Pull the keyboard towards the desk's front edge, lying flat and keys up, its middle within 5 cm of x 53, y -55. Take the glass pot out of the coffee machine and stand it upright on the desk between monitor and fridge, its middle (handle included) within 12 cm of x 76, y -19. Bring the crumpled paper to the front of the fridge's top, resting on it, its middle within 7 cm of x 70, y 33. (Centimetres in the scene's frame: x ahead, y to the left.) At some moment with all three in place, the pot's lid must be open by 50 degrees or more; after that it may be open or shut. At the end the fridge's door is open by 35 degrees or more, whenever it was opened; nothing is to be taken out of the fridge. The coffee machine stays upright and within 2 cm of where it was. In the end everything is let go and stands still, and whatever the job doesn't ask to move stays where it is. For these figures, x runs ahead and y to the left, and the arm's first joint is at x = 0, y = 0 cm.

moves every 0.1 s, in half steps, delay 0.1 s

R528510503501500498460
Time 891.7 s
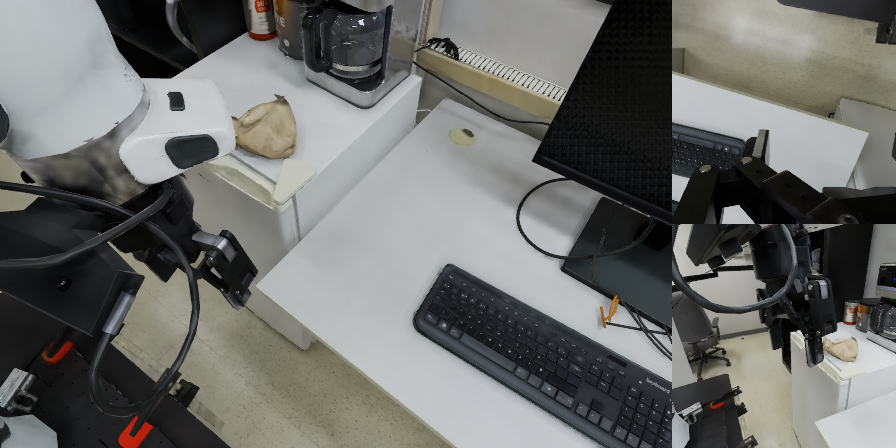C556 R467602295514599493410516540087e364511230

R557520506501502498460
R555518505501502498460
R575522503501502498460
R590524506499502497460
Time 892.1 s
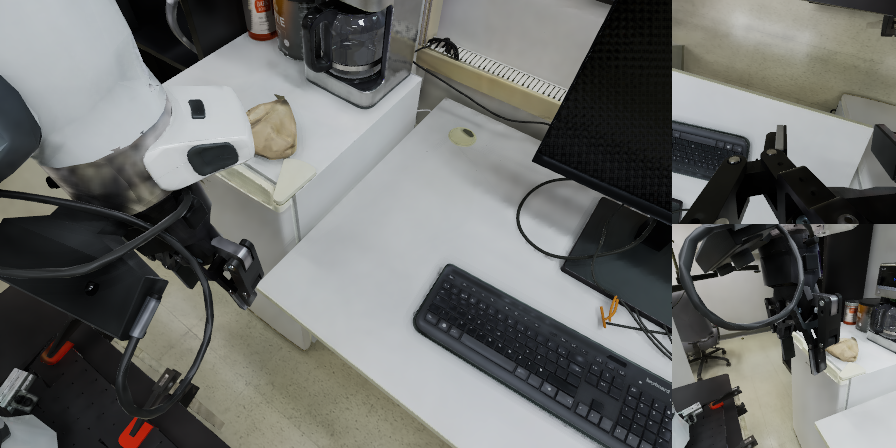C556 R471604296514599495410515541059e367509233

R606526506500500496460
R585520503499500497460
R590522503499500497466
R593522505499500497476
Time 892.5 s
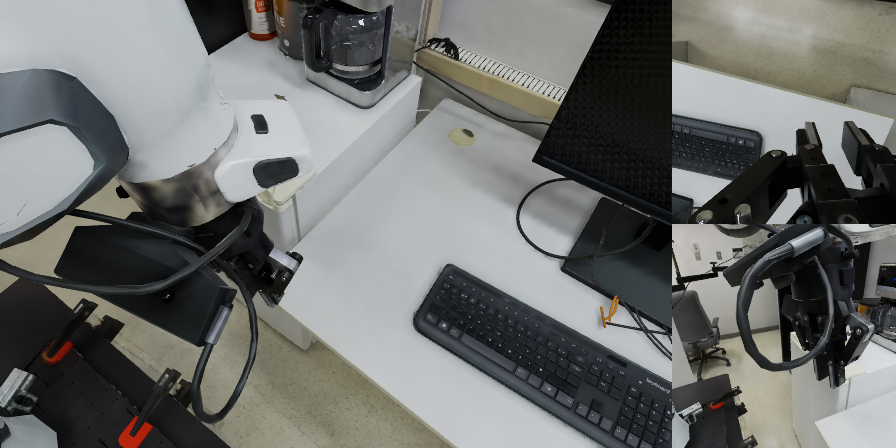C556 R482608298515599496411516543019e376505240

R604524507500498496486
R583520506
R585524510501498498500
R589524515502500497500
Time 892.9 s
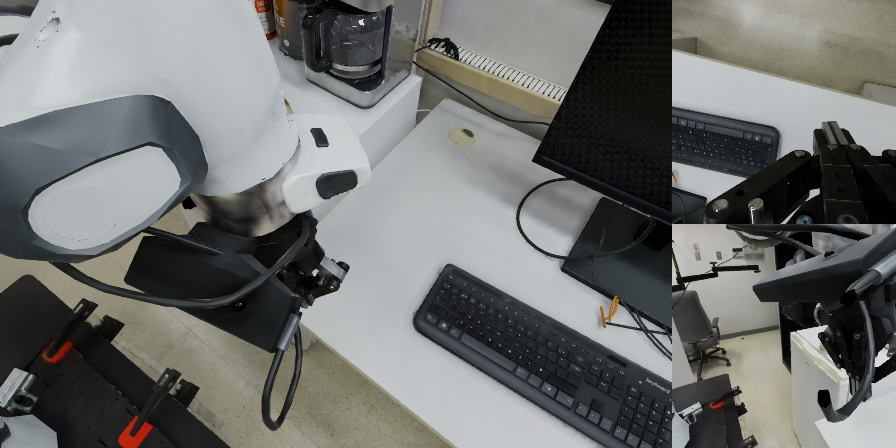C556 R493611298517598495412517544000e385503247

R600526516
R581520514
R582524515503500499500
R590524517
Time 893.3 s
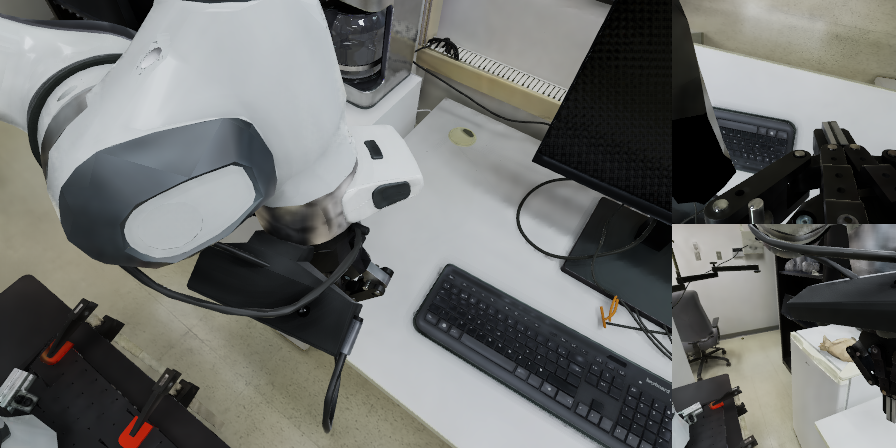C556 R504615299518598496413518545000e394502255

R602526517505500496500
R583520513
R585524514
R589526515502498497500
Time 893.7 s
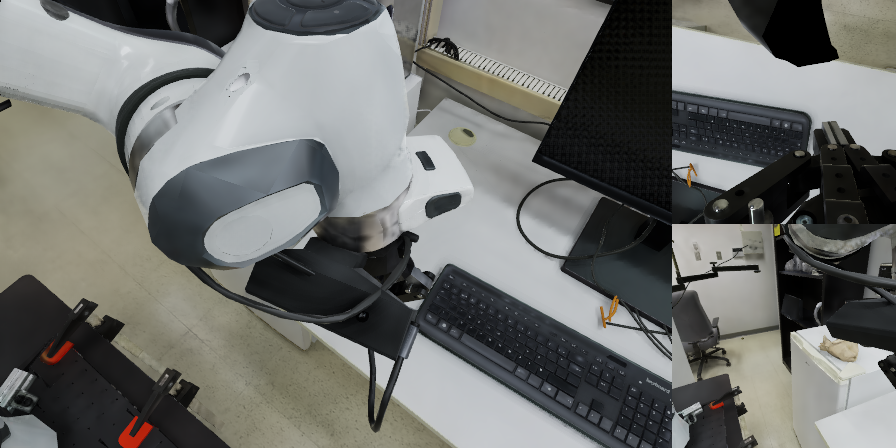C556 R514618300519598497413518547000e403503262

R600526516
R582520512
R587524511500500496500
R594526510
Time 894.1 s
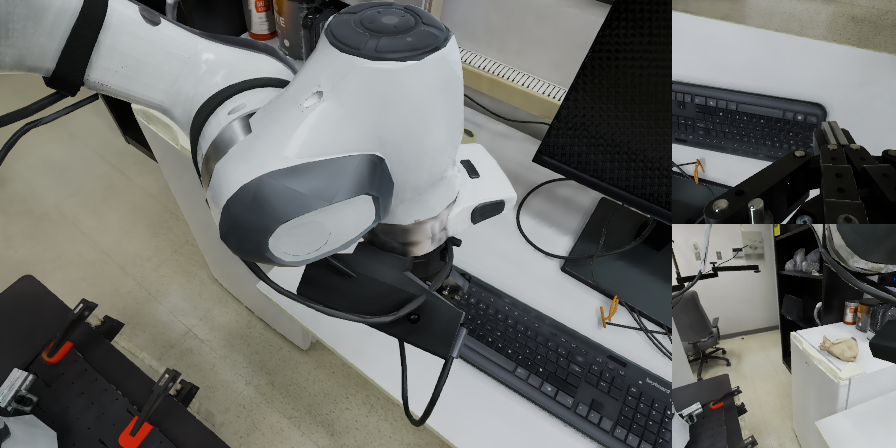C556 R524622302519598498414518547000e412506270

R606528511503500495500
R586520505
R590524506501500494500
R588524509
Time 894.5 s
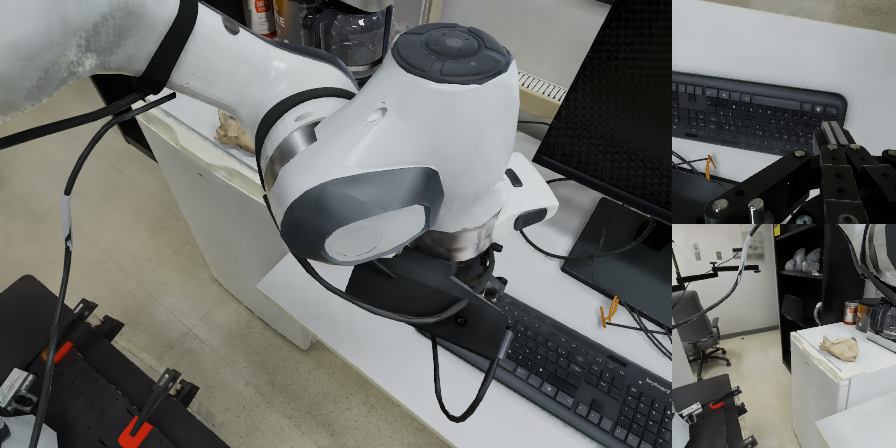C556 R535625303521598499415519549000e420510277

R588522513503500495500
R583522513
R564516511
R555514510
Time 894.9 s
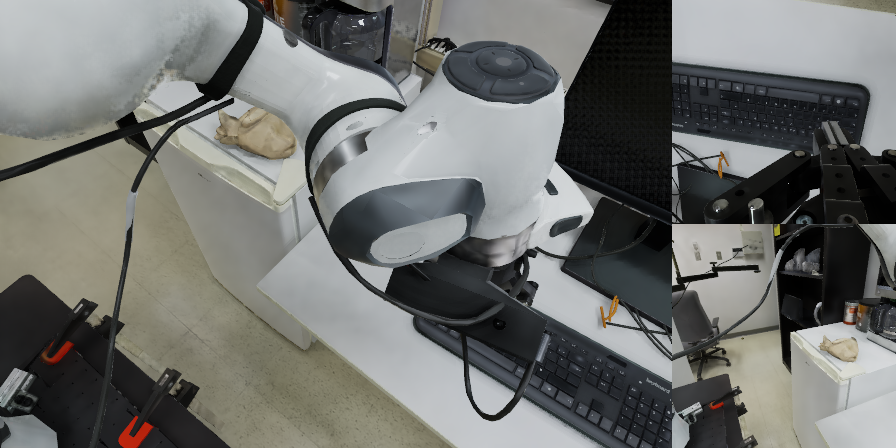C556 R545629304522598498416520550000e426514281

R548510510
R543506510504498498500
R539506509
R535506507
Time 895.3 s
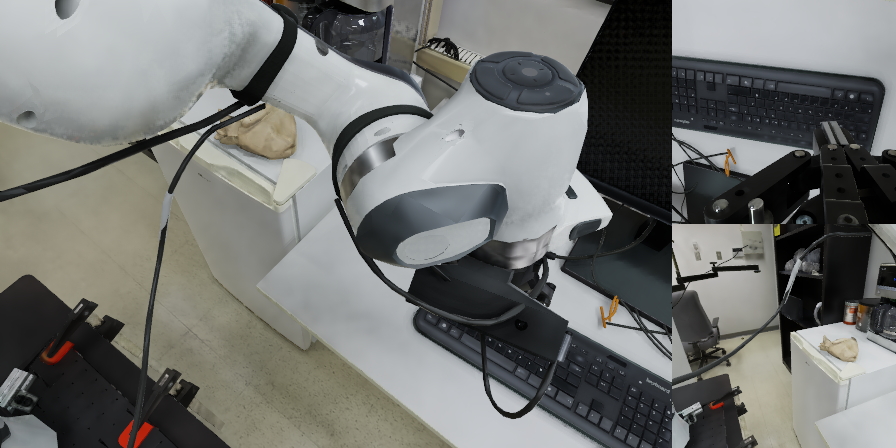C556 R550631304523597498416521550000e431518283

R533504508
R533504508
R531504507
R524504507
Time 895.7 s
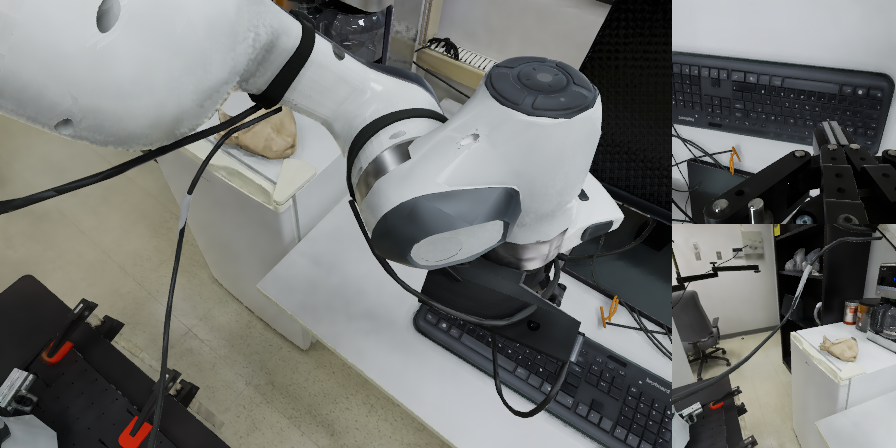C556 R554631305524597499416521550000e433520284

R517502506
R513500506
R509498505
R507496504
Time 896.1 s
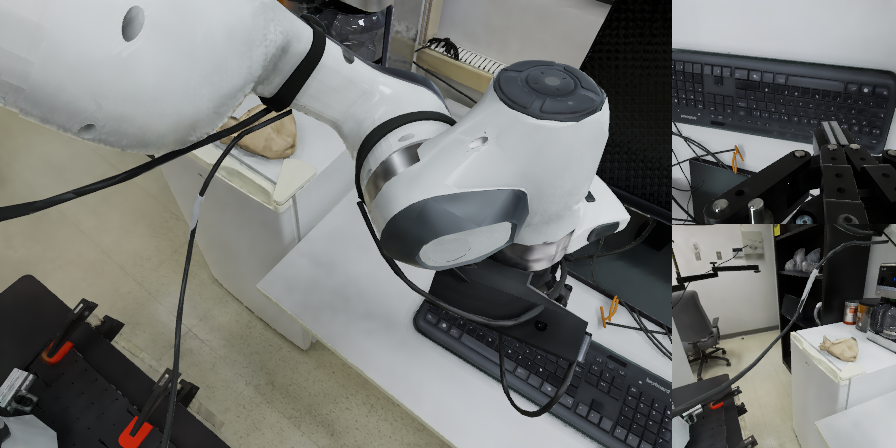C556 R555632305524597498416522550000e434521285

R506496506
R505498503
hold
hold
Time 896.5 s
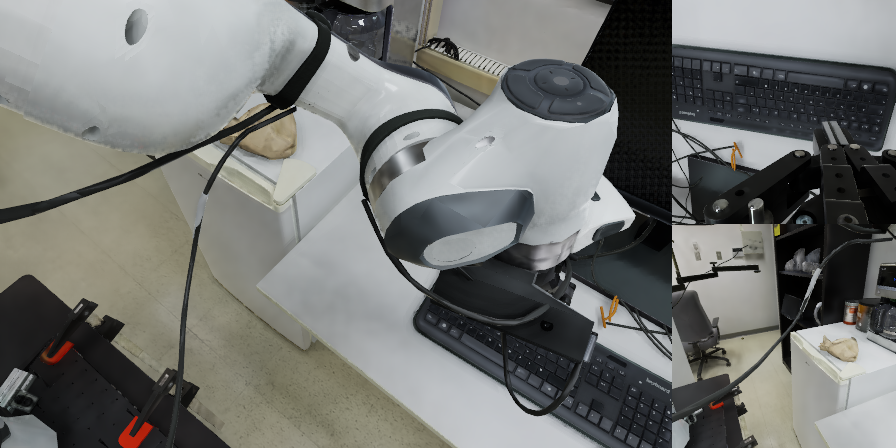C556 R556632305524597500416521550000e435521285

hold
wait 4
R516520512501498494500
R531542526501496491500
R536546526502494489500
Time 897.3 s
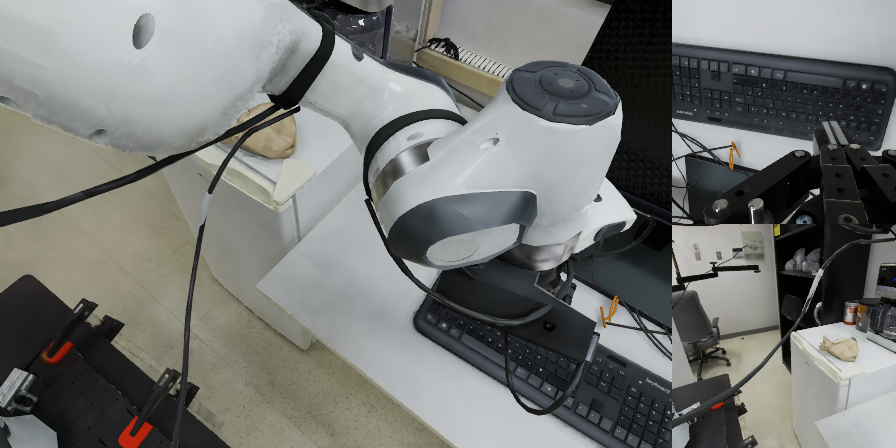C556 R557633306523597501415520549000e436522285

R549560532499494486500
R556564534500494484500
R563570538500492481500
R556556532500494484500
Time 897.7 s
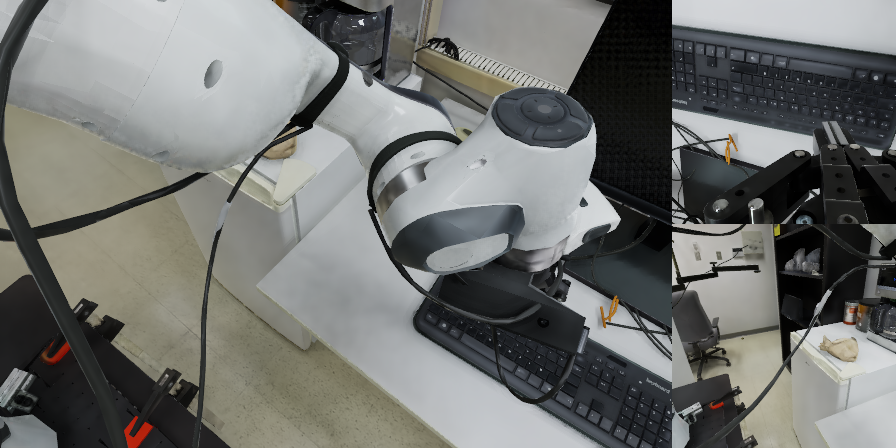C556 R561641311527596501415524547000e441527288

R559558534500492484500
R562558537501492482500
R567562540503492480500
R556552534503494483500
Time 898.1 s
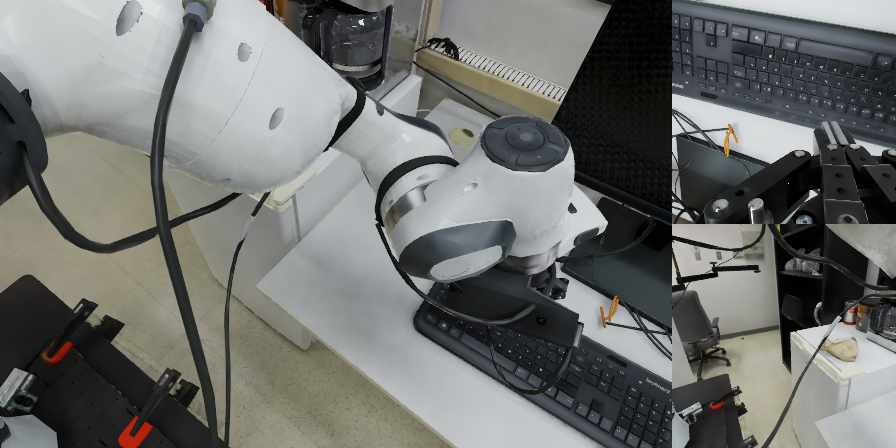C556 R568650316533594503415528544000e446535291

R558556535501494482500
R562558540501492482500
R566562545503492480500
R559552538503492483500
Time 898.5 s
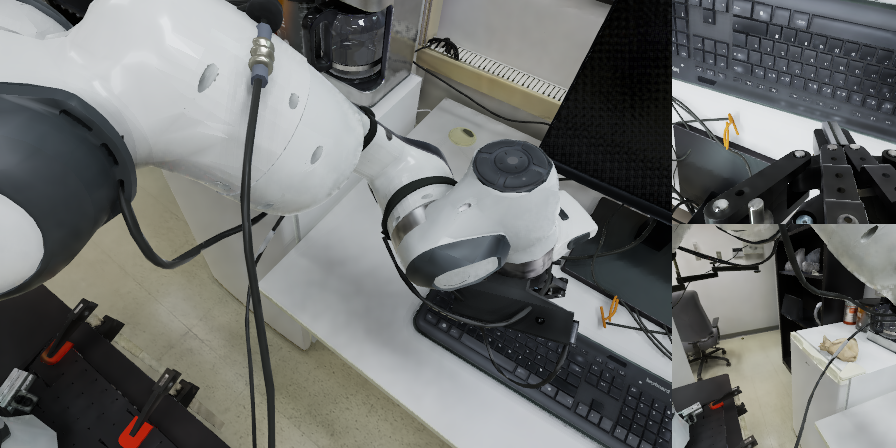C556 R574659321538592504415533542000e451545294

R561556539503492483500
R564558541501492482500
R568562546503492480500
R559552541501492482500
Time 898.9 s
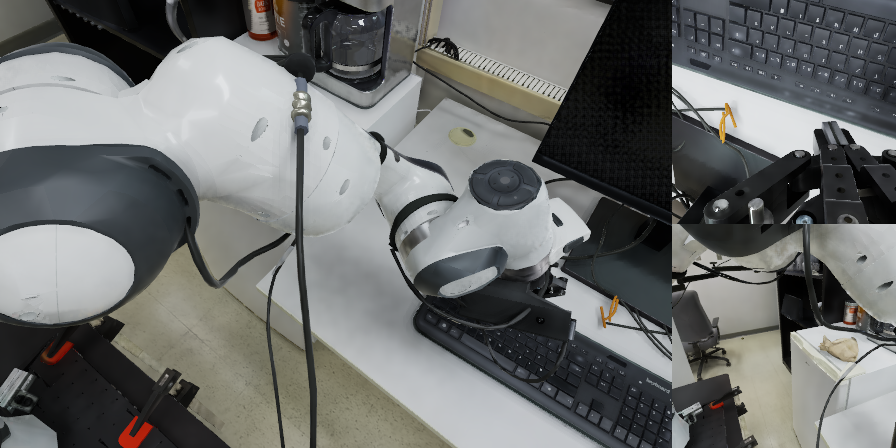C556 R580668326542590506416537540000e456556295

R560556544503492480500
R563558543504492482500
R569564549505492480500
R556548539503492483500
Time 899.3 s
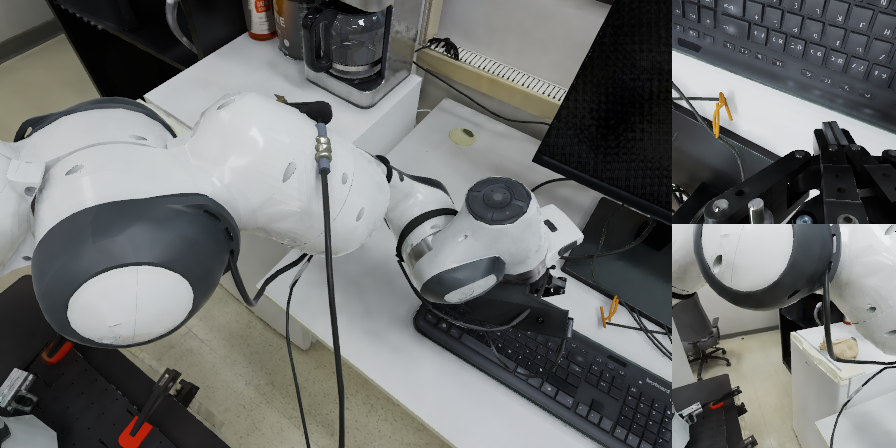C556 R587677330547588508417541537000e459568296

R549548532502494485500
R542550528501496487500
R537548525501496487500
R531550521501498491500
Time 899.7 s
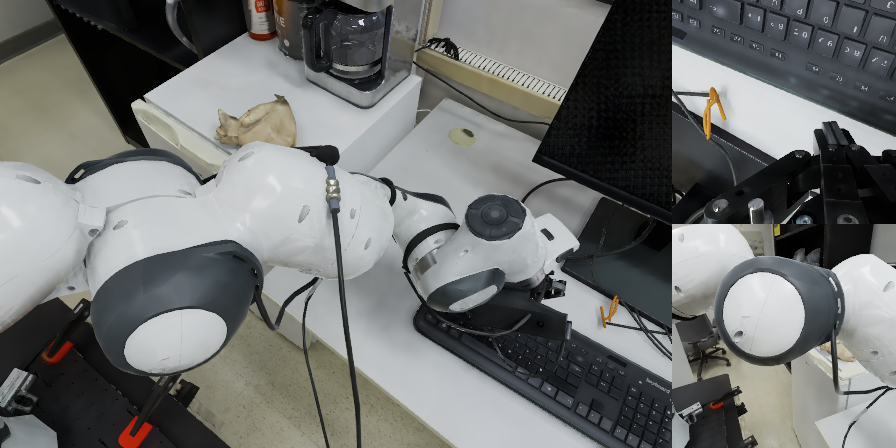C556 R592685333550586510417543536000e461582295

R521544515501498491500
R514534511500500493500
R505524503
R498516496
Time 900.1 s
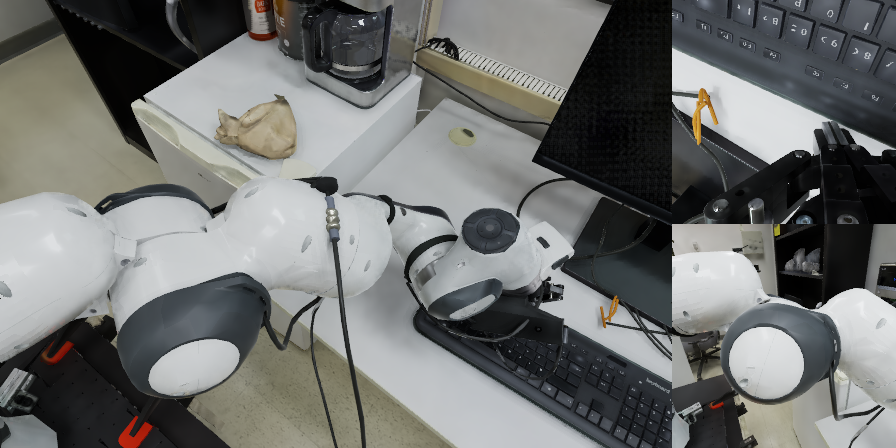C556 R594691335552585512418545536000e462591294

R492510490
R486510484
R482510480
R476510474
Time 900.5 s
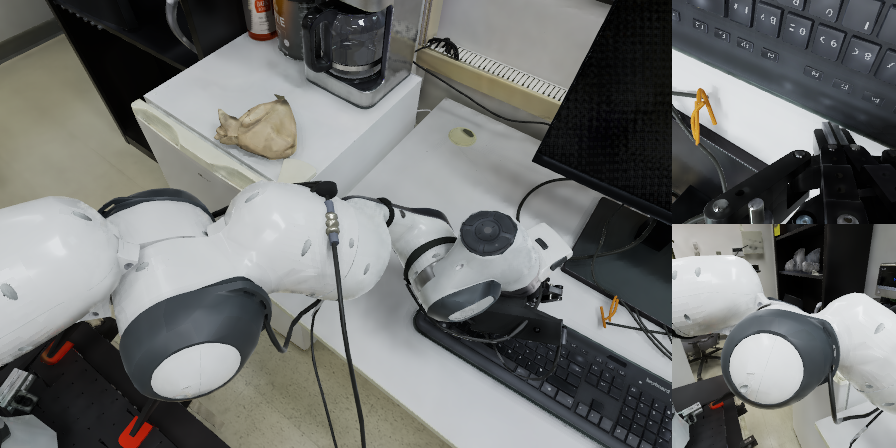C556 R594692335553584512419546536000e462593294

R469508470
R462508466
R457510462495500504500
R452510459494500506500
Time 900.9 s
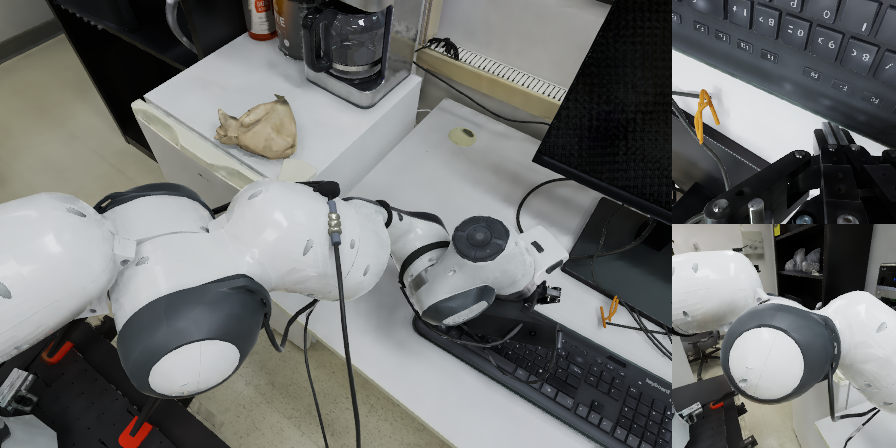C556 R594691334555583513420547537000e462590294

R450512458494498506500
R447512456492498505500
R444512457492498505500
R443514456491498506500
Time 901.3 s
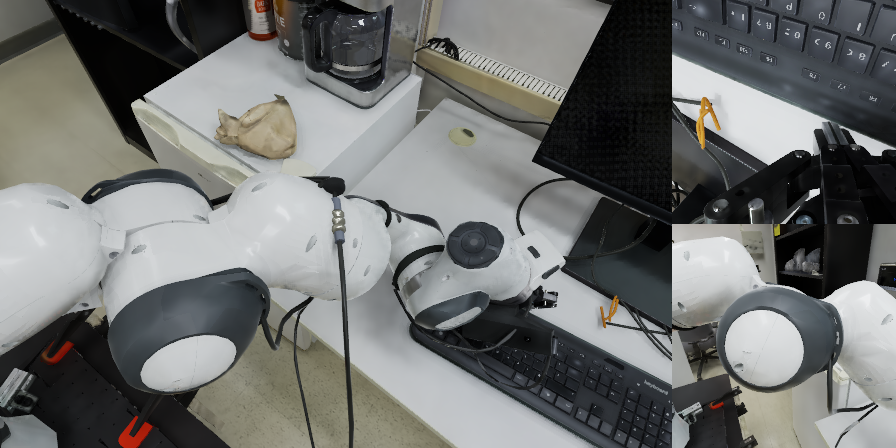C556 R592691332555582513420547538000e462586294

R443514456491498506500
R440514456491496506500
R438516455491496506500
R438516455491496506500
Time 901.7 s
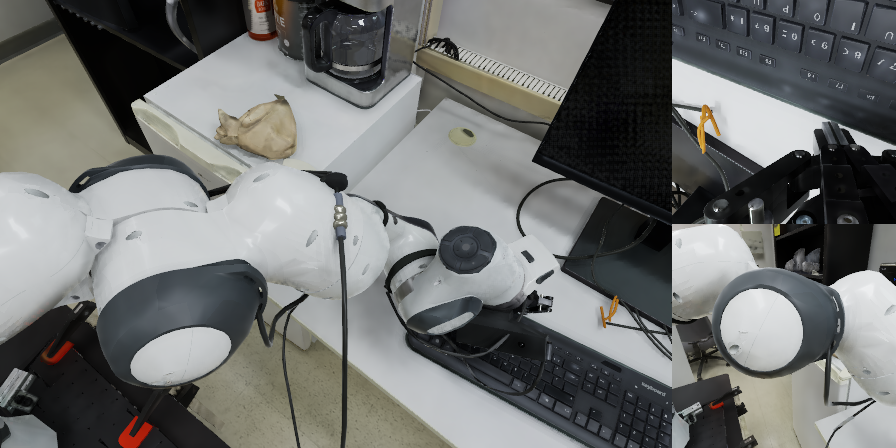C556 R589691330555582513421547538000e462582294

R436516454493498508500
R436518454493498508500
R435518453493498508500
R435518453491496506500
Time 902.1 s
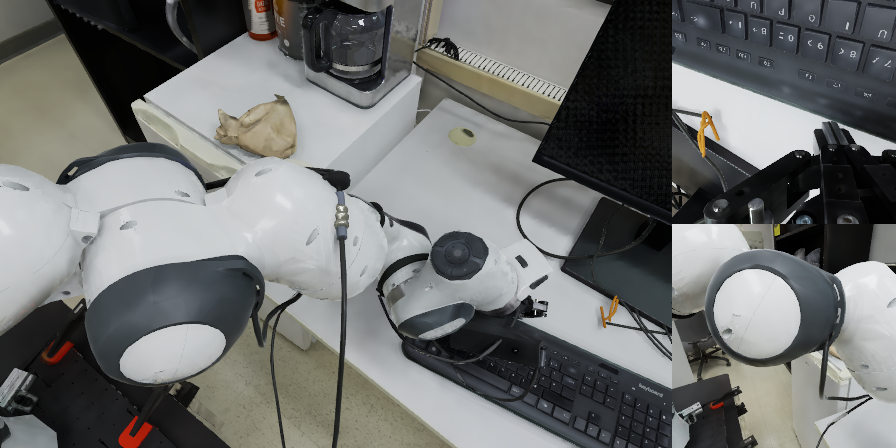C556 R586690327556582513421548538000e462578293

R433518452491496506500
R432520454493496508500
R430520453493496508500
R430520453492498509500
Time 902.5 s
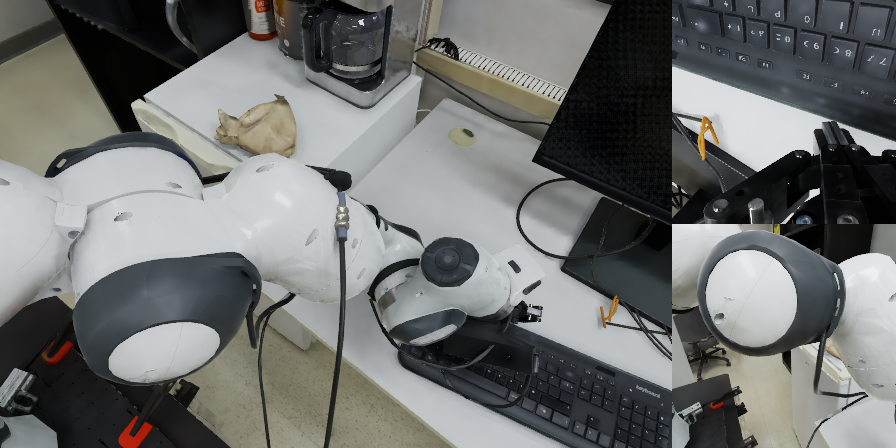C556 R583690325556582513421548538000e462574293

R430520453492498509500
R429520452492498509500
R429520452493496508500
R429520452493496508500
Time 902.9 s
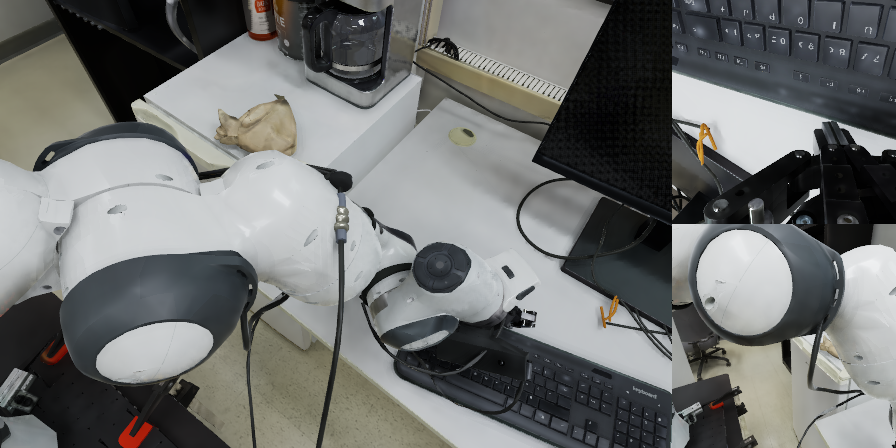C556 R580690323556582513421548538000e462571292

R429520452493496508500
R429520452492498509500
R434506455492498509500
R438490460492498509500
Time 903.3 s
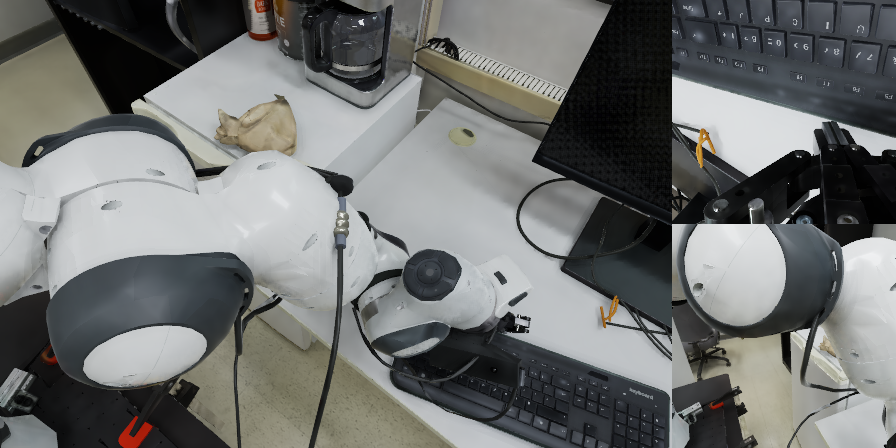C556 R577690320556582513421548538000e462568291

R448468466493496508500
R459448475493496508500
R470430484494496506500
R479416496495496504500
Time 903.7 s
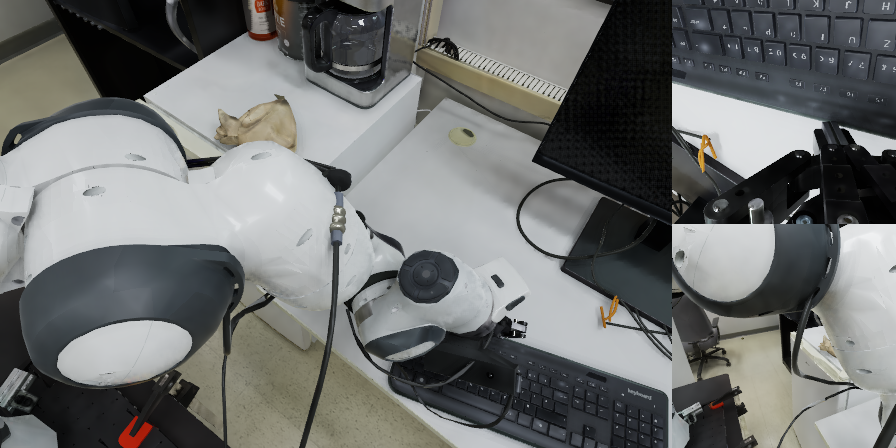C556 R574687317555583512420547538000e461563290

R479432499495496504500
R476454497495496504500
R473476495495496504500
R471490494493496503500
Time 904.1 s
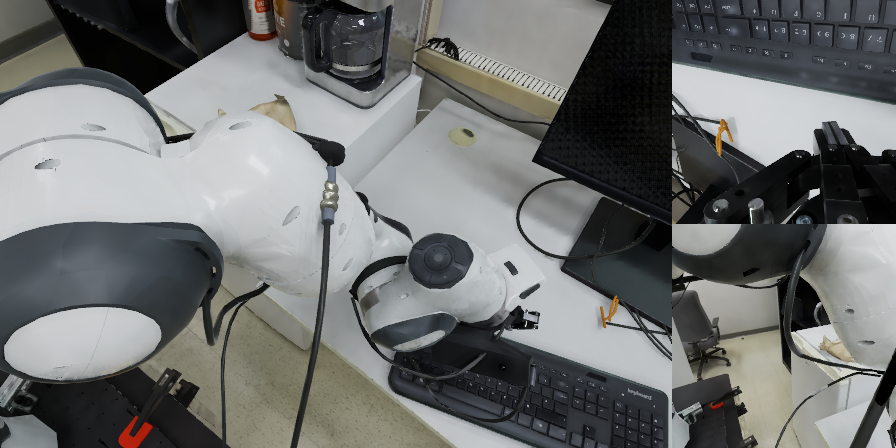C556 R575679318554583512420546538000e460557289

R473494495495496501500
R474492496495496501500
R480488497
R487488499
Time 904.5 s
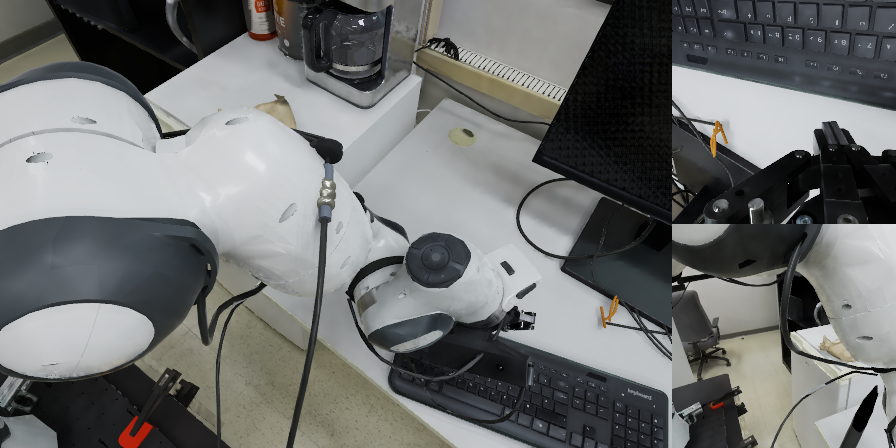C556 R573679317553584511419546536000e459556289

R491492499
R496496500
hold
R504502500
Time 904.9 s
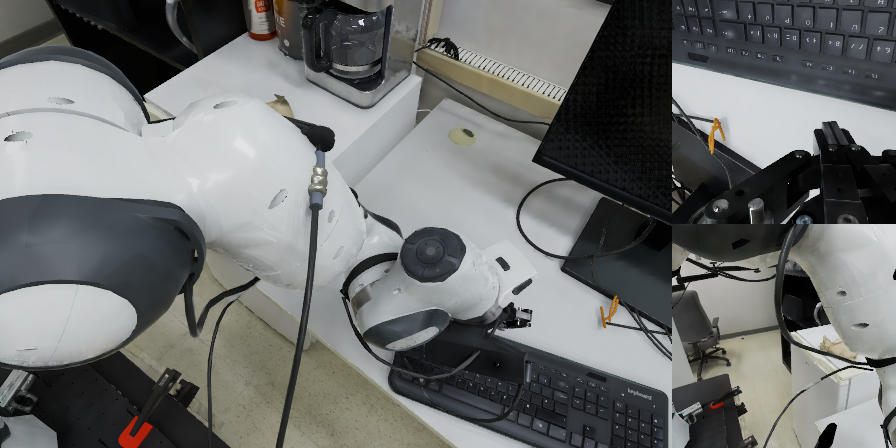C556 R571677317552585511418546535000e458553290

R506504501
R506502501
R506502501
R506502501
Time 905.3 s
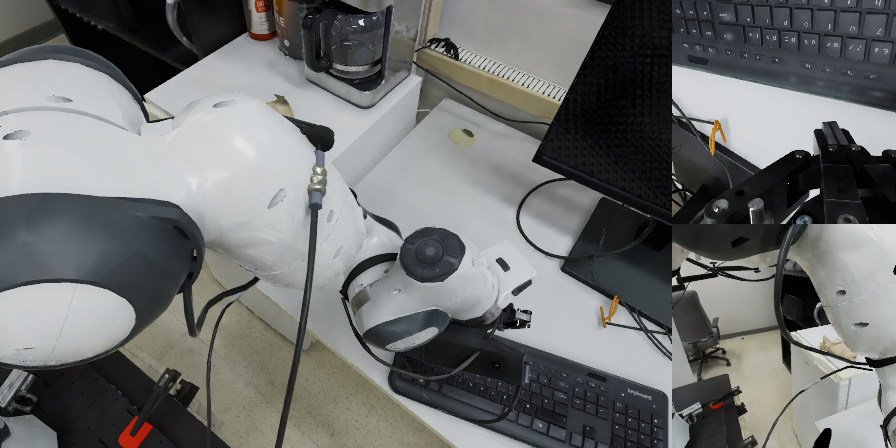C556 R571677317552585511419546536000e458553290

R506502501
R506502501
R506504501
R488482516498506503540
R471462532495514509540
R444432553493524515540
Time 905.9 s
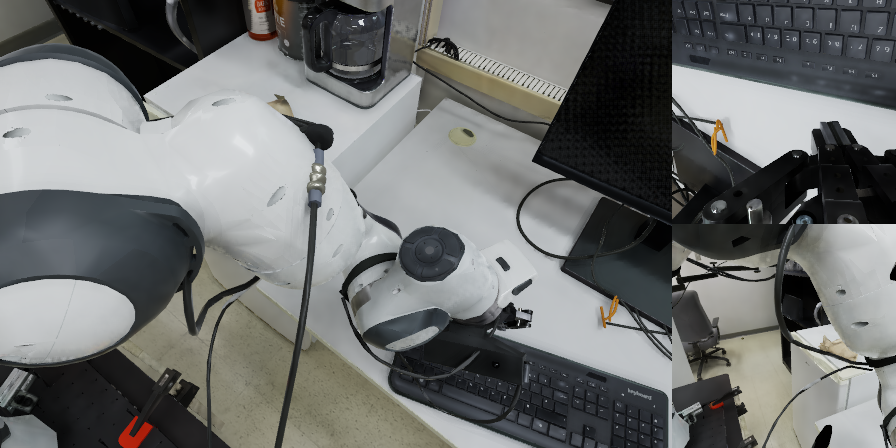C556 R571676317553584510419546537008e456552292

R419408572493532524540
R399392581492540528540
R387388579494544529540
R382396571496548530540
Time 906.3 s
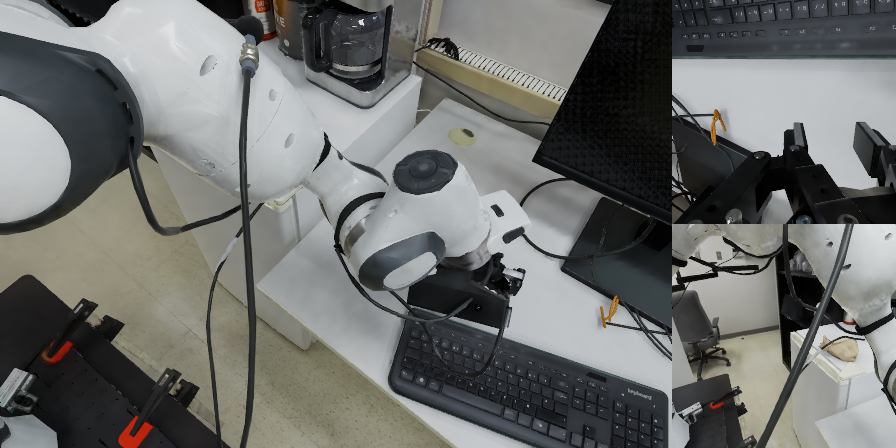C556 R564665329547588498422543546045e444546305

R383410565497550531537
R394430555498548529528
R406444551500544528518
R426456544500536523509
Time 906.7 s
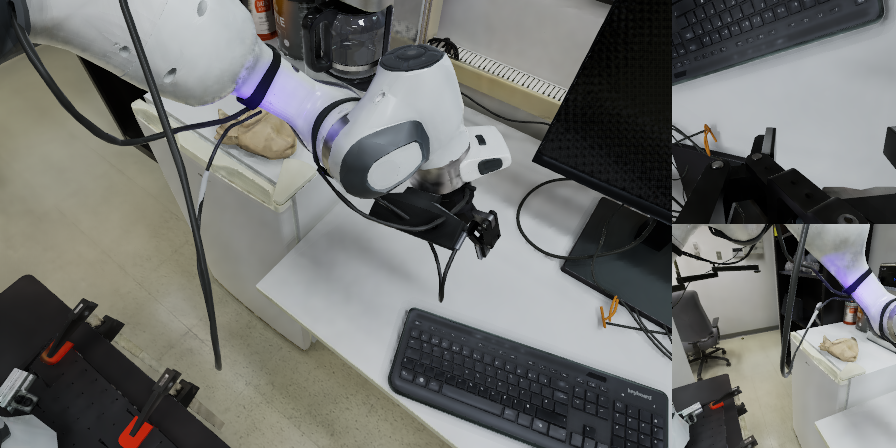C556 R549651340534593487430535563083e430538313

R431464547500536523500
R430466553500538523500
R439472550499532521500
R436472559501534522500
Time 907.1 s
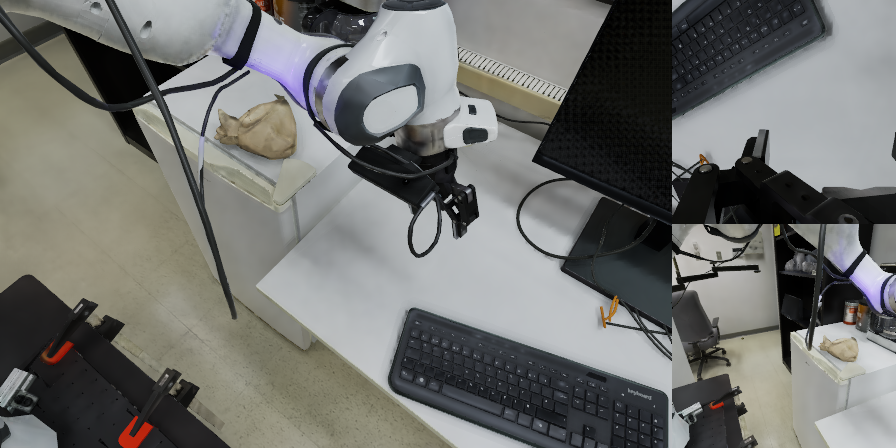C556 R540645347523595481440529575087e426536315

R431476563500538523500
R441482555502532520500
R440486564504532521500
R434490570503536523500
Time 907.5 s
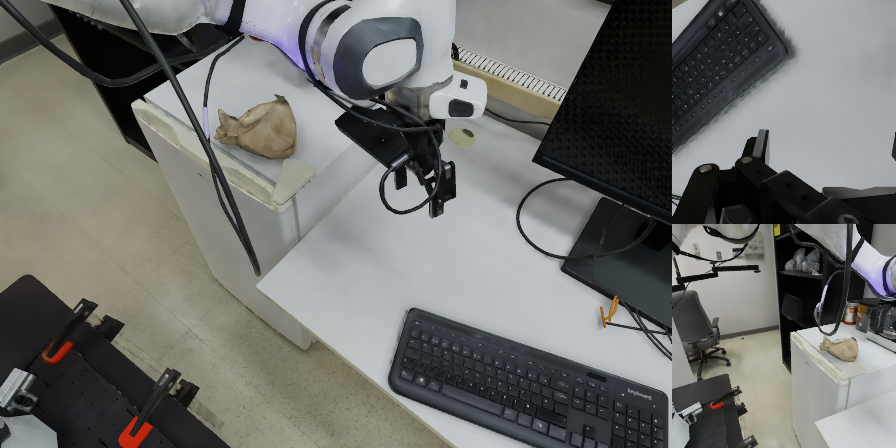C556 R532641354513597478453526584087e424536316

R444496562504530521500
R440494569505532522500
R434494574507536523500
R443496563506530520500
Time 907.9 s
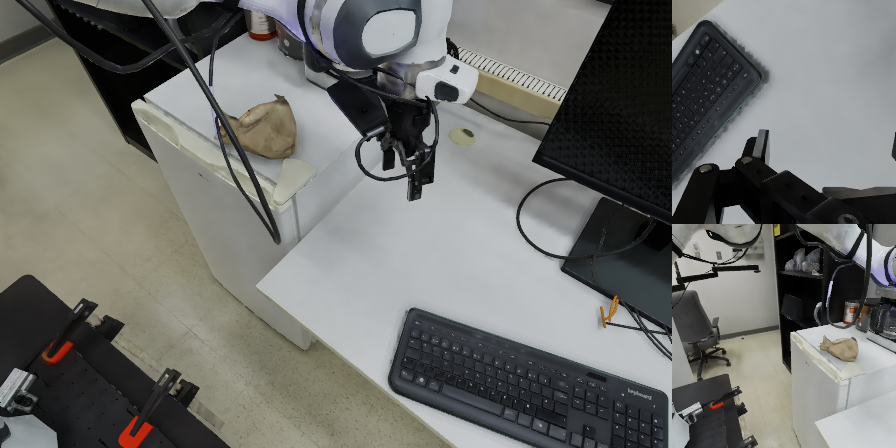C556 R525638361503597477466522592087e424539318

R440492571508532521500
R434488574509536524500
R444492565510530522500
R441488567510532522500
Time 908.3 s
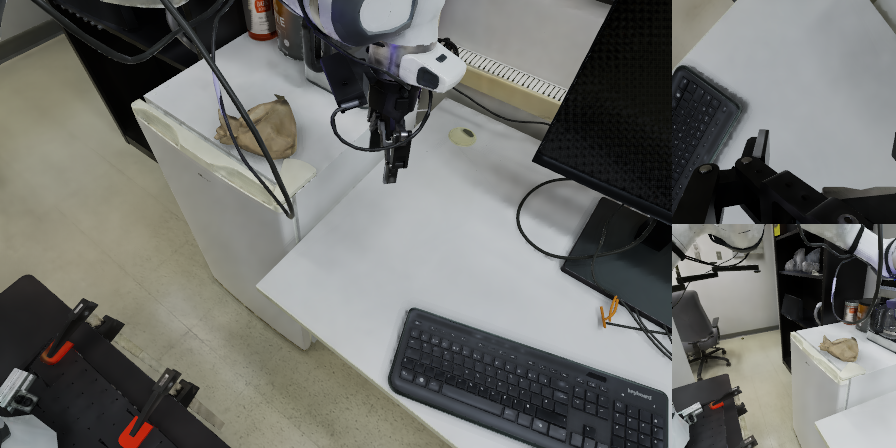C556 R517637369493598480482519597087e425541319

R435486573512536523500
R443488563511528521500
R437486569513530522500
R430484572514536523500
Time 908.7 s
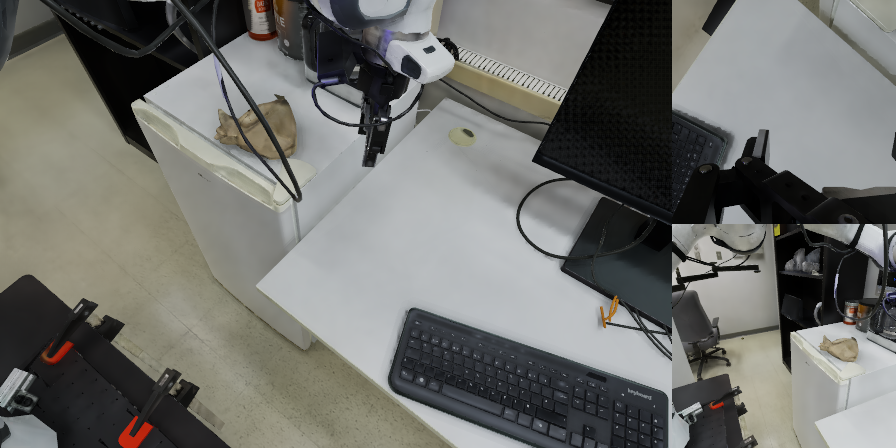C556 R511635377485598485498515599087e426542319

R439486561513528522500
R434482566514532523500
R426476572516536524500
R435478561514528523500
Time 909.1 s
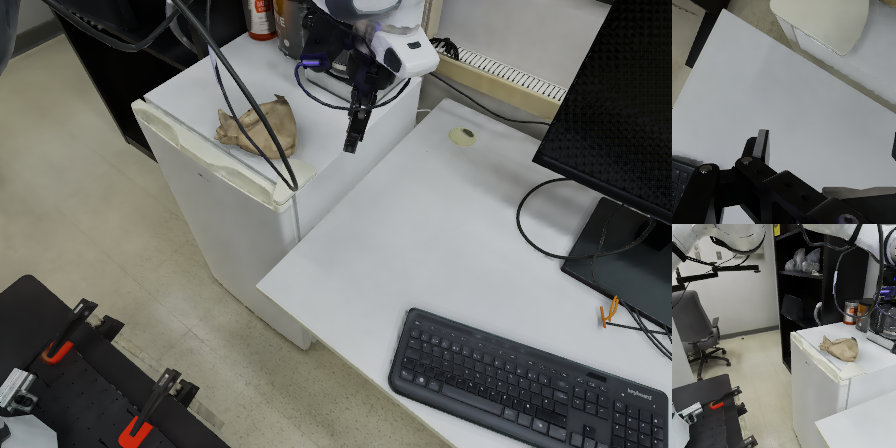C556 R505634385478597493514511598087e426542319

R428472564517530522500
R422468567517534522500
R430468558516528519500
R427470554517526518500
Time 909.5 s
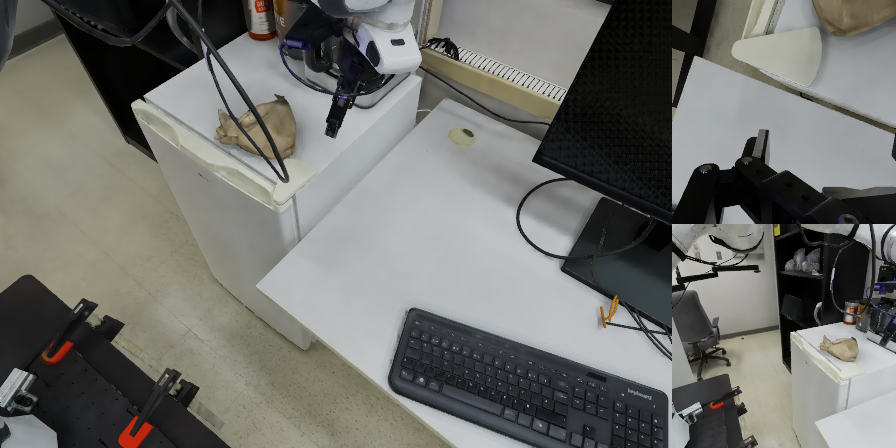C556 R499632393473596502531507595087e425541319

R431474552516526517500
R430476549517526515500
R435478545517522515500
R445482532513514513500
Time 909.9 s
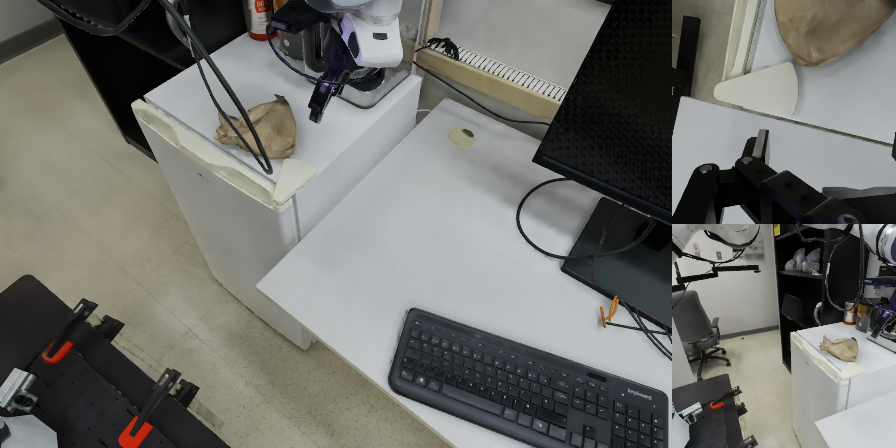C556 R493630399470595509543504590087e423539319

R448482527513512513500
R454484526513510510500
R453484528513510510500
R453482528513510510500
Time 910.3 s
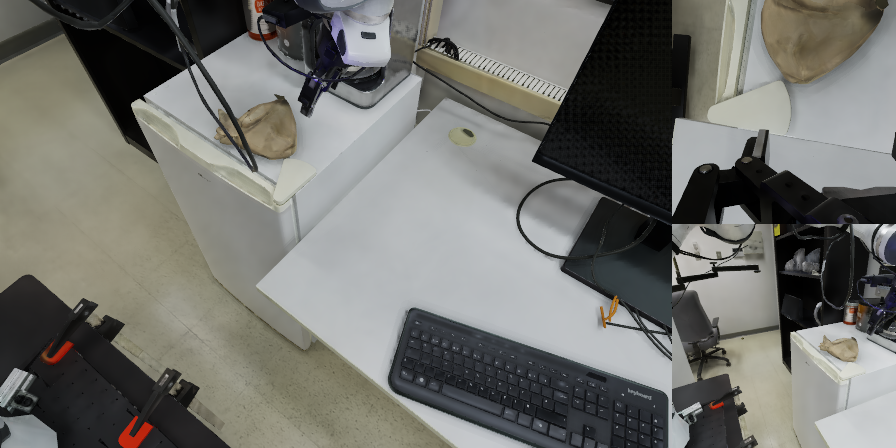C556 R491629402470594514549503587087e421537318

R450482528513510510500
R453482528513510510500
R455482524512508512500
R461484518510504511500
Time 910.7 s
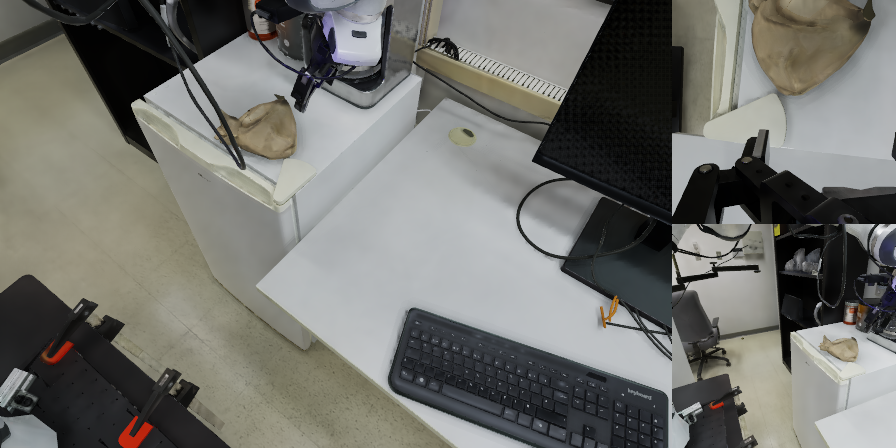C556 R488628404470594517553502585087e420535318

R465486516511502509500
R468486514511500509500
R468486514509500508500
R467486513509500508500
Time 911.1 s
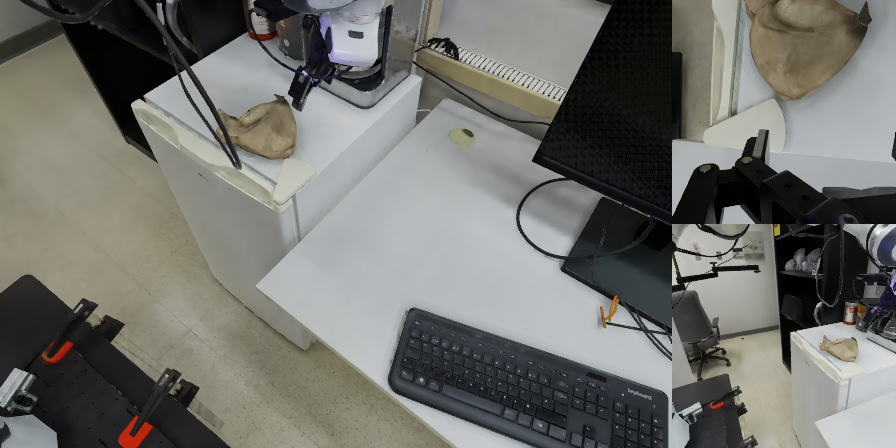C556 R487628405469593518555501584087e419535317

R472488511508498507500
R482492506506498506500
R492496502
hold
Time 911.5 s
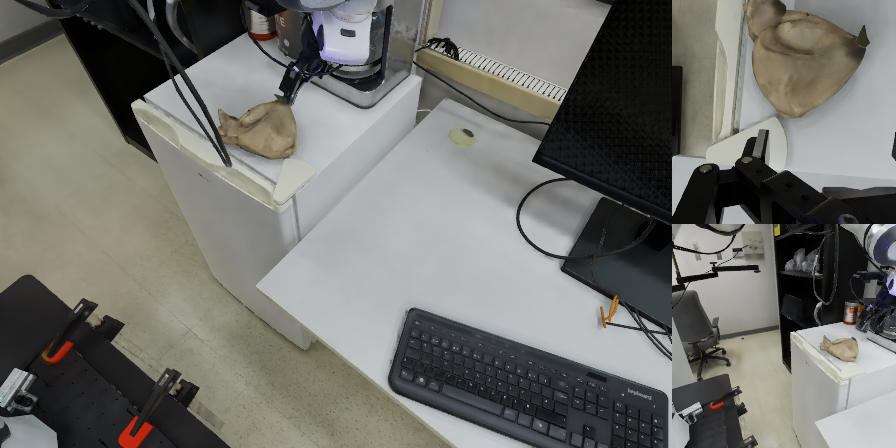C556 R483626406466592521555501583087e419533316

R504502498
R505502499
R504502500
R504502500
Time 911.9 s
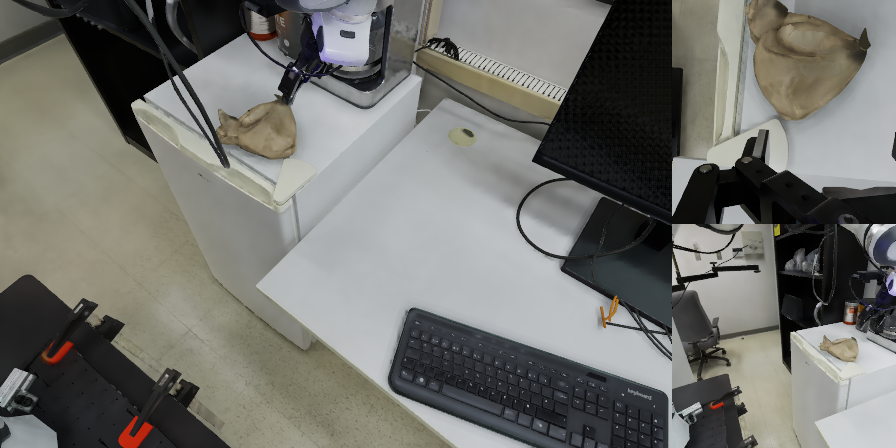C556 R483626406466591522555501584087e419533316

hold
hold
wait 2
R496528500497504493500
R489554498493508489500
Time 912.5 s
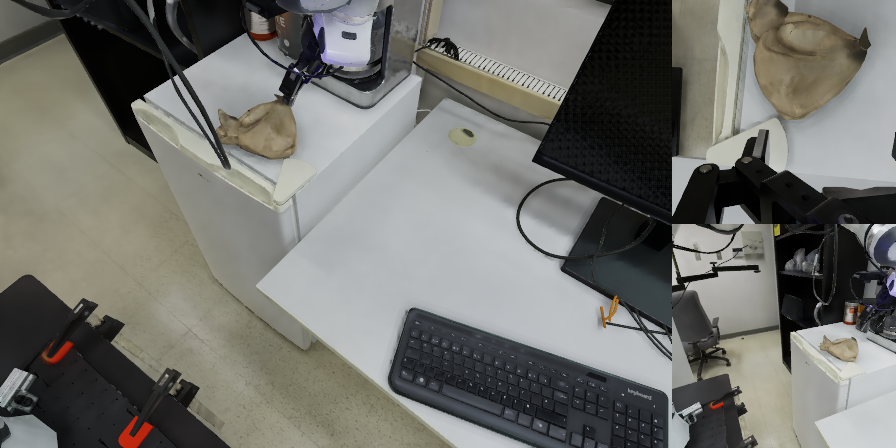C556 R484627406466591522554500584087e418533316

R484582495489510484500
R476600493485512482500
R480580490486512484500
R482580487484514483500
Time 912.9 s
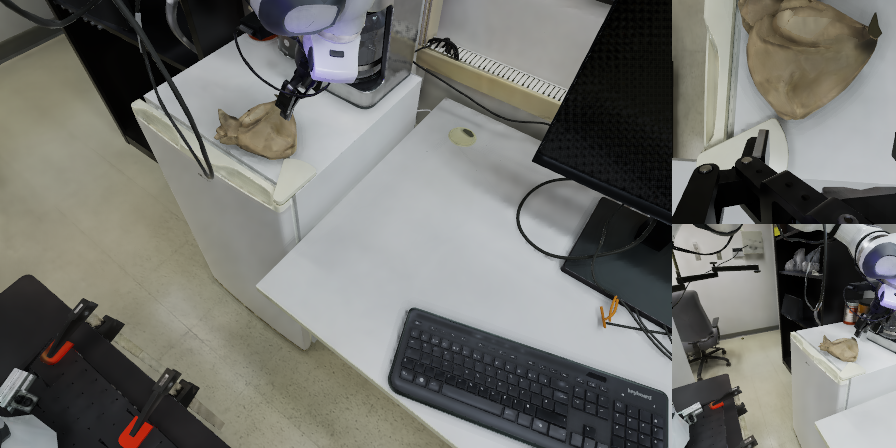C556 R481637407471593521557499582087e416533318

R486580484483516482500
R492564483484514483500
R490568485484512483500
R491570488486512484500
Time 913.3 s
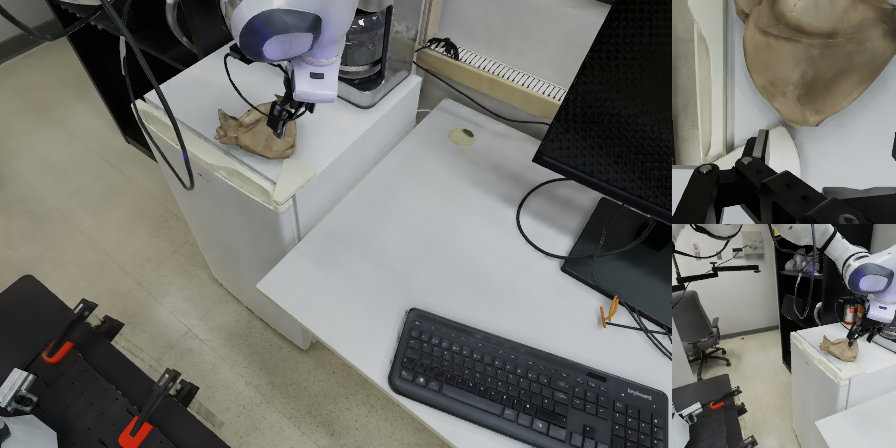C556 R478648406477596518561499579087e413535321

R492566490487510487500
R491560495490508489500
R493552500491506492500
R493546503494504494500
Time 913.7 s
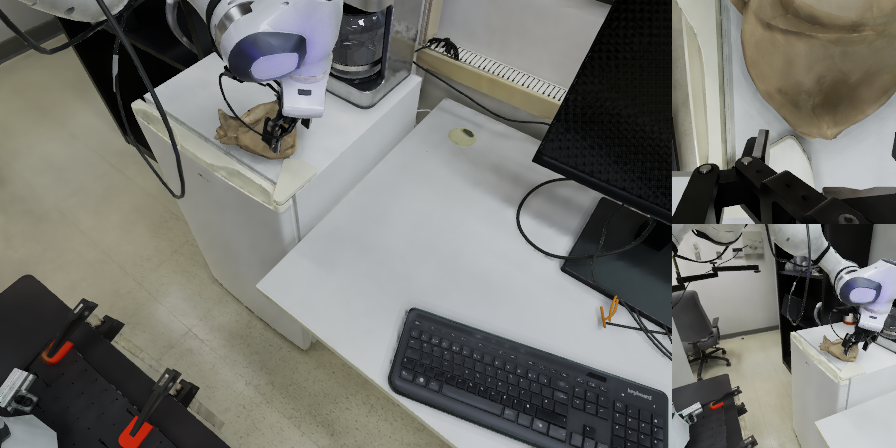C556 R476657405481597515563500578087e411538324

R490536508494504494500
R486526515496504495500
R482516522496506495500
R479508527499506495500
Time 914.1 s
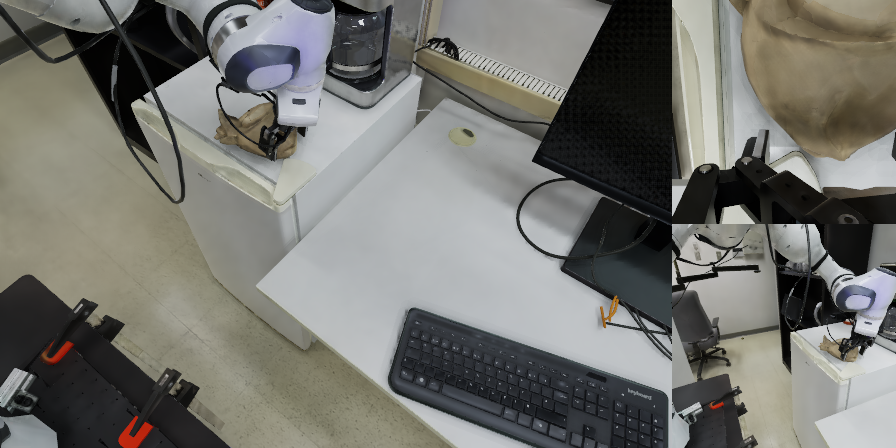C556 R473662406482597514562501578087e410540325

R473504537499506495500
R466504545499506495500
R459504552498506496500
R454504556496506495500
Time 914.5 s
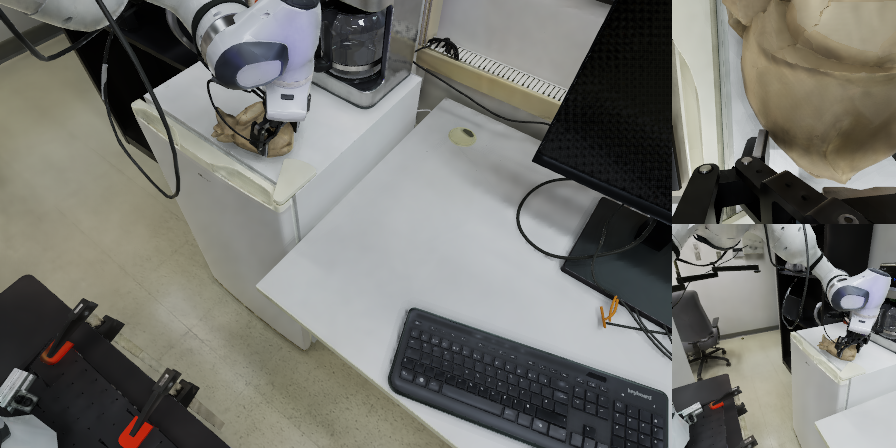C556 R467663411482597514563500578087e408540326

R455504559496506495500
R458506558496506495500
R459508557496506495500
R461508556496506495500
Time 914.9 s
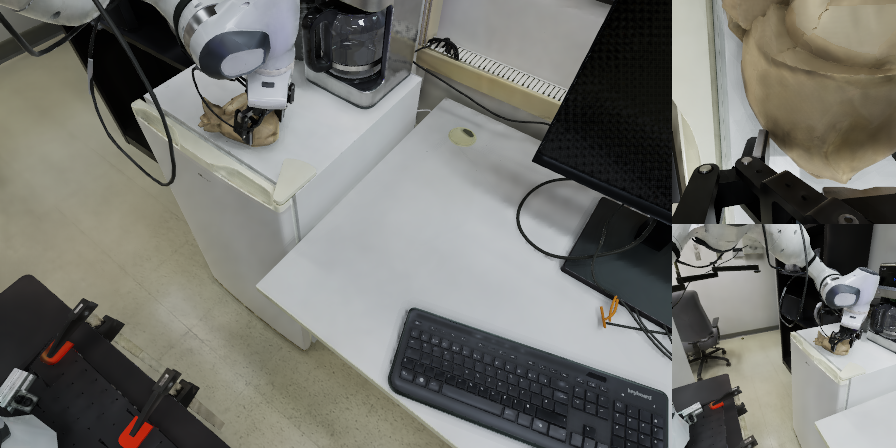C556 R459662418482597515564500577087e405542328

R461508556497506493500
R459508557495504492500
R459508557495504492500
R458508558495504492500
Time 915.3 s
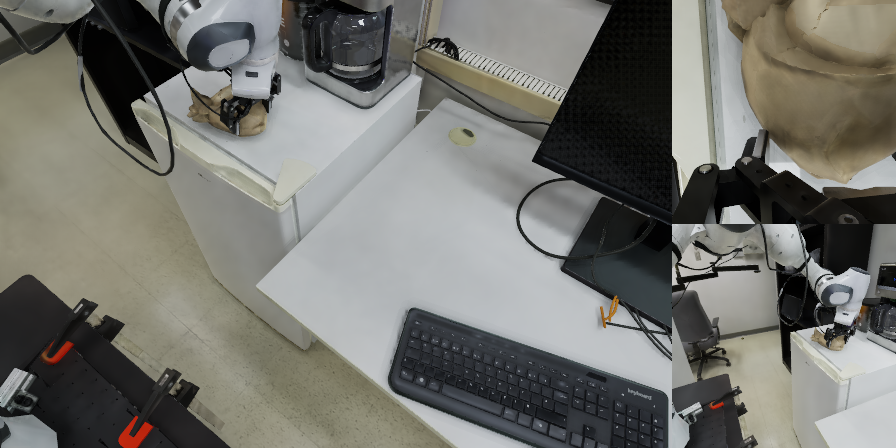C556 R452662426481597515565500576087e402544330

R459508557494504494500
R459508557494504494500
R459508557494504494500
R457508556494504494500
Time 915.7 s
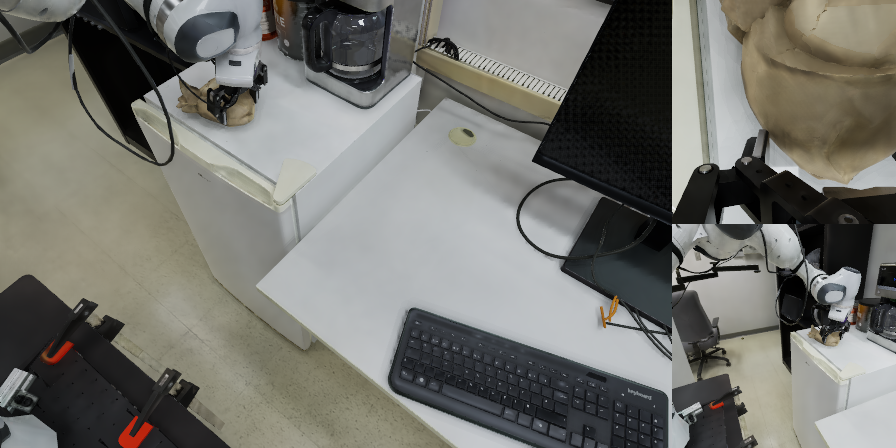C556 R444662434482597516565500576087e400547332

R453510554493504496500
R453510554493504496500
R468498537493504496500
R485488521493504496500
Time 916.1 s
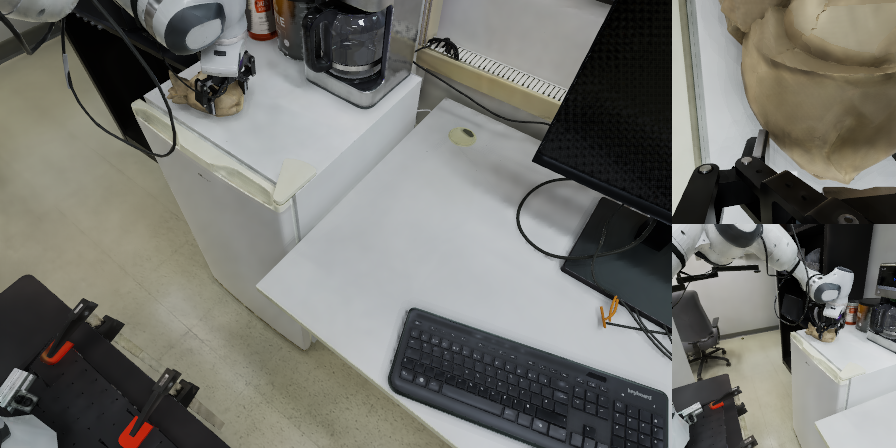C556 R437662441483597516566499575087e398550334

R502466501493502496500
R513448487492502498500
R510420480494500499500
R503394476495498501500
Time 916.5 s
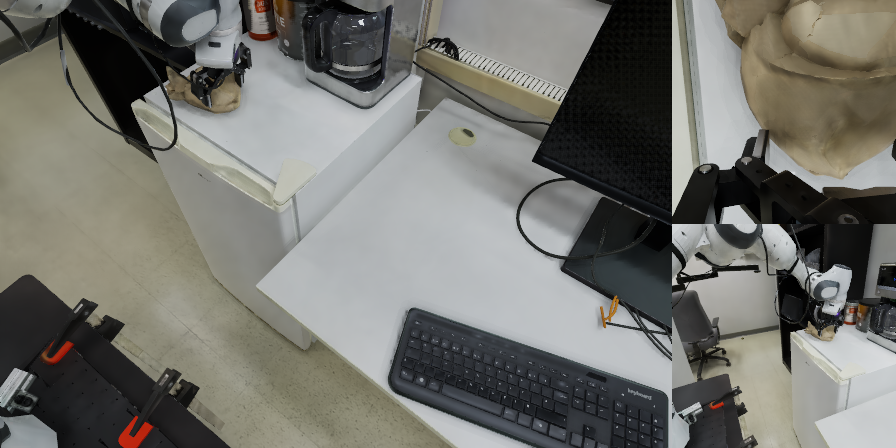C556 R436659444483597517566498575087e397550334

R495386474
R491386469496496502500
R492422467495498501500
R495458466493500500500
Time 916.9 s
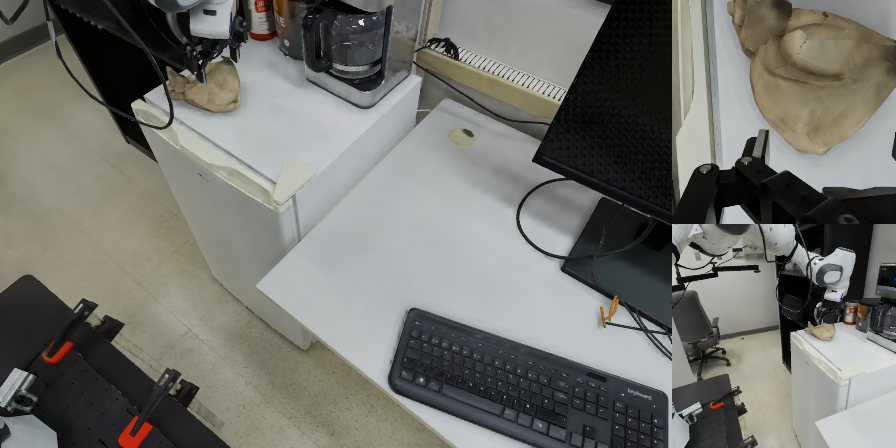C556 R436643444482597519564497577087e398543330

R498488468491502499500
R499504471489502498500
R499506474490500497500
R499502478492500498500
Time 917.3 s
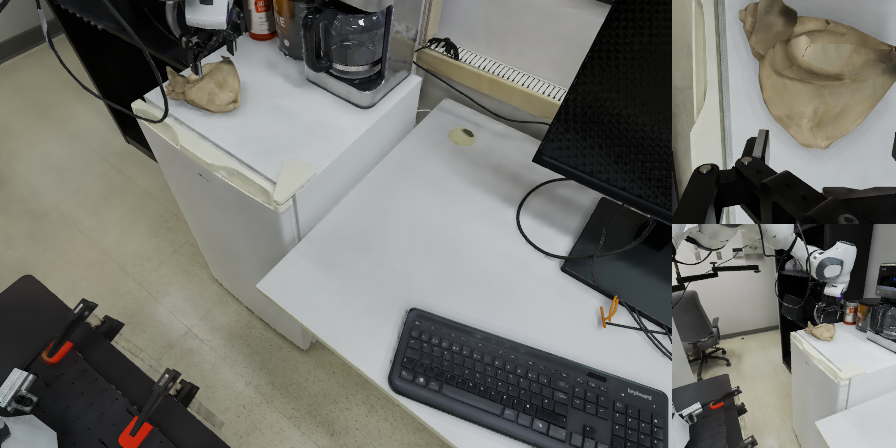C556 R436640442481597518564499577087e397540328

R499498483494502499500
R497494489
R498494492
R498494496
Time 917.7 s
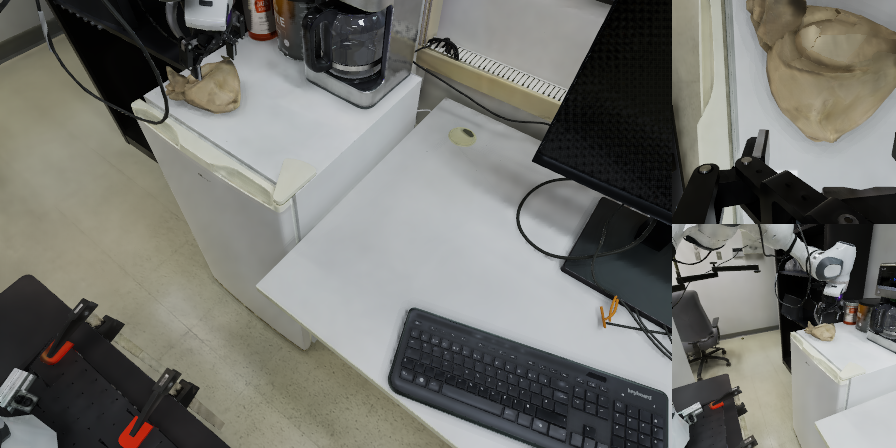C556 R436640440481597515564500577087e397540328

hold
hold
hold
hold
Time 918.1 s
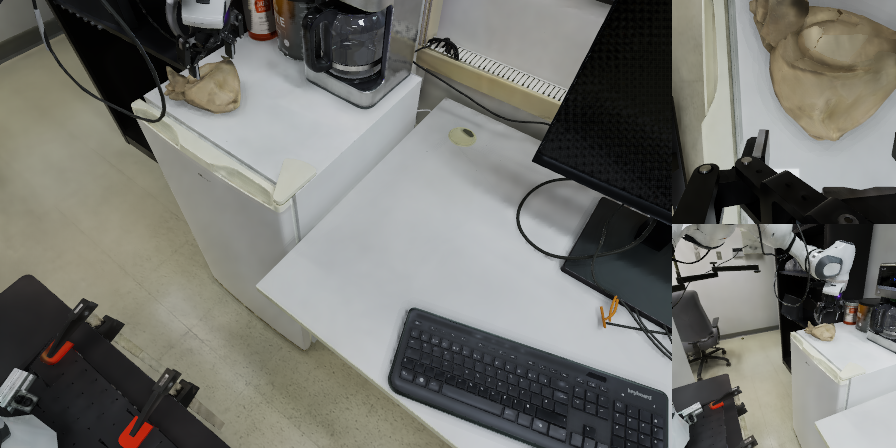C556 R435639440481597515564501577087e396539328

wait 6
R477504491496498495460
R451508480492498490460
R426512467489498487460
R412512460489498484460
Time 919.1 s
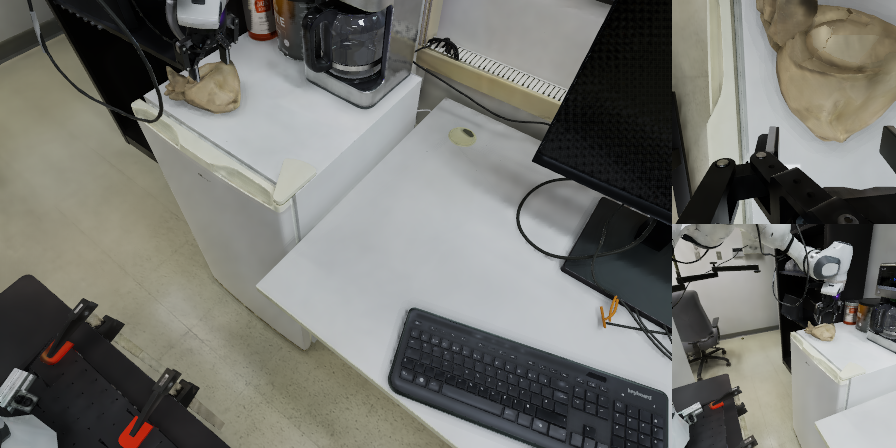C556 R432640439483598512564501577069e394538327

R413510459490498482460
R418516462492500483468
R429520466493500484477
R442522472495500485487
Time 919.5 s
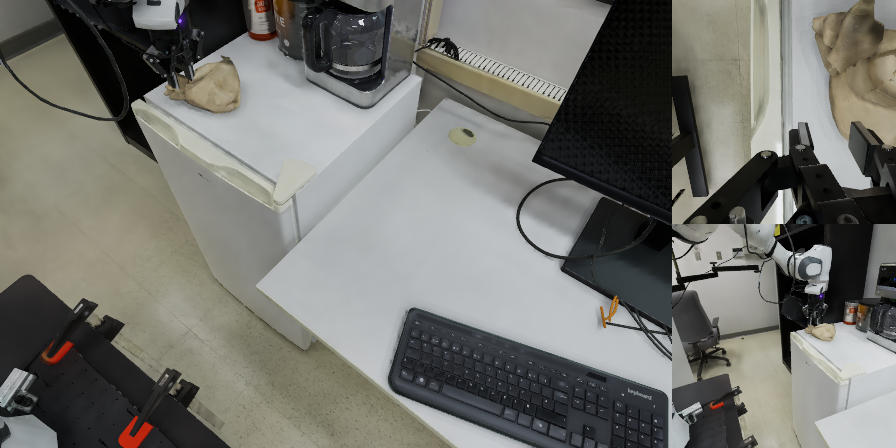C556 R418643433490599504562503578029e386535325

R455520477497500486500
R473512486499500490500
R481510493500500493500
R486508496501500494500
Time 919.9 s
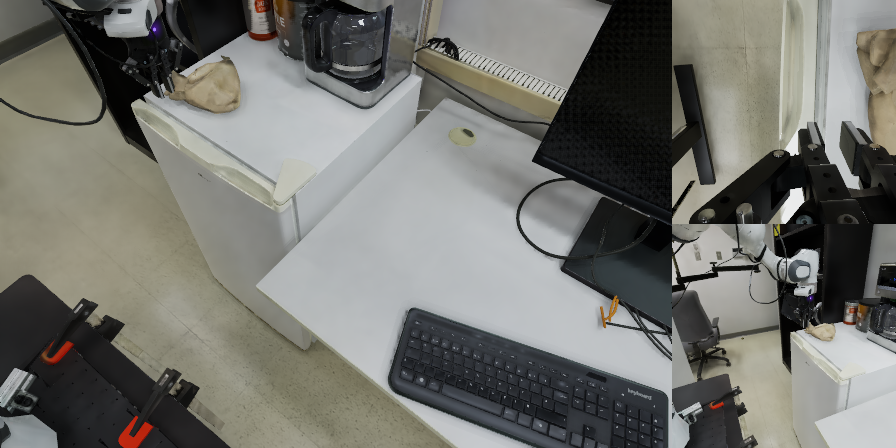C556 R410646430496600500562502579021e380534324

R487508499501500494500
R487510499503500495500
R486510501503500495500
R486510501503500495500
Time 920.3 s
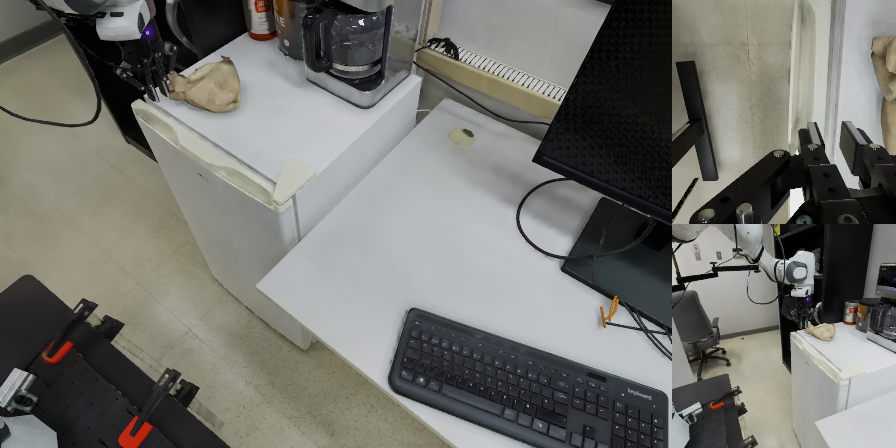C556 R407648428497600499562503579021e379534324

R487508502501500494500
R488508504503500495500
R494506506503500495500
R499504506505500496500
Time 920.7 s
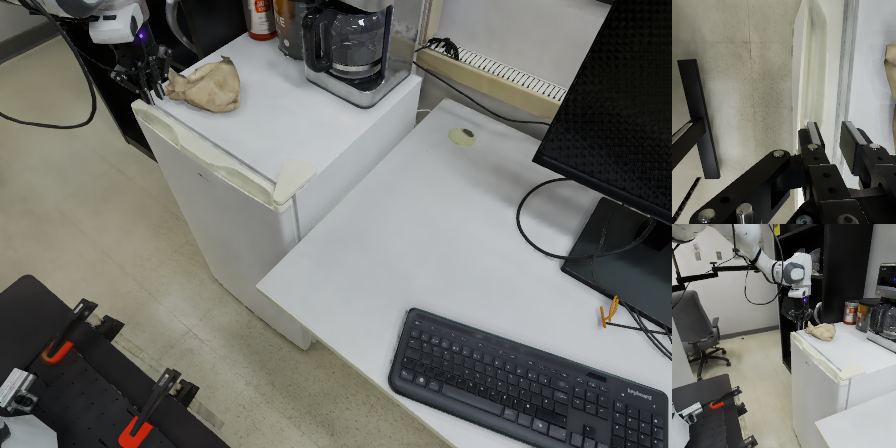C556 R404649428498600498562503579021e377534324

R504502509505500496500
R505502508505500496500
R504502509
R504502509
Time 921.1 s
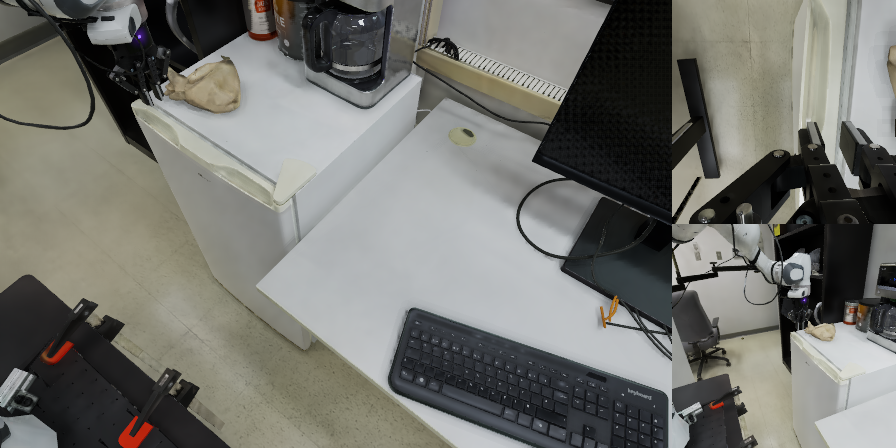C556 R404649428499600498562502579021e377534324

R503502507
R502502504
hold
hold
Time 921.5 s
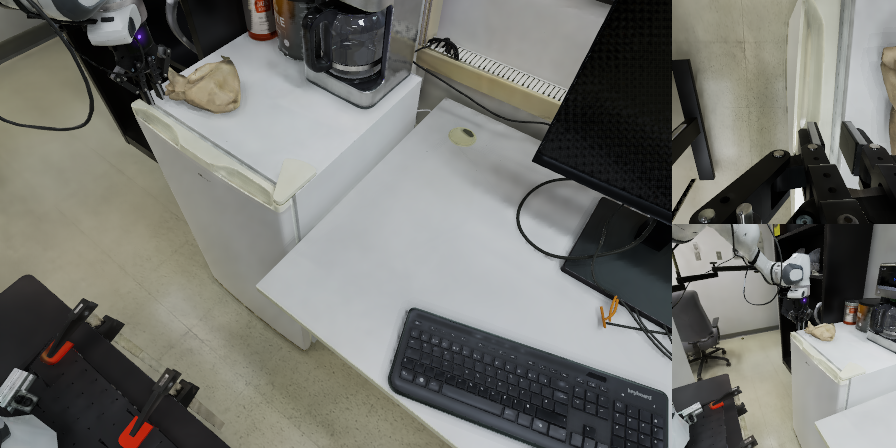C556 R404649428500600500562500579021e377534324

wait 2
R502520504
R504540509
R506558513
R507572519
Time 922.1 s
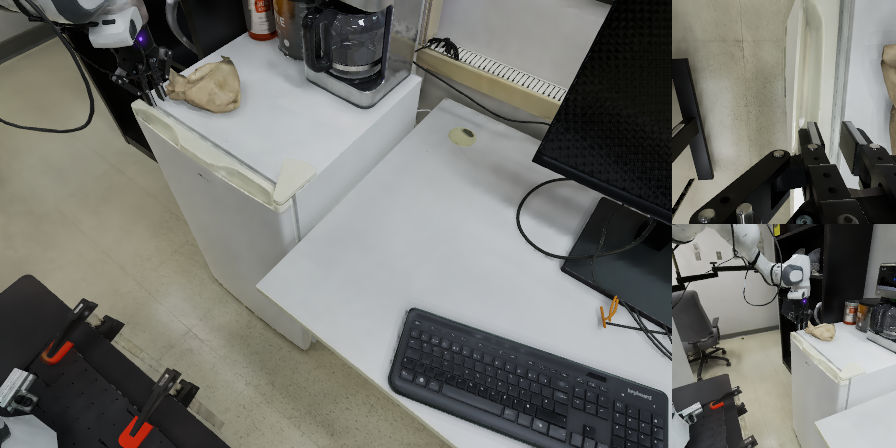C556 R405651428501600500562500579021e376534324

R505568519
R499556521
R495542523501500505500
R493530524502500508500
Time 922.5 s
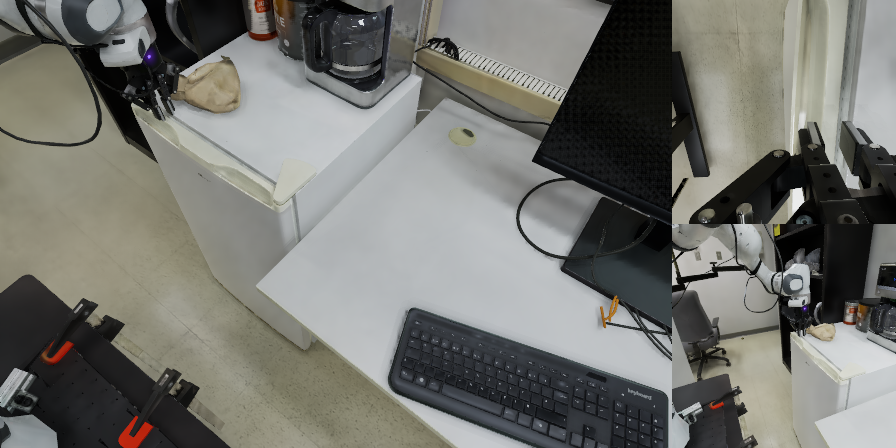C556 R407660428504600498561499579021e376538327

R491526523502500508500
R492524521502500508500
R492526521502500508500
R492528521502500508500
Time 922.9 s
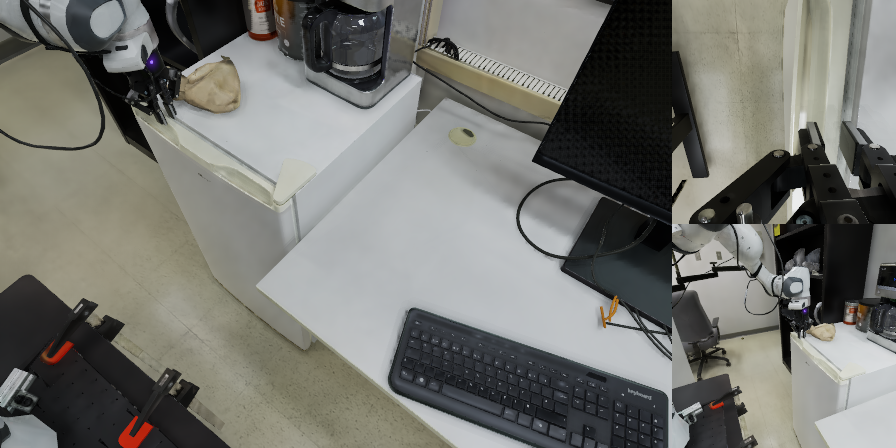C556 R407662428504600498561499579021e376540328

R492524521502500508500
R492518521502500508500
R491514518504500509500
R489514514504500509500
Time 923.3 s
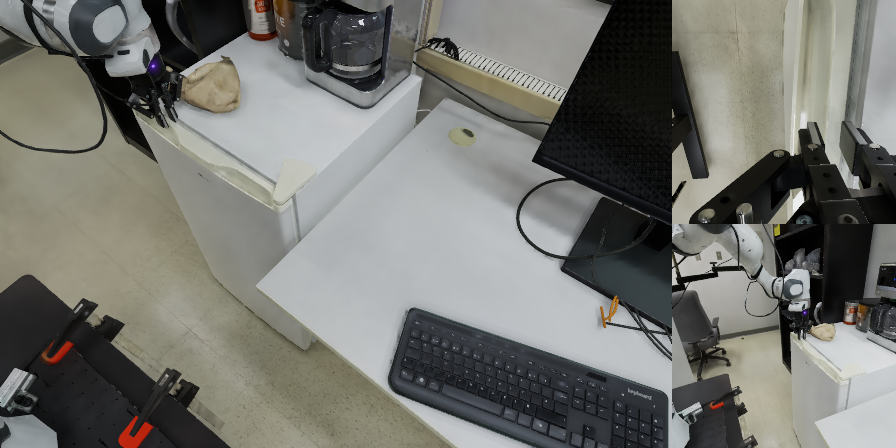C556 R407664428504600498562499579021e376541329

R487514511502498508500
R487516506502498508500
R485516502502496508500
R482516499502496508500
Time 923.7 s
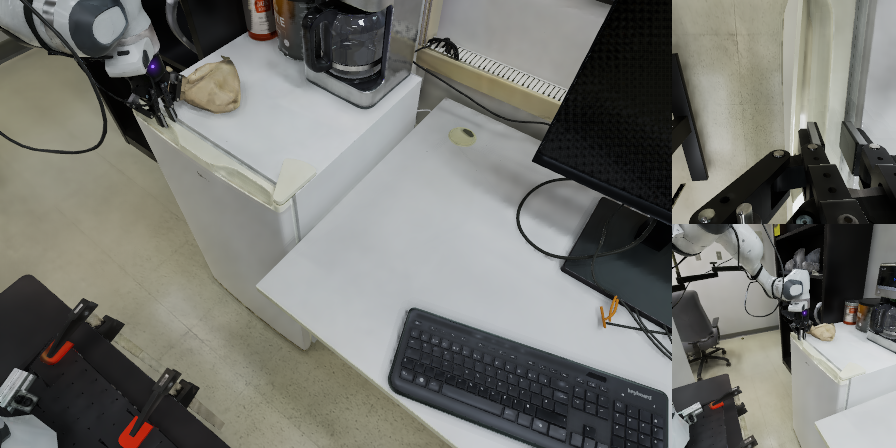C556 R406665428504600499562499579021e376542329

R477516491502492508500
R474516484502490508500
R467510473500486507500
R462504463500482507500
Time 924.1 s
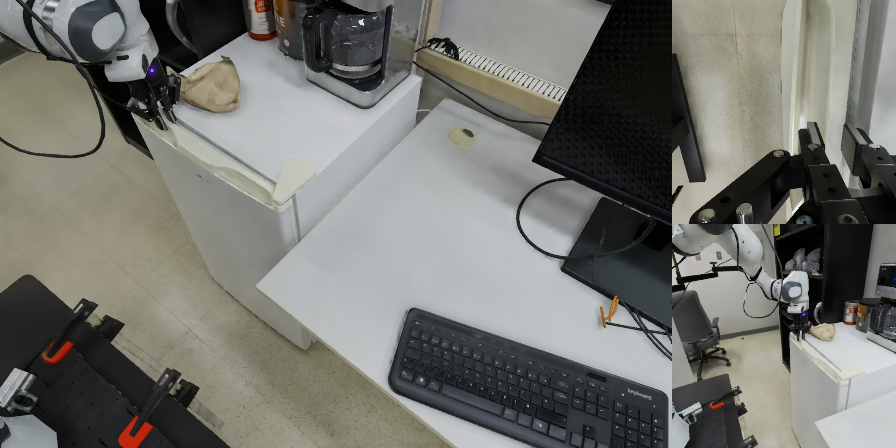C556 R405667428504600499560498580021e375541329

R452498445499476509500
R444494431499472509500
R440494414499466509500
R438494402499462506500
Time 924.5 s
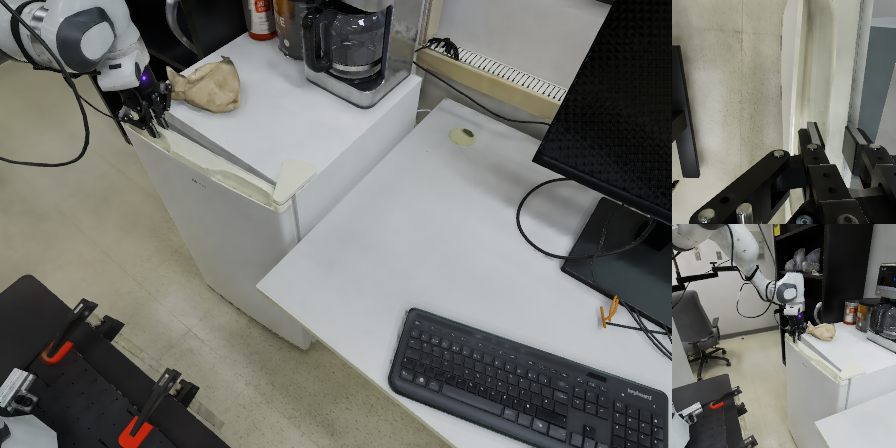C556 R401667422503600500553498585021e374538326

R441494401499464506500
R446492397499464506500
R449492394499462506500
R456492399499464506500
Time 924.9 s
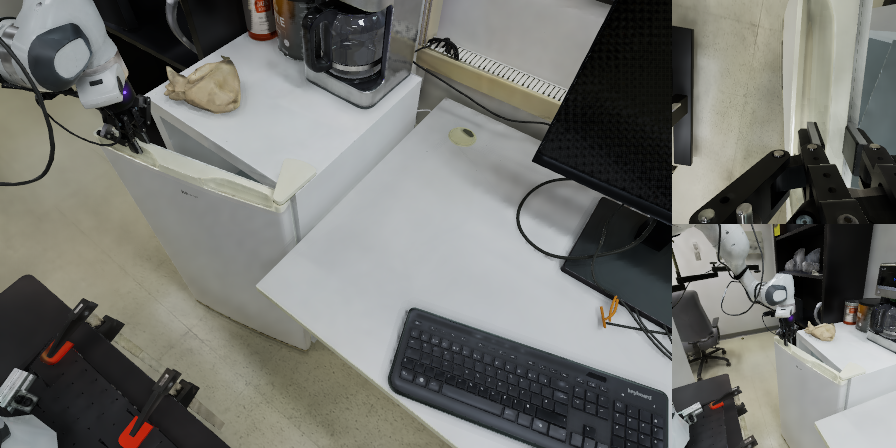C556 R394668410503600500539499592021e372530320

R461492394499462506500
R465492392499462506500
R470490395500464504500
R476490394500464504500
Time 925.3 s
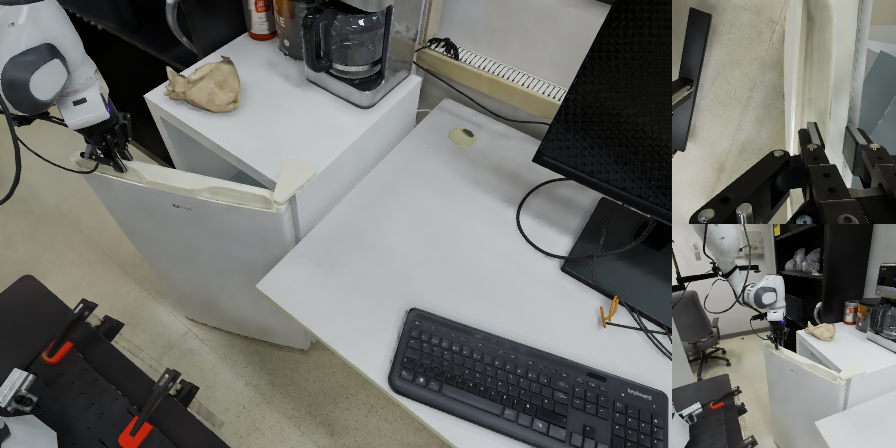C556 R389668396502600500524500597021e373523313

R479490392500462504500
R485490402500466504500
R488490404500466504500
R492490406500466504500
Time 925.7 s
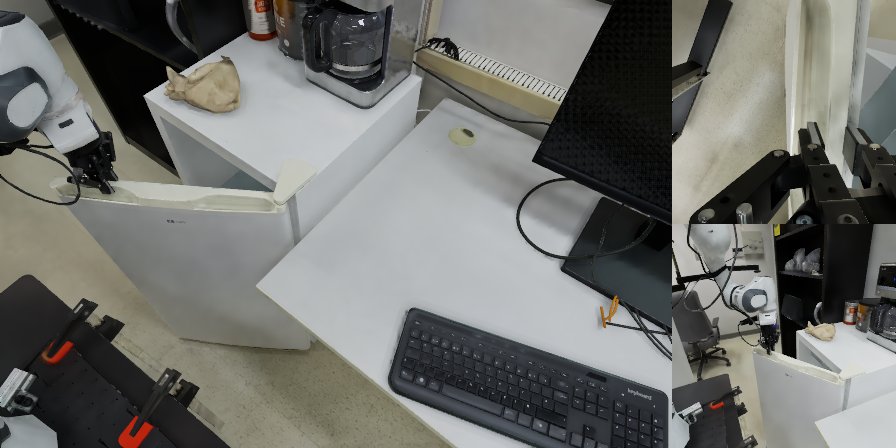C556 R387668382502600500509500600021e375517306

R497490409500466504500
R498490410500468504500
R499462432501474503500
R499436452501482503500
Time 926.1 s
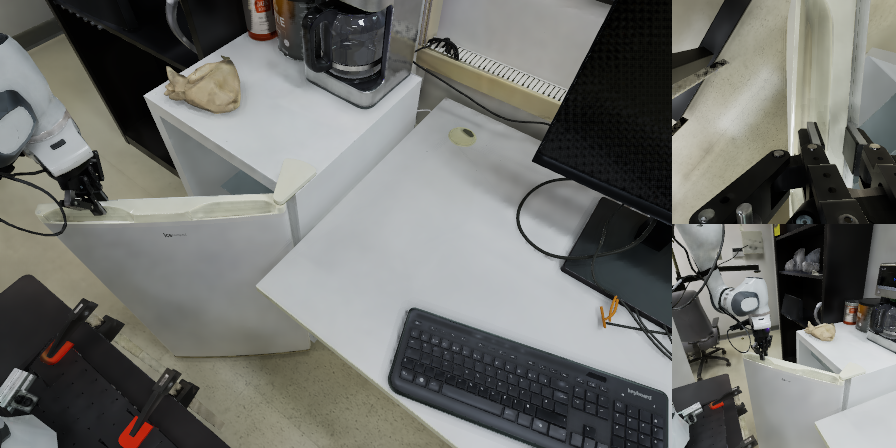C556 R386668370502600499495501600021e377513299

R497408477502488504500
R497392489501496505500
R498414492
R498442492
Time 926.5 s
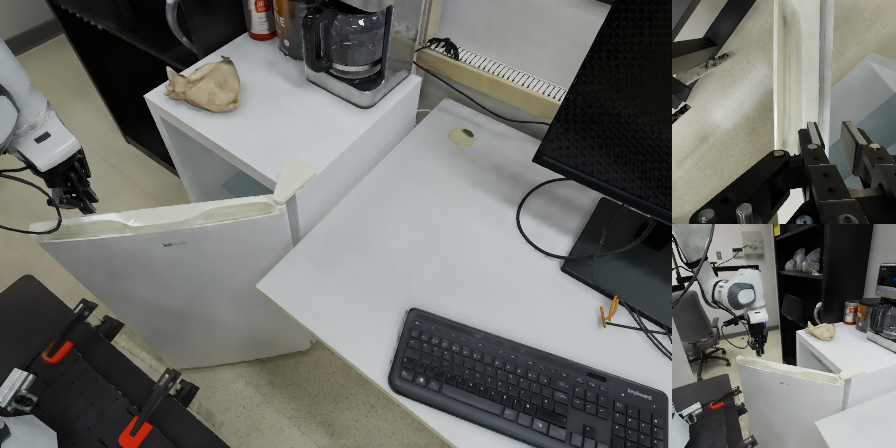C556 R386658366502600501487499599021e382508290

R501470491
R502486492
R503492495
R503492499
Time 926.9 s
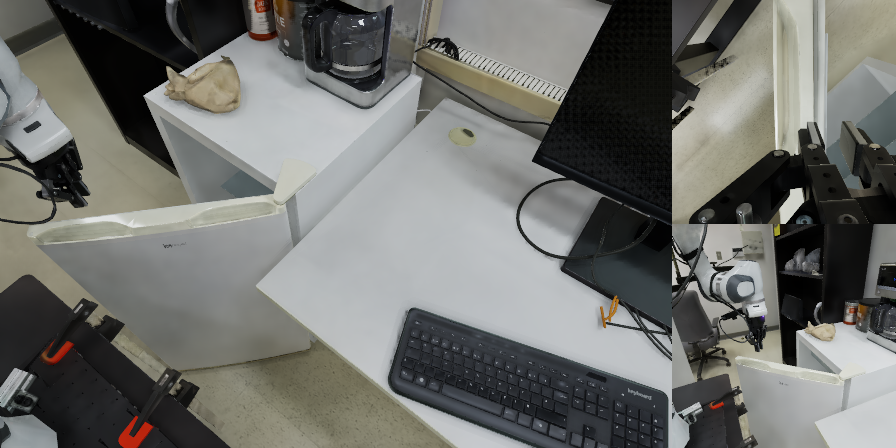C556 R386654365500600501488500599021e385505284

R502492504
R500492507
R500494507
R500498507
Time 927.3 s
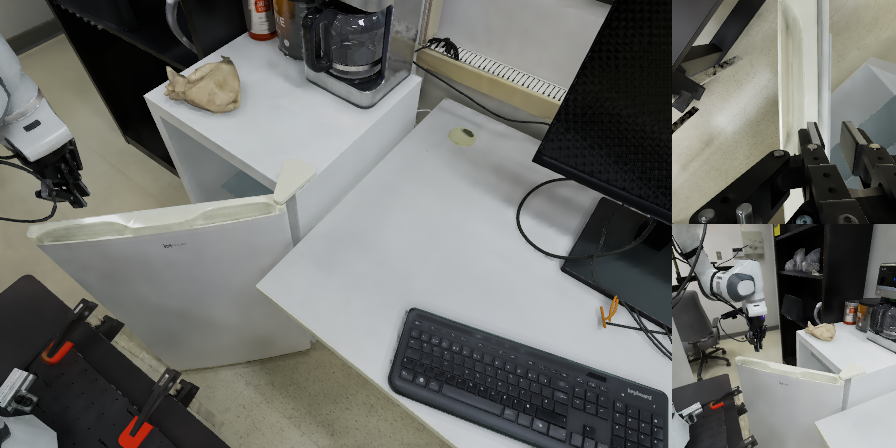C556 R386653365500600500488500599021e385505283

R500500504
hold
hold
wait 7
R524494519501494494531
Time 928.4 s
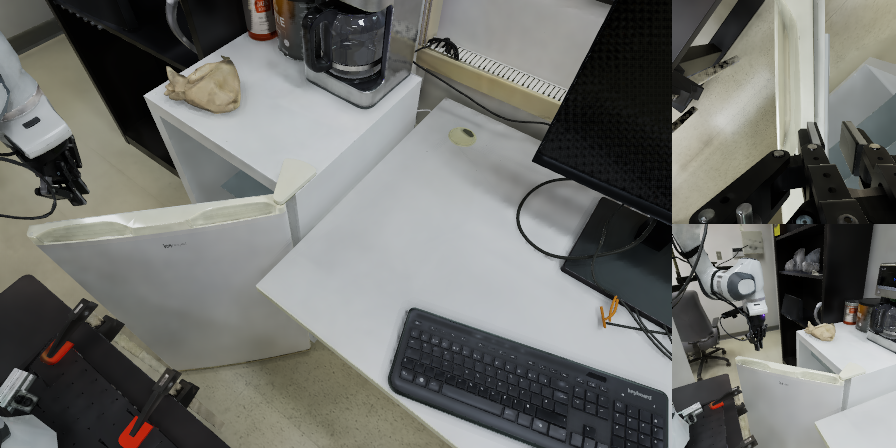C556 R386652365500600500488500599021e385505283

R545486537501490487531
R567476552503488483528
R578472561503488480519
R581472563504488479509
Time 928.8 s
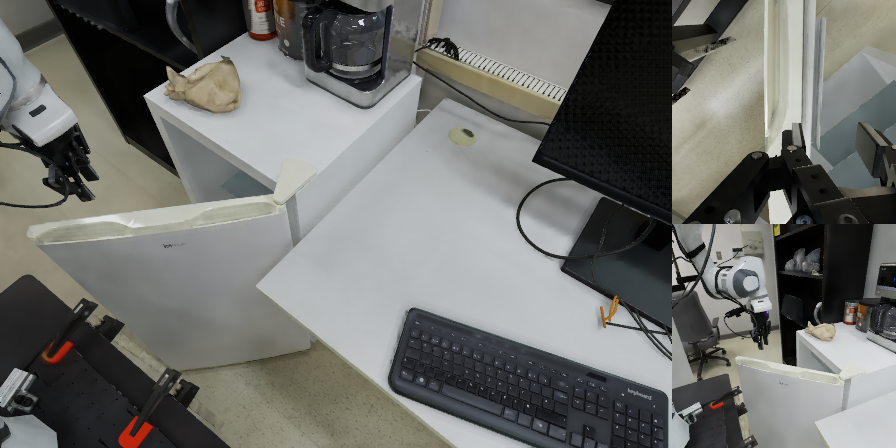C556 R391650370506600501483500599048e385505284

R582472561504486479500
R579474562504486479500
R579476562503486480500
R579476562504486482500
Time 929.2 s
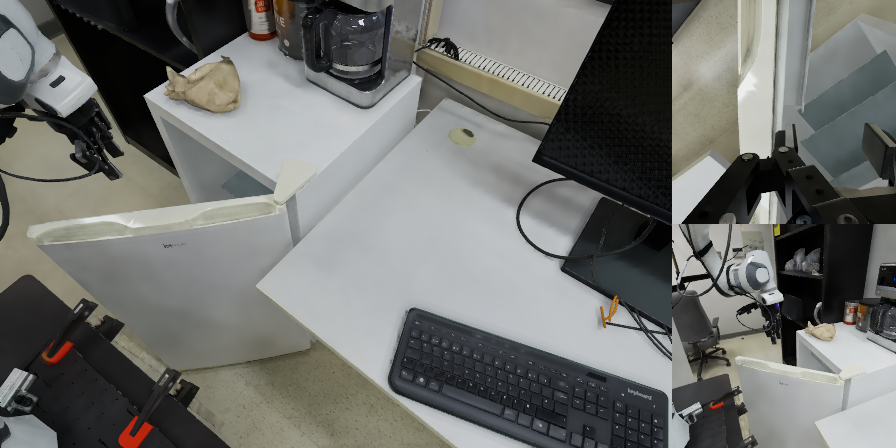C556 R403645379517599505476500597052e386506287

R581476563505486480500
R581474563505484480500
R581474563505482480500
R578474564505482480500
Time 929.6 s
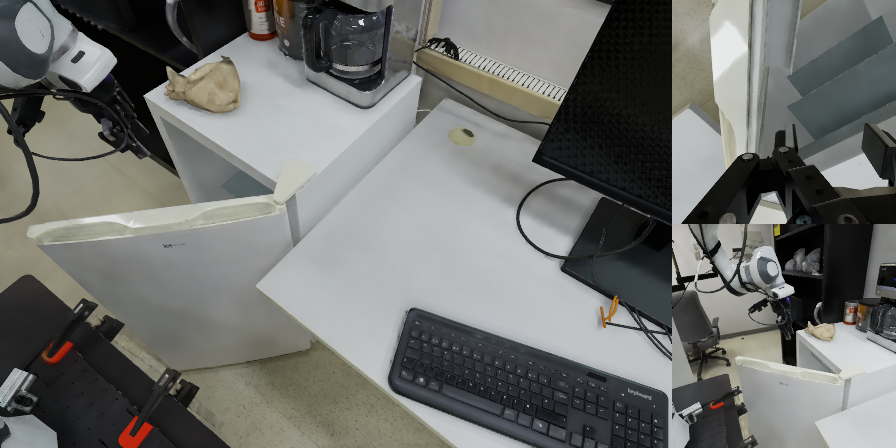C556 R414641388526596509470499596052e386507290

R577476566504480482500
R579476567506480483500
R580476569507478481500
R579476571509478482500
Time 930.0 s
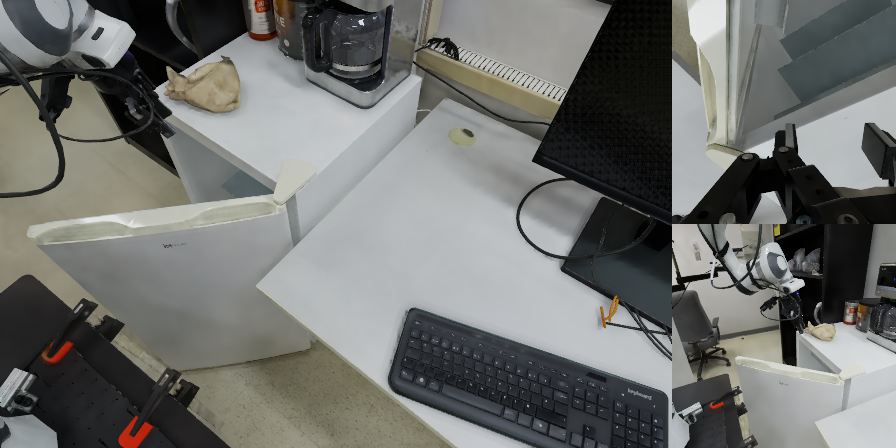C556 R425636396535593513465500594052e386509294

R577478573509478482500
R576478572509476482500
R576478572509476482500
R577478573510476483500
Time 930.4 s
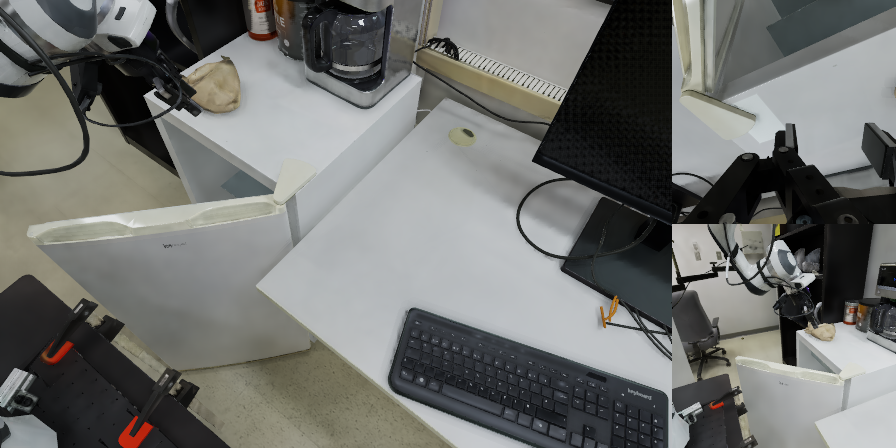C556 R437631405543588519458501591052e386511298

R577478573510476483500
R577478573510476483500
R576478574510476483500
R575478573511476481500
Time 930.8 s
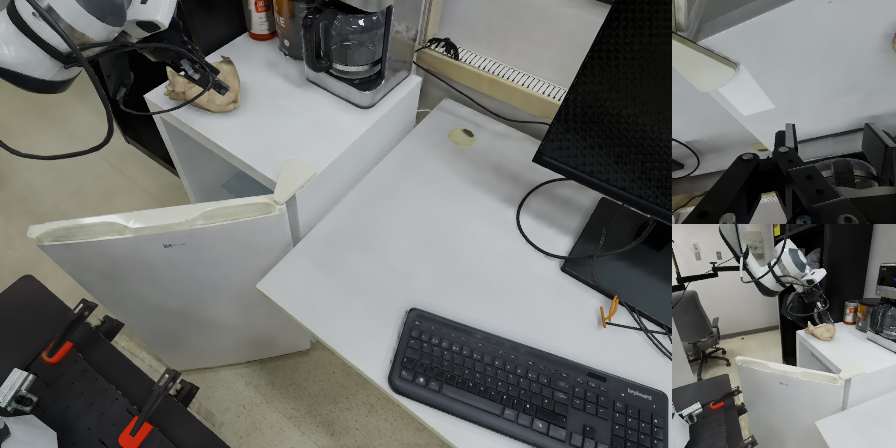C556 R448626414549583527452500587052e387514303

R575478573511476481500
R575480573511476481500
R571482571510476483500
R564484564509478485500
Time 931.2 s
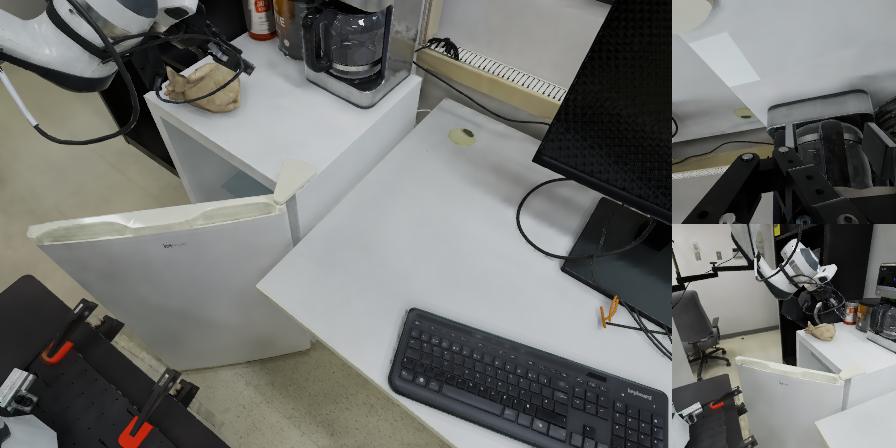C556 R459622423554576536445499584052e387518308

R555488557507480488500
R536494541503484490500
R528494535502484492500
R522494532504484493500
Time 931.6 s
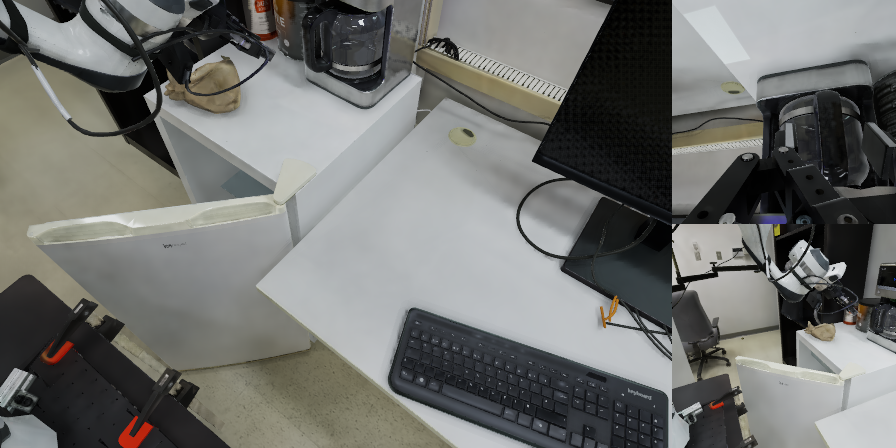C556 R467619430557571541441500581052e389522313

R522494530504486493500
R524496526503486495500
R521498522503488495500
R519498523503486495500
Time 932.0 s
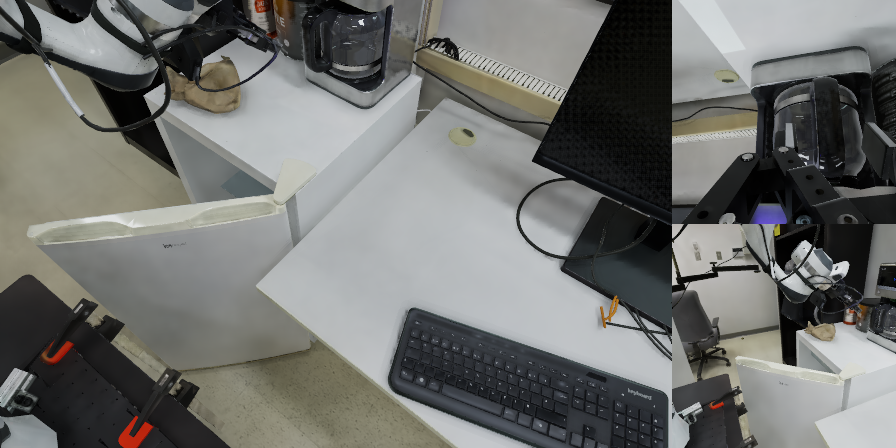C556 R470618433558569544439500579052e389524315

R517498522503486495500
R517498522502488497500
R513500517502488497500
R511502513501490498500
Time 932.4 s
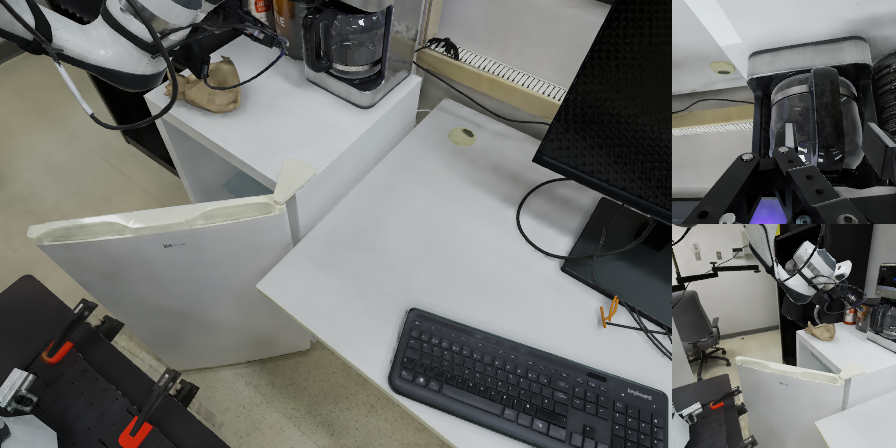C556 R472617435558567546438500578052e390525317

R505504510501490498500
R502504508500490500500
R502504508500490500500
R503504507500490500500
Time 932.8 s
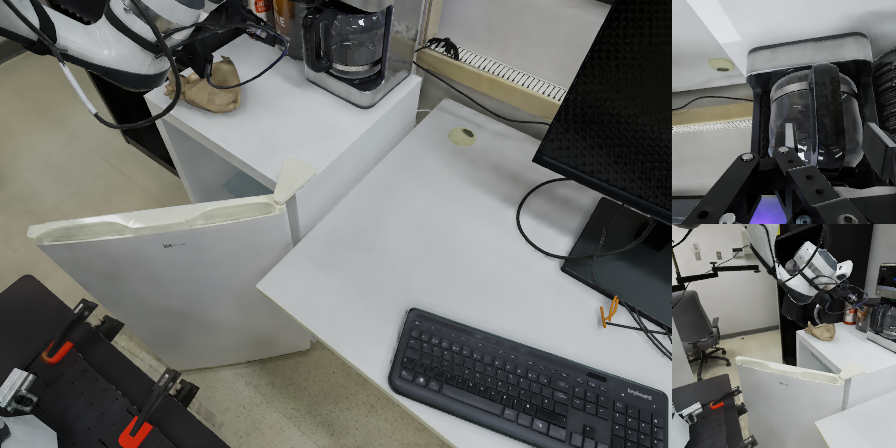C556 R472617435558567546437500578052e390525317

R501504505500492500500
R500504504
R495504504
R495502504
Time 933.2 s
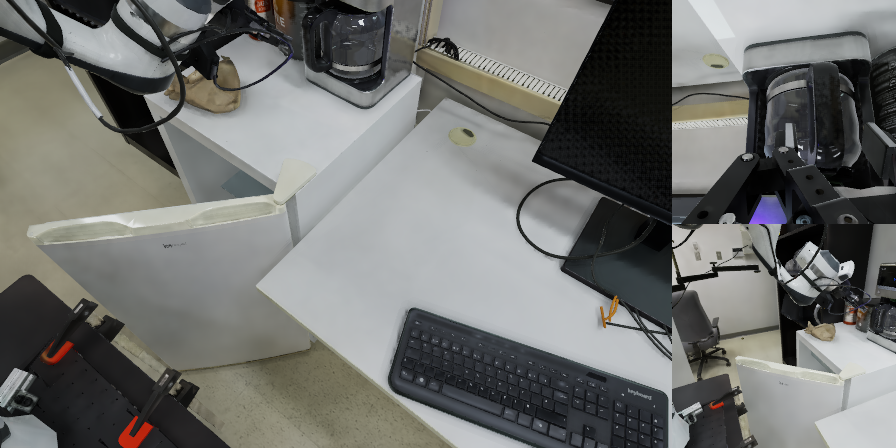C556 R473617436557567548435501576052e391526318

R496500502
hold
hold
hold
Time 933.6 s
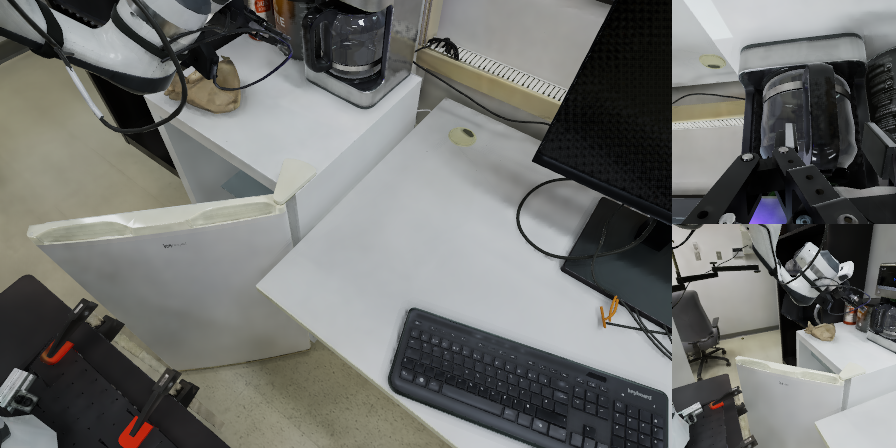C556 R472618437556567549434501575052e391526318

hold
hold
hold
R516502517493502508500
R531504538489504514500
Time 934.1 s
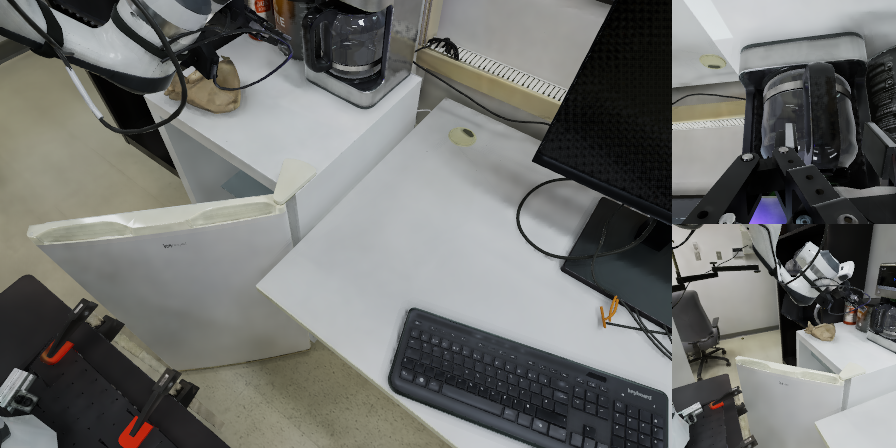C556 R473618437556567549434500575052e393526318

R550504556484508518500
R564496567483508520500
R559498561484506514500
R554512561489504510500
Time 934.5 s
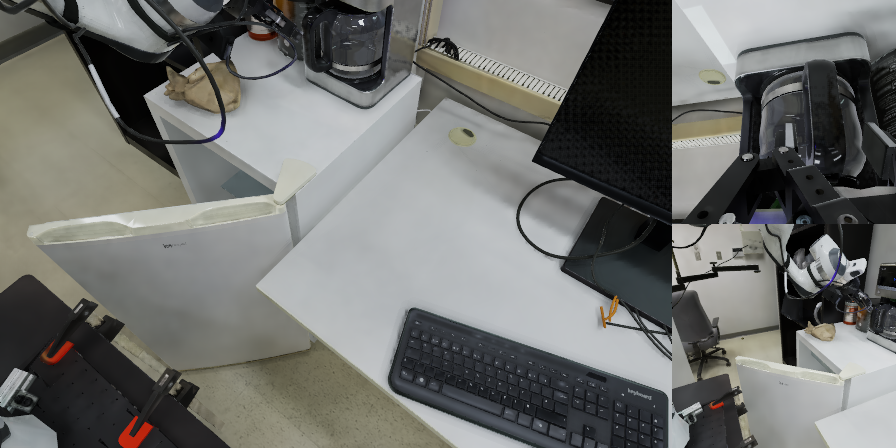C556 R479618443550575543436499577052e403529319

R548524555491504506500
R534526544493502503500
R532524540
R529520534
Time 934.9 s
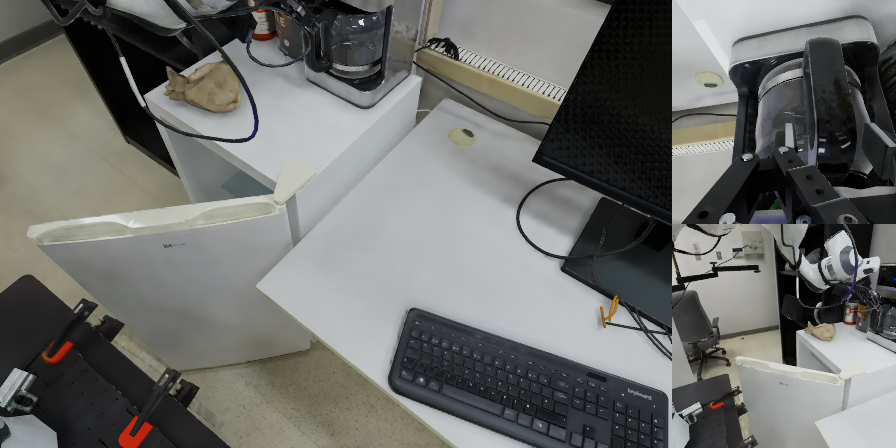C556 R486619450548578540437498578052e410536322

R528516531
R520514521
R516516519
R512516514
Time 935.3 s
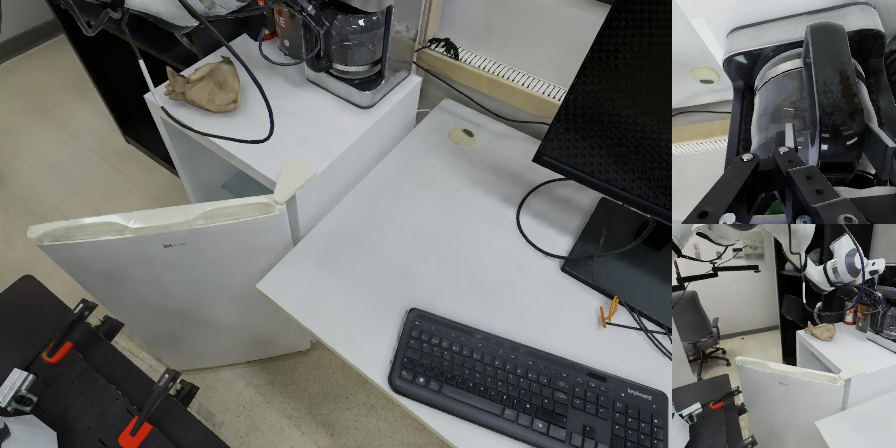C556 R490620453548578540437498578052e413541325

R511518513
R507516511
R505518510
R505520510
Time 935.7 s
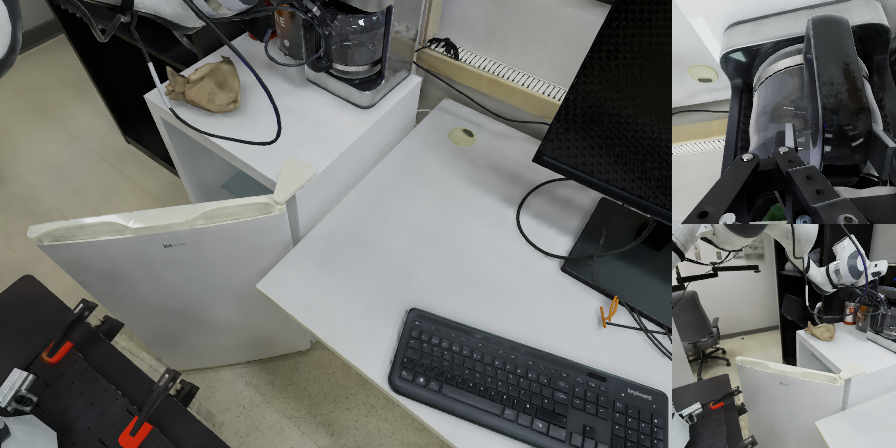C556 R492622455548578540437498578052e414544326

R505520508
R503516507
R501512503
R498508503
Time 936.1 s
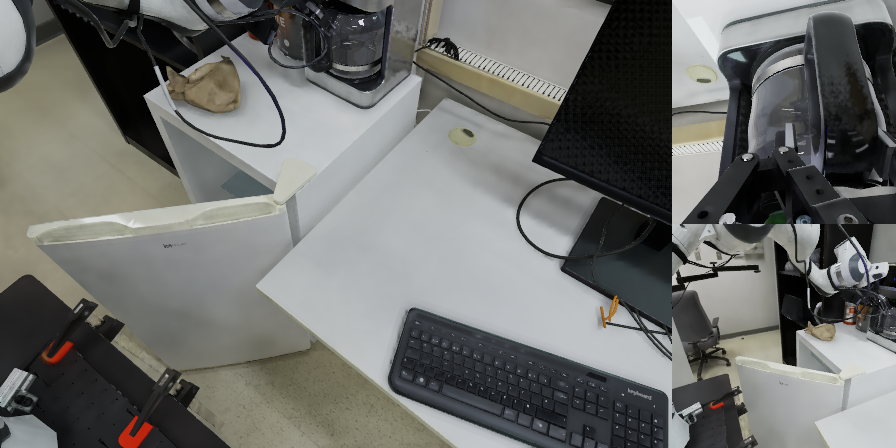C556 R493623456548578540437498578052e415546327

R497508501
R496508500
R496506500
R497504501
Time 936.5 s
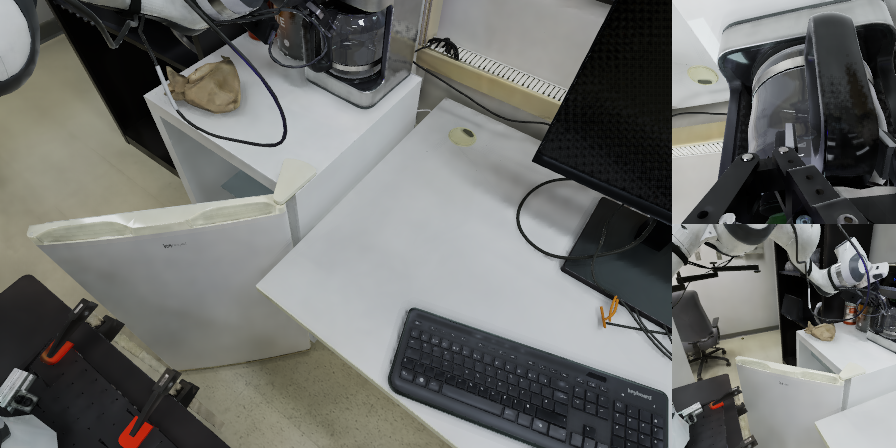C556 R493624456548579539437499578052e415547328

hold
hold
hold
R497500501498500499460
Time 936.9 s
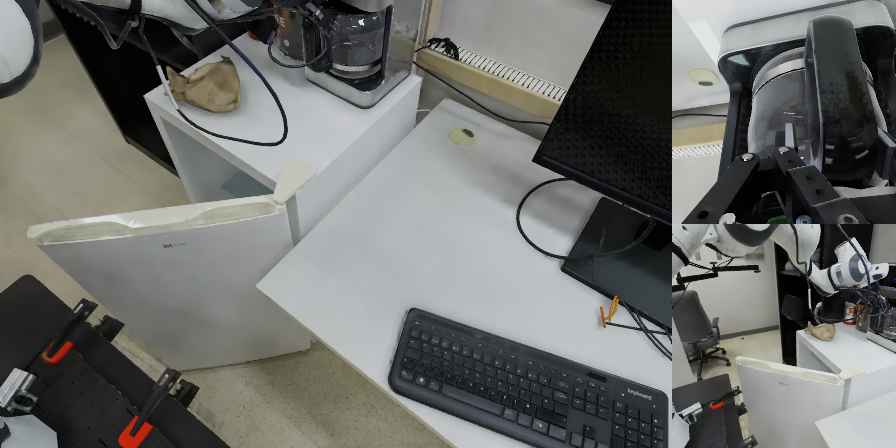C556 R493624456548579539438500578052e415548328

R498500499500500500460
R498500499500500500460
R501500498501500498461
R501500498500500500469
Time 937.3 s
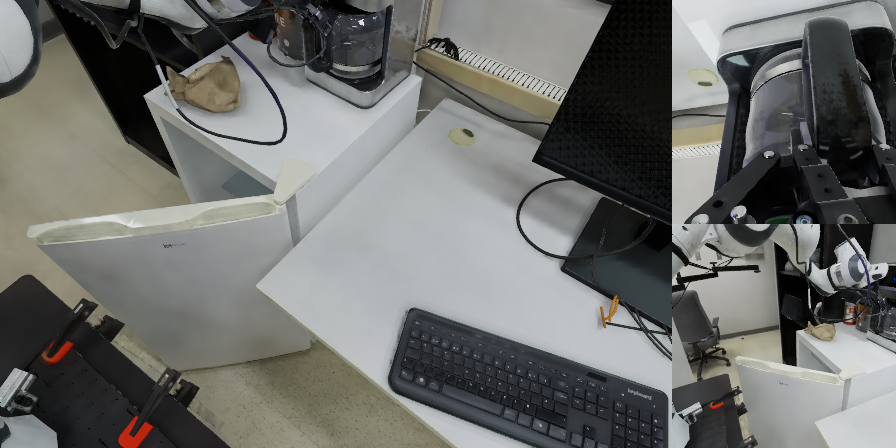C556 R492624456548579538437500578031e415547328

R501500498500500500469
R501500498500500500469
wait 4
R500490496
R497480493
R486480477
R473480463
R459478447
R451478438
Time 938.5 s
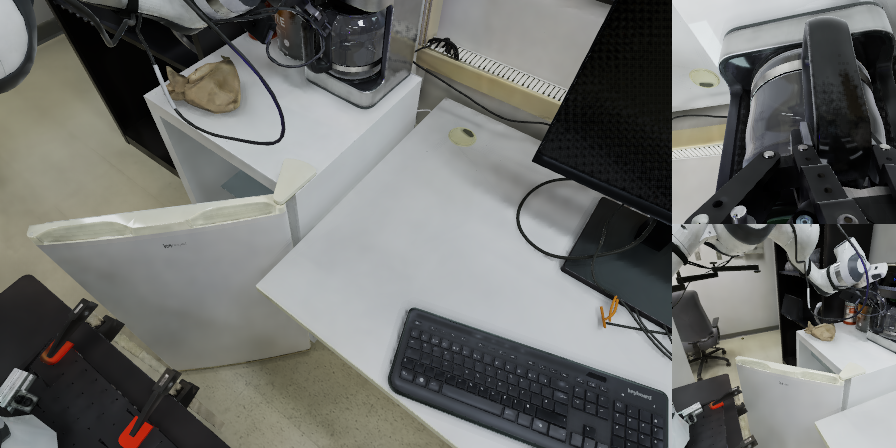C556 R492624455548579538437500578031e414546327

R439480423
R430480411
R440480421
R434480416
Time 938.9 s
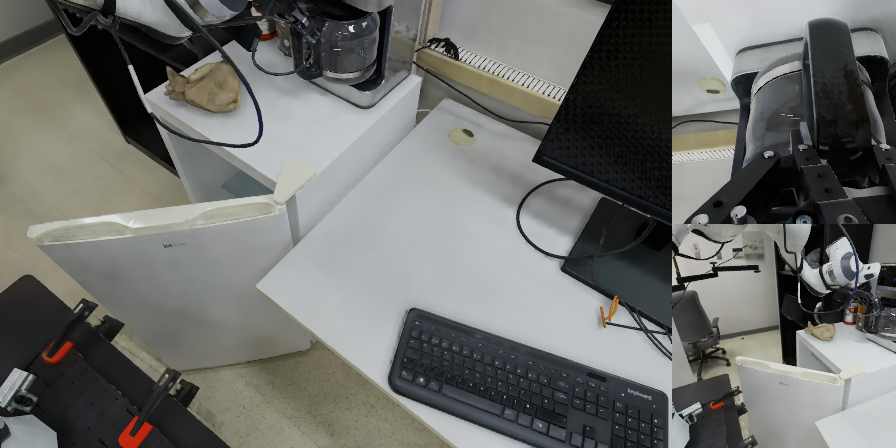C556 R486624448548579537437502578031e409537324

R432480412
R437480419
R434478420
R436476424
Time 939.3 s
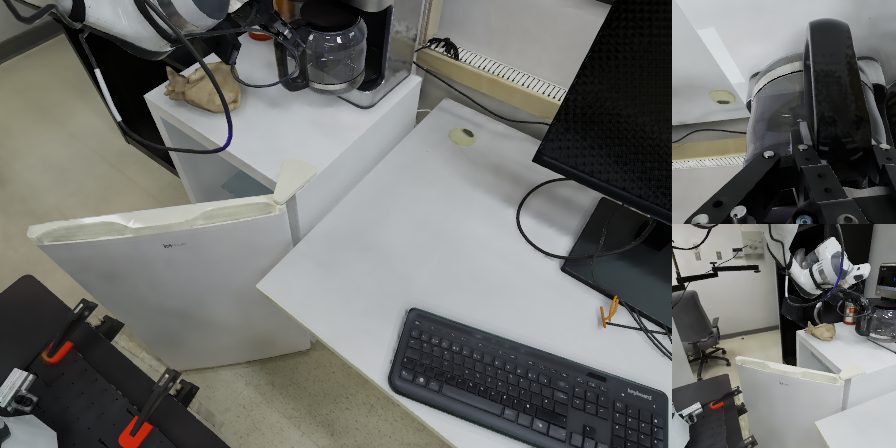C556 R479624439548580537437502578031e404529319

R439476430506502501490
R447476440506500501490
R453476450507500500490
R459476459507500500490
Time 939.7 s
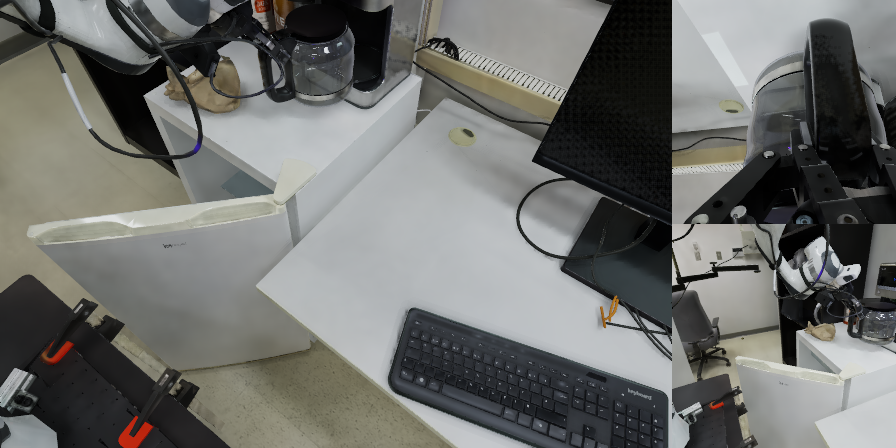C556 R472624430549580536438503578031e400523314

R464474467509500501490
R467472473509500501490
R471470478509498501490
R474468482509498501490
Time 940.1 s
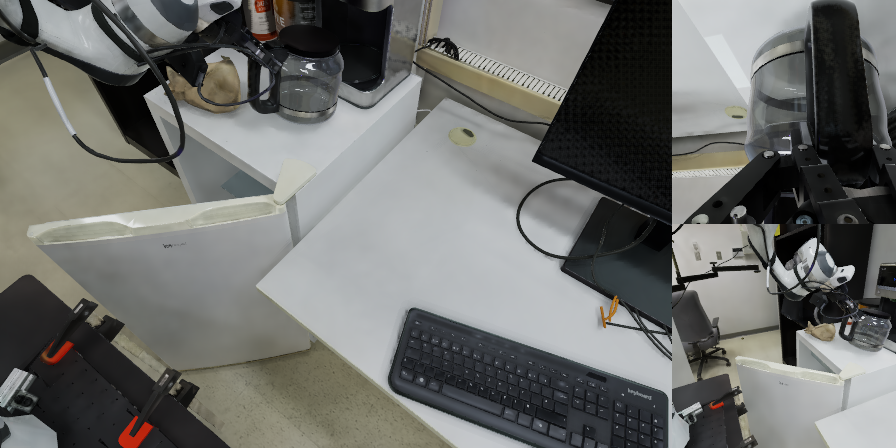C556 R469625425549580535438504579031e397520311

R475468483509498501490
R476468485509498501490
R478468489509498501490
R482468496511498502490
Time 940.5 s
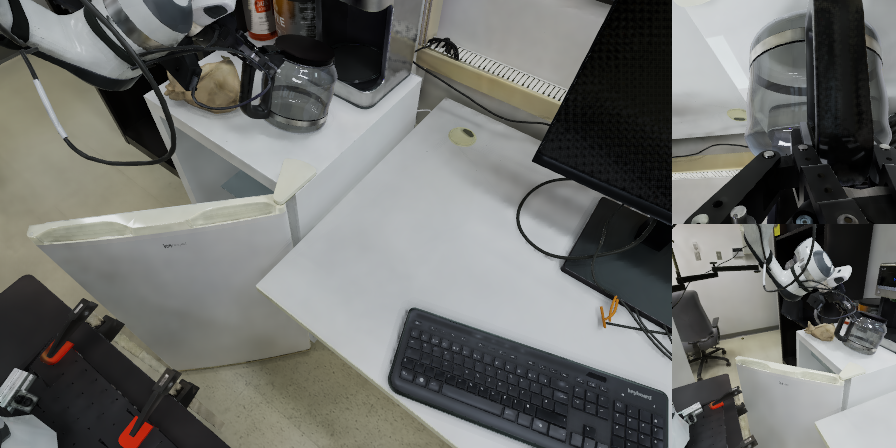C556 R467625422549580535438504578031e396519309

R485468498511500502490
R487468502509500501490
R487468502509498501490
R487468502509498501490
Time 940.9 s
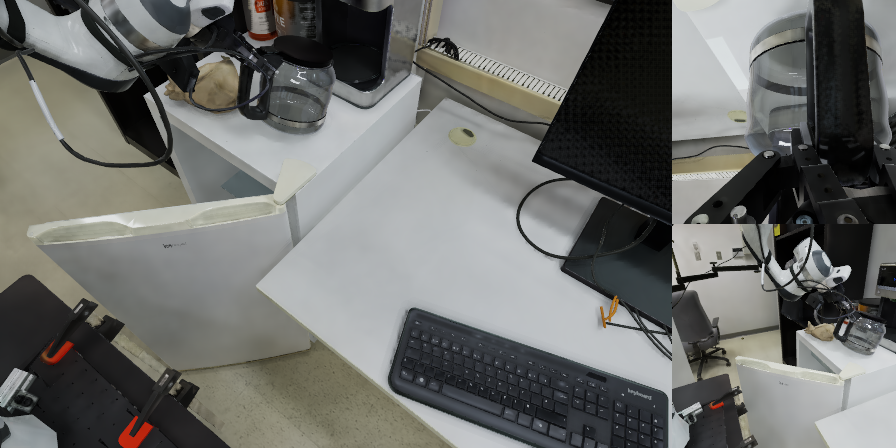C556 R466625422549580535438503579031e396518308

R490472501509498501490
R492480498
R497490498
hold
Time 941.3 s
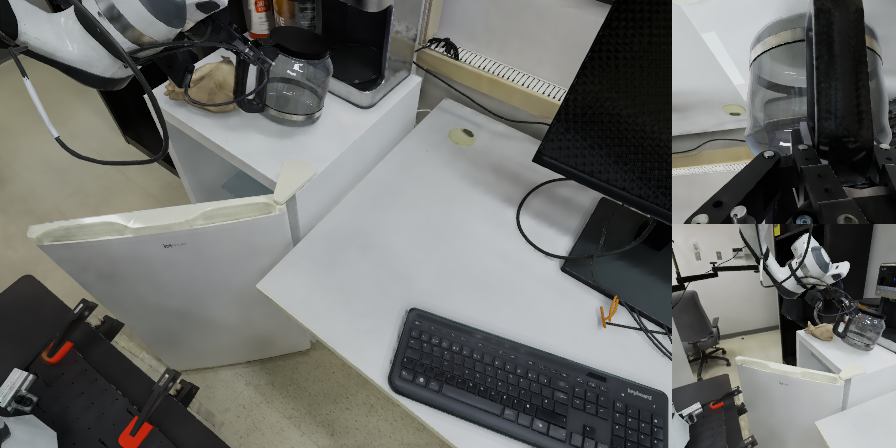C556 R465621422548579538438500578031e396517306

R499504502
R501504503
R501504505
R503502507
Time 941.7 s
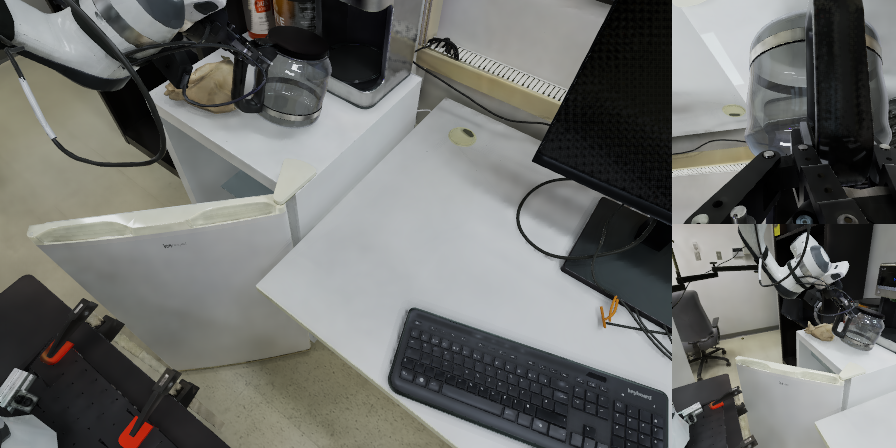C556 R465621422548579539437500578031e396516305

R504502505
R504502505
R504502505
R504502505
R504502505
R526502488503494495490
R549500469505488491490
R549502466505490491490
R555504452507488492490
R556504447507486492490
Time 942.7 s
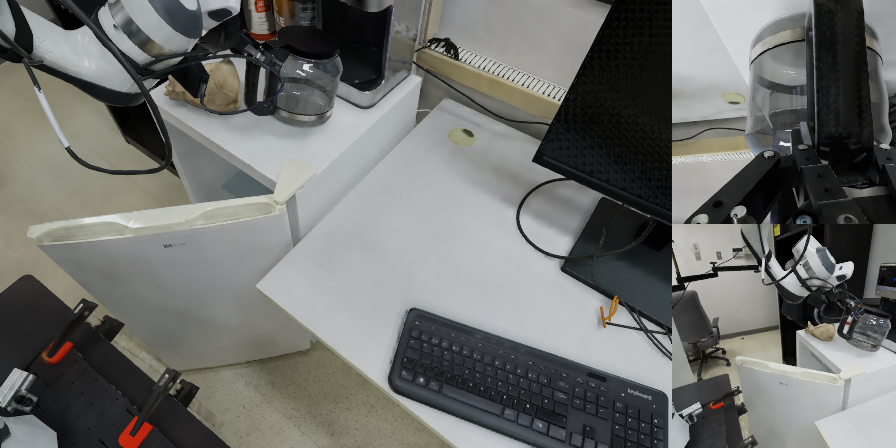C556 R471620419549576543434501575031e397516306

R560504440510482492490
R545504453506486494490
R548504452508486495490
R549502455509484494490
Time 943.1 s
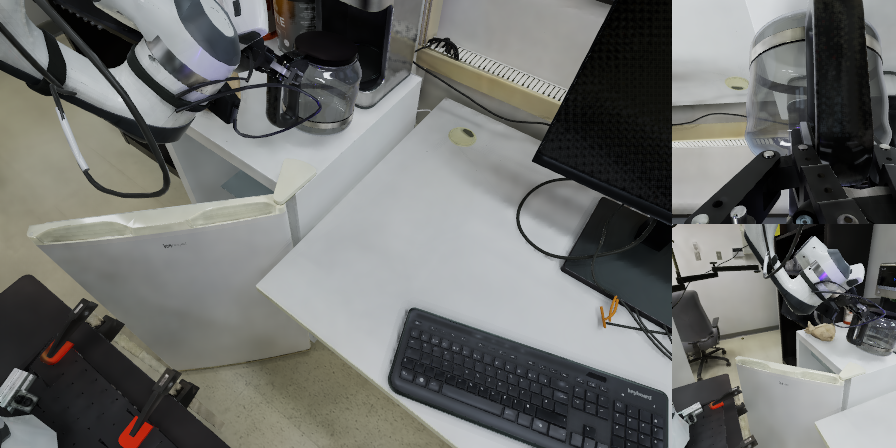C556 R481621411549571550428501569031e398517307

R559502449510482492490
R548504459507486492490
R554506458504486493490
R558504455505484491490e545514506
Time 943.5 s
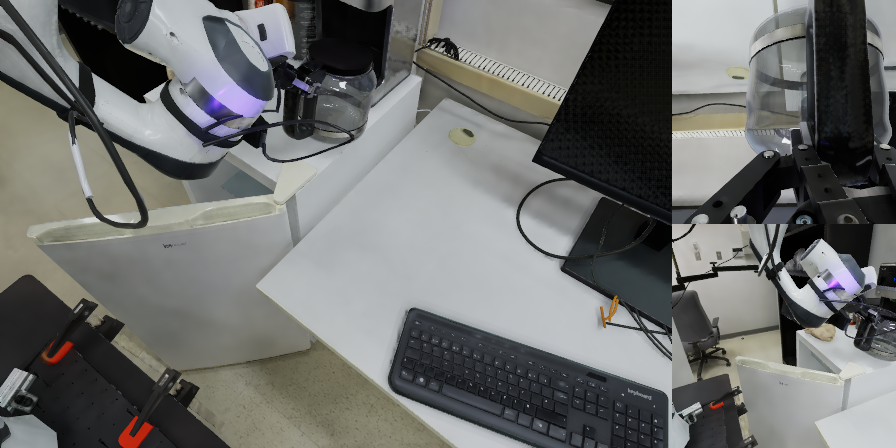C556 R489621404546568557423499564031e400520311

R571500449507480492490
R562498456507484492490
R567498454506486494490
R565498458506484494490e603492438
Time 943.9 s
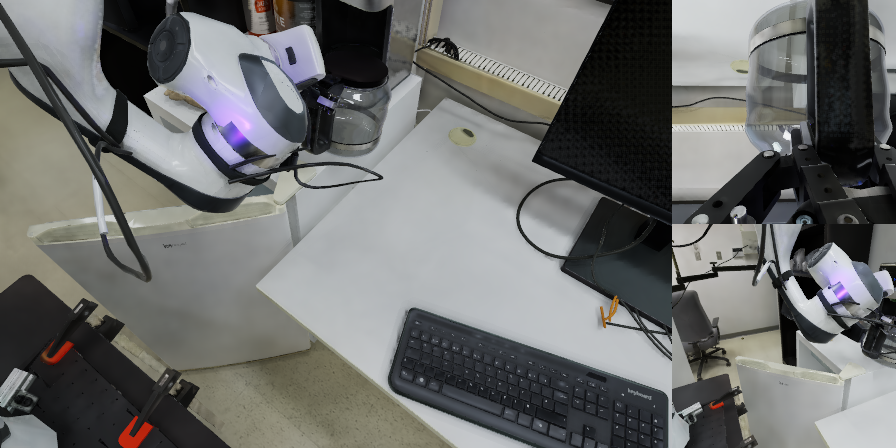C556 R497622396544565562419499558031e407523311

R567496459508480495490e626488413
R555482470509484494490
R564466464510484492490
R565464462510482492490e593496404
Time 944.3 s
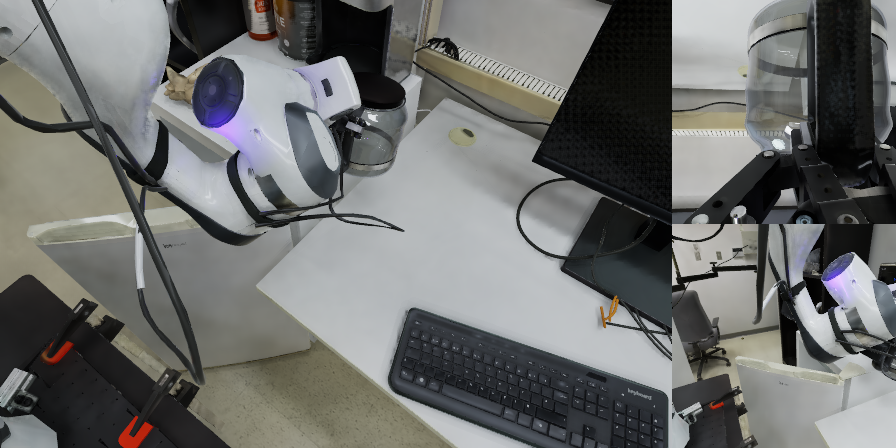C556 R506627389540565565415499553031e422524304

R566468461510480492490
R556470469509484494490
R563478466507486492490
R565488469509484494490
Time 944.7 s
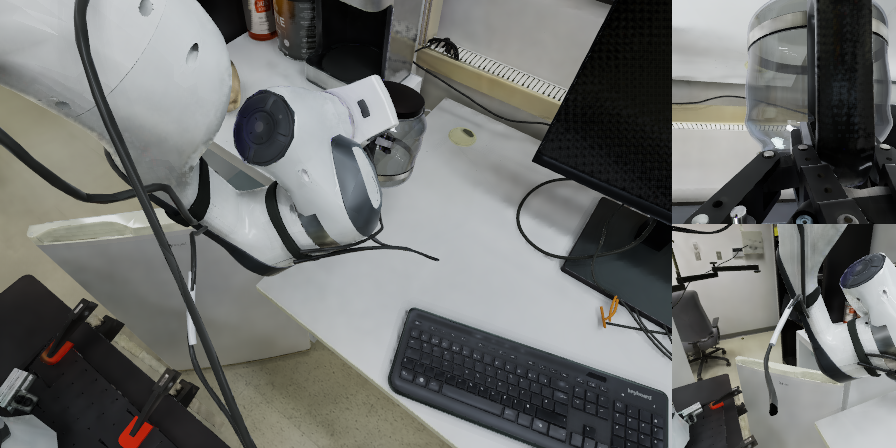C556 R515626381535563569411499546031e435525292

R571498471509482494490e594550414
R563498482509488496490
R564518483509492496490
R560534490508494498490
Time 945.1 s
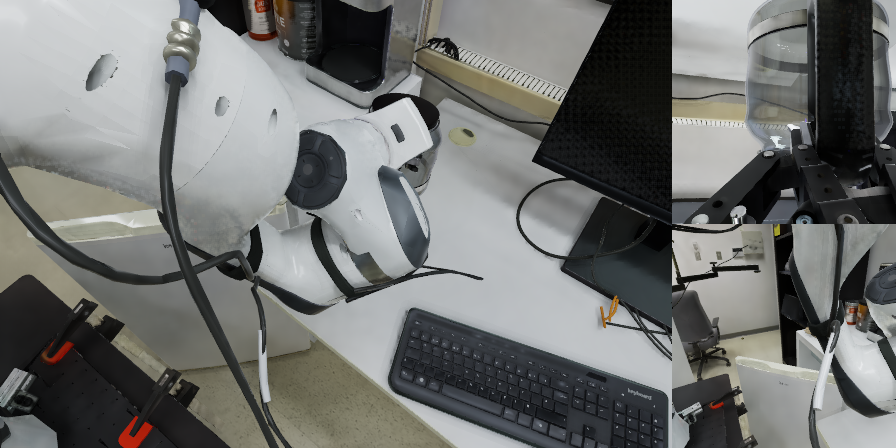C556 R522628373531562572408501539031e445530282

R554548495510490499490
R542532504510492499490e563568450
R536540510511496497490
R531544514509500496490
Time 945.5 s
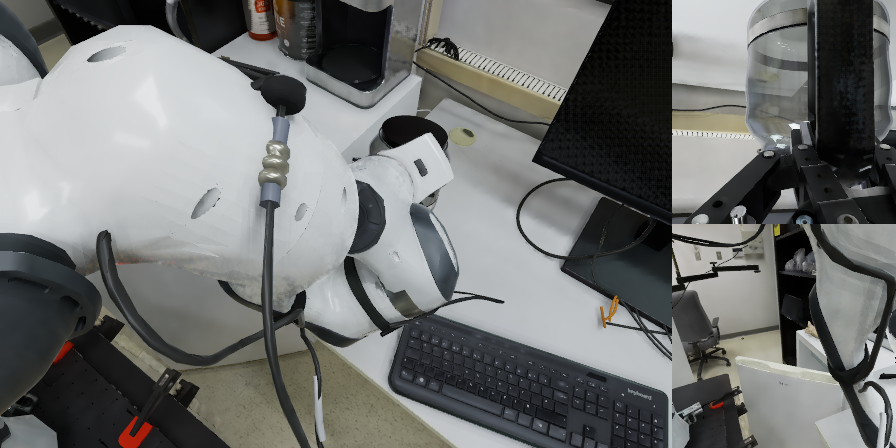C556 R527637369527561574406500535031e454538276

R525548517508500495490
R521544520507500497490e538558460
R521524520507502497490e532548451
R523512516508502495490
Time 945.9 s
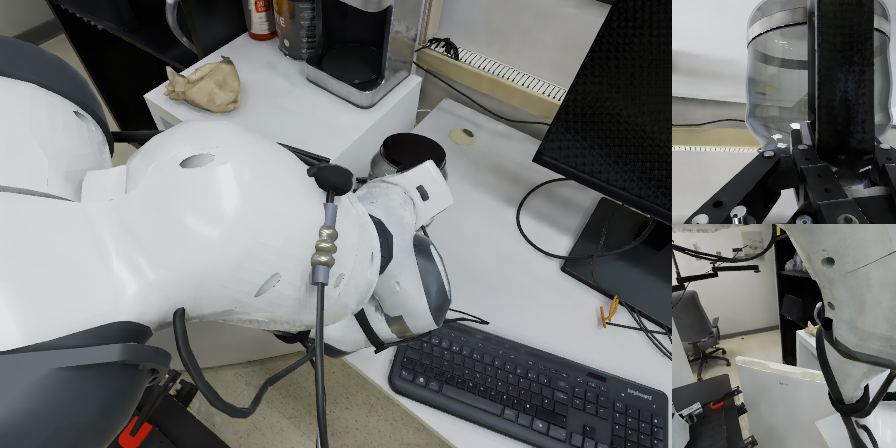C556 R528647369526561575406499534031e459546273

R523504512508502495490
R522502511506502494490
R519502514506502494490e516532454
R517498518505502496490e518532448
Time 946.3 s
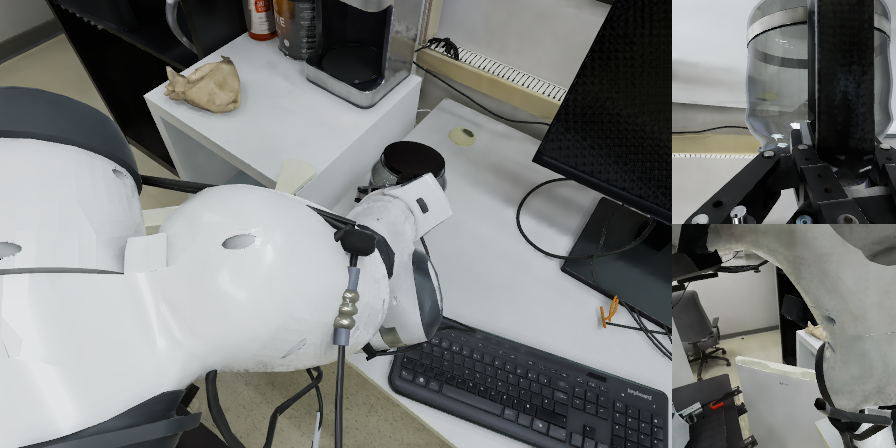C556 R529652369526560575406499533031e463551268

R516496517507502497490
R513496510507502497490
R513496510505500496490
R512492512505502496490e510524457
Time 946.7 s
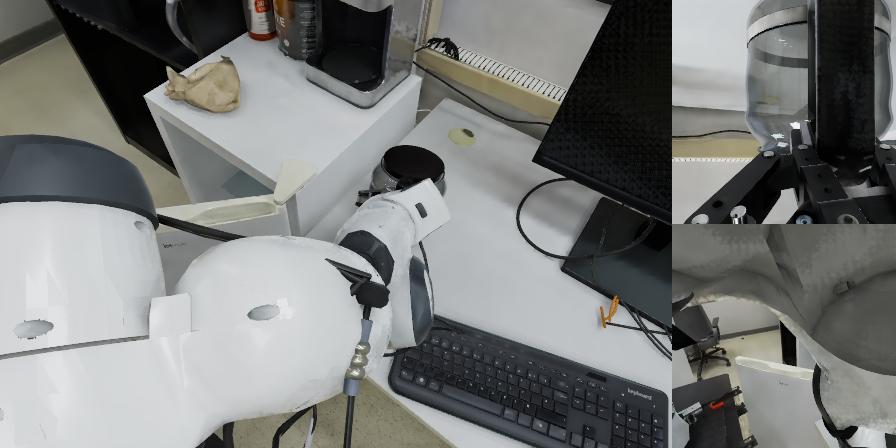C556 R530655369526560576406499534031e465555264

R512484514505502496490e508518460
R512476514507502497490
R506476509
R505476508
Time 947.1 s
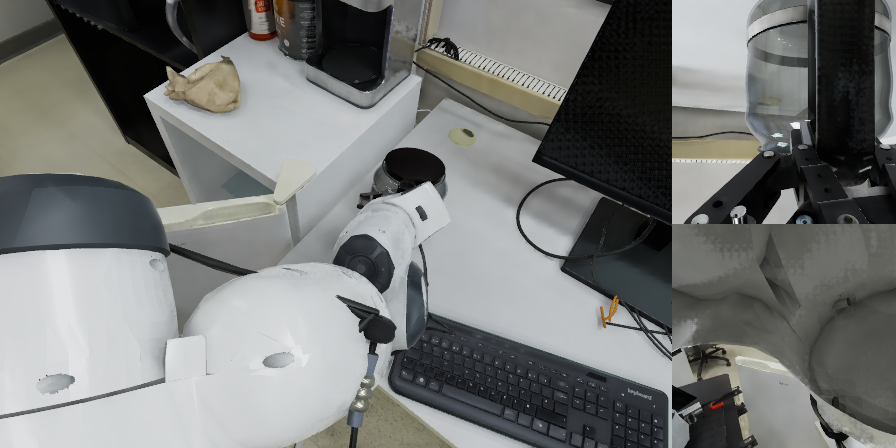C556 R531657370527559576406500534031e466558261

R504474509
R502478508
R500484504
R500494496
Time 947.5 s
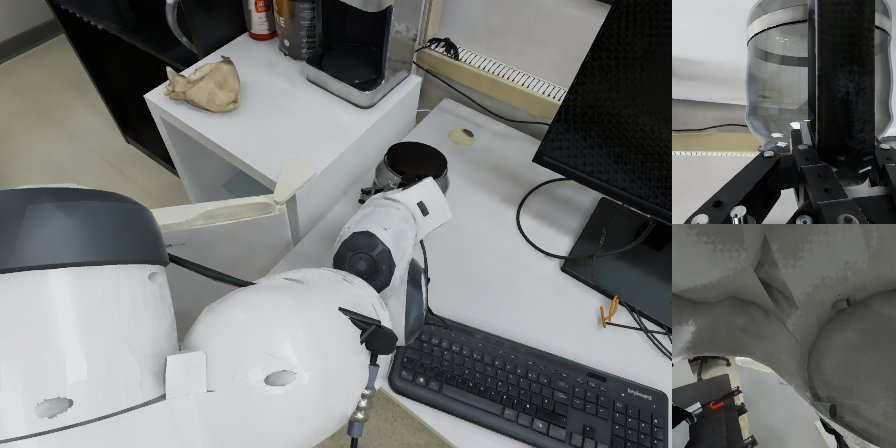C556 R531654372528558577406500534031e466559259

R501500491
R500502488
R502500489
R502500489
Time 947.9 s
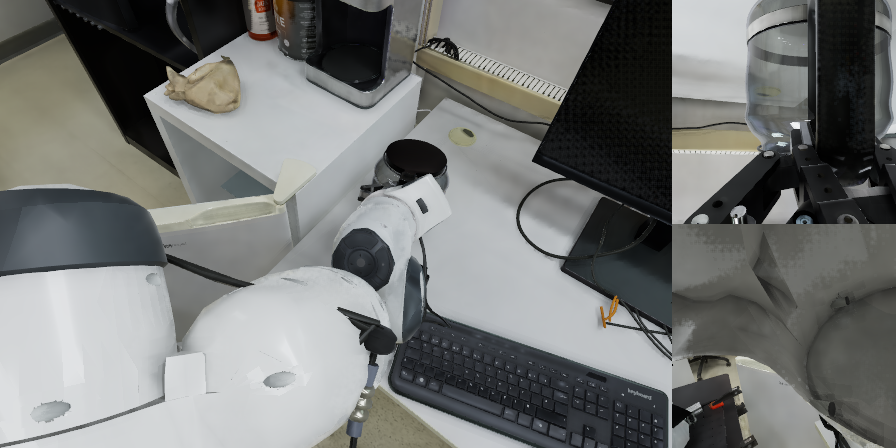C556 R531654372528558577406500534031e466558259

R503500490
R503500490
R503498490
R503498490
R503498490
R510504503497500501490
R516508519495500501490
R524510533493502503490
R500500500500500500490
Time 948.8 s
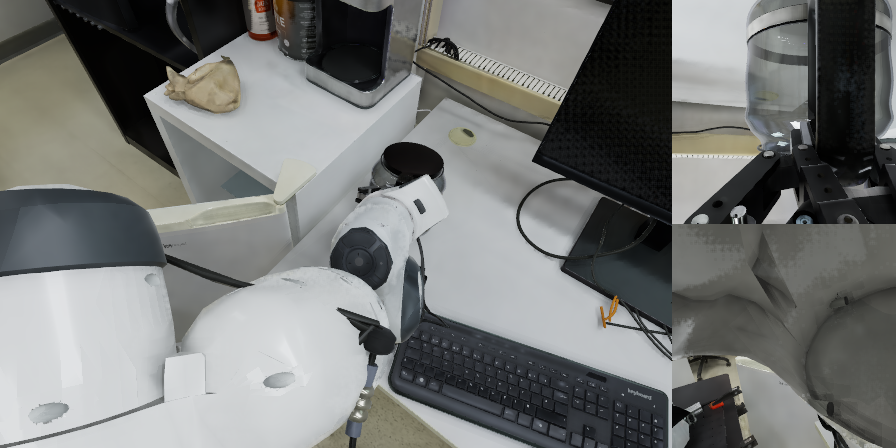C556 R530655372527559576406500533031e466558259

R500500500
R503498502
R505496503
R503492495
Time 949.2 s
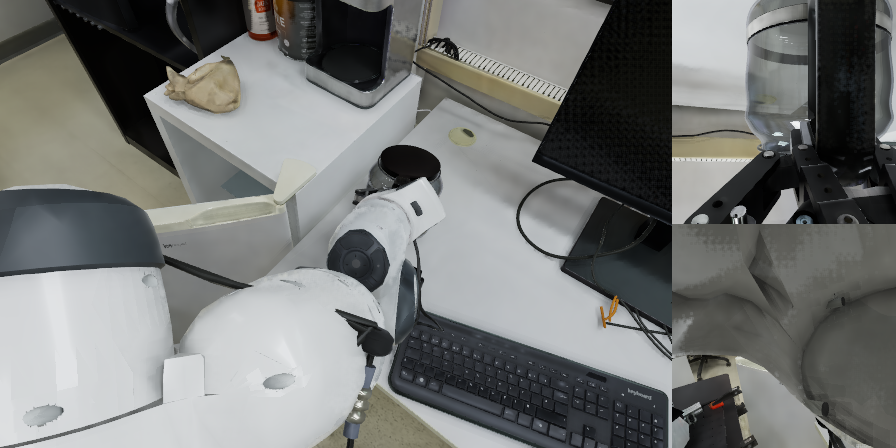C556 R528656371526559576406499533031e466558259

R500494496
R498494499
R492490490
R489486484
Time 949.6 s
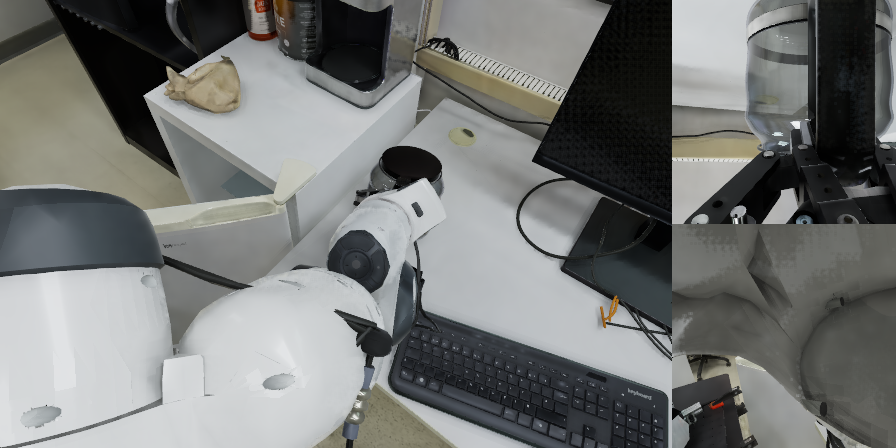C556 R529656371527559576406500534031e466558259

R486482477
R485478470
R489478475
R490472466
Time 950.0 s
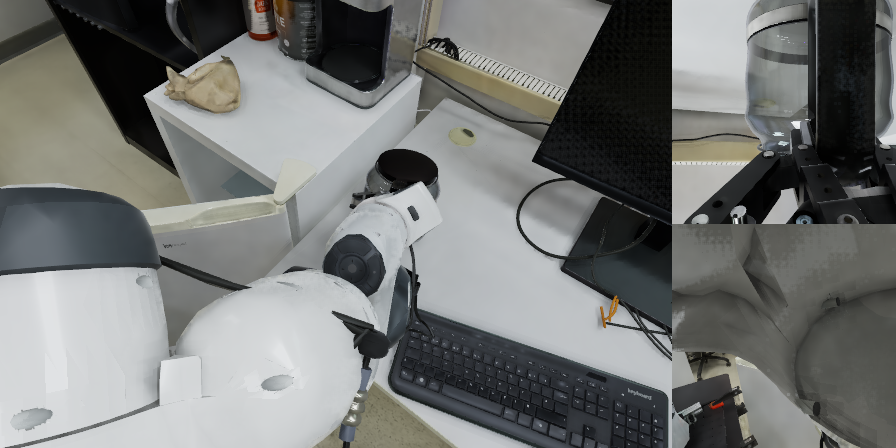C556 R527657370526560576406499533031e465557258

R490470470
R493468473e485462498
R495466474
R498466473e486464501
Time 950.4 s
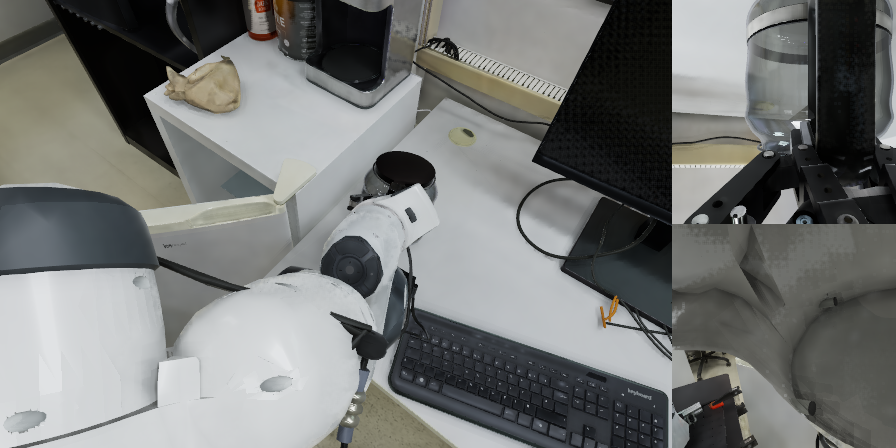C556 R526658369526560575406498533031e465557258

R498464473e486464501
R499466474e486464501
R501466475
R504464474e487466502
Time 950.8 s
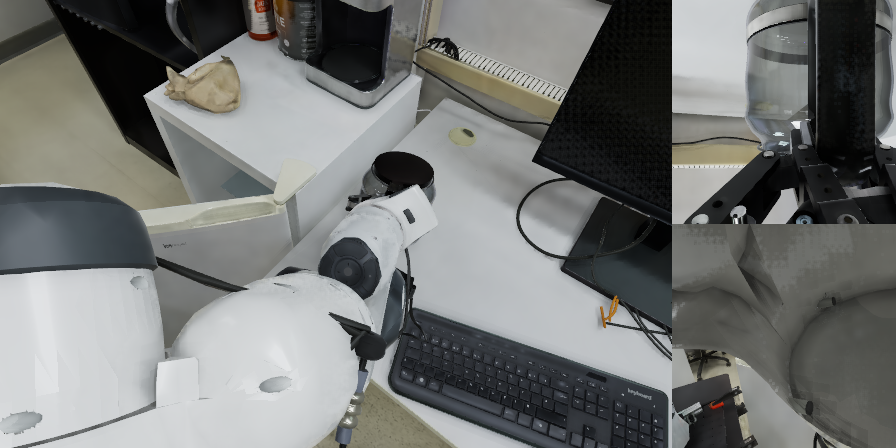C556 R525658369525560576406498533031e465556258

R505466477e487466502
R506464475e487466502
R506466475
R507464476e487466502
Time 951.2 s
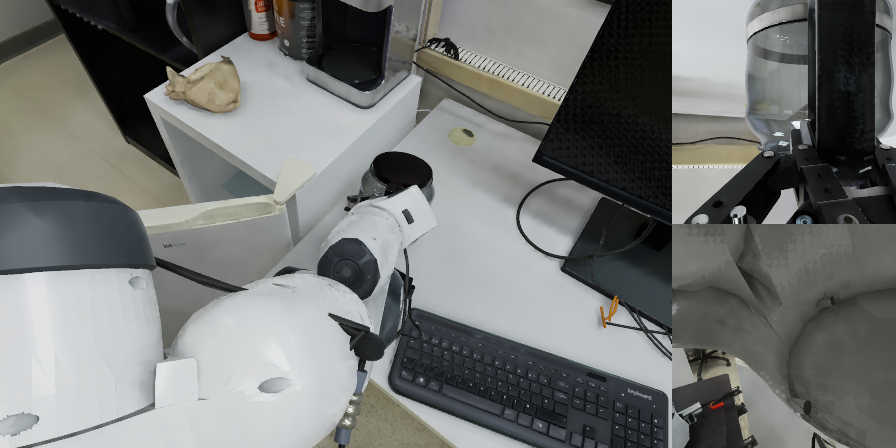C556 R525658369525560576406498533031e465556258

R510464476e487468502
R510464476e487468502
R510466476
R512464477501502494490e488468504
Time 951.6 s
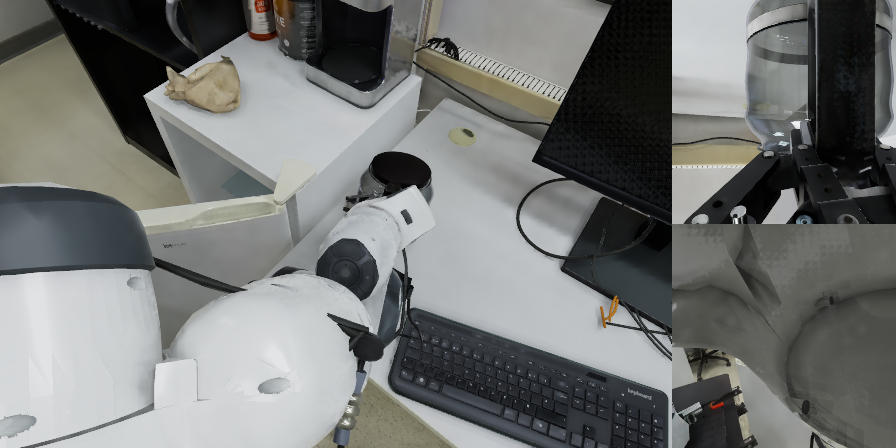C556 R524658369525560576406498533031e465556258

R513464478e488468504
R513466478e488470504
R518464478501502494490e488470504
R518464478501502494490e490470505
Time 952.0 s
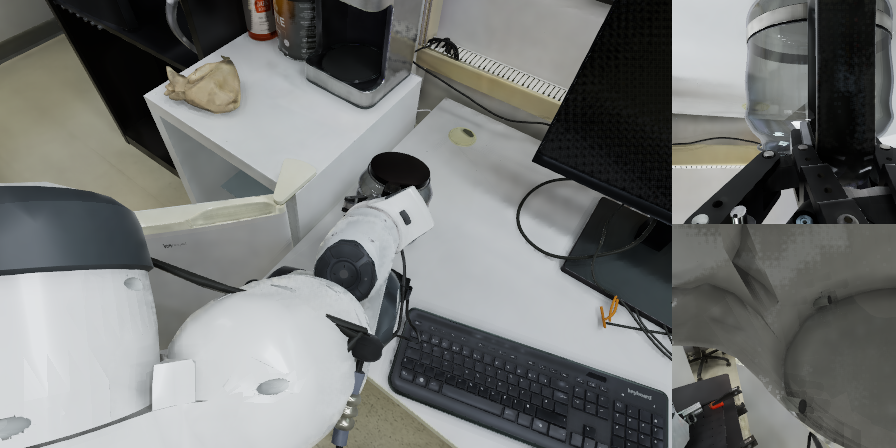C556 R524658369525560576405498533031e465556257

R518464478501502494490
R522464479501502494490e490472505
R523464477501502494490e489472507
R522468479501502494490e489472507
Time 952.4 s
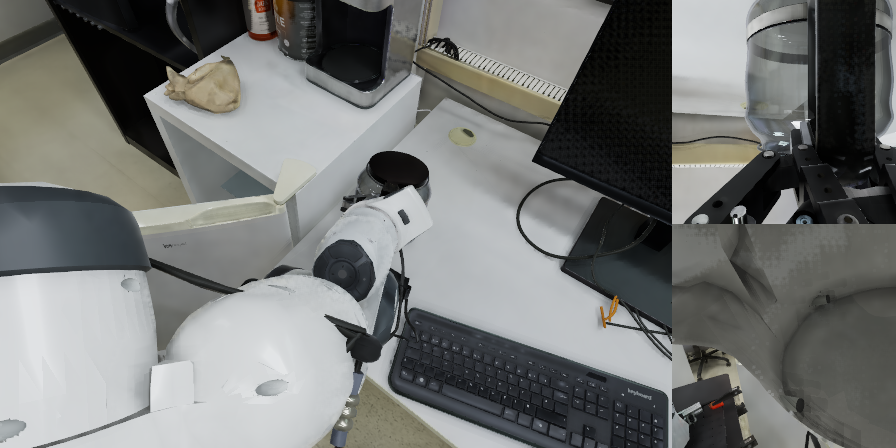C556 R523658369524560576405498532031e465556257

R525464478501502494490e490474508
R527466479501502494490
R526466481501502494490
R526466481501502494490
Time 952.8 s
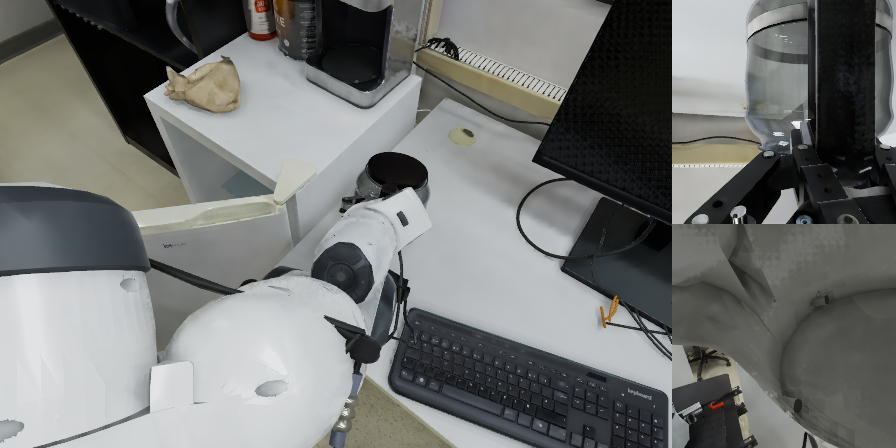C556 R523658368524560576405498532031e465555257

R526466481500502496490
R526468481e490474508
R528468482500504496490e490474508
R530466481501504494490e490474508
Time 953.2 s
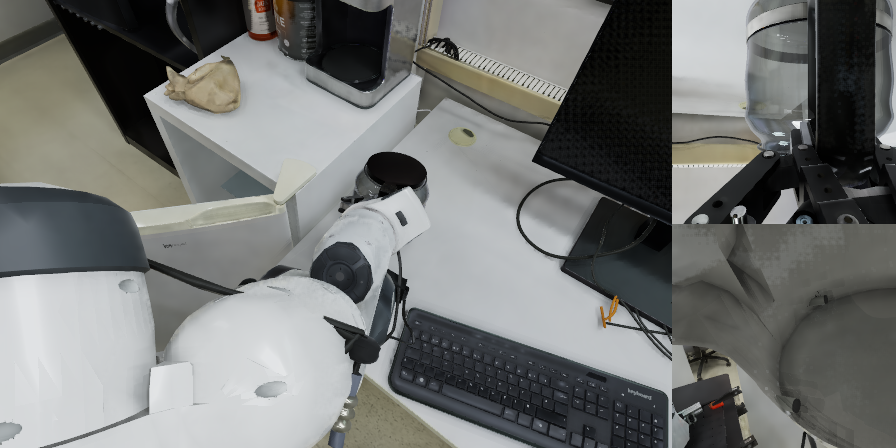C556 R522658368524560576405497532031e465555257

R532466482501504494490e489476510
R532466482501504494490
R532466482501504494490
R532466482501504494490
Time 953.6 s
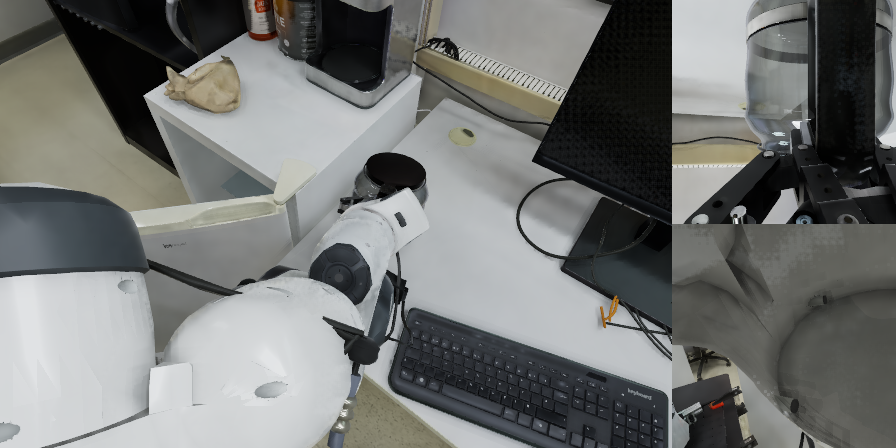C556 R522658368524560577405497532031e465555257

R532466482501504494490
R532466482500504493490
R532468482499504495490
R532468482499504495490
R536464482500504493490e491476511
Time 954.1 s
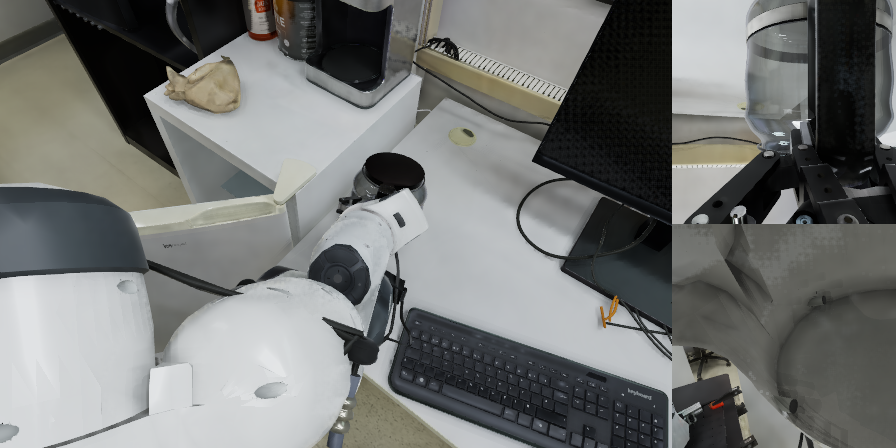C556 R521658368524560577405497532031e465555257

R539466482500504493490e491476511
R539466482500504493490e491476511
R541466483500504493490
R544466482500504493490e491478511
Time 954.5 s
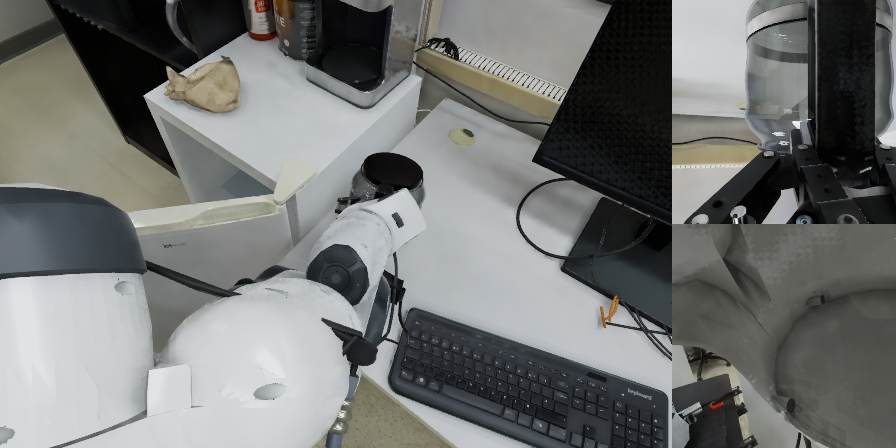C556 R520658368523560577405497531031e465555256

R548464482500506493490e492478514
R551464482500506493490e492478514
R551464482500506493490
R542468488500504493490e493482512
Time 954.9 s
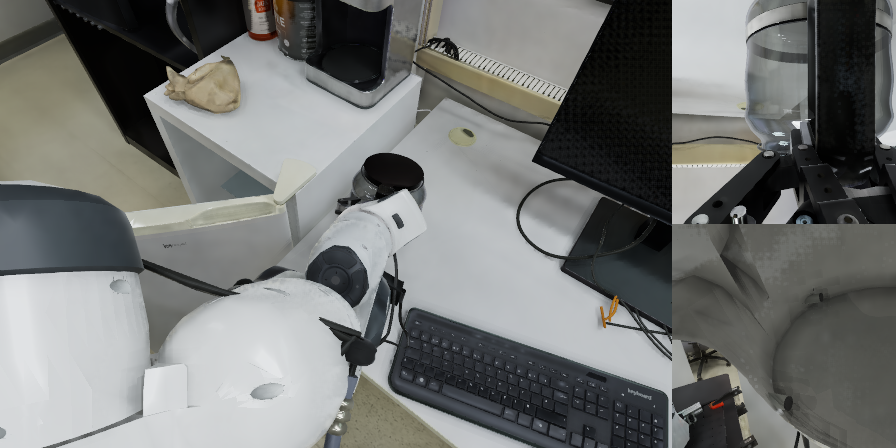C556 R521658367524560577405497532031e464554256

R543466491500504493490e494482513
R543466491500504493490e493484515
R546464490500504493490e493484515
R547464491500504493490e495484516
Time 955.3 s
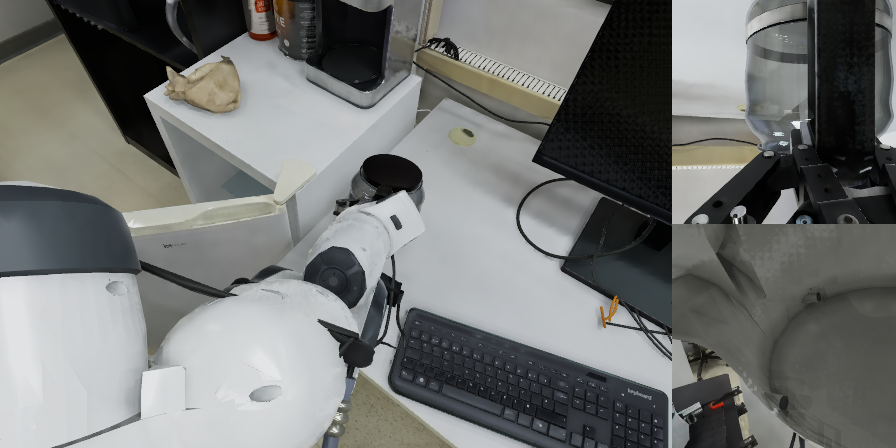C556 R520658367524560577405497532031e464554256

R552464492500504493490
R551464493501504491490e494486517
R554464493501504491490e496486518
R554464495501504491490e496488518
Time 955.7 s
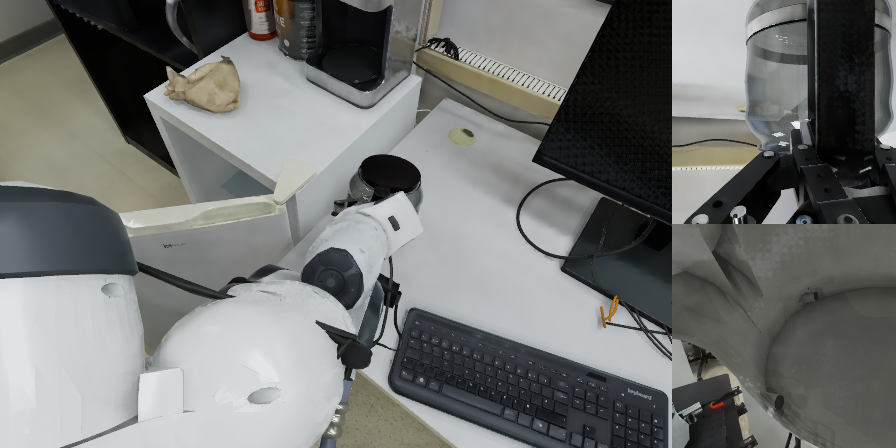C556 R519658367524560576405496532031e464554256

R557464495501504491490e496488518
R559464496501504491490e501512463
R563464496501504491490e501512463
R555468494500504493490e501514463
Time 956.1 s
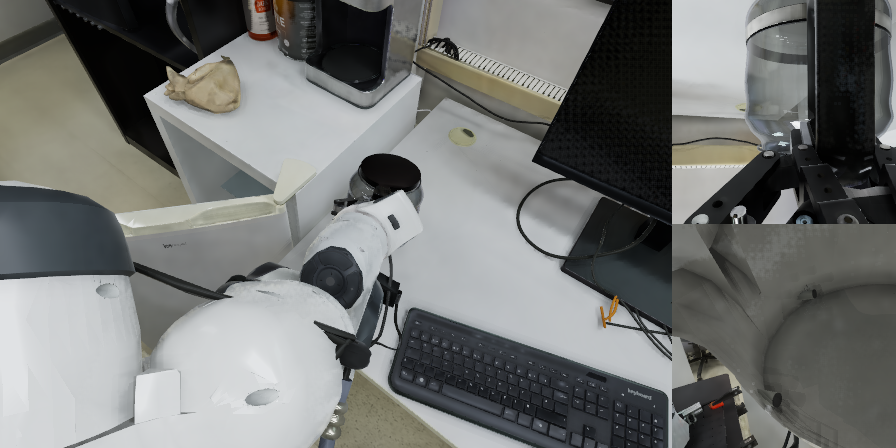C556 R519658366524560576405497532031e464553255

R556466497502504492490e503514464
R559464499502504492490e503514464
R560466497502504492490
R567464501501504491490e504516467
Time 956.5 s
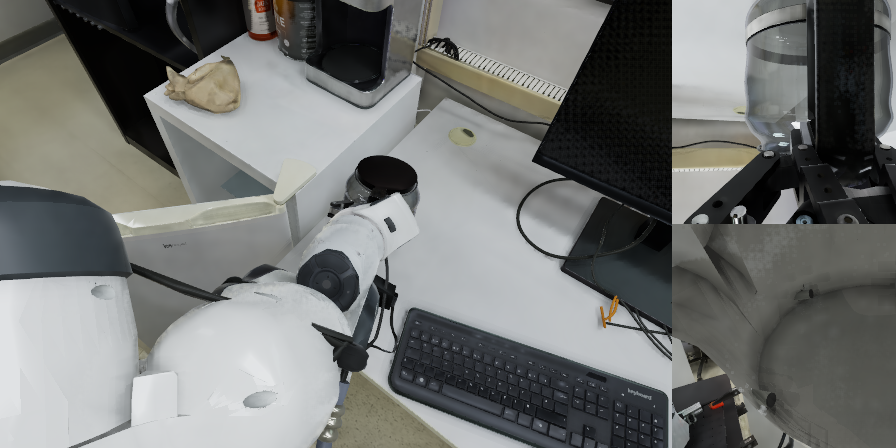C556 R517658366523560576405496532031e464553255

R572462501502504489490e504518467
R573464502502504489490e504518467
R574464501502504489490
R577466497502506489490
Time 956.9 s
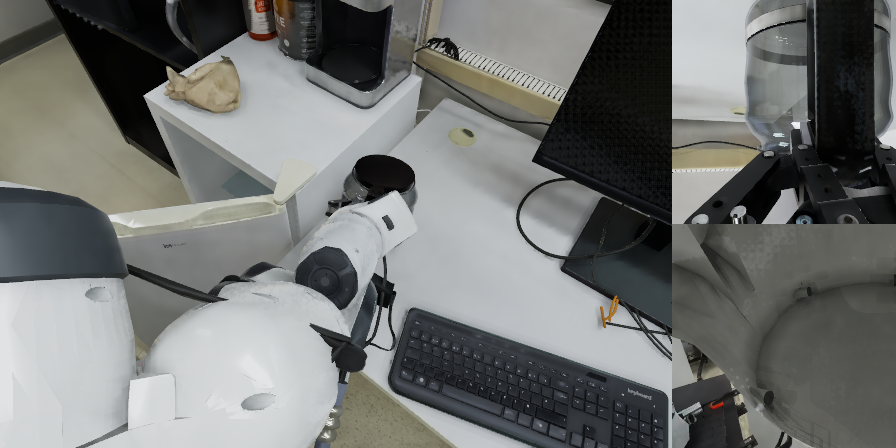C556 R516658366522561576405496531031e464553255

R576466495502506489490
R577466493502506489490e504520470
R577466493502506489490e504520470
R577466493502506489490
R577466493502506489490
R582460496502516489490
R587454499502528489490
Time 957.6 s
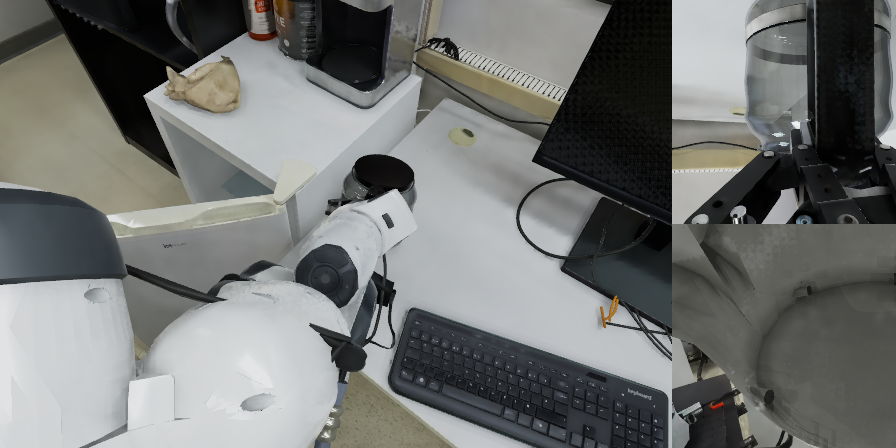C556 R517658367522561576405496531031e463552255

R586450505500536488490
R553452525497534489490
R522460556497524493490
R513464571499514495490e472466596
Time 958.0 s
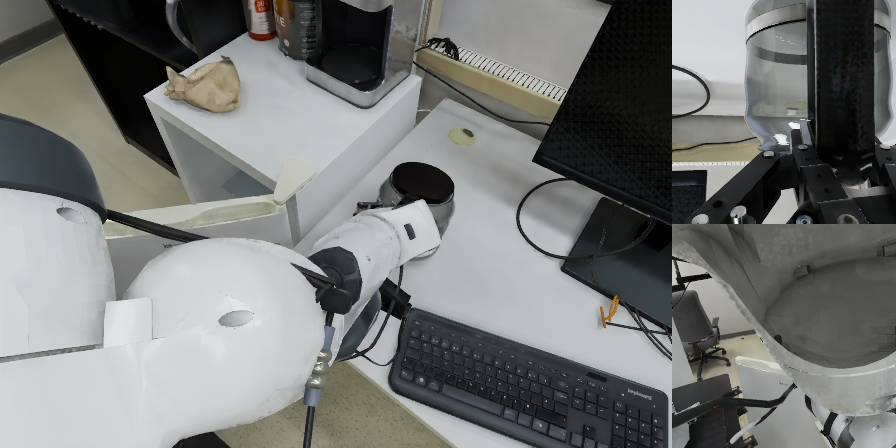C556 R531655361540561569414499551031e461547263

R513476564499508495490e484486565
R515492549498504496490
R506506536
R494514534496498500490
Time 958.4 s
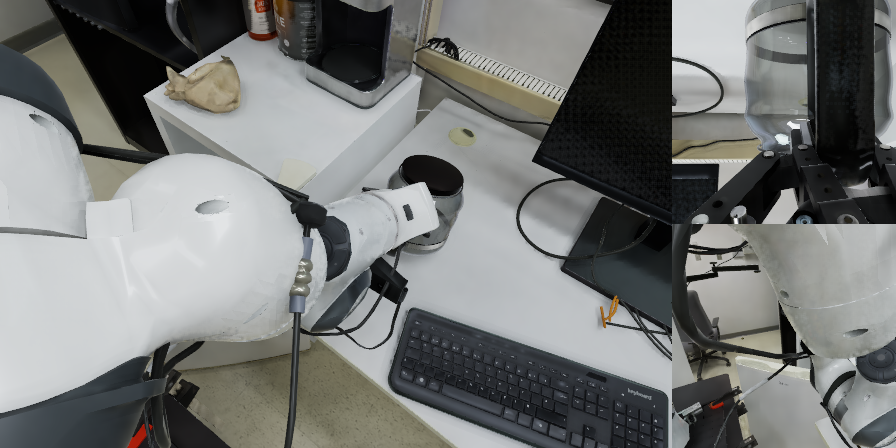C556 R533653364544562566417500555031e459544269

R486516531495496501490
R481520528493496503490
R480518525492496505490
R479516523491496504490
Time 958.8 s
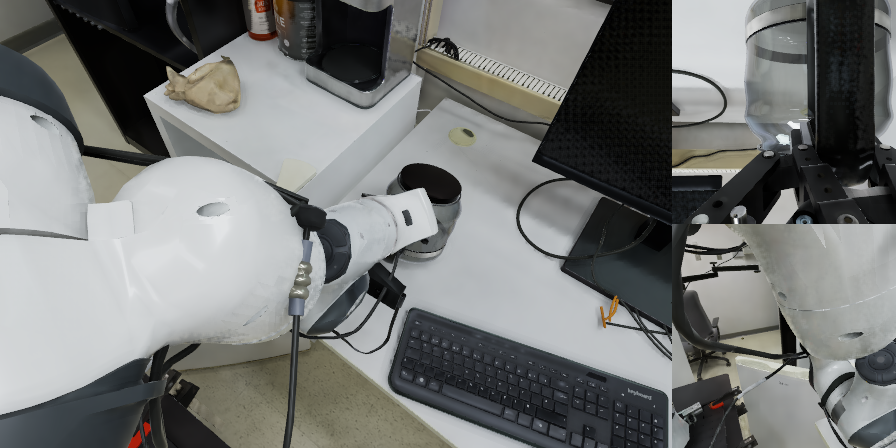C556 R532656362543564564417500556031e459544269

R480516521491496504490
R476522516488496504490
R474526512487496506490
R473530509487496506490e493492524
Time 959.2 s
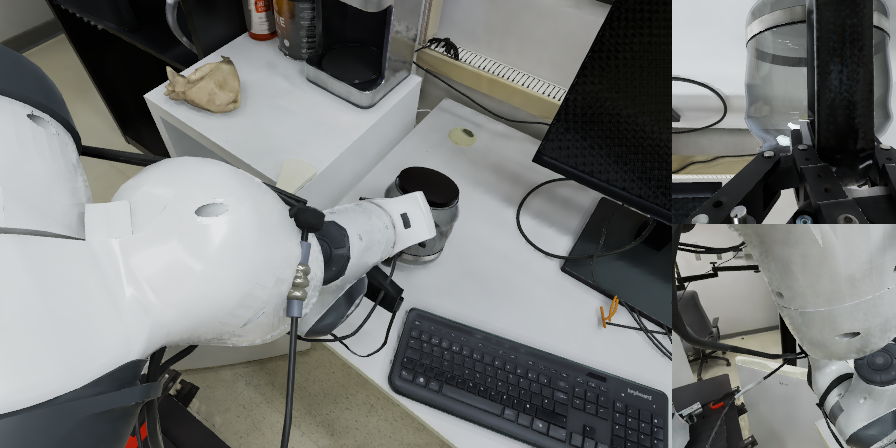C556 R531657360542566563417500556032e459543269

R477528514487496506490
R478528517487496506490
R480530518489496507490
R479530520489496507490
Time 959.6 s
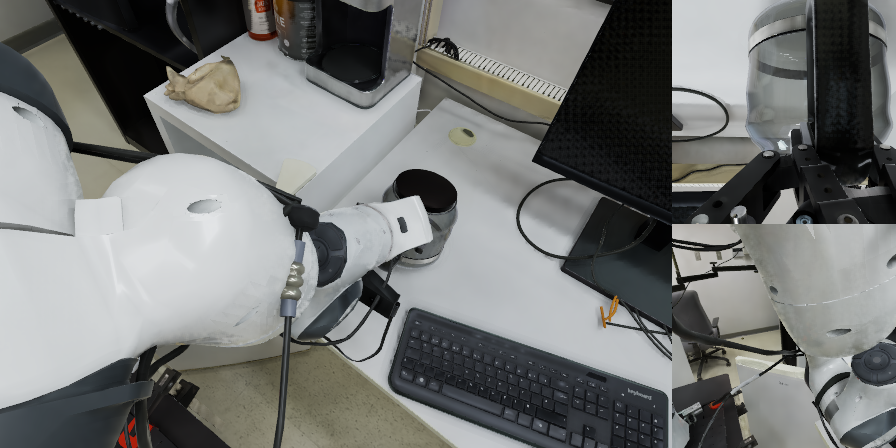C556 R530659358541568561417500556032e458542269

R479530520490496505490
R479532520490496505490
R479532520489496507490
R479528523490496505490
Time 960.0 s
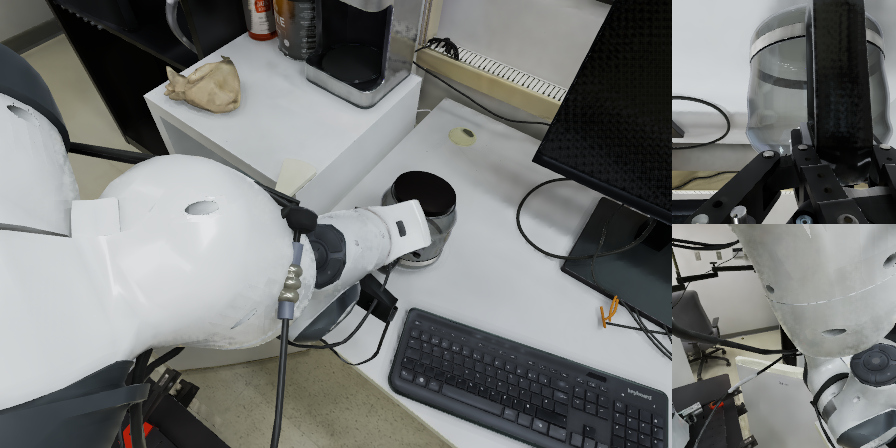C556 R529661356540570559417500556032e458542268

R482524526491496504490
R485522528491494504490e498504527
R486518531493494503490e498504527
R486516534493496503490
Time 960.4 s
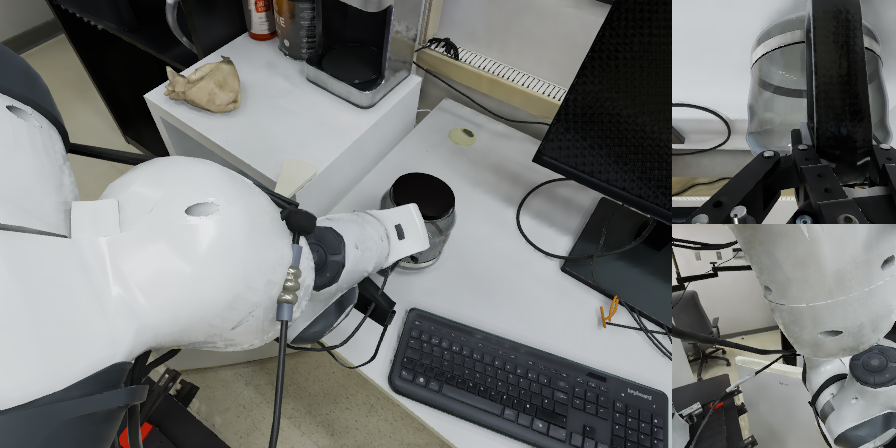C556 R528662355540571558417500556032e458542268

R486514534493496503490
R488512535495496504490
R491510534e500504523
R494506529
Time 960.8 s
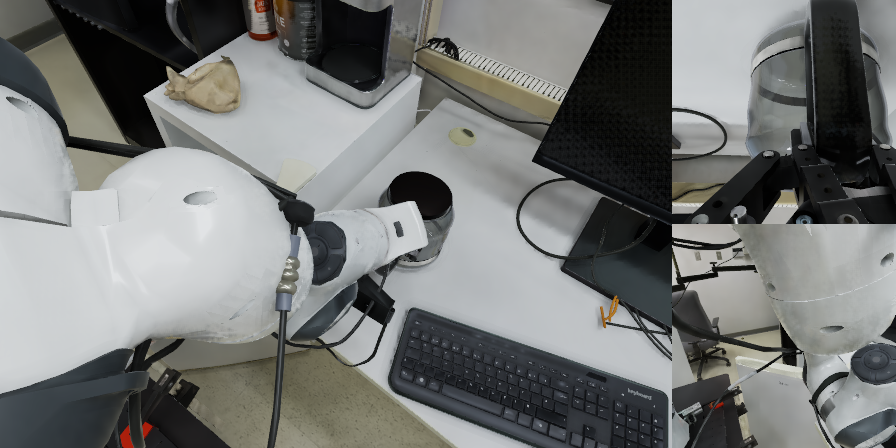C556 R527664356538573557416501555032e458542270

R497502520
R501502510
R503500502
R505500499
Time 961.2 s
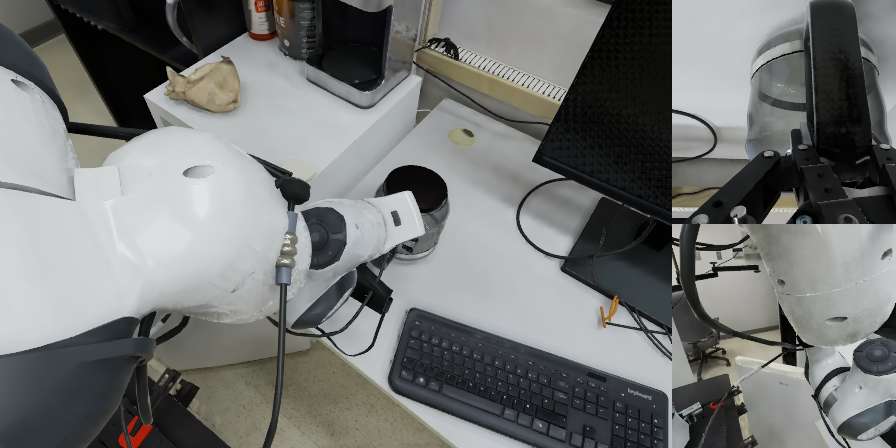C556 R526664360537574557416501554031e457542272

R505500499
R505500499
R505498499
R504498498
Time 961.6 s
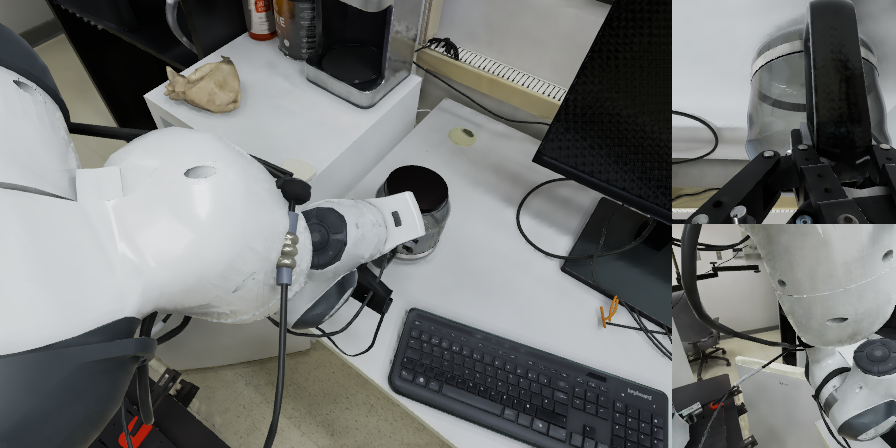C556 R526664360537574557416500554031e457542272

R503498499
hold
R500496500
R500496500
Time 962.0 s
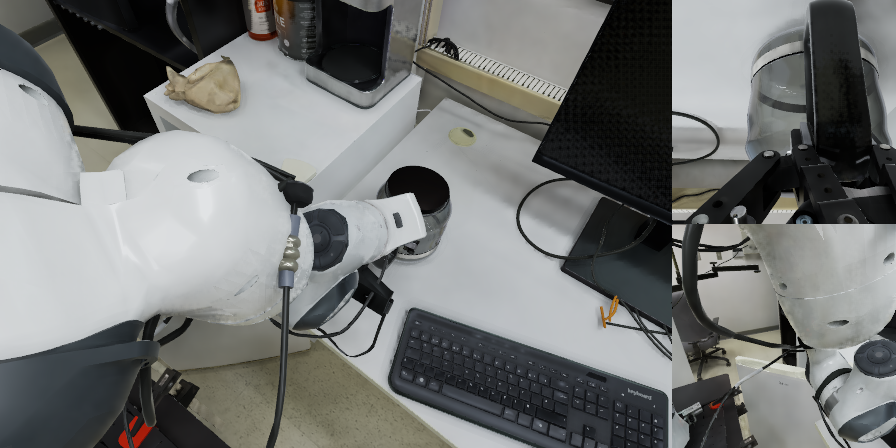C556 R527665359537574557416500555031e458542272

R500496500
R499494502
R499494502
R498494503
R498494503
R498494503
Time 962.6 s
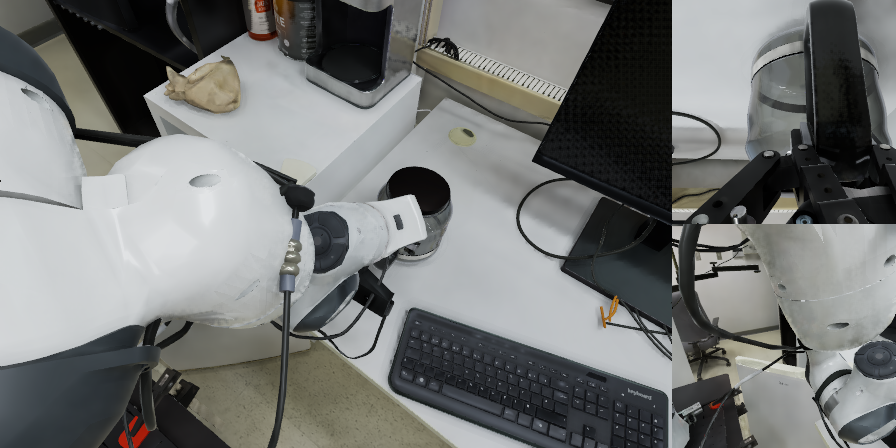C556 R527665359537573557416500555031e458542272

R498494503
R495488492
R493482481
R491484476
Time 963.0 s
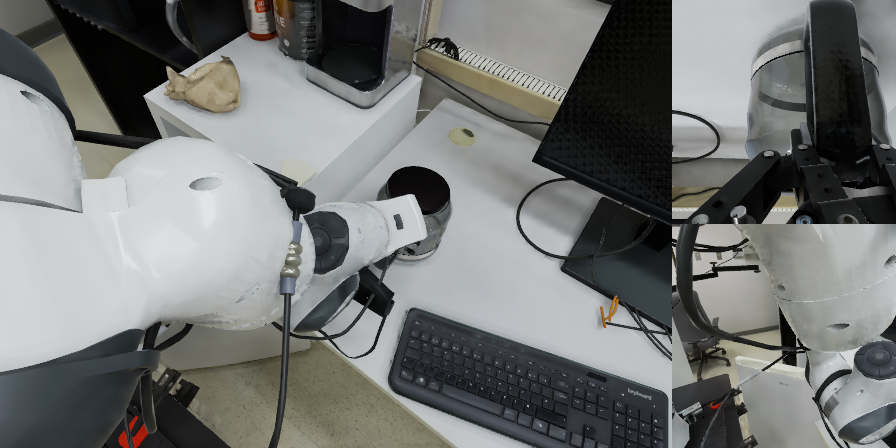C556 R527664359537573557416500555031e458542271

R489488472
R485490475
R483494478
R480496479
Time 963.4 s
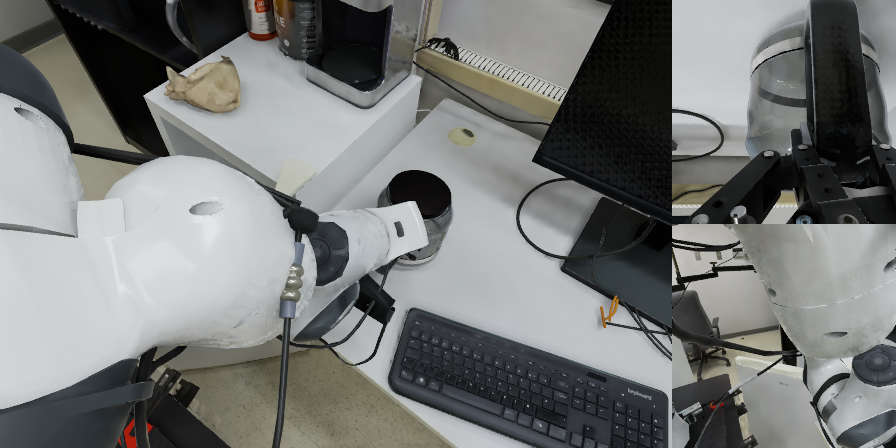C556 R527664356538572558416500555031e458542269

R482496480
R484496483
R486496484
R488496486
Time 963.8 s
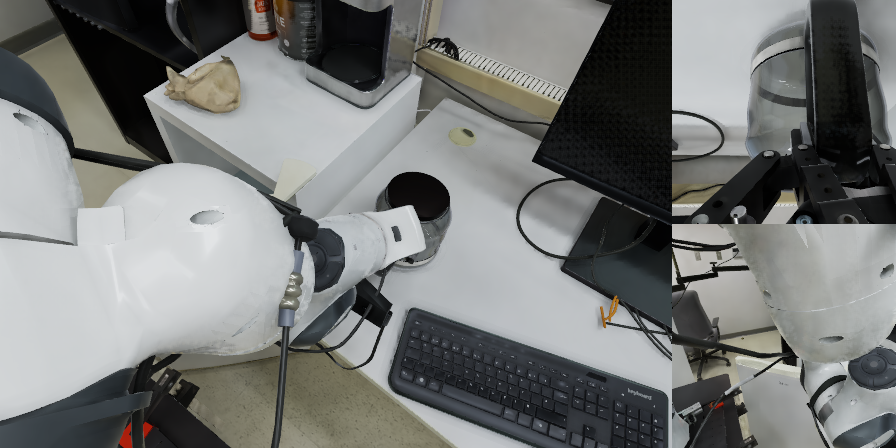C556 R526664355538572559416499555031e458542268

R488496488
R488496488
R489496487
R493496489
R498498492
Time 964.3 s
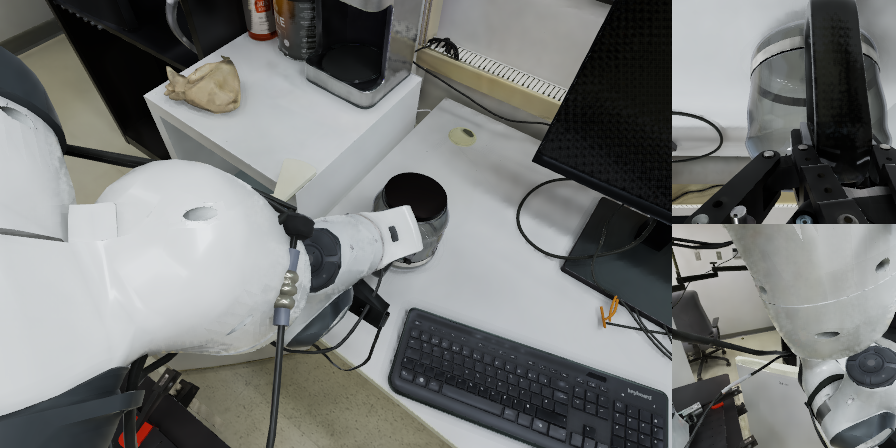C556 R525663355537572558416499555031e458541268

R501500494
R504500498
R504502500
R504504500
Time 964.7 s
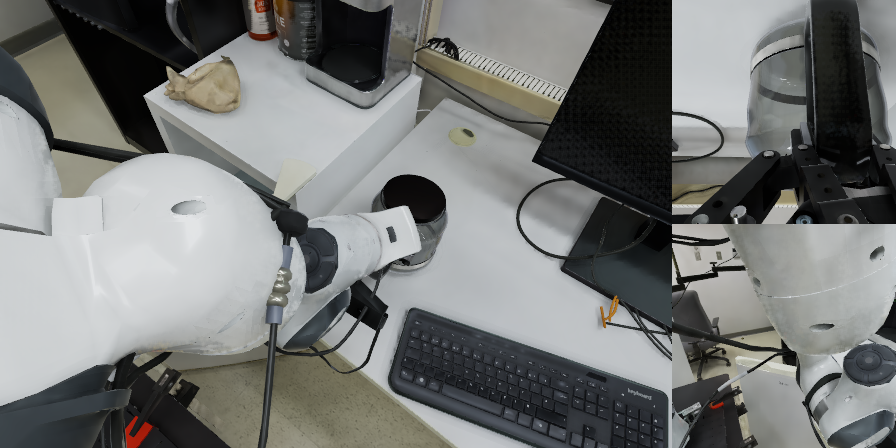C556 R524663354537573558416500555031e457540268

R503504502
R503504502
R503504502
R503504502
R503504502
R503504502
R508484514
R512464523
R520452545
R527444563500500500490
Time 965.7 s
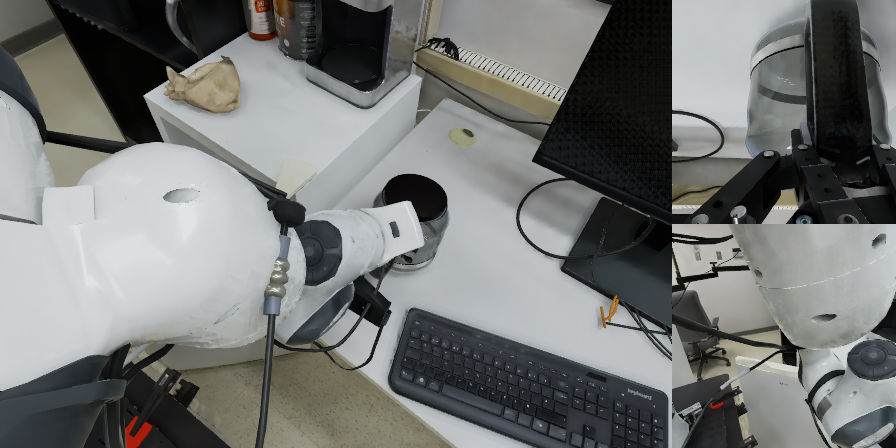C556 R525662354537574556416501554031e456539269

R535452582
R542464593
R542480593506504501490
R544494590508504502490
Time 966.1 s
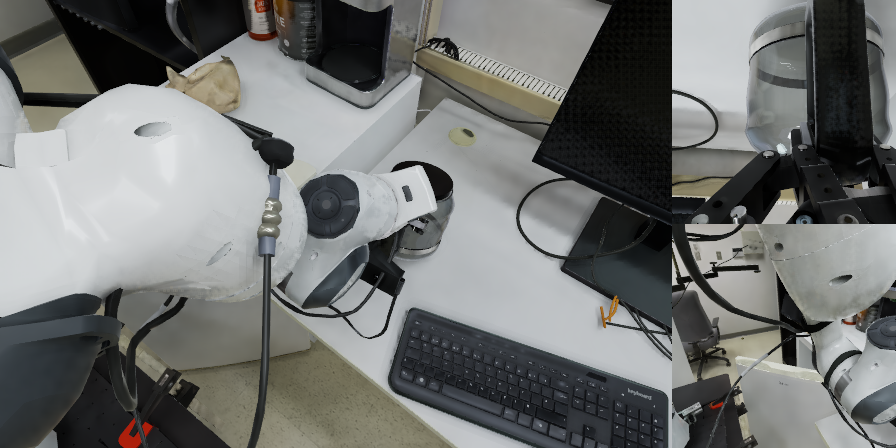C556 R530656364537575555415503552032e455538273

R533512562508506502490
R522528532509506501490
R511534505509506501490
R503534488509506501490
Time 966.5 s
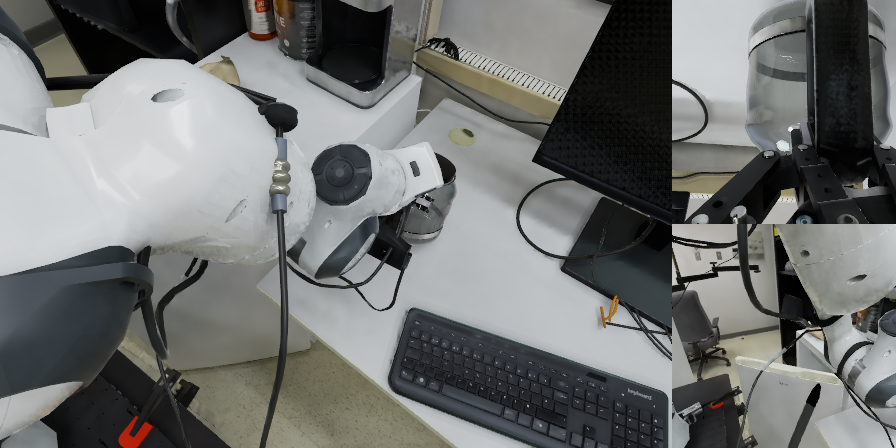C556 R532656372536575555415503552031e455540278

R496534479508504502490
R488540474506504501490
R483544471505504503490
R478548468505502503490
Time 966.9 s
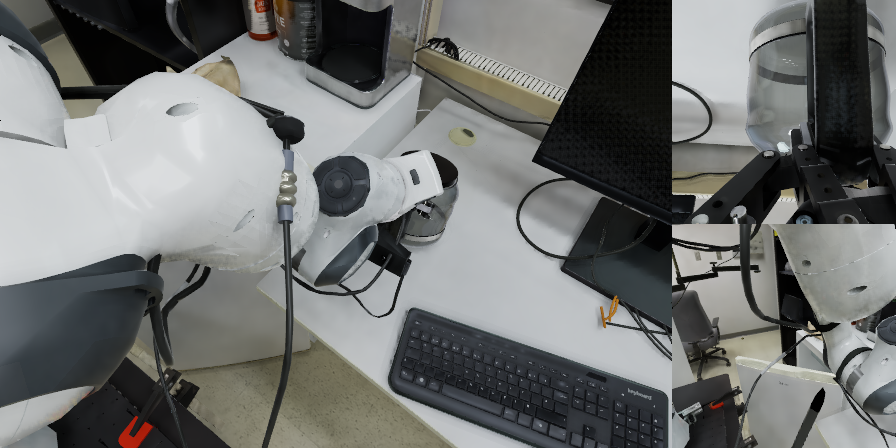C556 R533658371538574555416503554031e456541278

R481544474
R481544477
R481542481
R481542481
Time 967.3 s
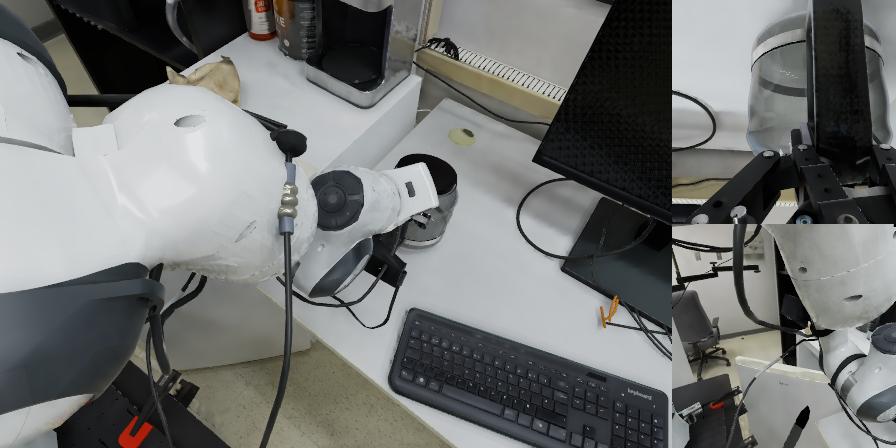C556 R532661368538574555416503555032e456542277

R478540482
R478540482
R478540482
R481536486
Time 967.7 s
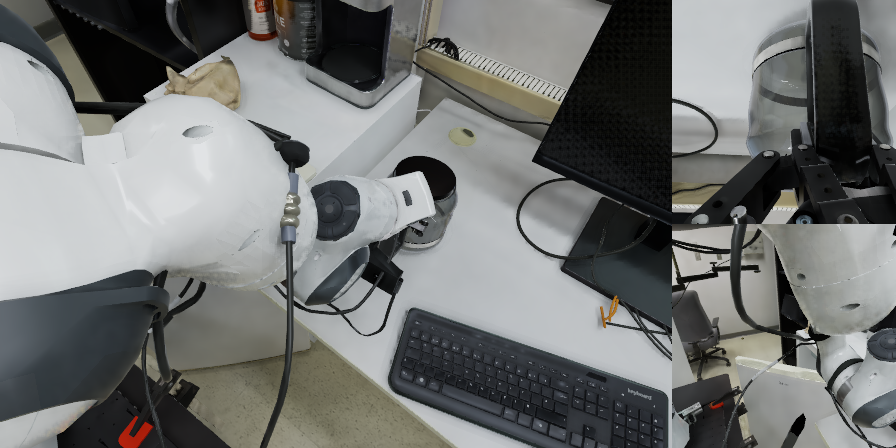C556 R531663366538574555417502555032e457543277

R483532490
R484528492
R484524495
R486520496
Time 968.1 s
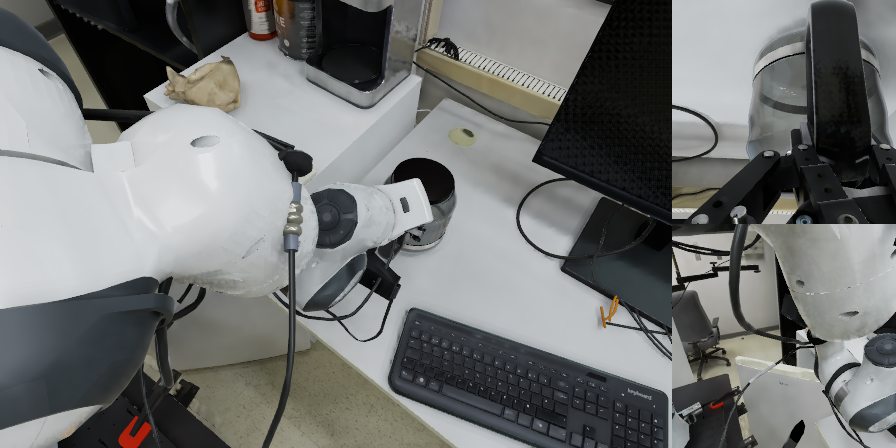C556 R530665365538574555416502555031e457544277

R489514498
R495506501
R498498503
R500494504
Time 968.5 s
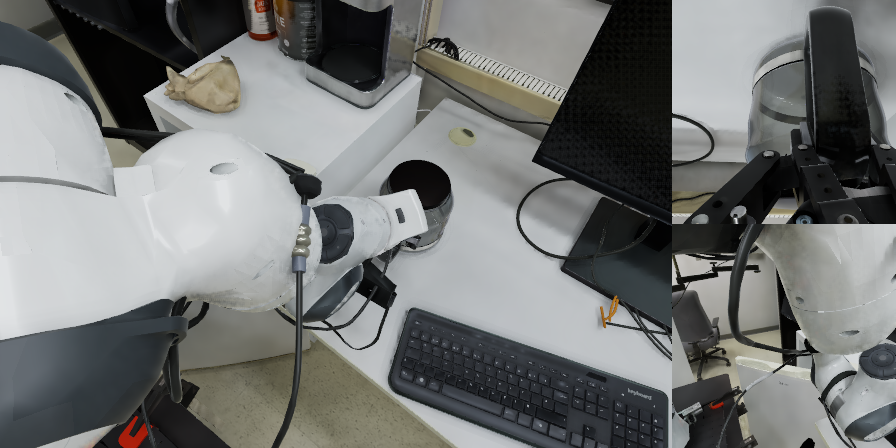C556 R528668364537574556416501554031e459546276

R501494505
R501494505
R501494505
R502494504
R503494502
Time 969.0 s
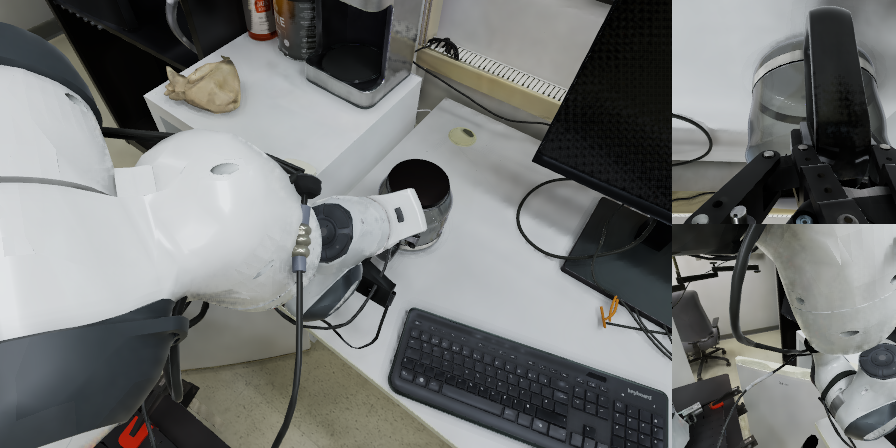C556 R528668364537574557416501554031e459546276

R505494499
R505494499
R505496499
R505496499
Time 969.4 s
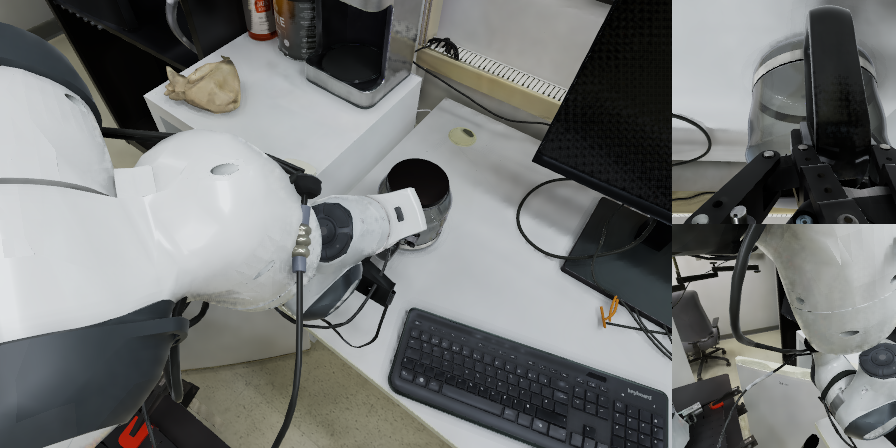C556 R528668364537574557416500554031e459546276

R504496498
R504496498
R503496499498502499540
R503496499498500499540
R503496499498500499540
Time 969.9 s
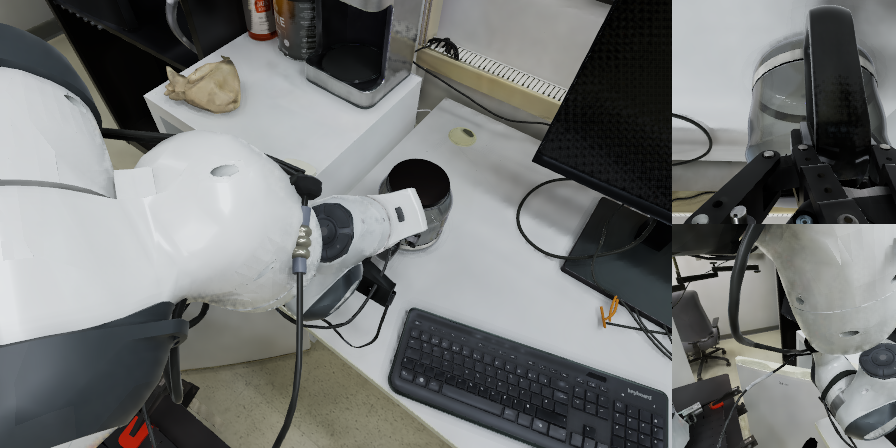C556 R528667364537573557416500554035e459546276

R498502499499500502540
R493512496499500502539
R490516497498500503529
R490516497498500503520
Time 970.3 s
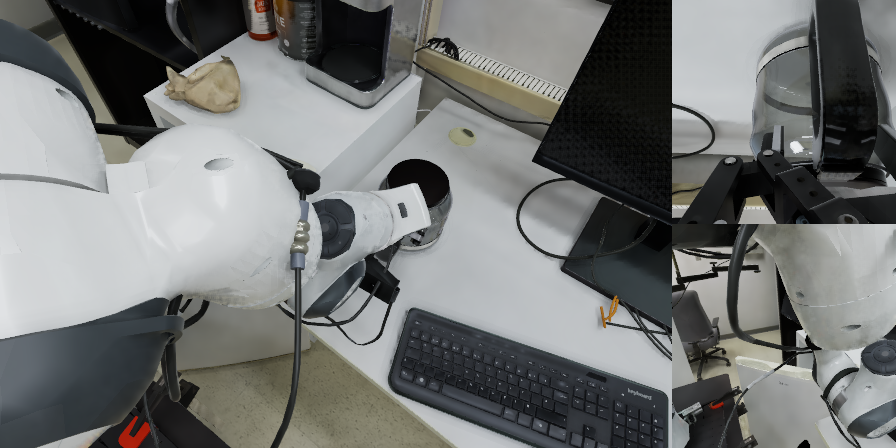C556 R529665365538573557416501554072e459545276

R492514498499500502510
R495510497
R498508499
hold
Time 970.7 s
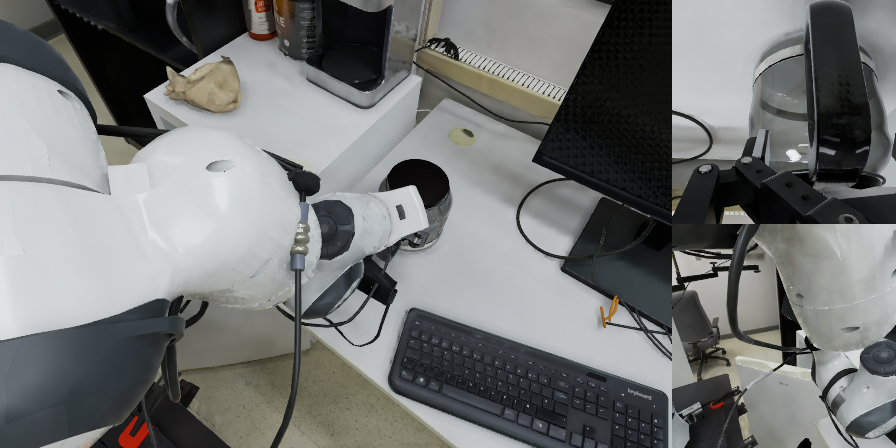C556 R528667364537574557416501554087e459545276

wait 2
R503498499
R502496501
R498476496
R493456489
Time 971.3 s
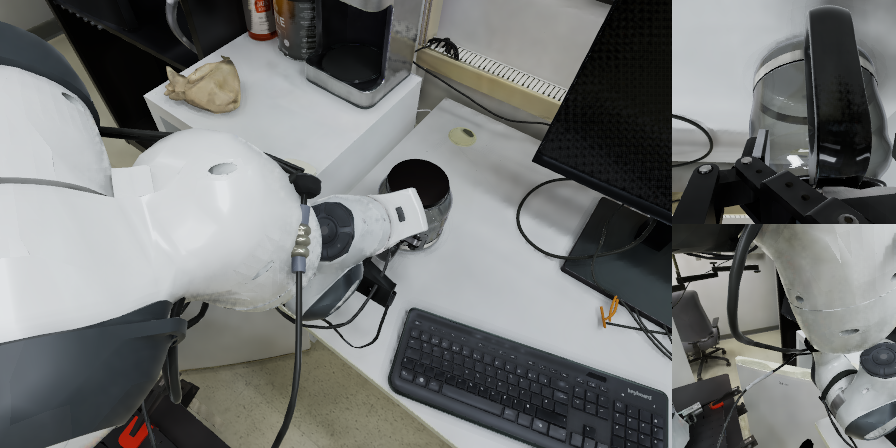C556 R528667364537574557416500554087e458545275

R487432483500502500500
R481412477
R479394478498504503500
R477386477494506506500
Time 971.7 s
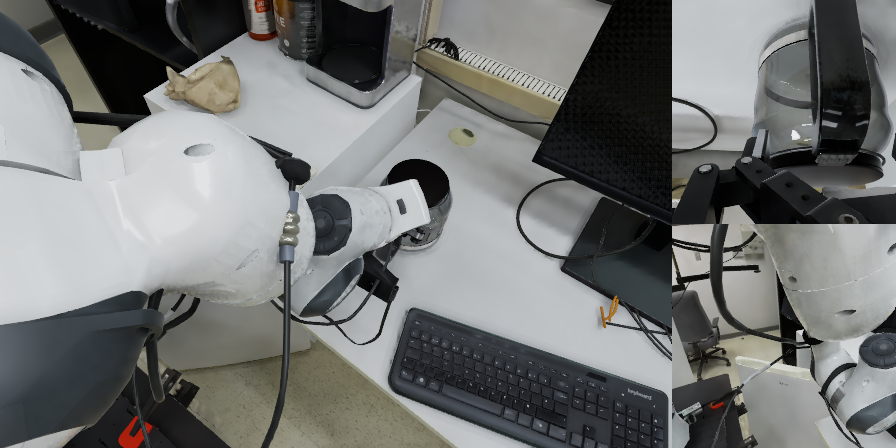C556 R529660364539572557416502555087e456541274

R476392478492506509500
R475398480491506511500
R475430480492504509500
R477462479493502508500
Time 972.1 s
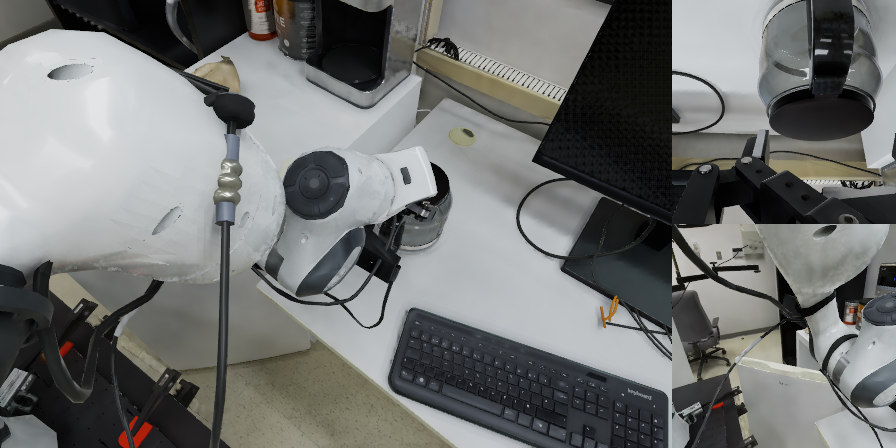C556 R529645363539573556418501557087e450531271

R479486480494502506500
R482498484497502505500
R486500489497502505500
R488496488
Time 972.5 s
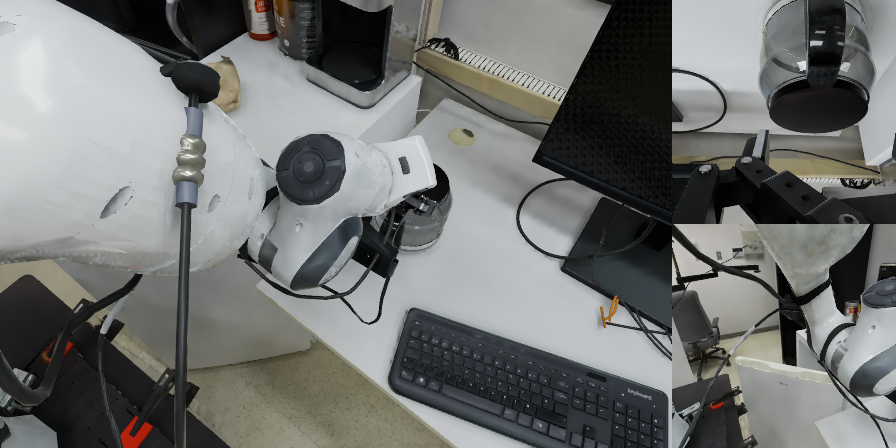C556 R527642362539574554418501557087e447527269

R492494490
R495492492
R496494495
R498498499
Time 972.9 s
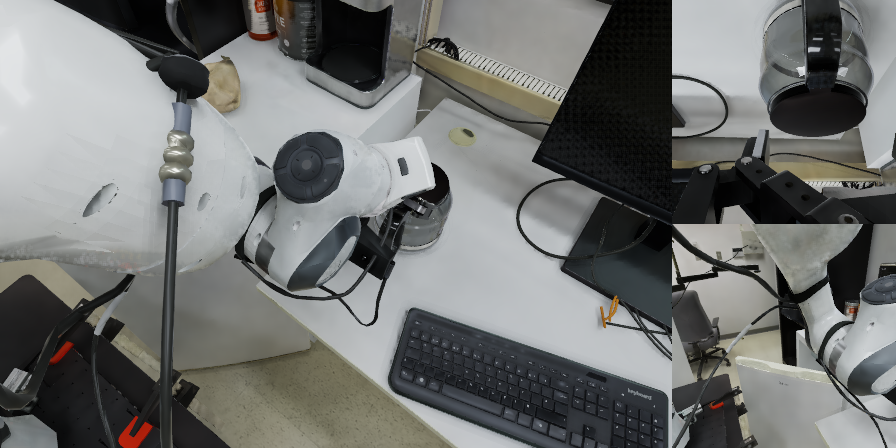C556 R526642361538576553418501558087e446526269

R499500502
hold
hold
hold
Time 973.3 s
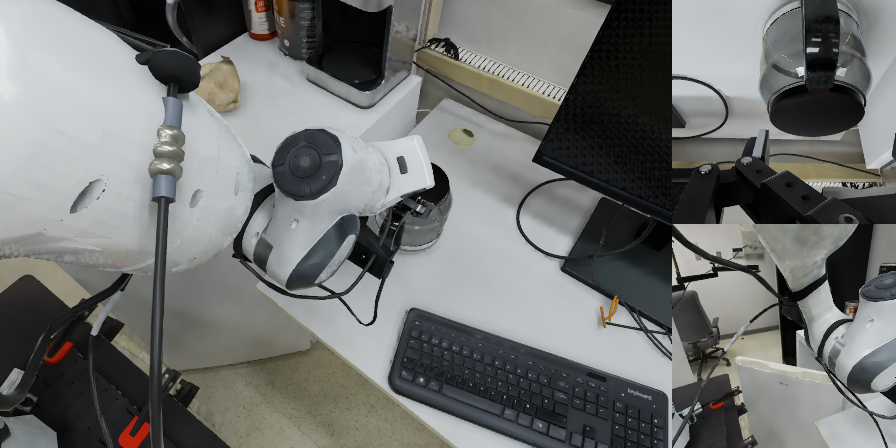C556 R526641361538576553418501558087e445525269

hold
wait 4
R501502503e504504498
R499504506e504504500
R495506511501500503500e505506503
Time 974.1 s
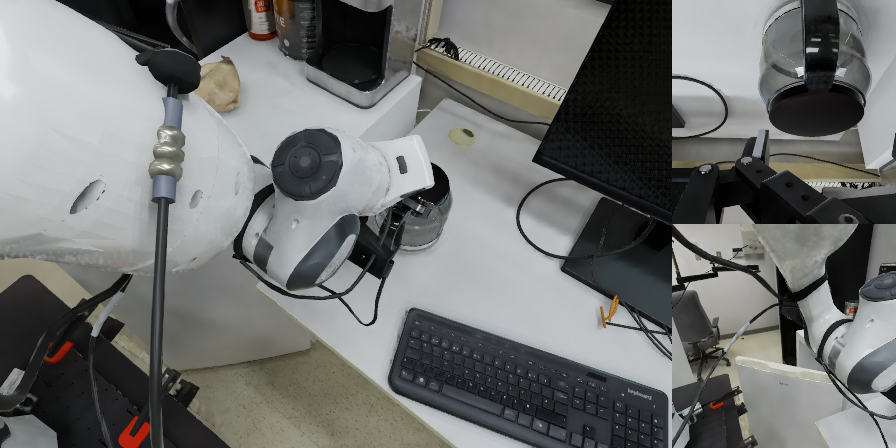C556 R526641361538576553418501558087e445525269

R491508518501500505500e506506506
R485512524499502509500e505506510
R485514528499504509500e505508515
R485516533498506511500e505510522
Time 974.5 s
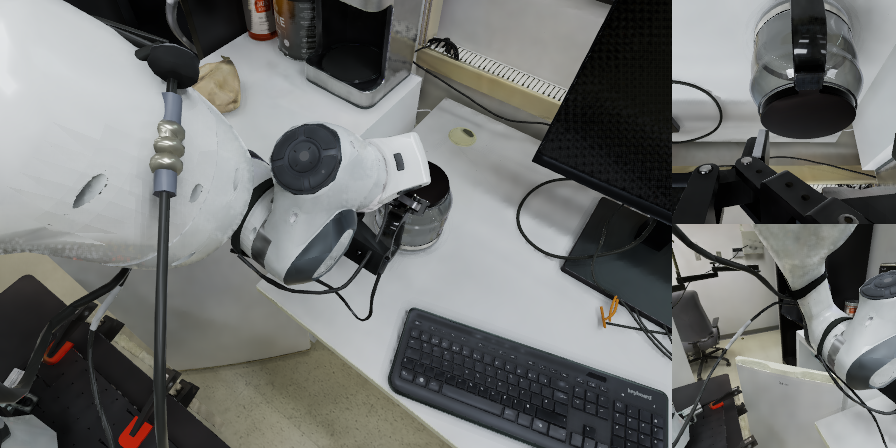C556 R524642362536577553419498558087e445526269

R484518537497508512500e505510526
R487522537495510511500e505512531
R490524536494512510500e504514535
R490526536494514510500e505514538
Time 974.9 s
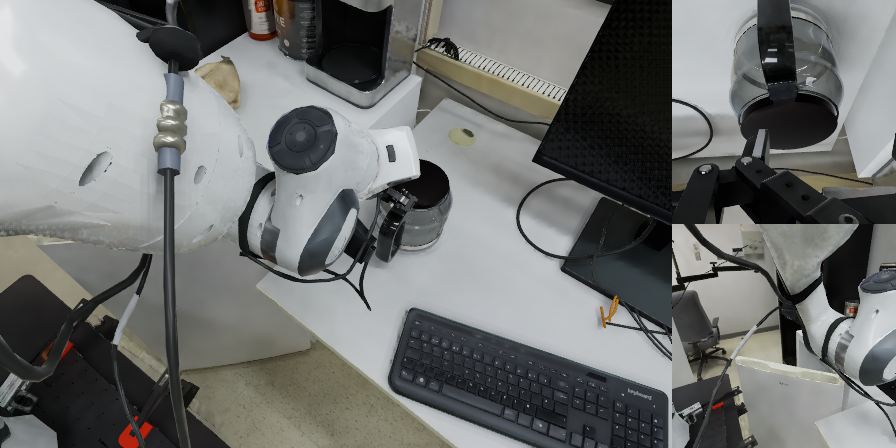C556 R519644367532580551421494561087e445526271

R491528534492516509500e503514542
R494530534493518508500e502514543
R497530531492520505500e501514545
R502530527492522502500e500514547
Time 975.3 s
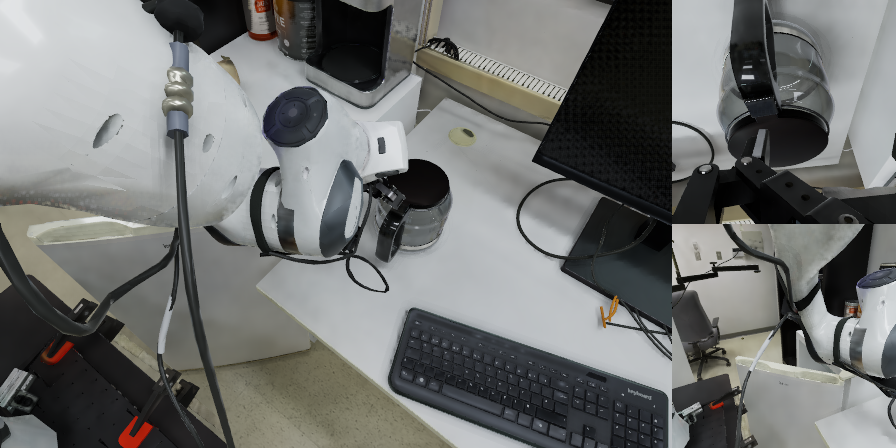C556 R516648370532584545426492567087e445527275

R506528525491522499500e498514546
R512526523492524498500e498514546
R516522524494524494500e495514546
R520520521495524492500e495514546
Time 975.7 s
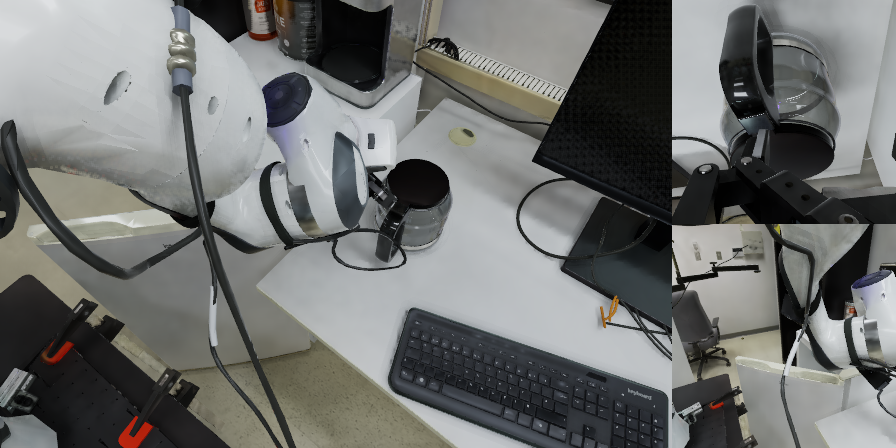C556 R516651372536586537434495575087e444528280

R524516522497524489500e495514546
R527514521498524487500e494514545
R529510522499522486500e492514544
R530506523502522485500e492514544
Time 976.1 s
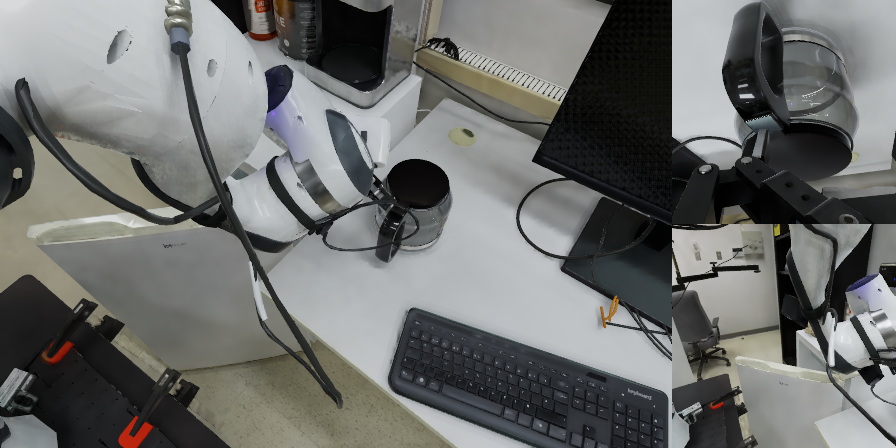C556 R519653373544584530444500583087e443528285

R531502526503520483500e491514541
R531500526505518484500e492514540
R528498527505514484500e492514537
R527498526506512487500e494514534
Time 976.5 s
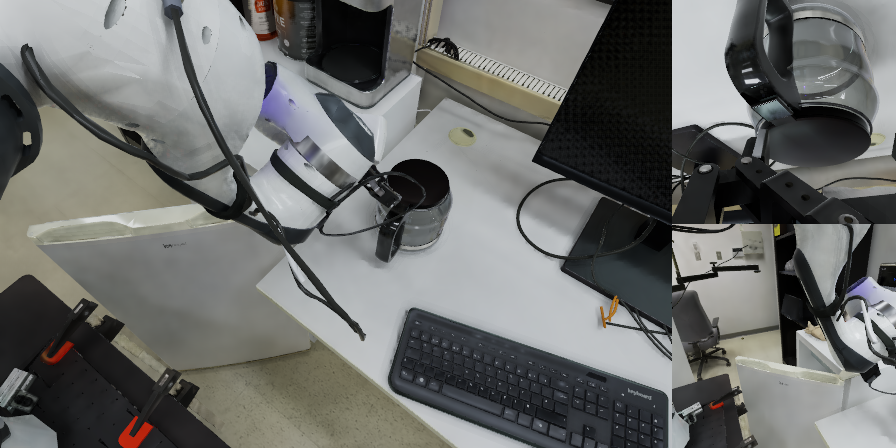C556 R523652374554580526454503589087e442529289

R522498525506510487500e495512532
R519500523505508489500e495512527
R513504522505506491500e496512526
R506506520503502495500e496510521
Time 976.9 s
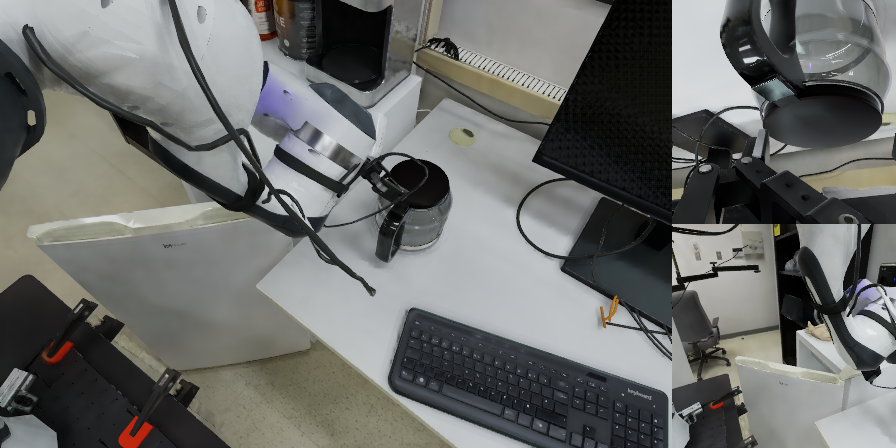C556 R527650375561575524460503592087e441530291

R501510517e497510520
R498510515
R496512514
R494512513
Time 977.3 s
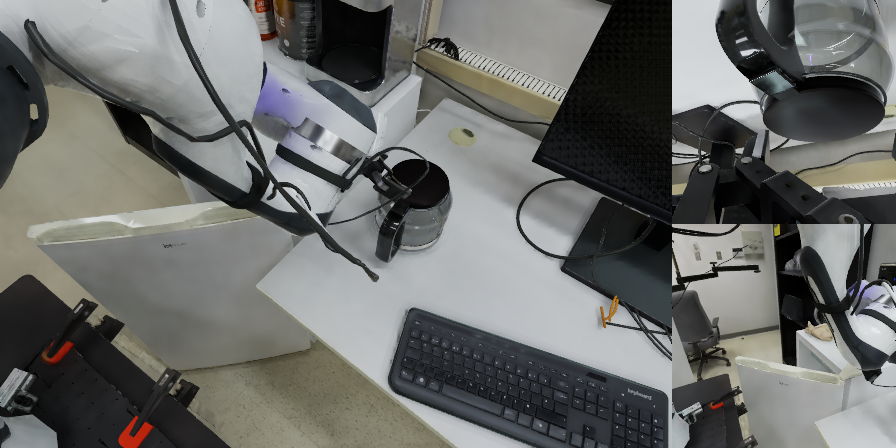C556 R528649376563574525461502592087e441530292

R494512513
R494510513
R495508511
R499504506
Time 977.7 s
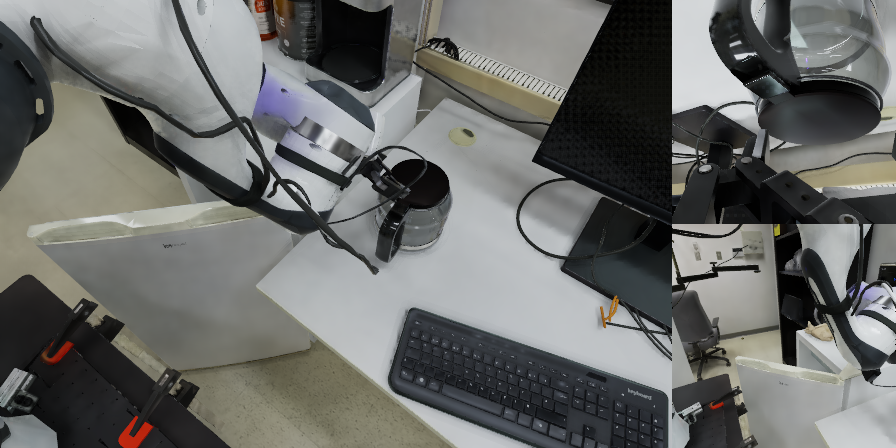C556 R528651377563574525461503592087e441531294

hold
hold
hold
hold
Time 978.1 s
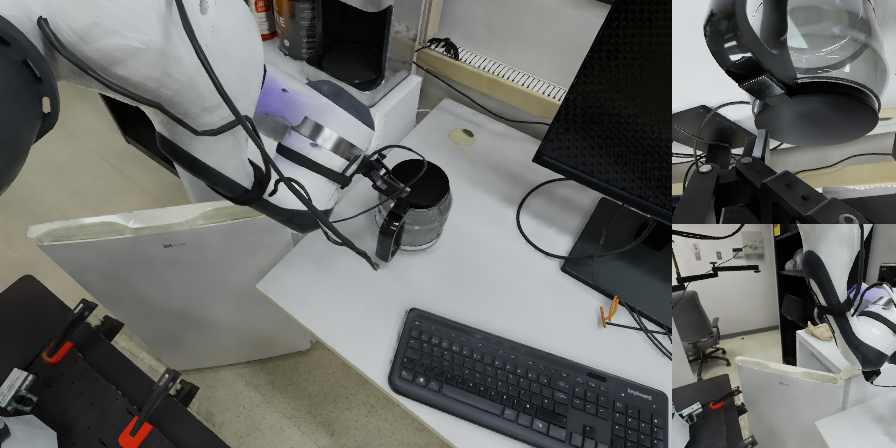C556 R528651378563574524461503592087e441531294

hold
hold
hold
hold
hold
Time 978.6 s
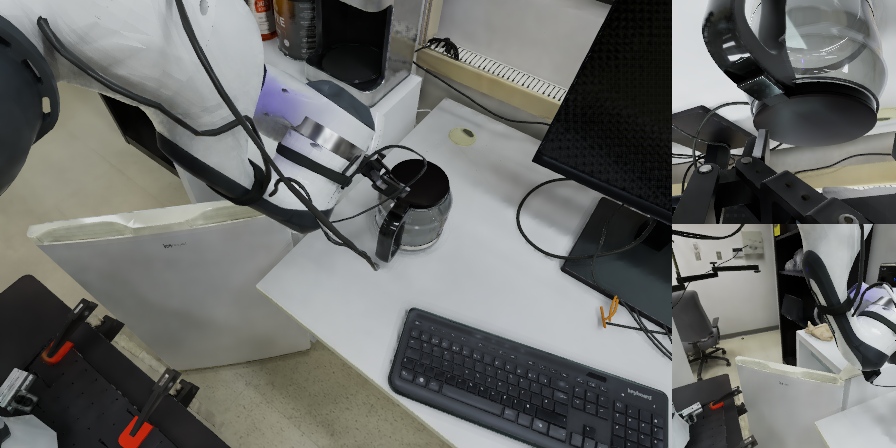C556 R528651378562574525460503592087e441531294

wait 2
R499508497
R499518497
R498528496
R499536497500498500500
R500530500
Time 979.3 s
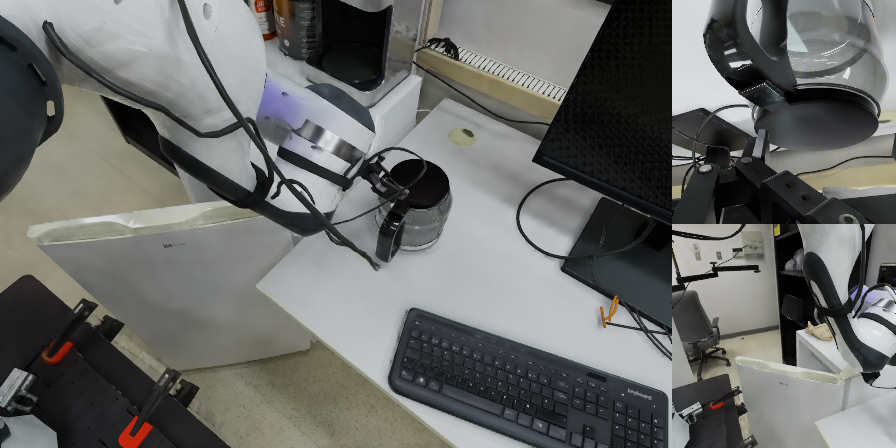C556 R527653377562574525460503592087e441532294

R503526502
R504522505
R506516506
R506516506
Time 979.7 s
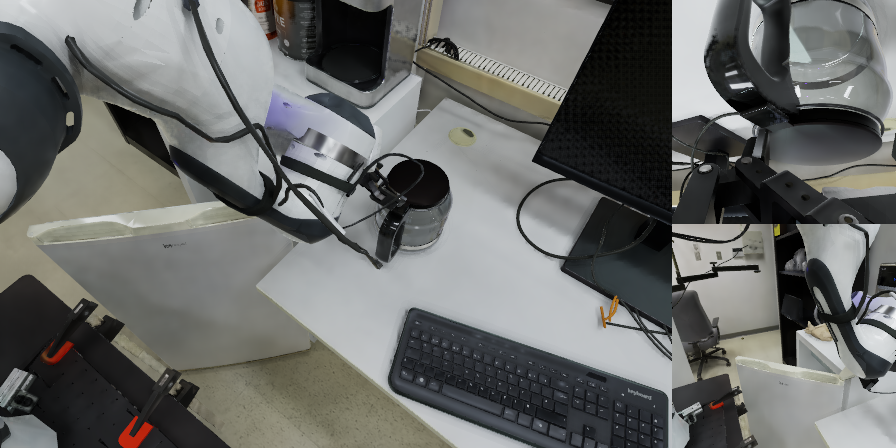C556 R527657377562574525459503591087e442533295

R506516506
R504520505
R504522505
R504518505
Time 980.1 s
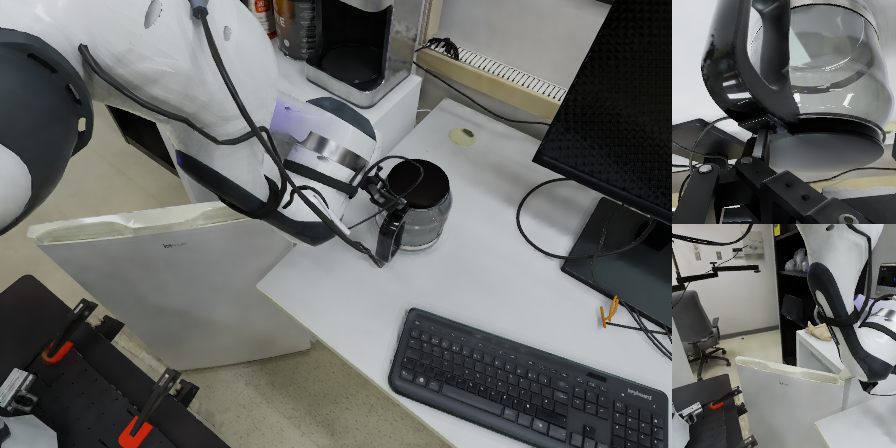C556 R527659377562575525459503591087e443535295

R506512506
R504508505
R504508505
R504508505
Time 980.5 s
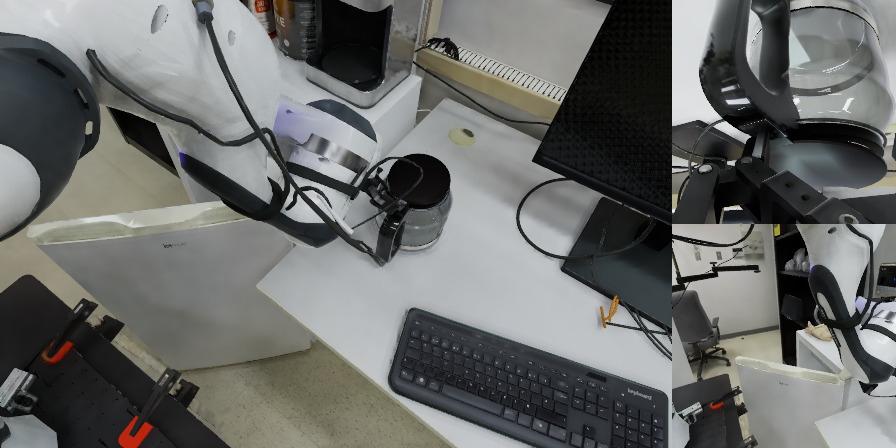C556 R527659377562574526459503591087e444535296

R504508505
R502508504
R502506504
R501504503
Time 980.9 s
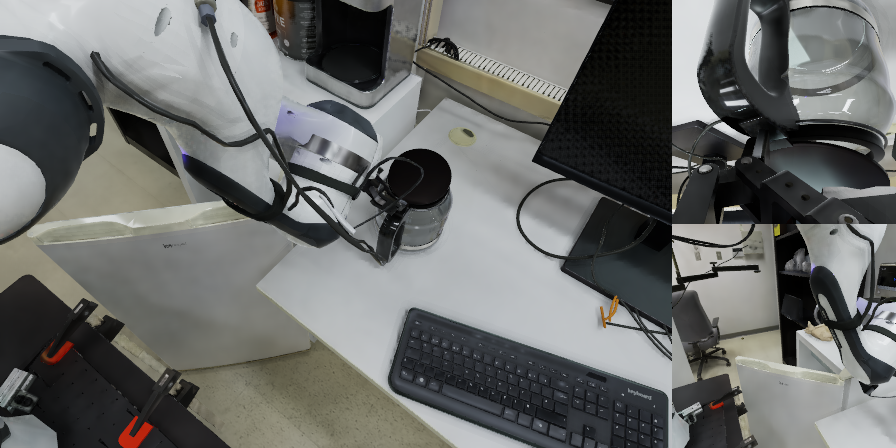C556 R527660377562574526459502591087e444536296

hold
hold
hold
hold
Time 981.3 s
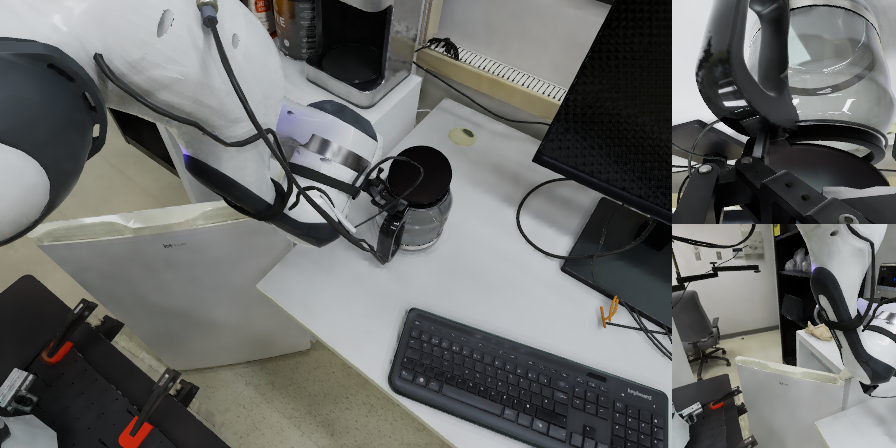C556 R528660377562574526459503591088e444536296

hold
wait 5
R503502499502508501500
R505502499503516502500
R510500499505530503500
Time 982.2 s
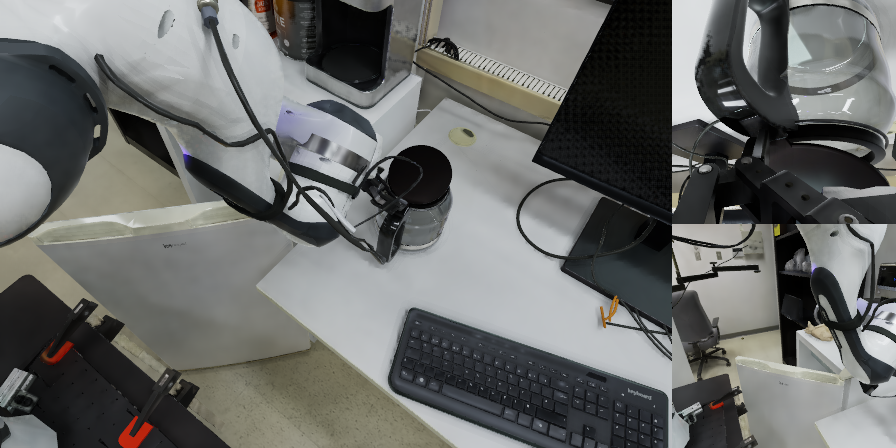C556 R528660377563574525461502592088e444536296

R513500498507538504500
R514500497505540503500
R512502496505536503500
R507502497503524502500
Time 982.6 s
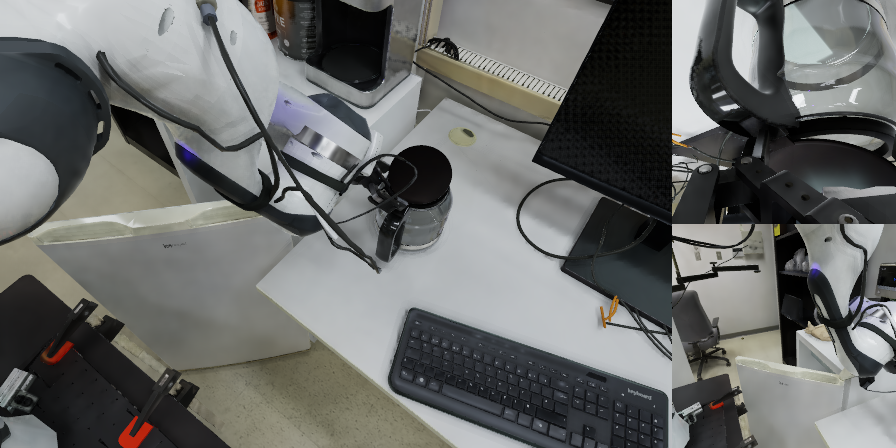C556 R530659377565574517476499597088e444537297

R504502498502514501500
R501490491501510503500
R498478487499508502500
R497468482499506502500
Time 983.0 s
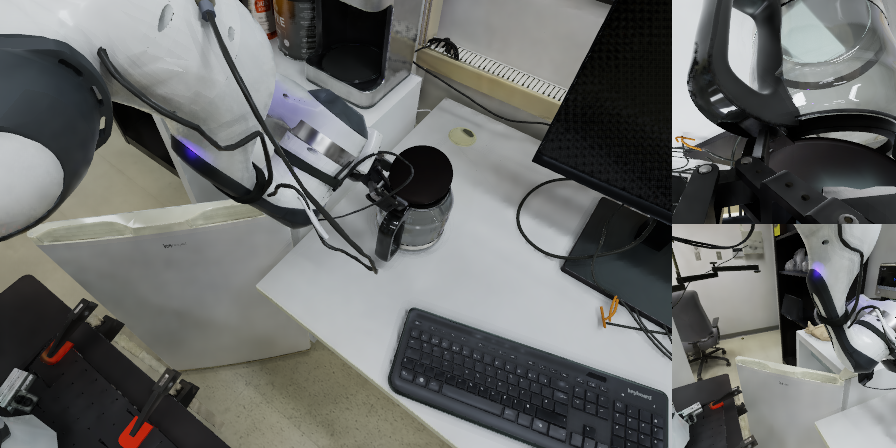C556 R531659378566574514483497598088e443537298

R495458474
R493448465
R491440457
R488436451
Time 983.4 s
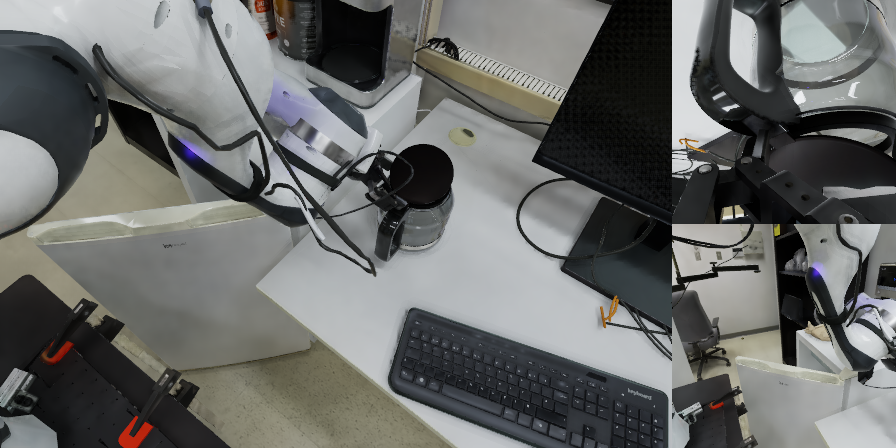C556 R530658377566574513484496599088e443536297

R484434446
R484444453
R485454463
R489464472
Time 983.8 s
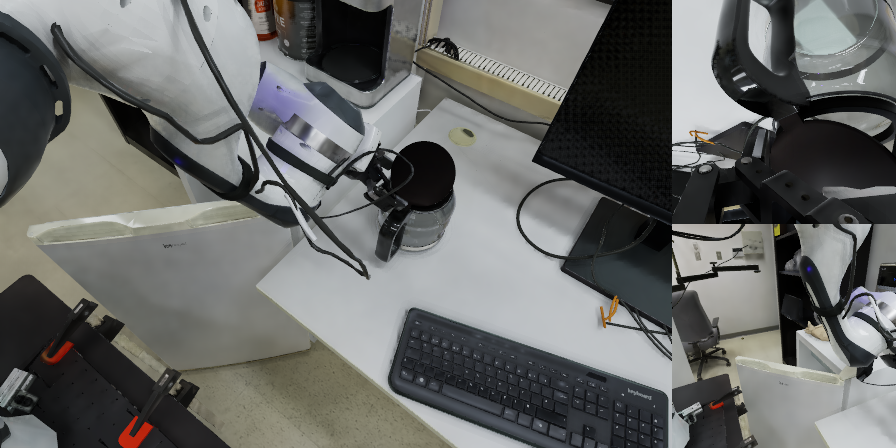C556 R530654373567574512485497599088e441532295

R491470476
R495472481
R499478486
R502484492
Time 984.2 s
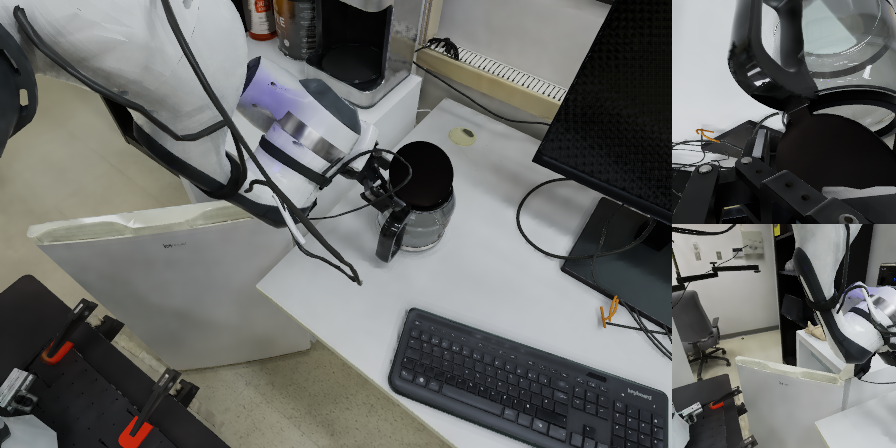C556 R528651371566574512485497599088e439529293

R503492499
R502500504
R501506505
R501508505
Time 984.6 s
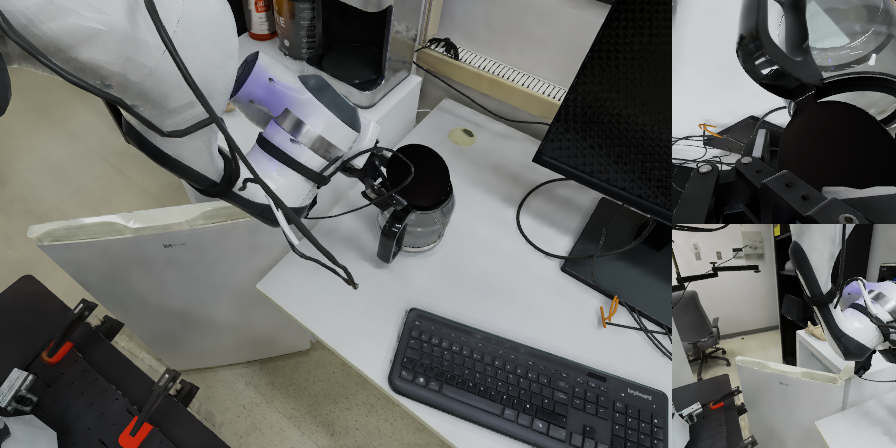C556 R528648370566574512485497599088e438527292

R501508505
R501508505
R501508505
R501508505
R502506504
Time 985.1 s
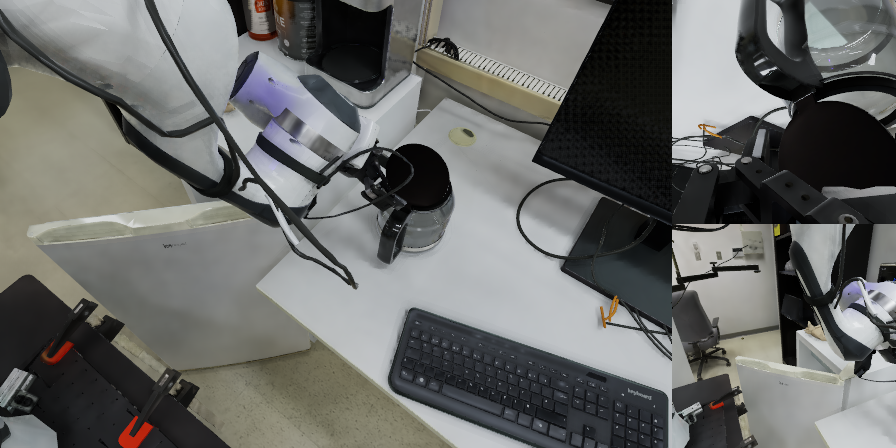C556 R528649370566574512485498599088e438527292

R502504504
R504500505
R504498505
R504498505
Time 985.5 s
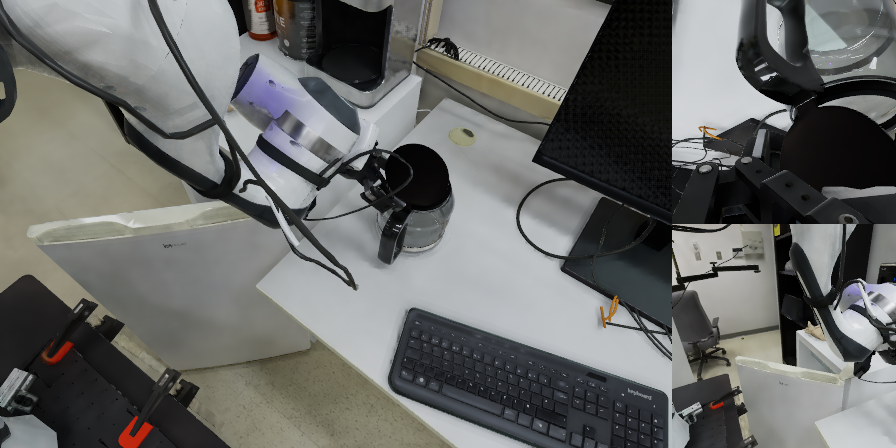C556 R528650370566575512485498599088e438527293

R504498505
hold
hold
hold
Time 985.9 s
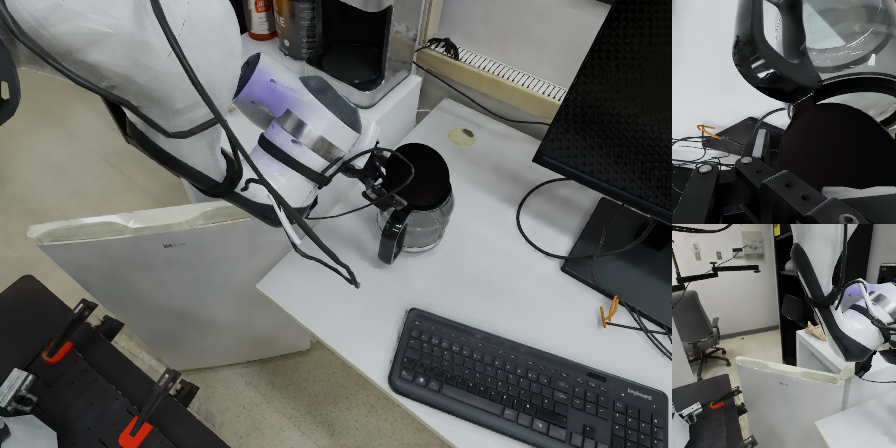C556 R528649370566574512485498599087e438528293

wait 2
R504514512
R509526524
R511540532
R510548537
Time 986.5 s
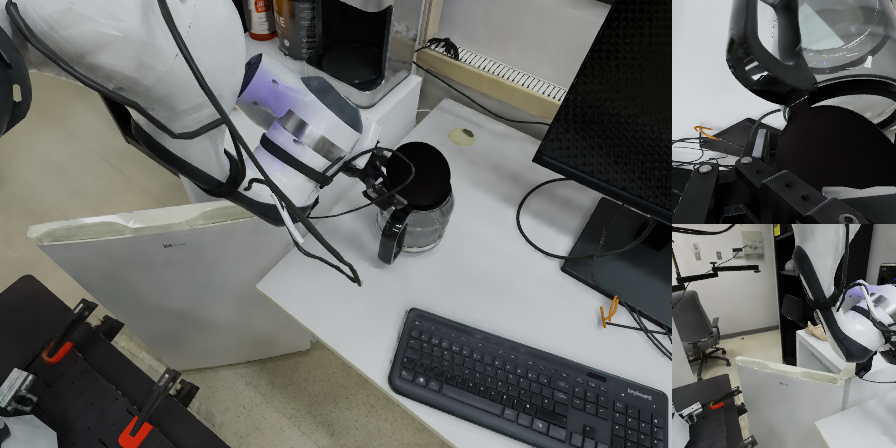C556 R529651372566574512484497599087e439529294

R499538532
R486524527
R474498517
R463478510
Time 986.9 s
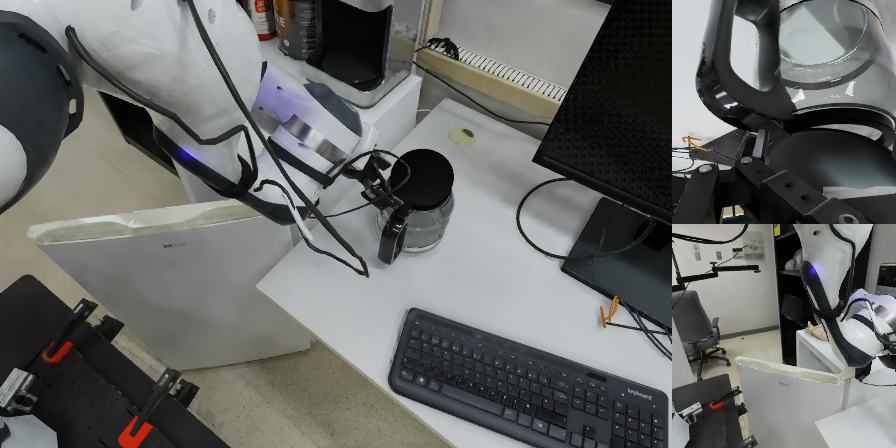C556 R528657376565575513483498599087e441533297

R461446491
R458418472501504498500
R450390444497494505500
R442374423492484514500
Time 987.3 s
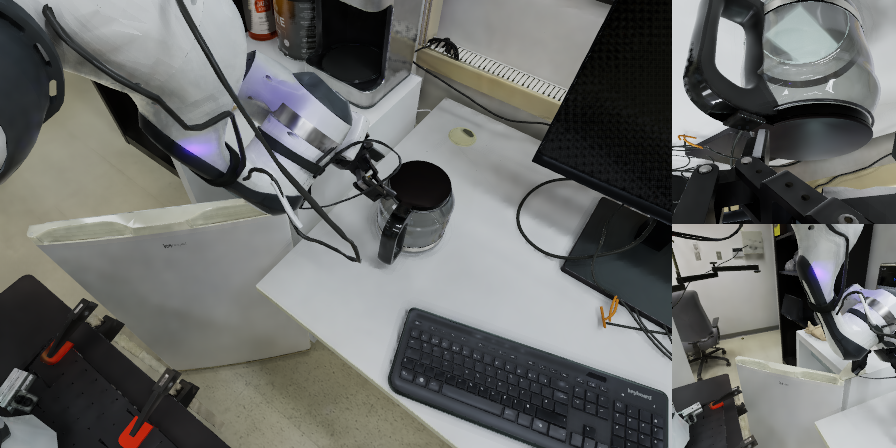C556 R524652379565575514483497598087e438530296

R436378412489476519500
R435388407489474519500
R445426425492480514500
R453460446493486508500
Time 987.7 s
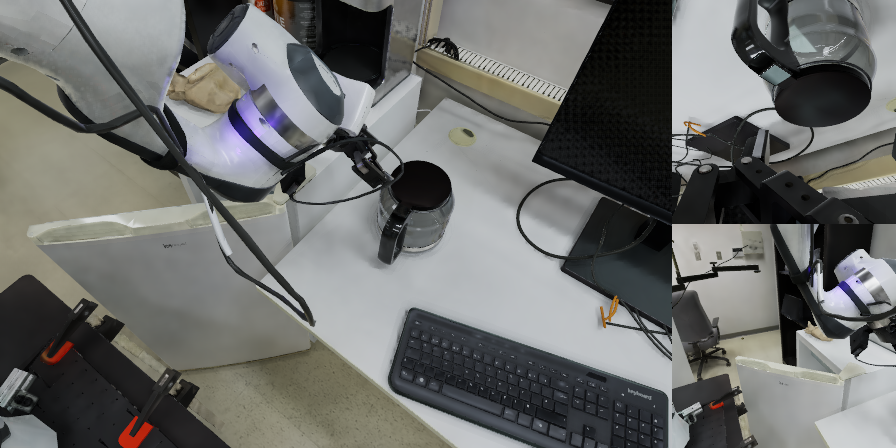C556 R520636371558580516475498597087e430519287

R461486467495492504500
R466498482497494505500
R472500488
R479496488
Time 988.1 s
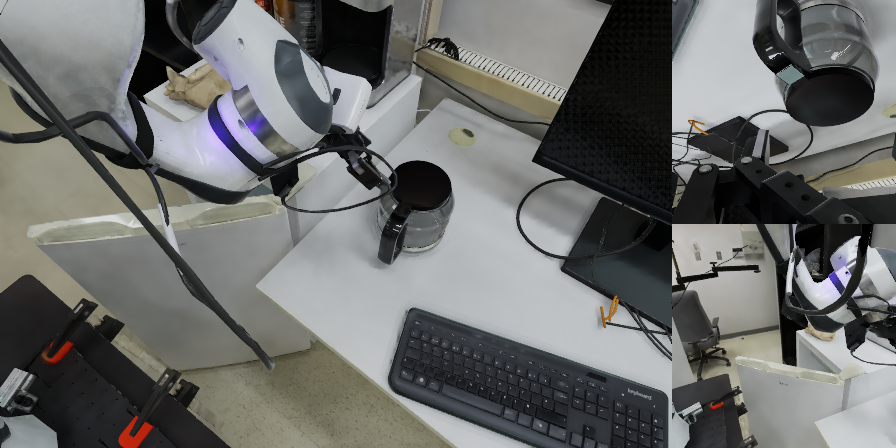C556 R517633367555582517471500596087e426515283

R487494487
R493492489
R495494492
R497496498
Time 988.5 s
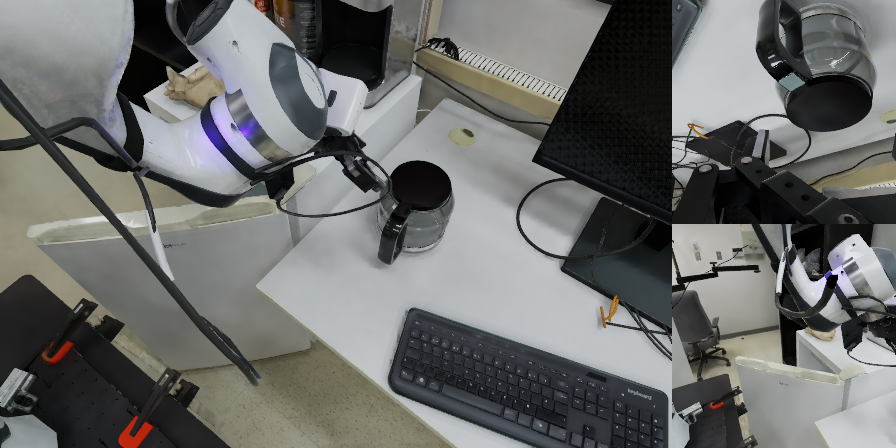C556 R515632365554582517470500595087e426514282

hold
R500502504
R502502504
R503502502
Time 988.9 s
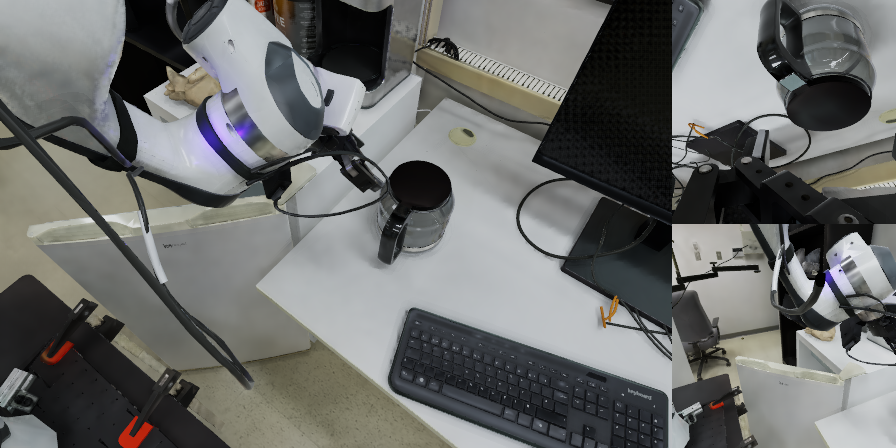C556 R514632365554582517470500595087e425514281

R503502502
R503502502
R503502502
R503502502
R503502502
R503502502
R503502502
R503502502
R503502502
R503502502
R503502502
R503502502
R503502502
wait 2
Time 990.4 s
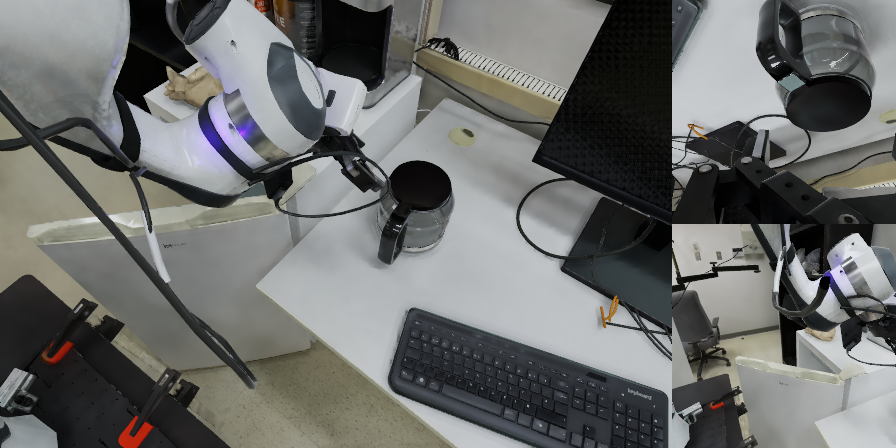C556 R515632365554582517470500595087e425514281

done
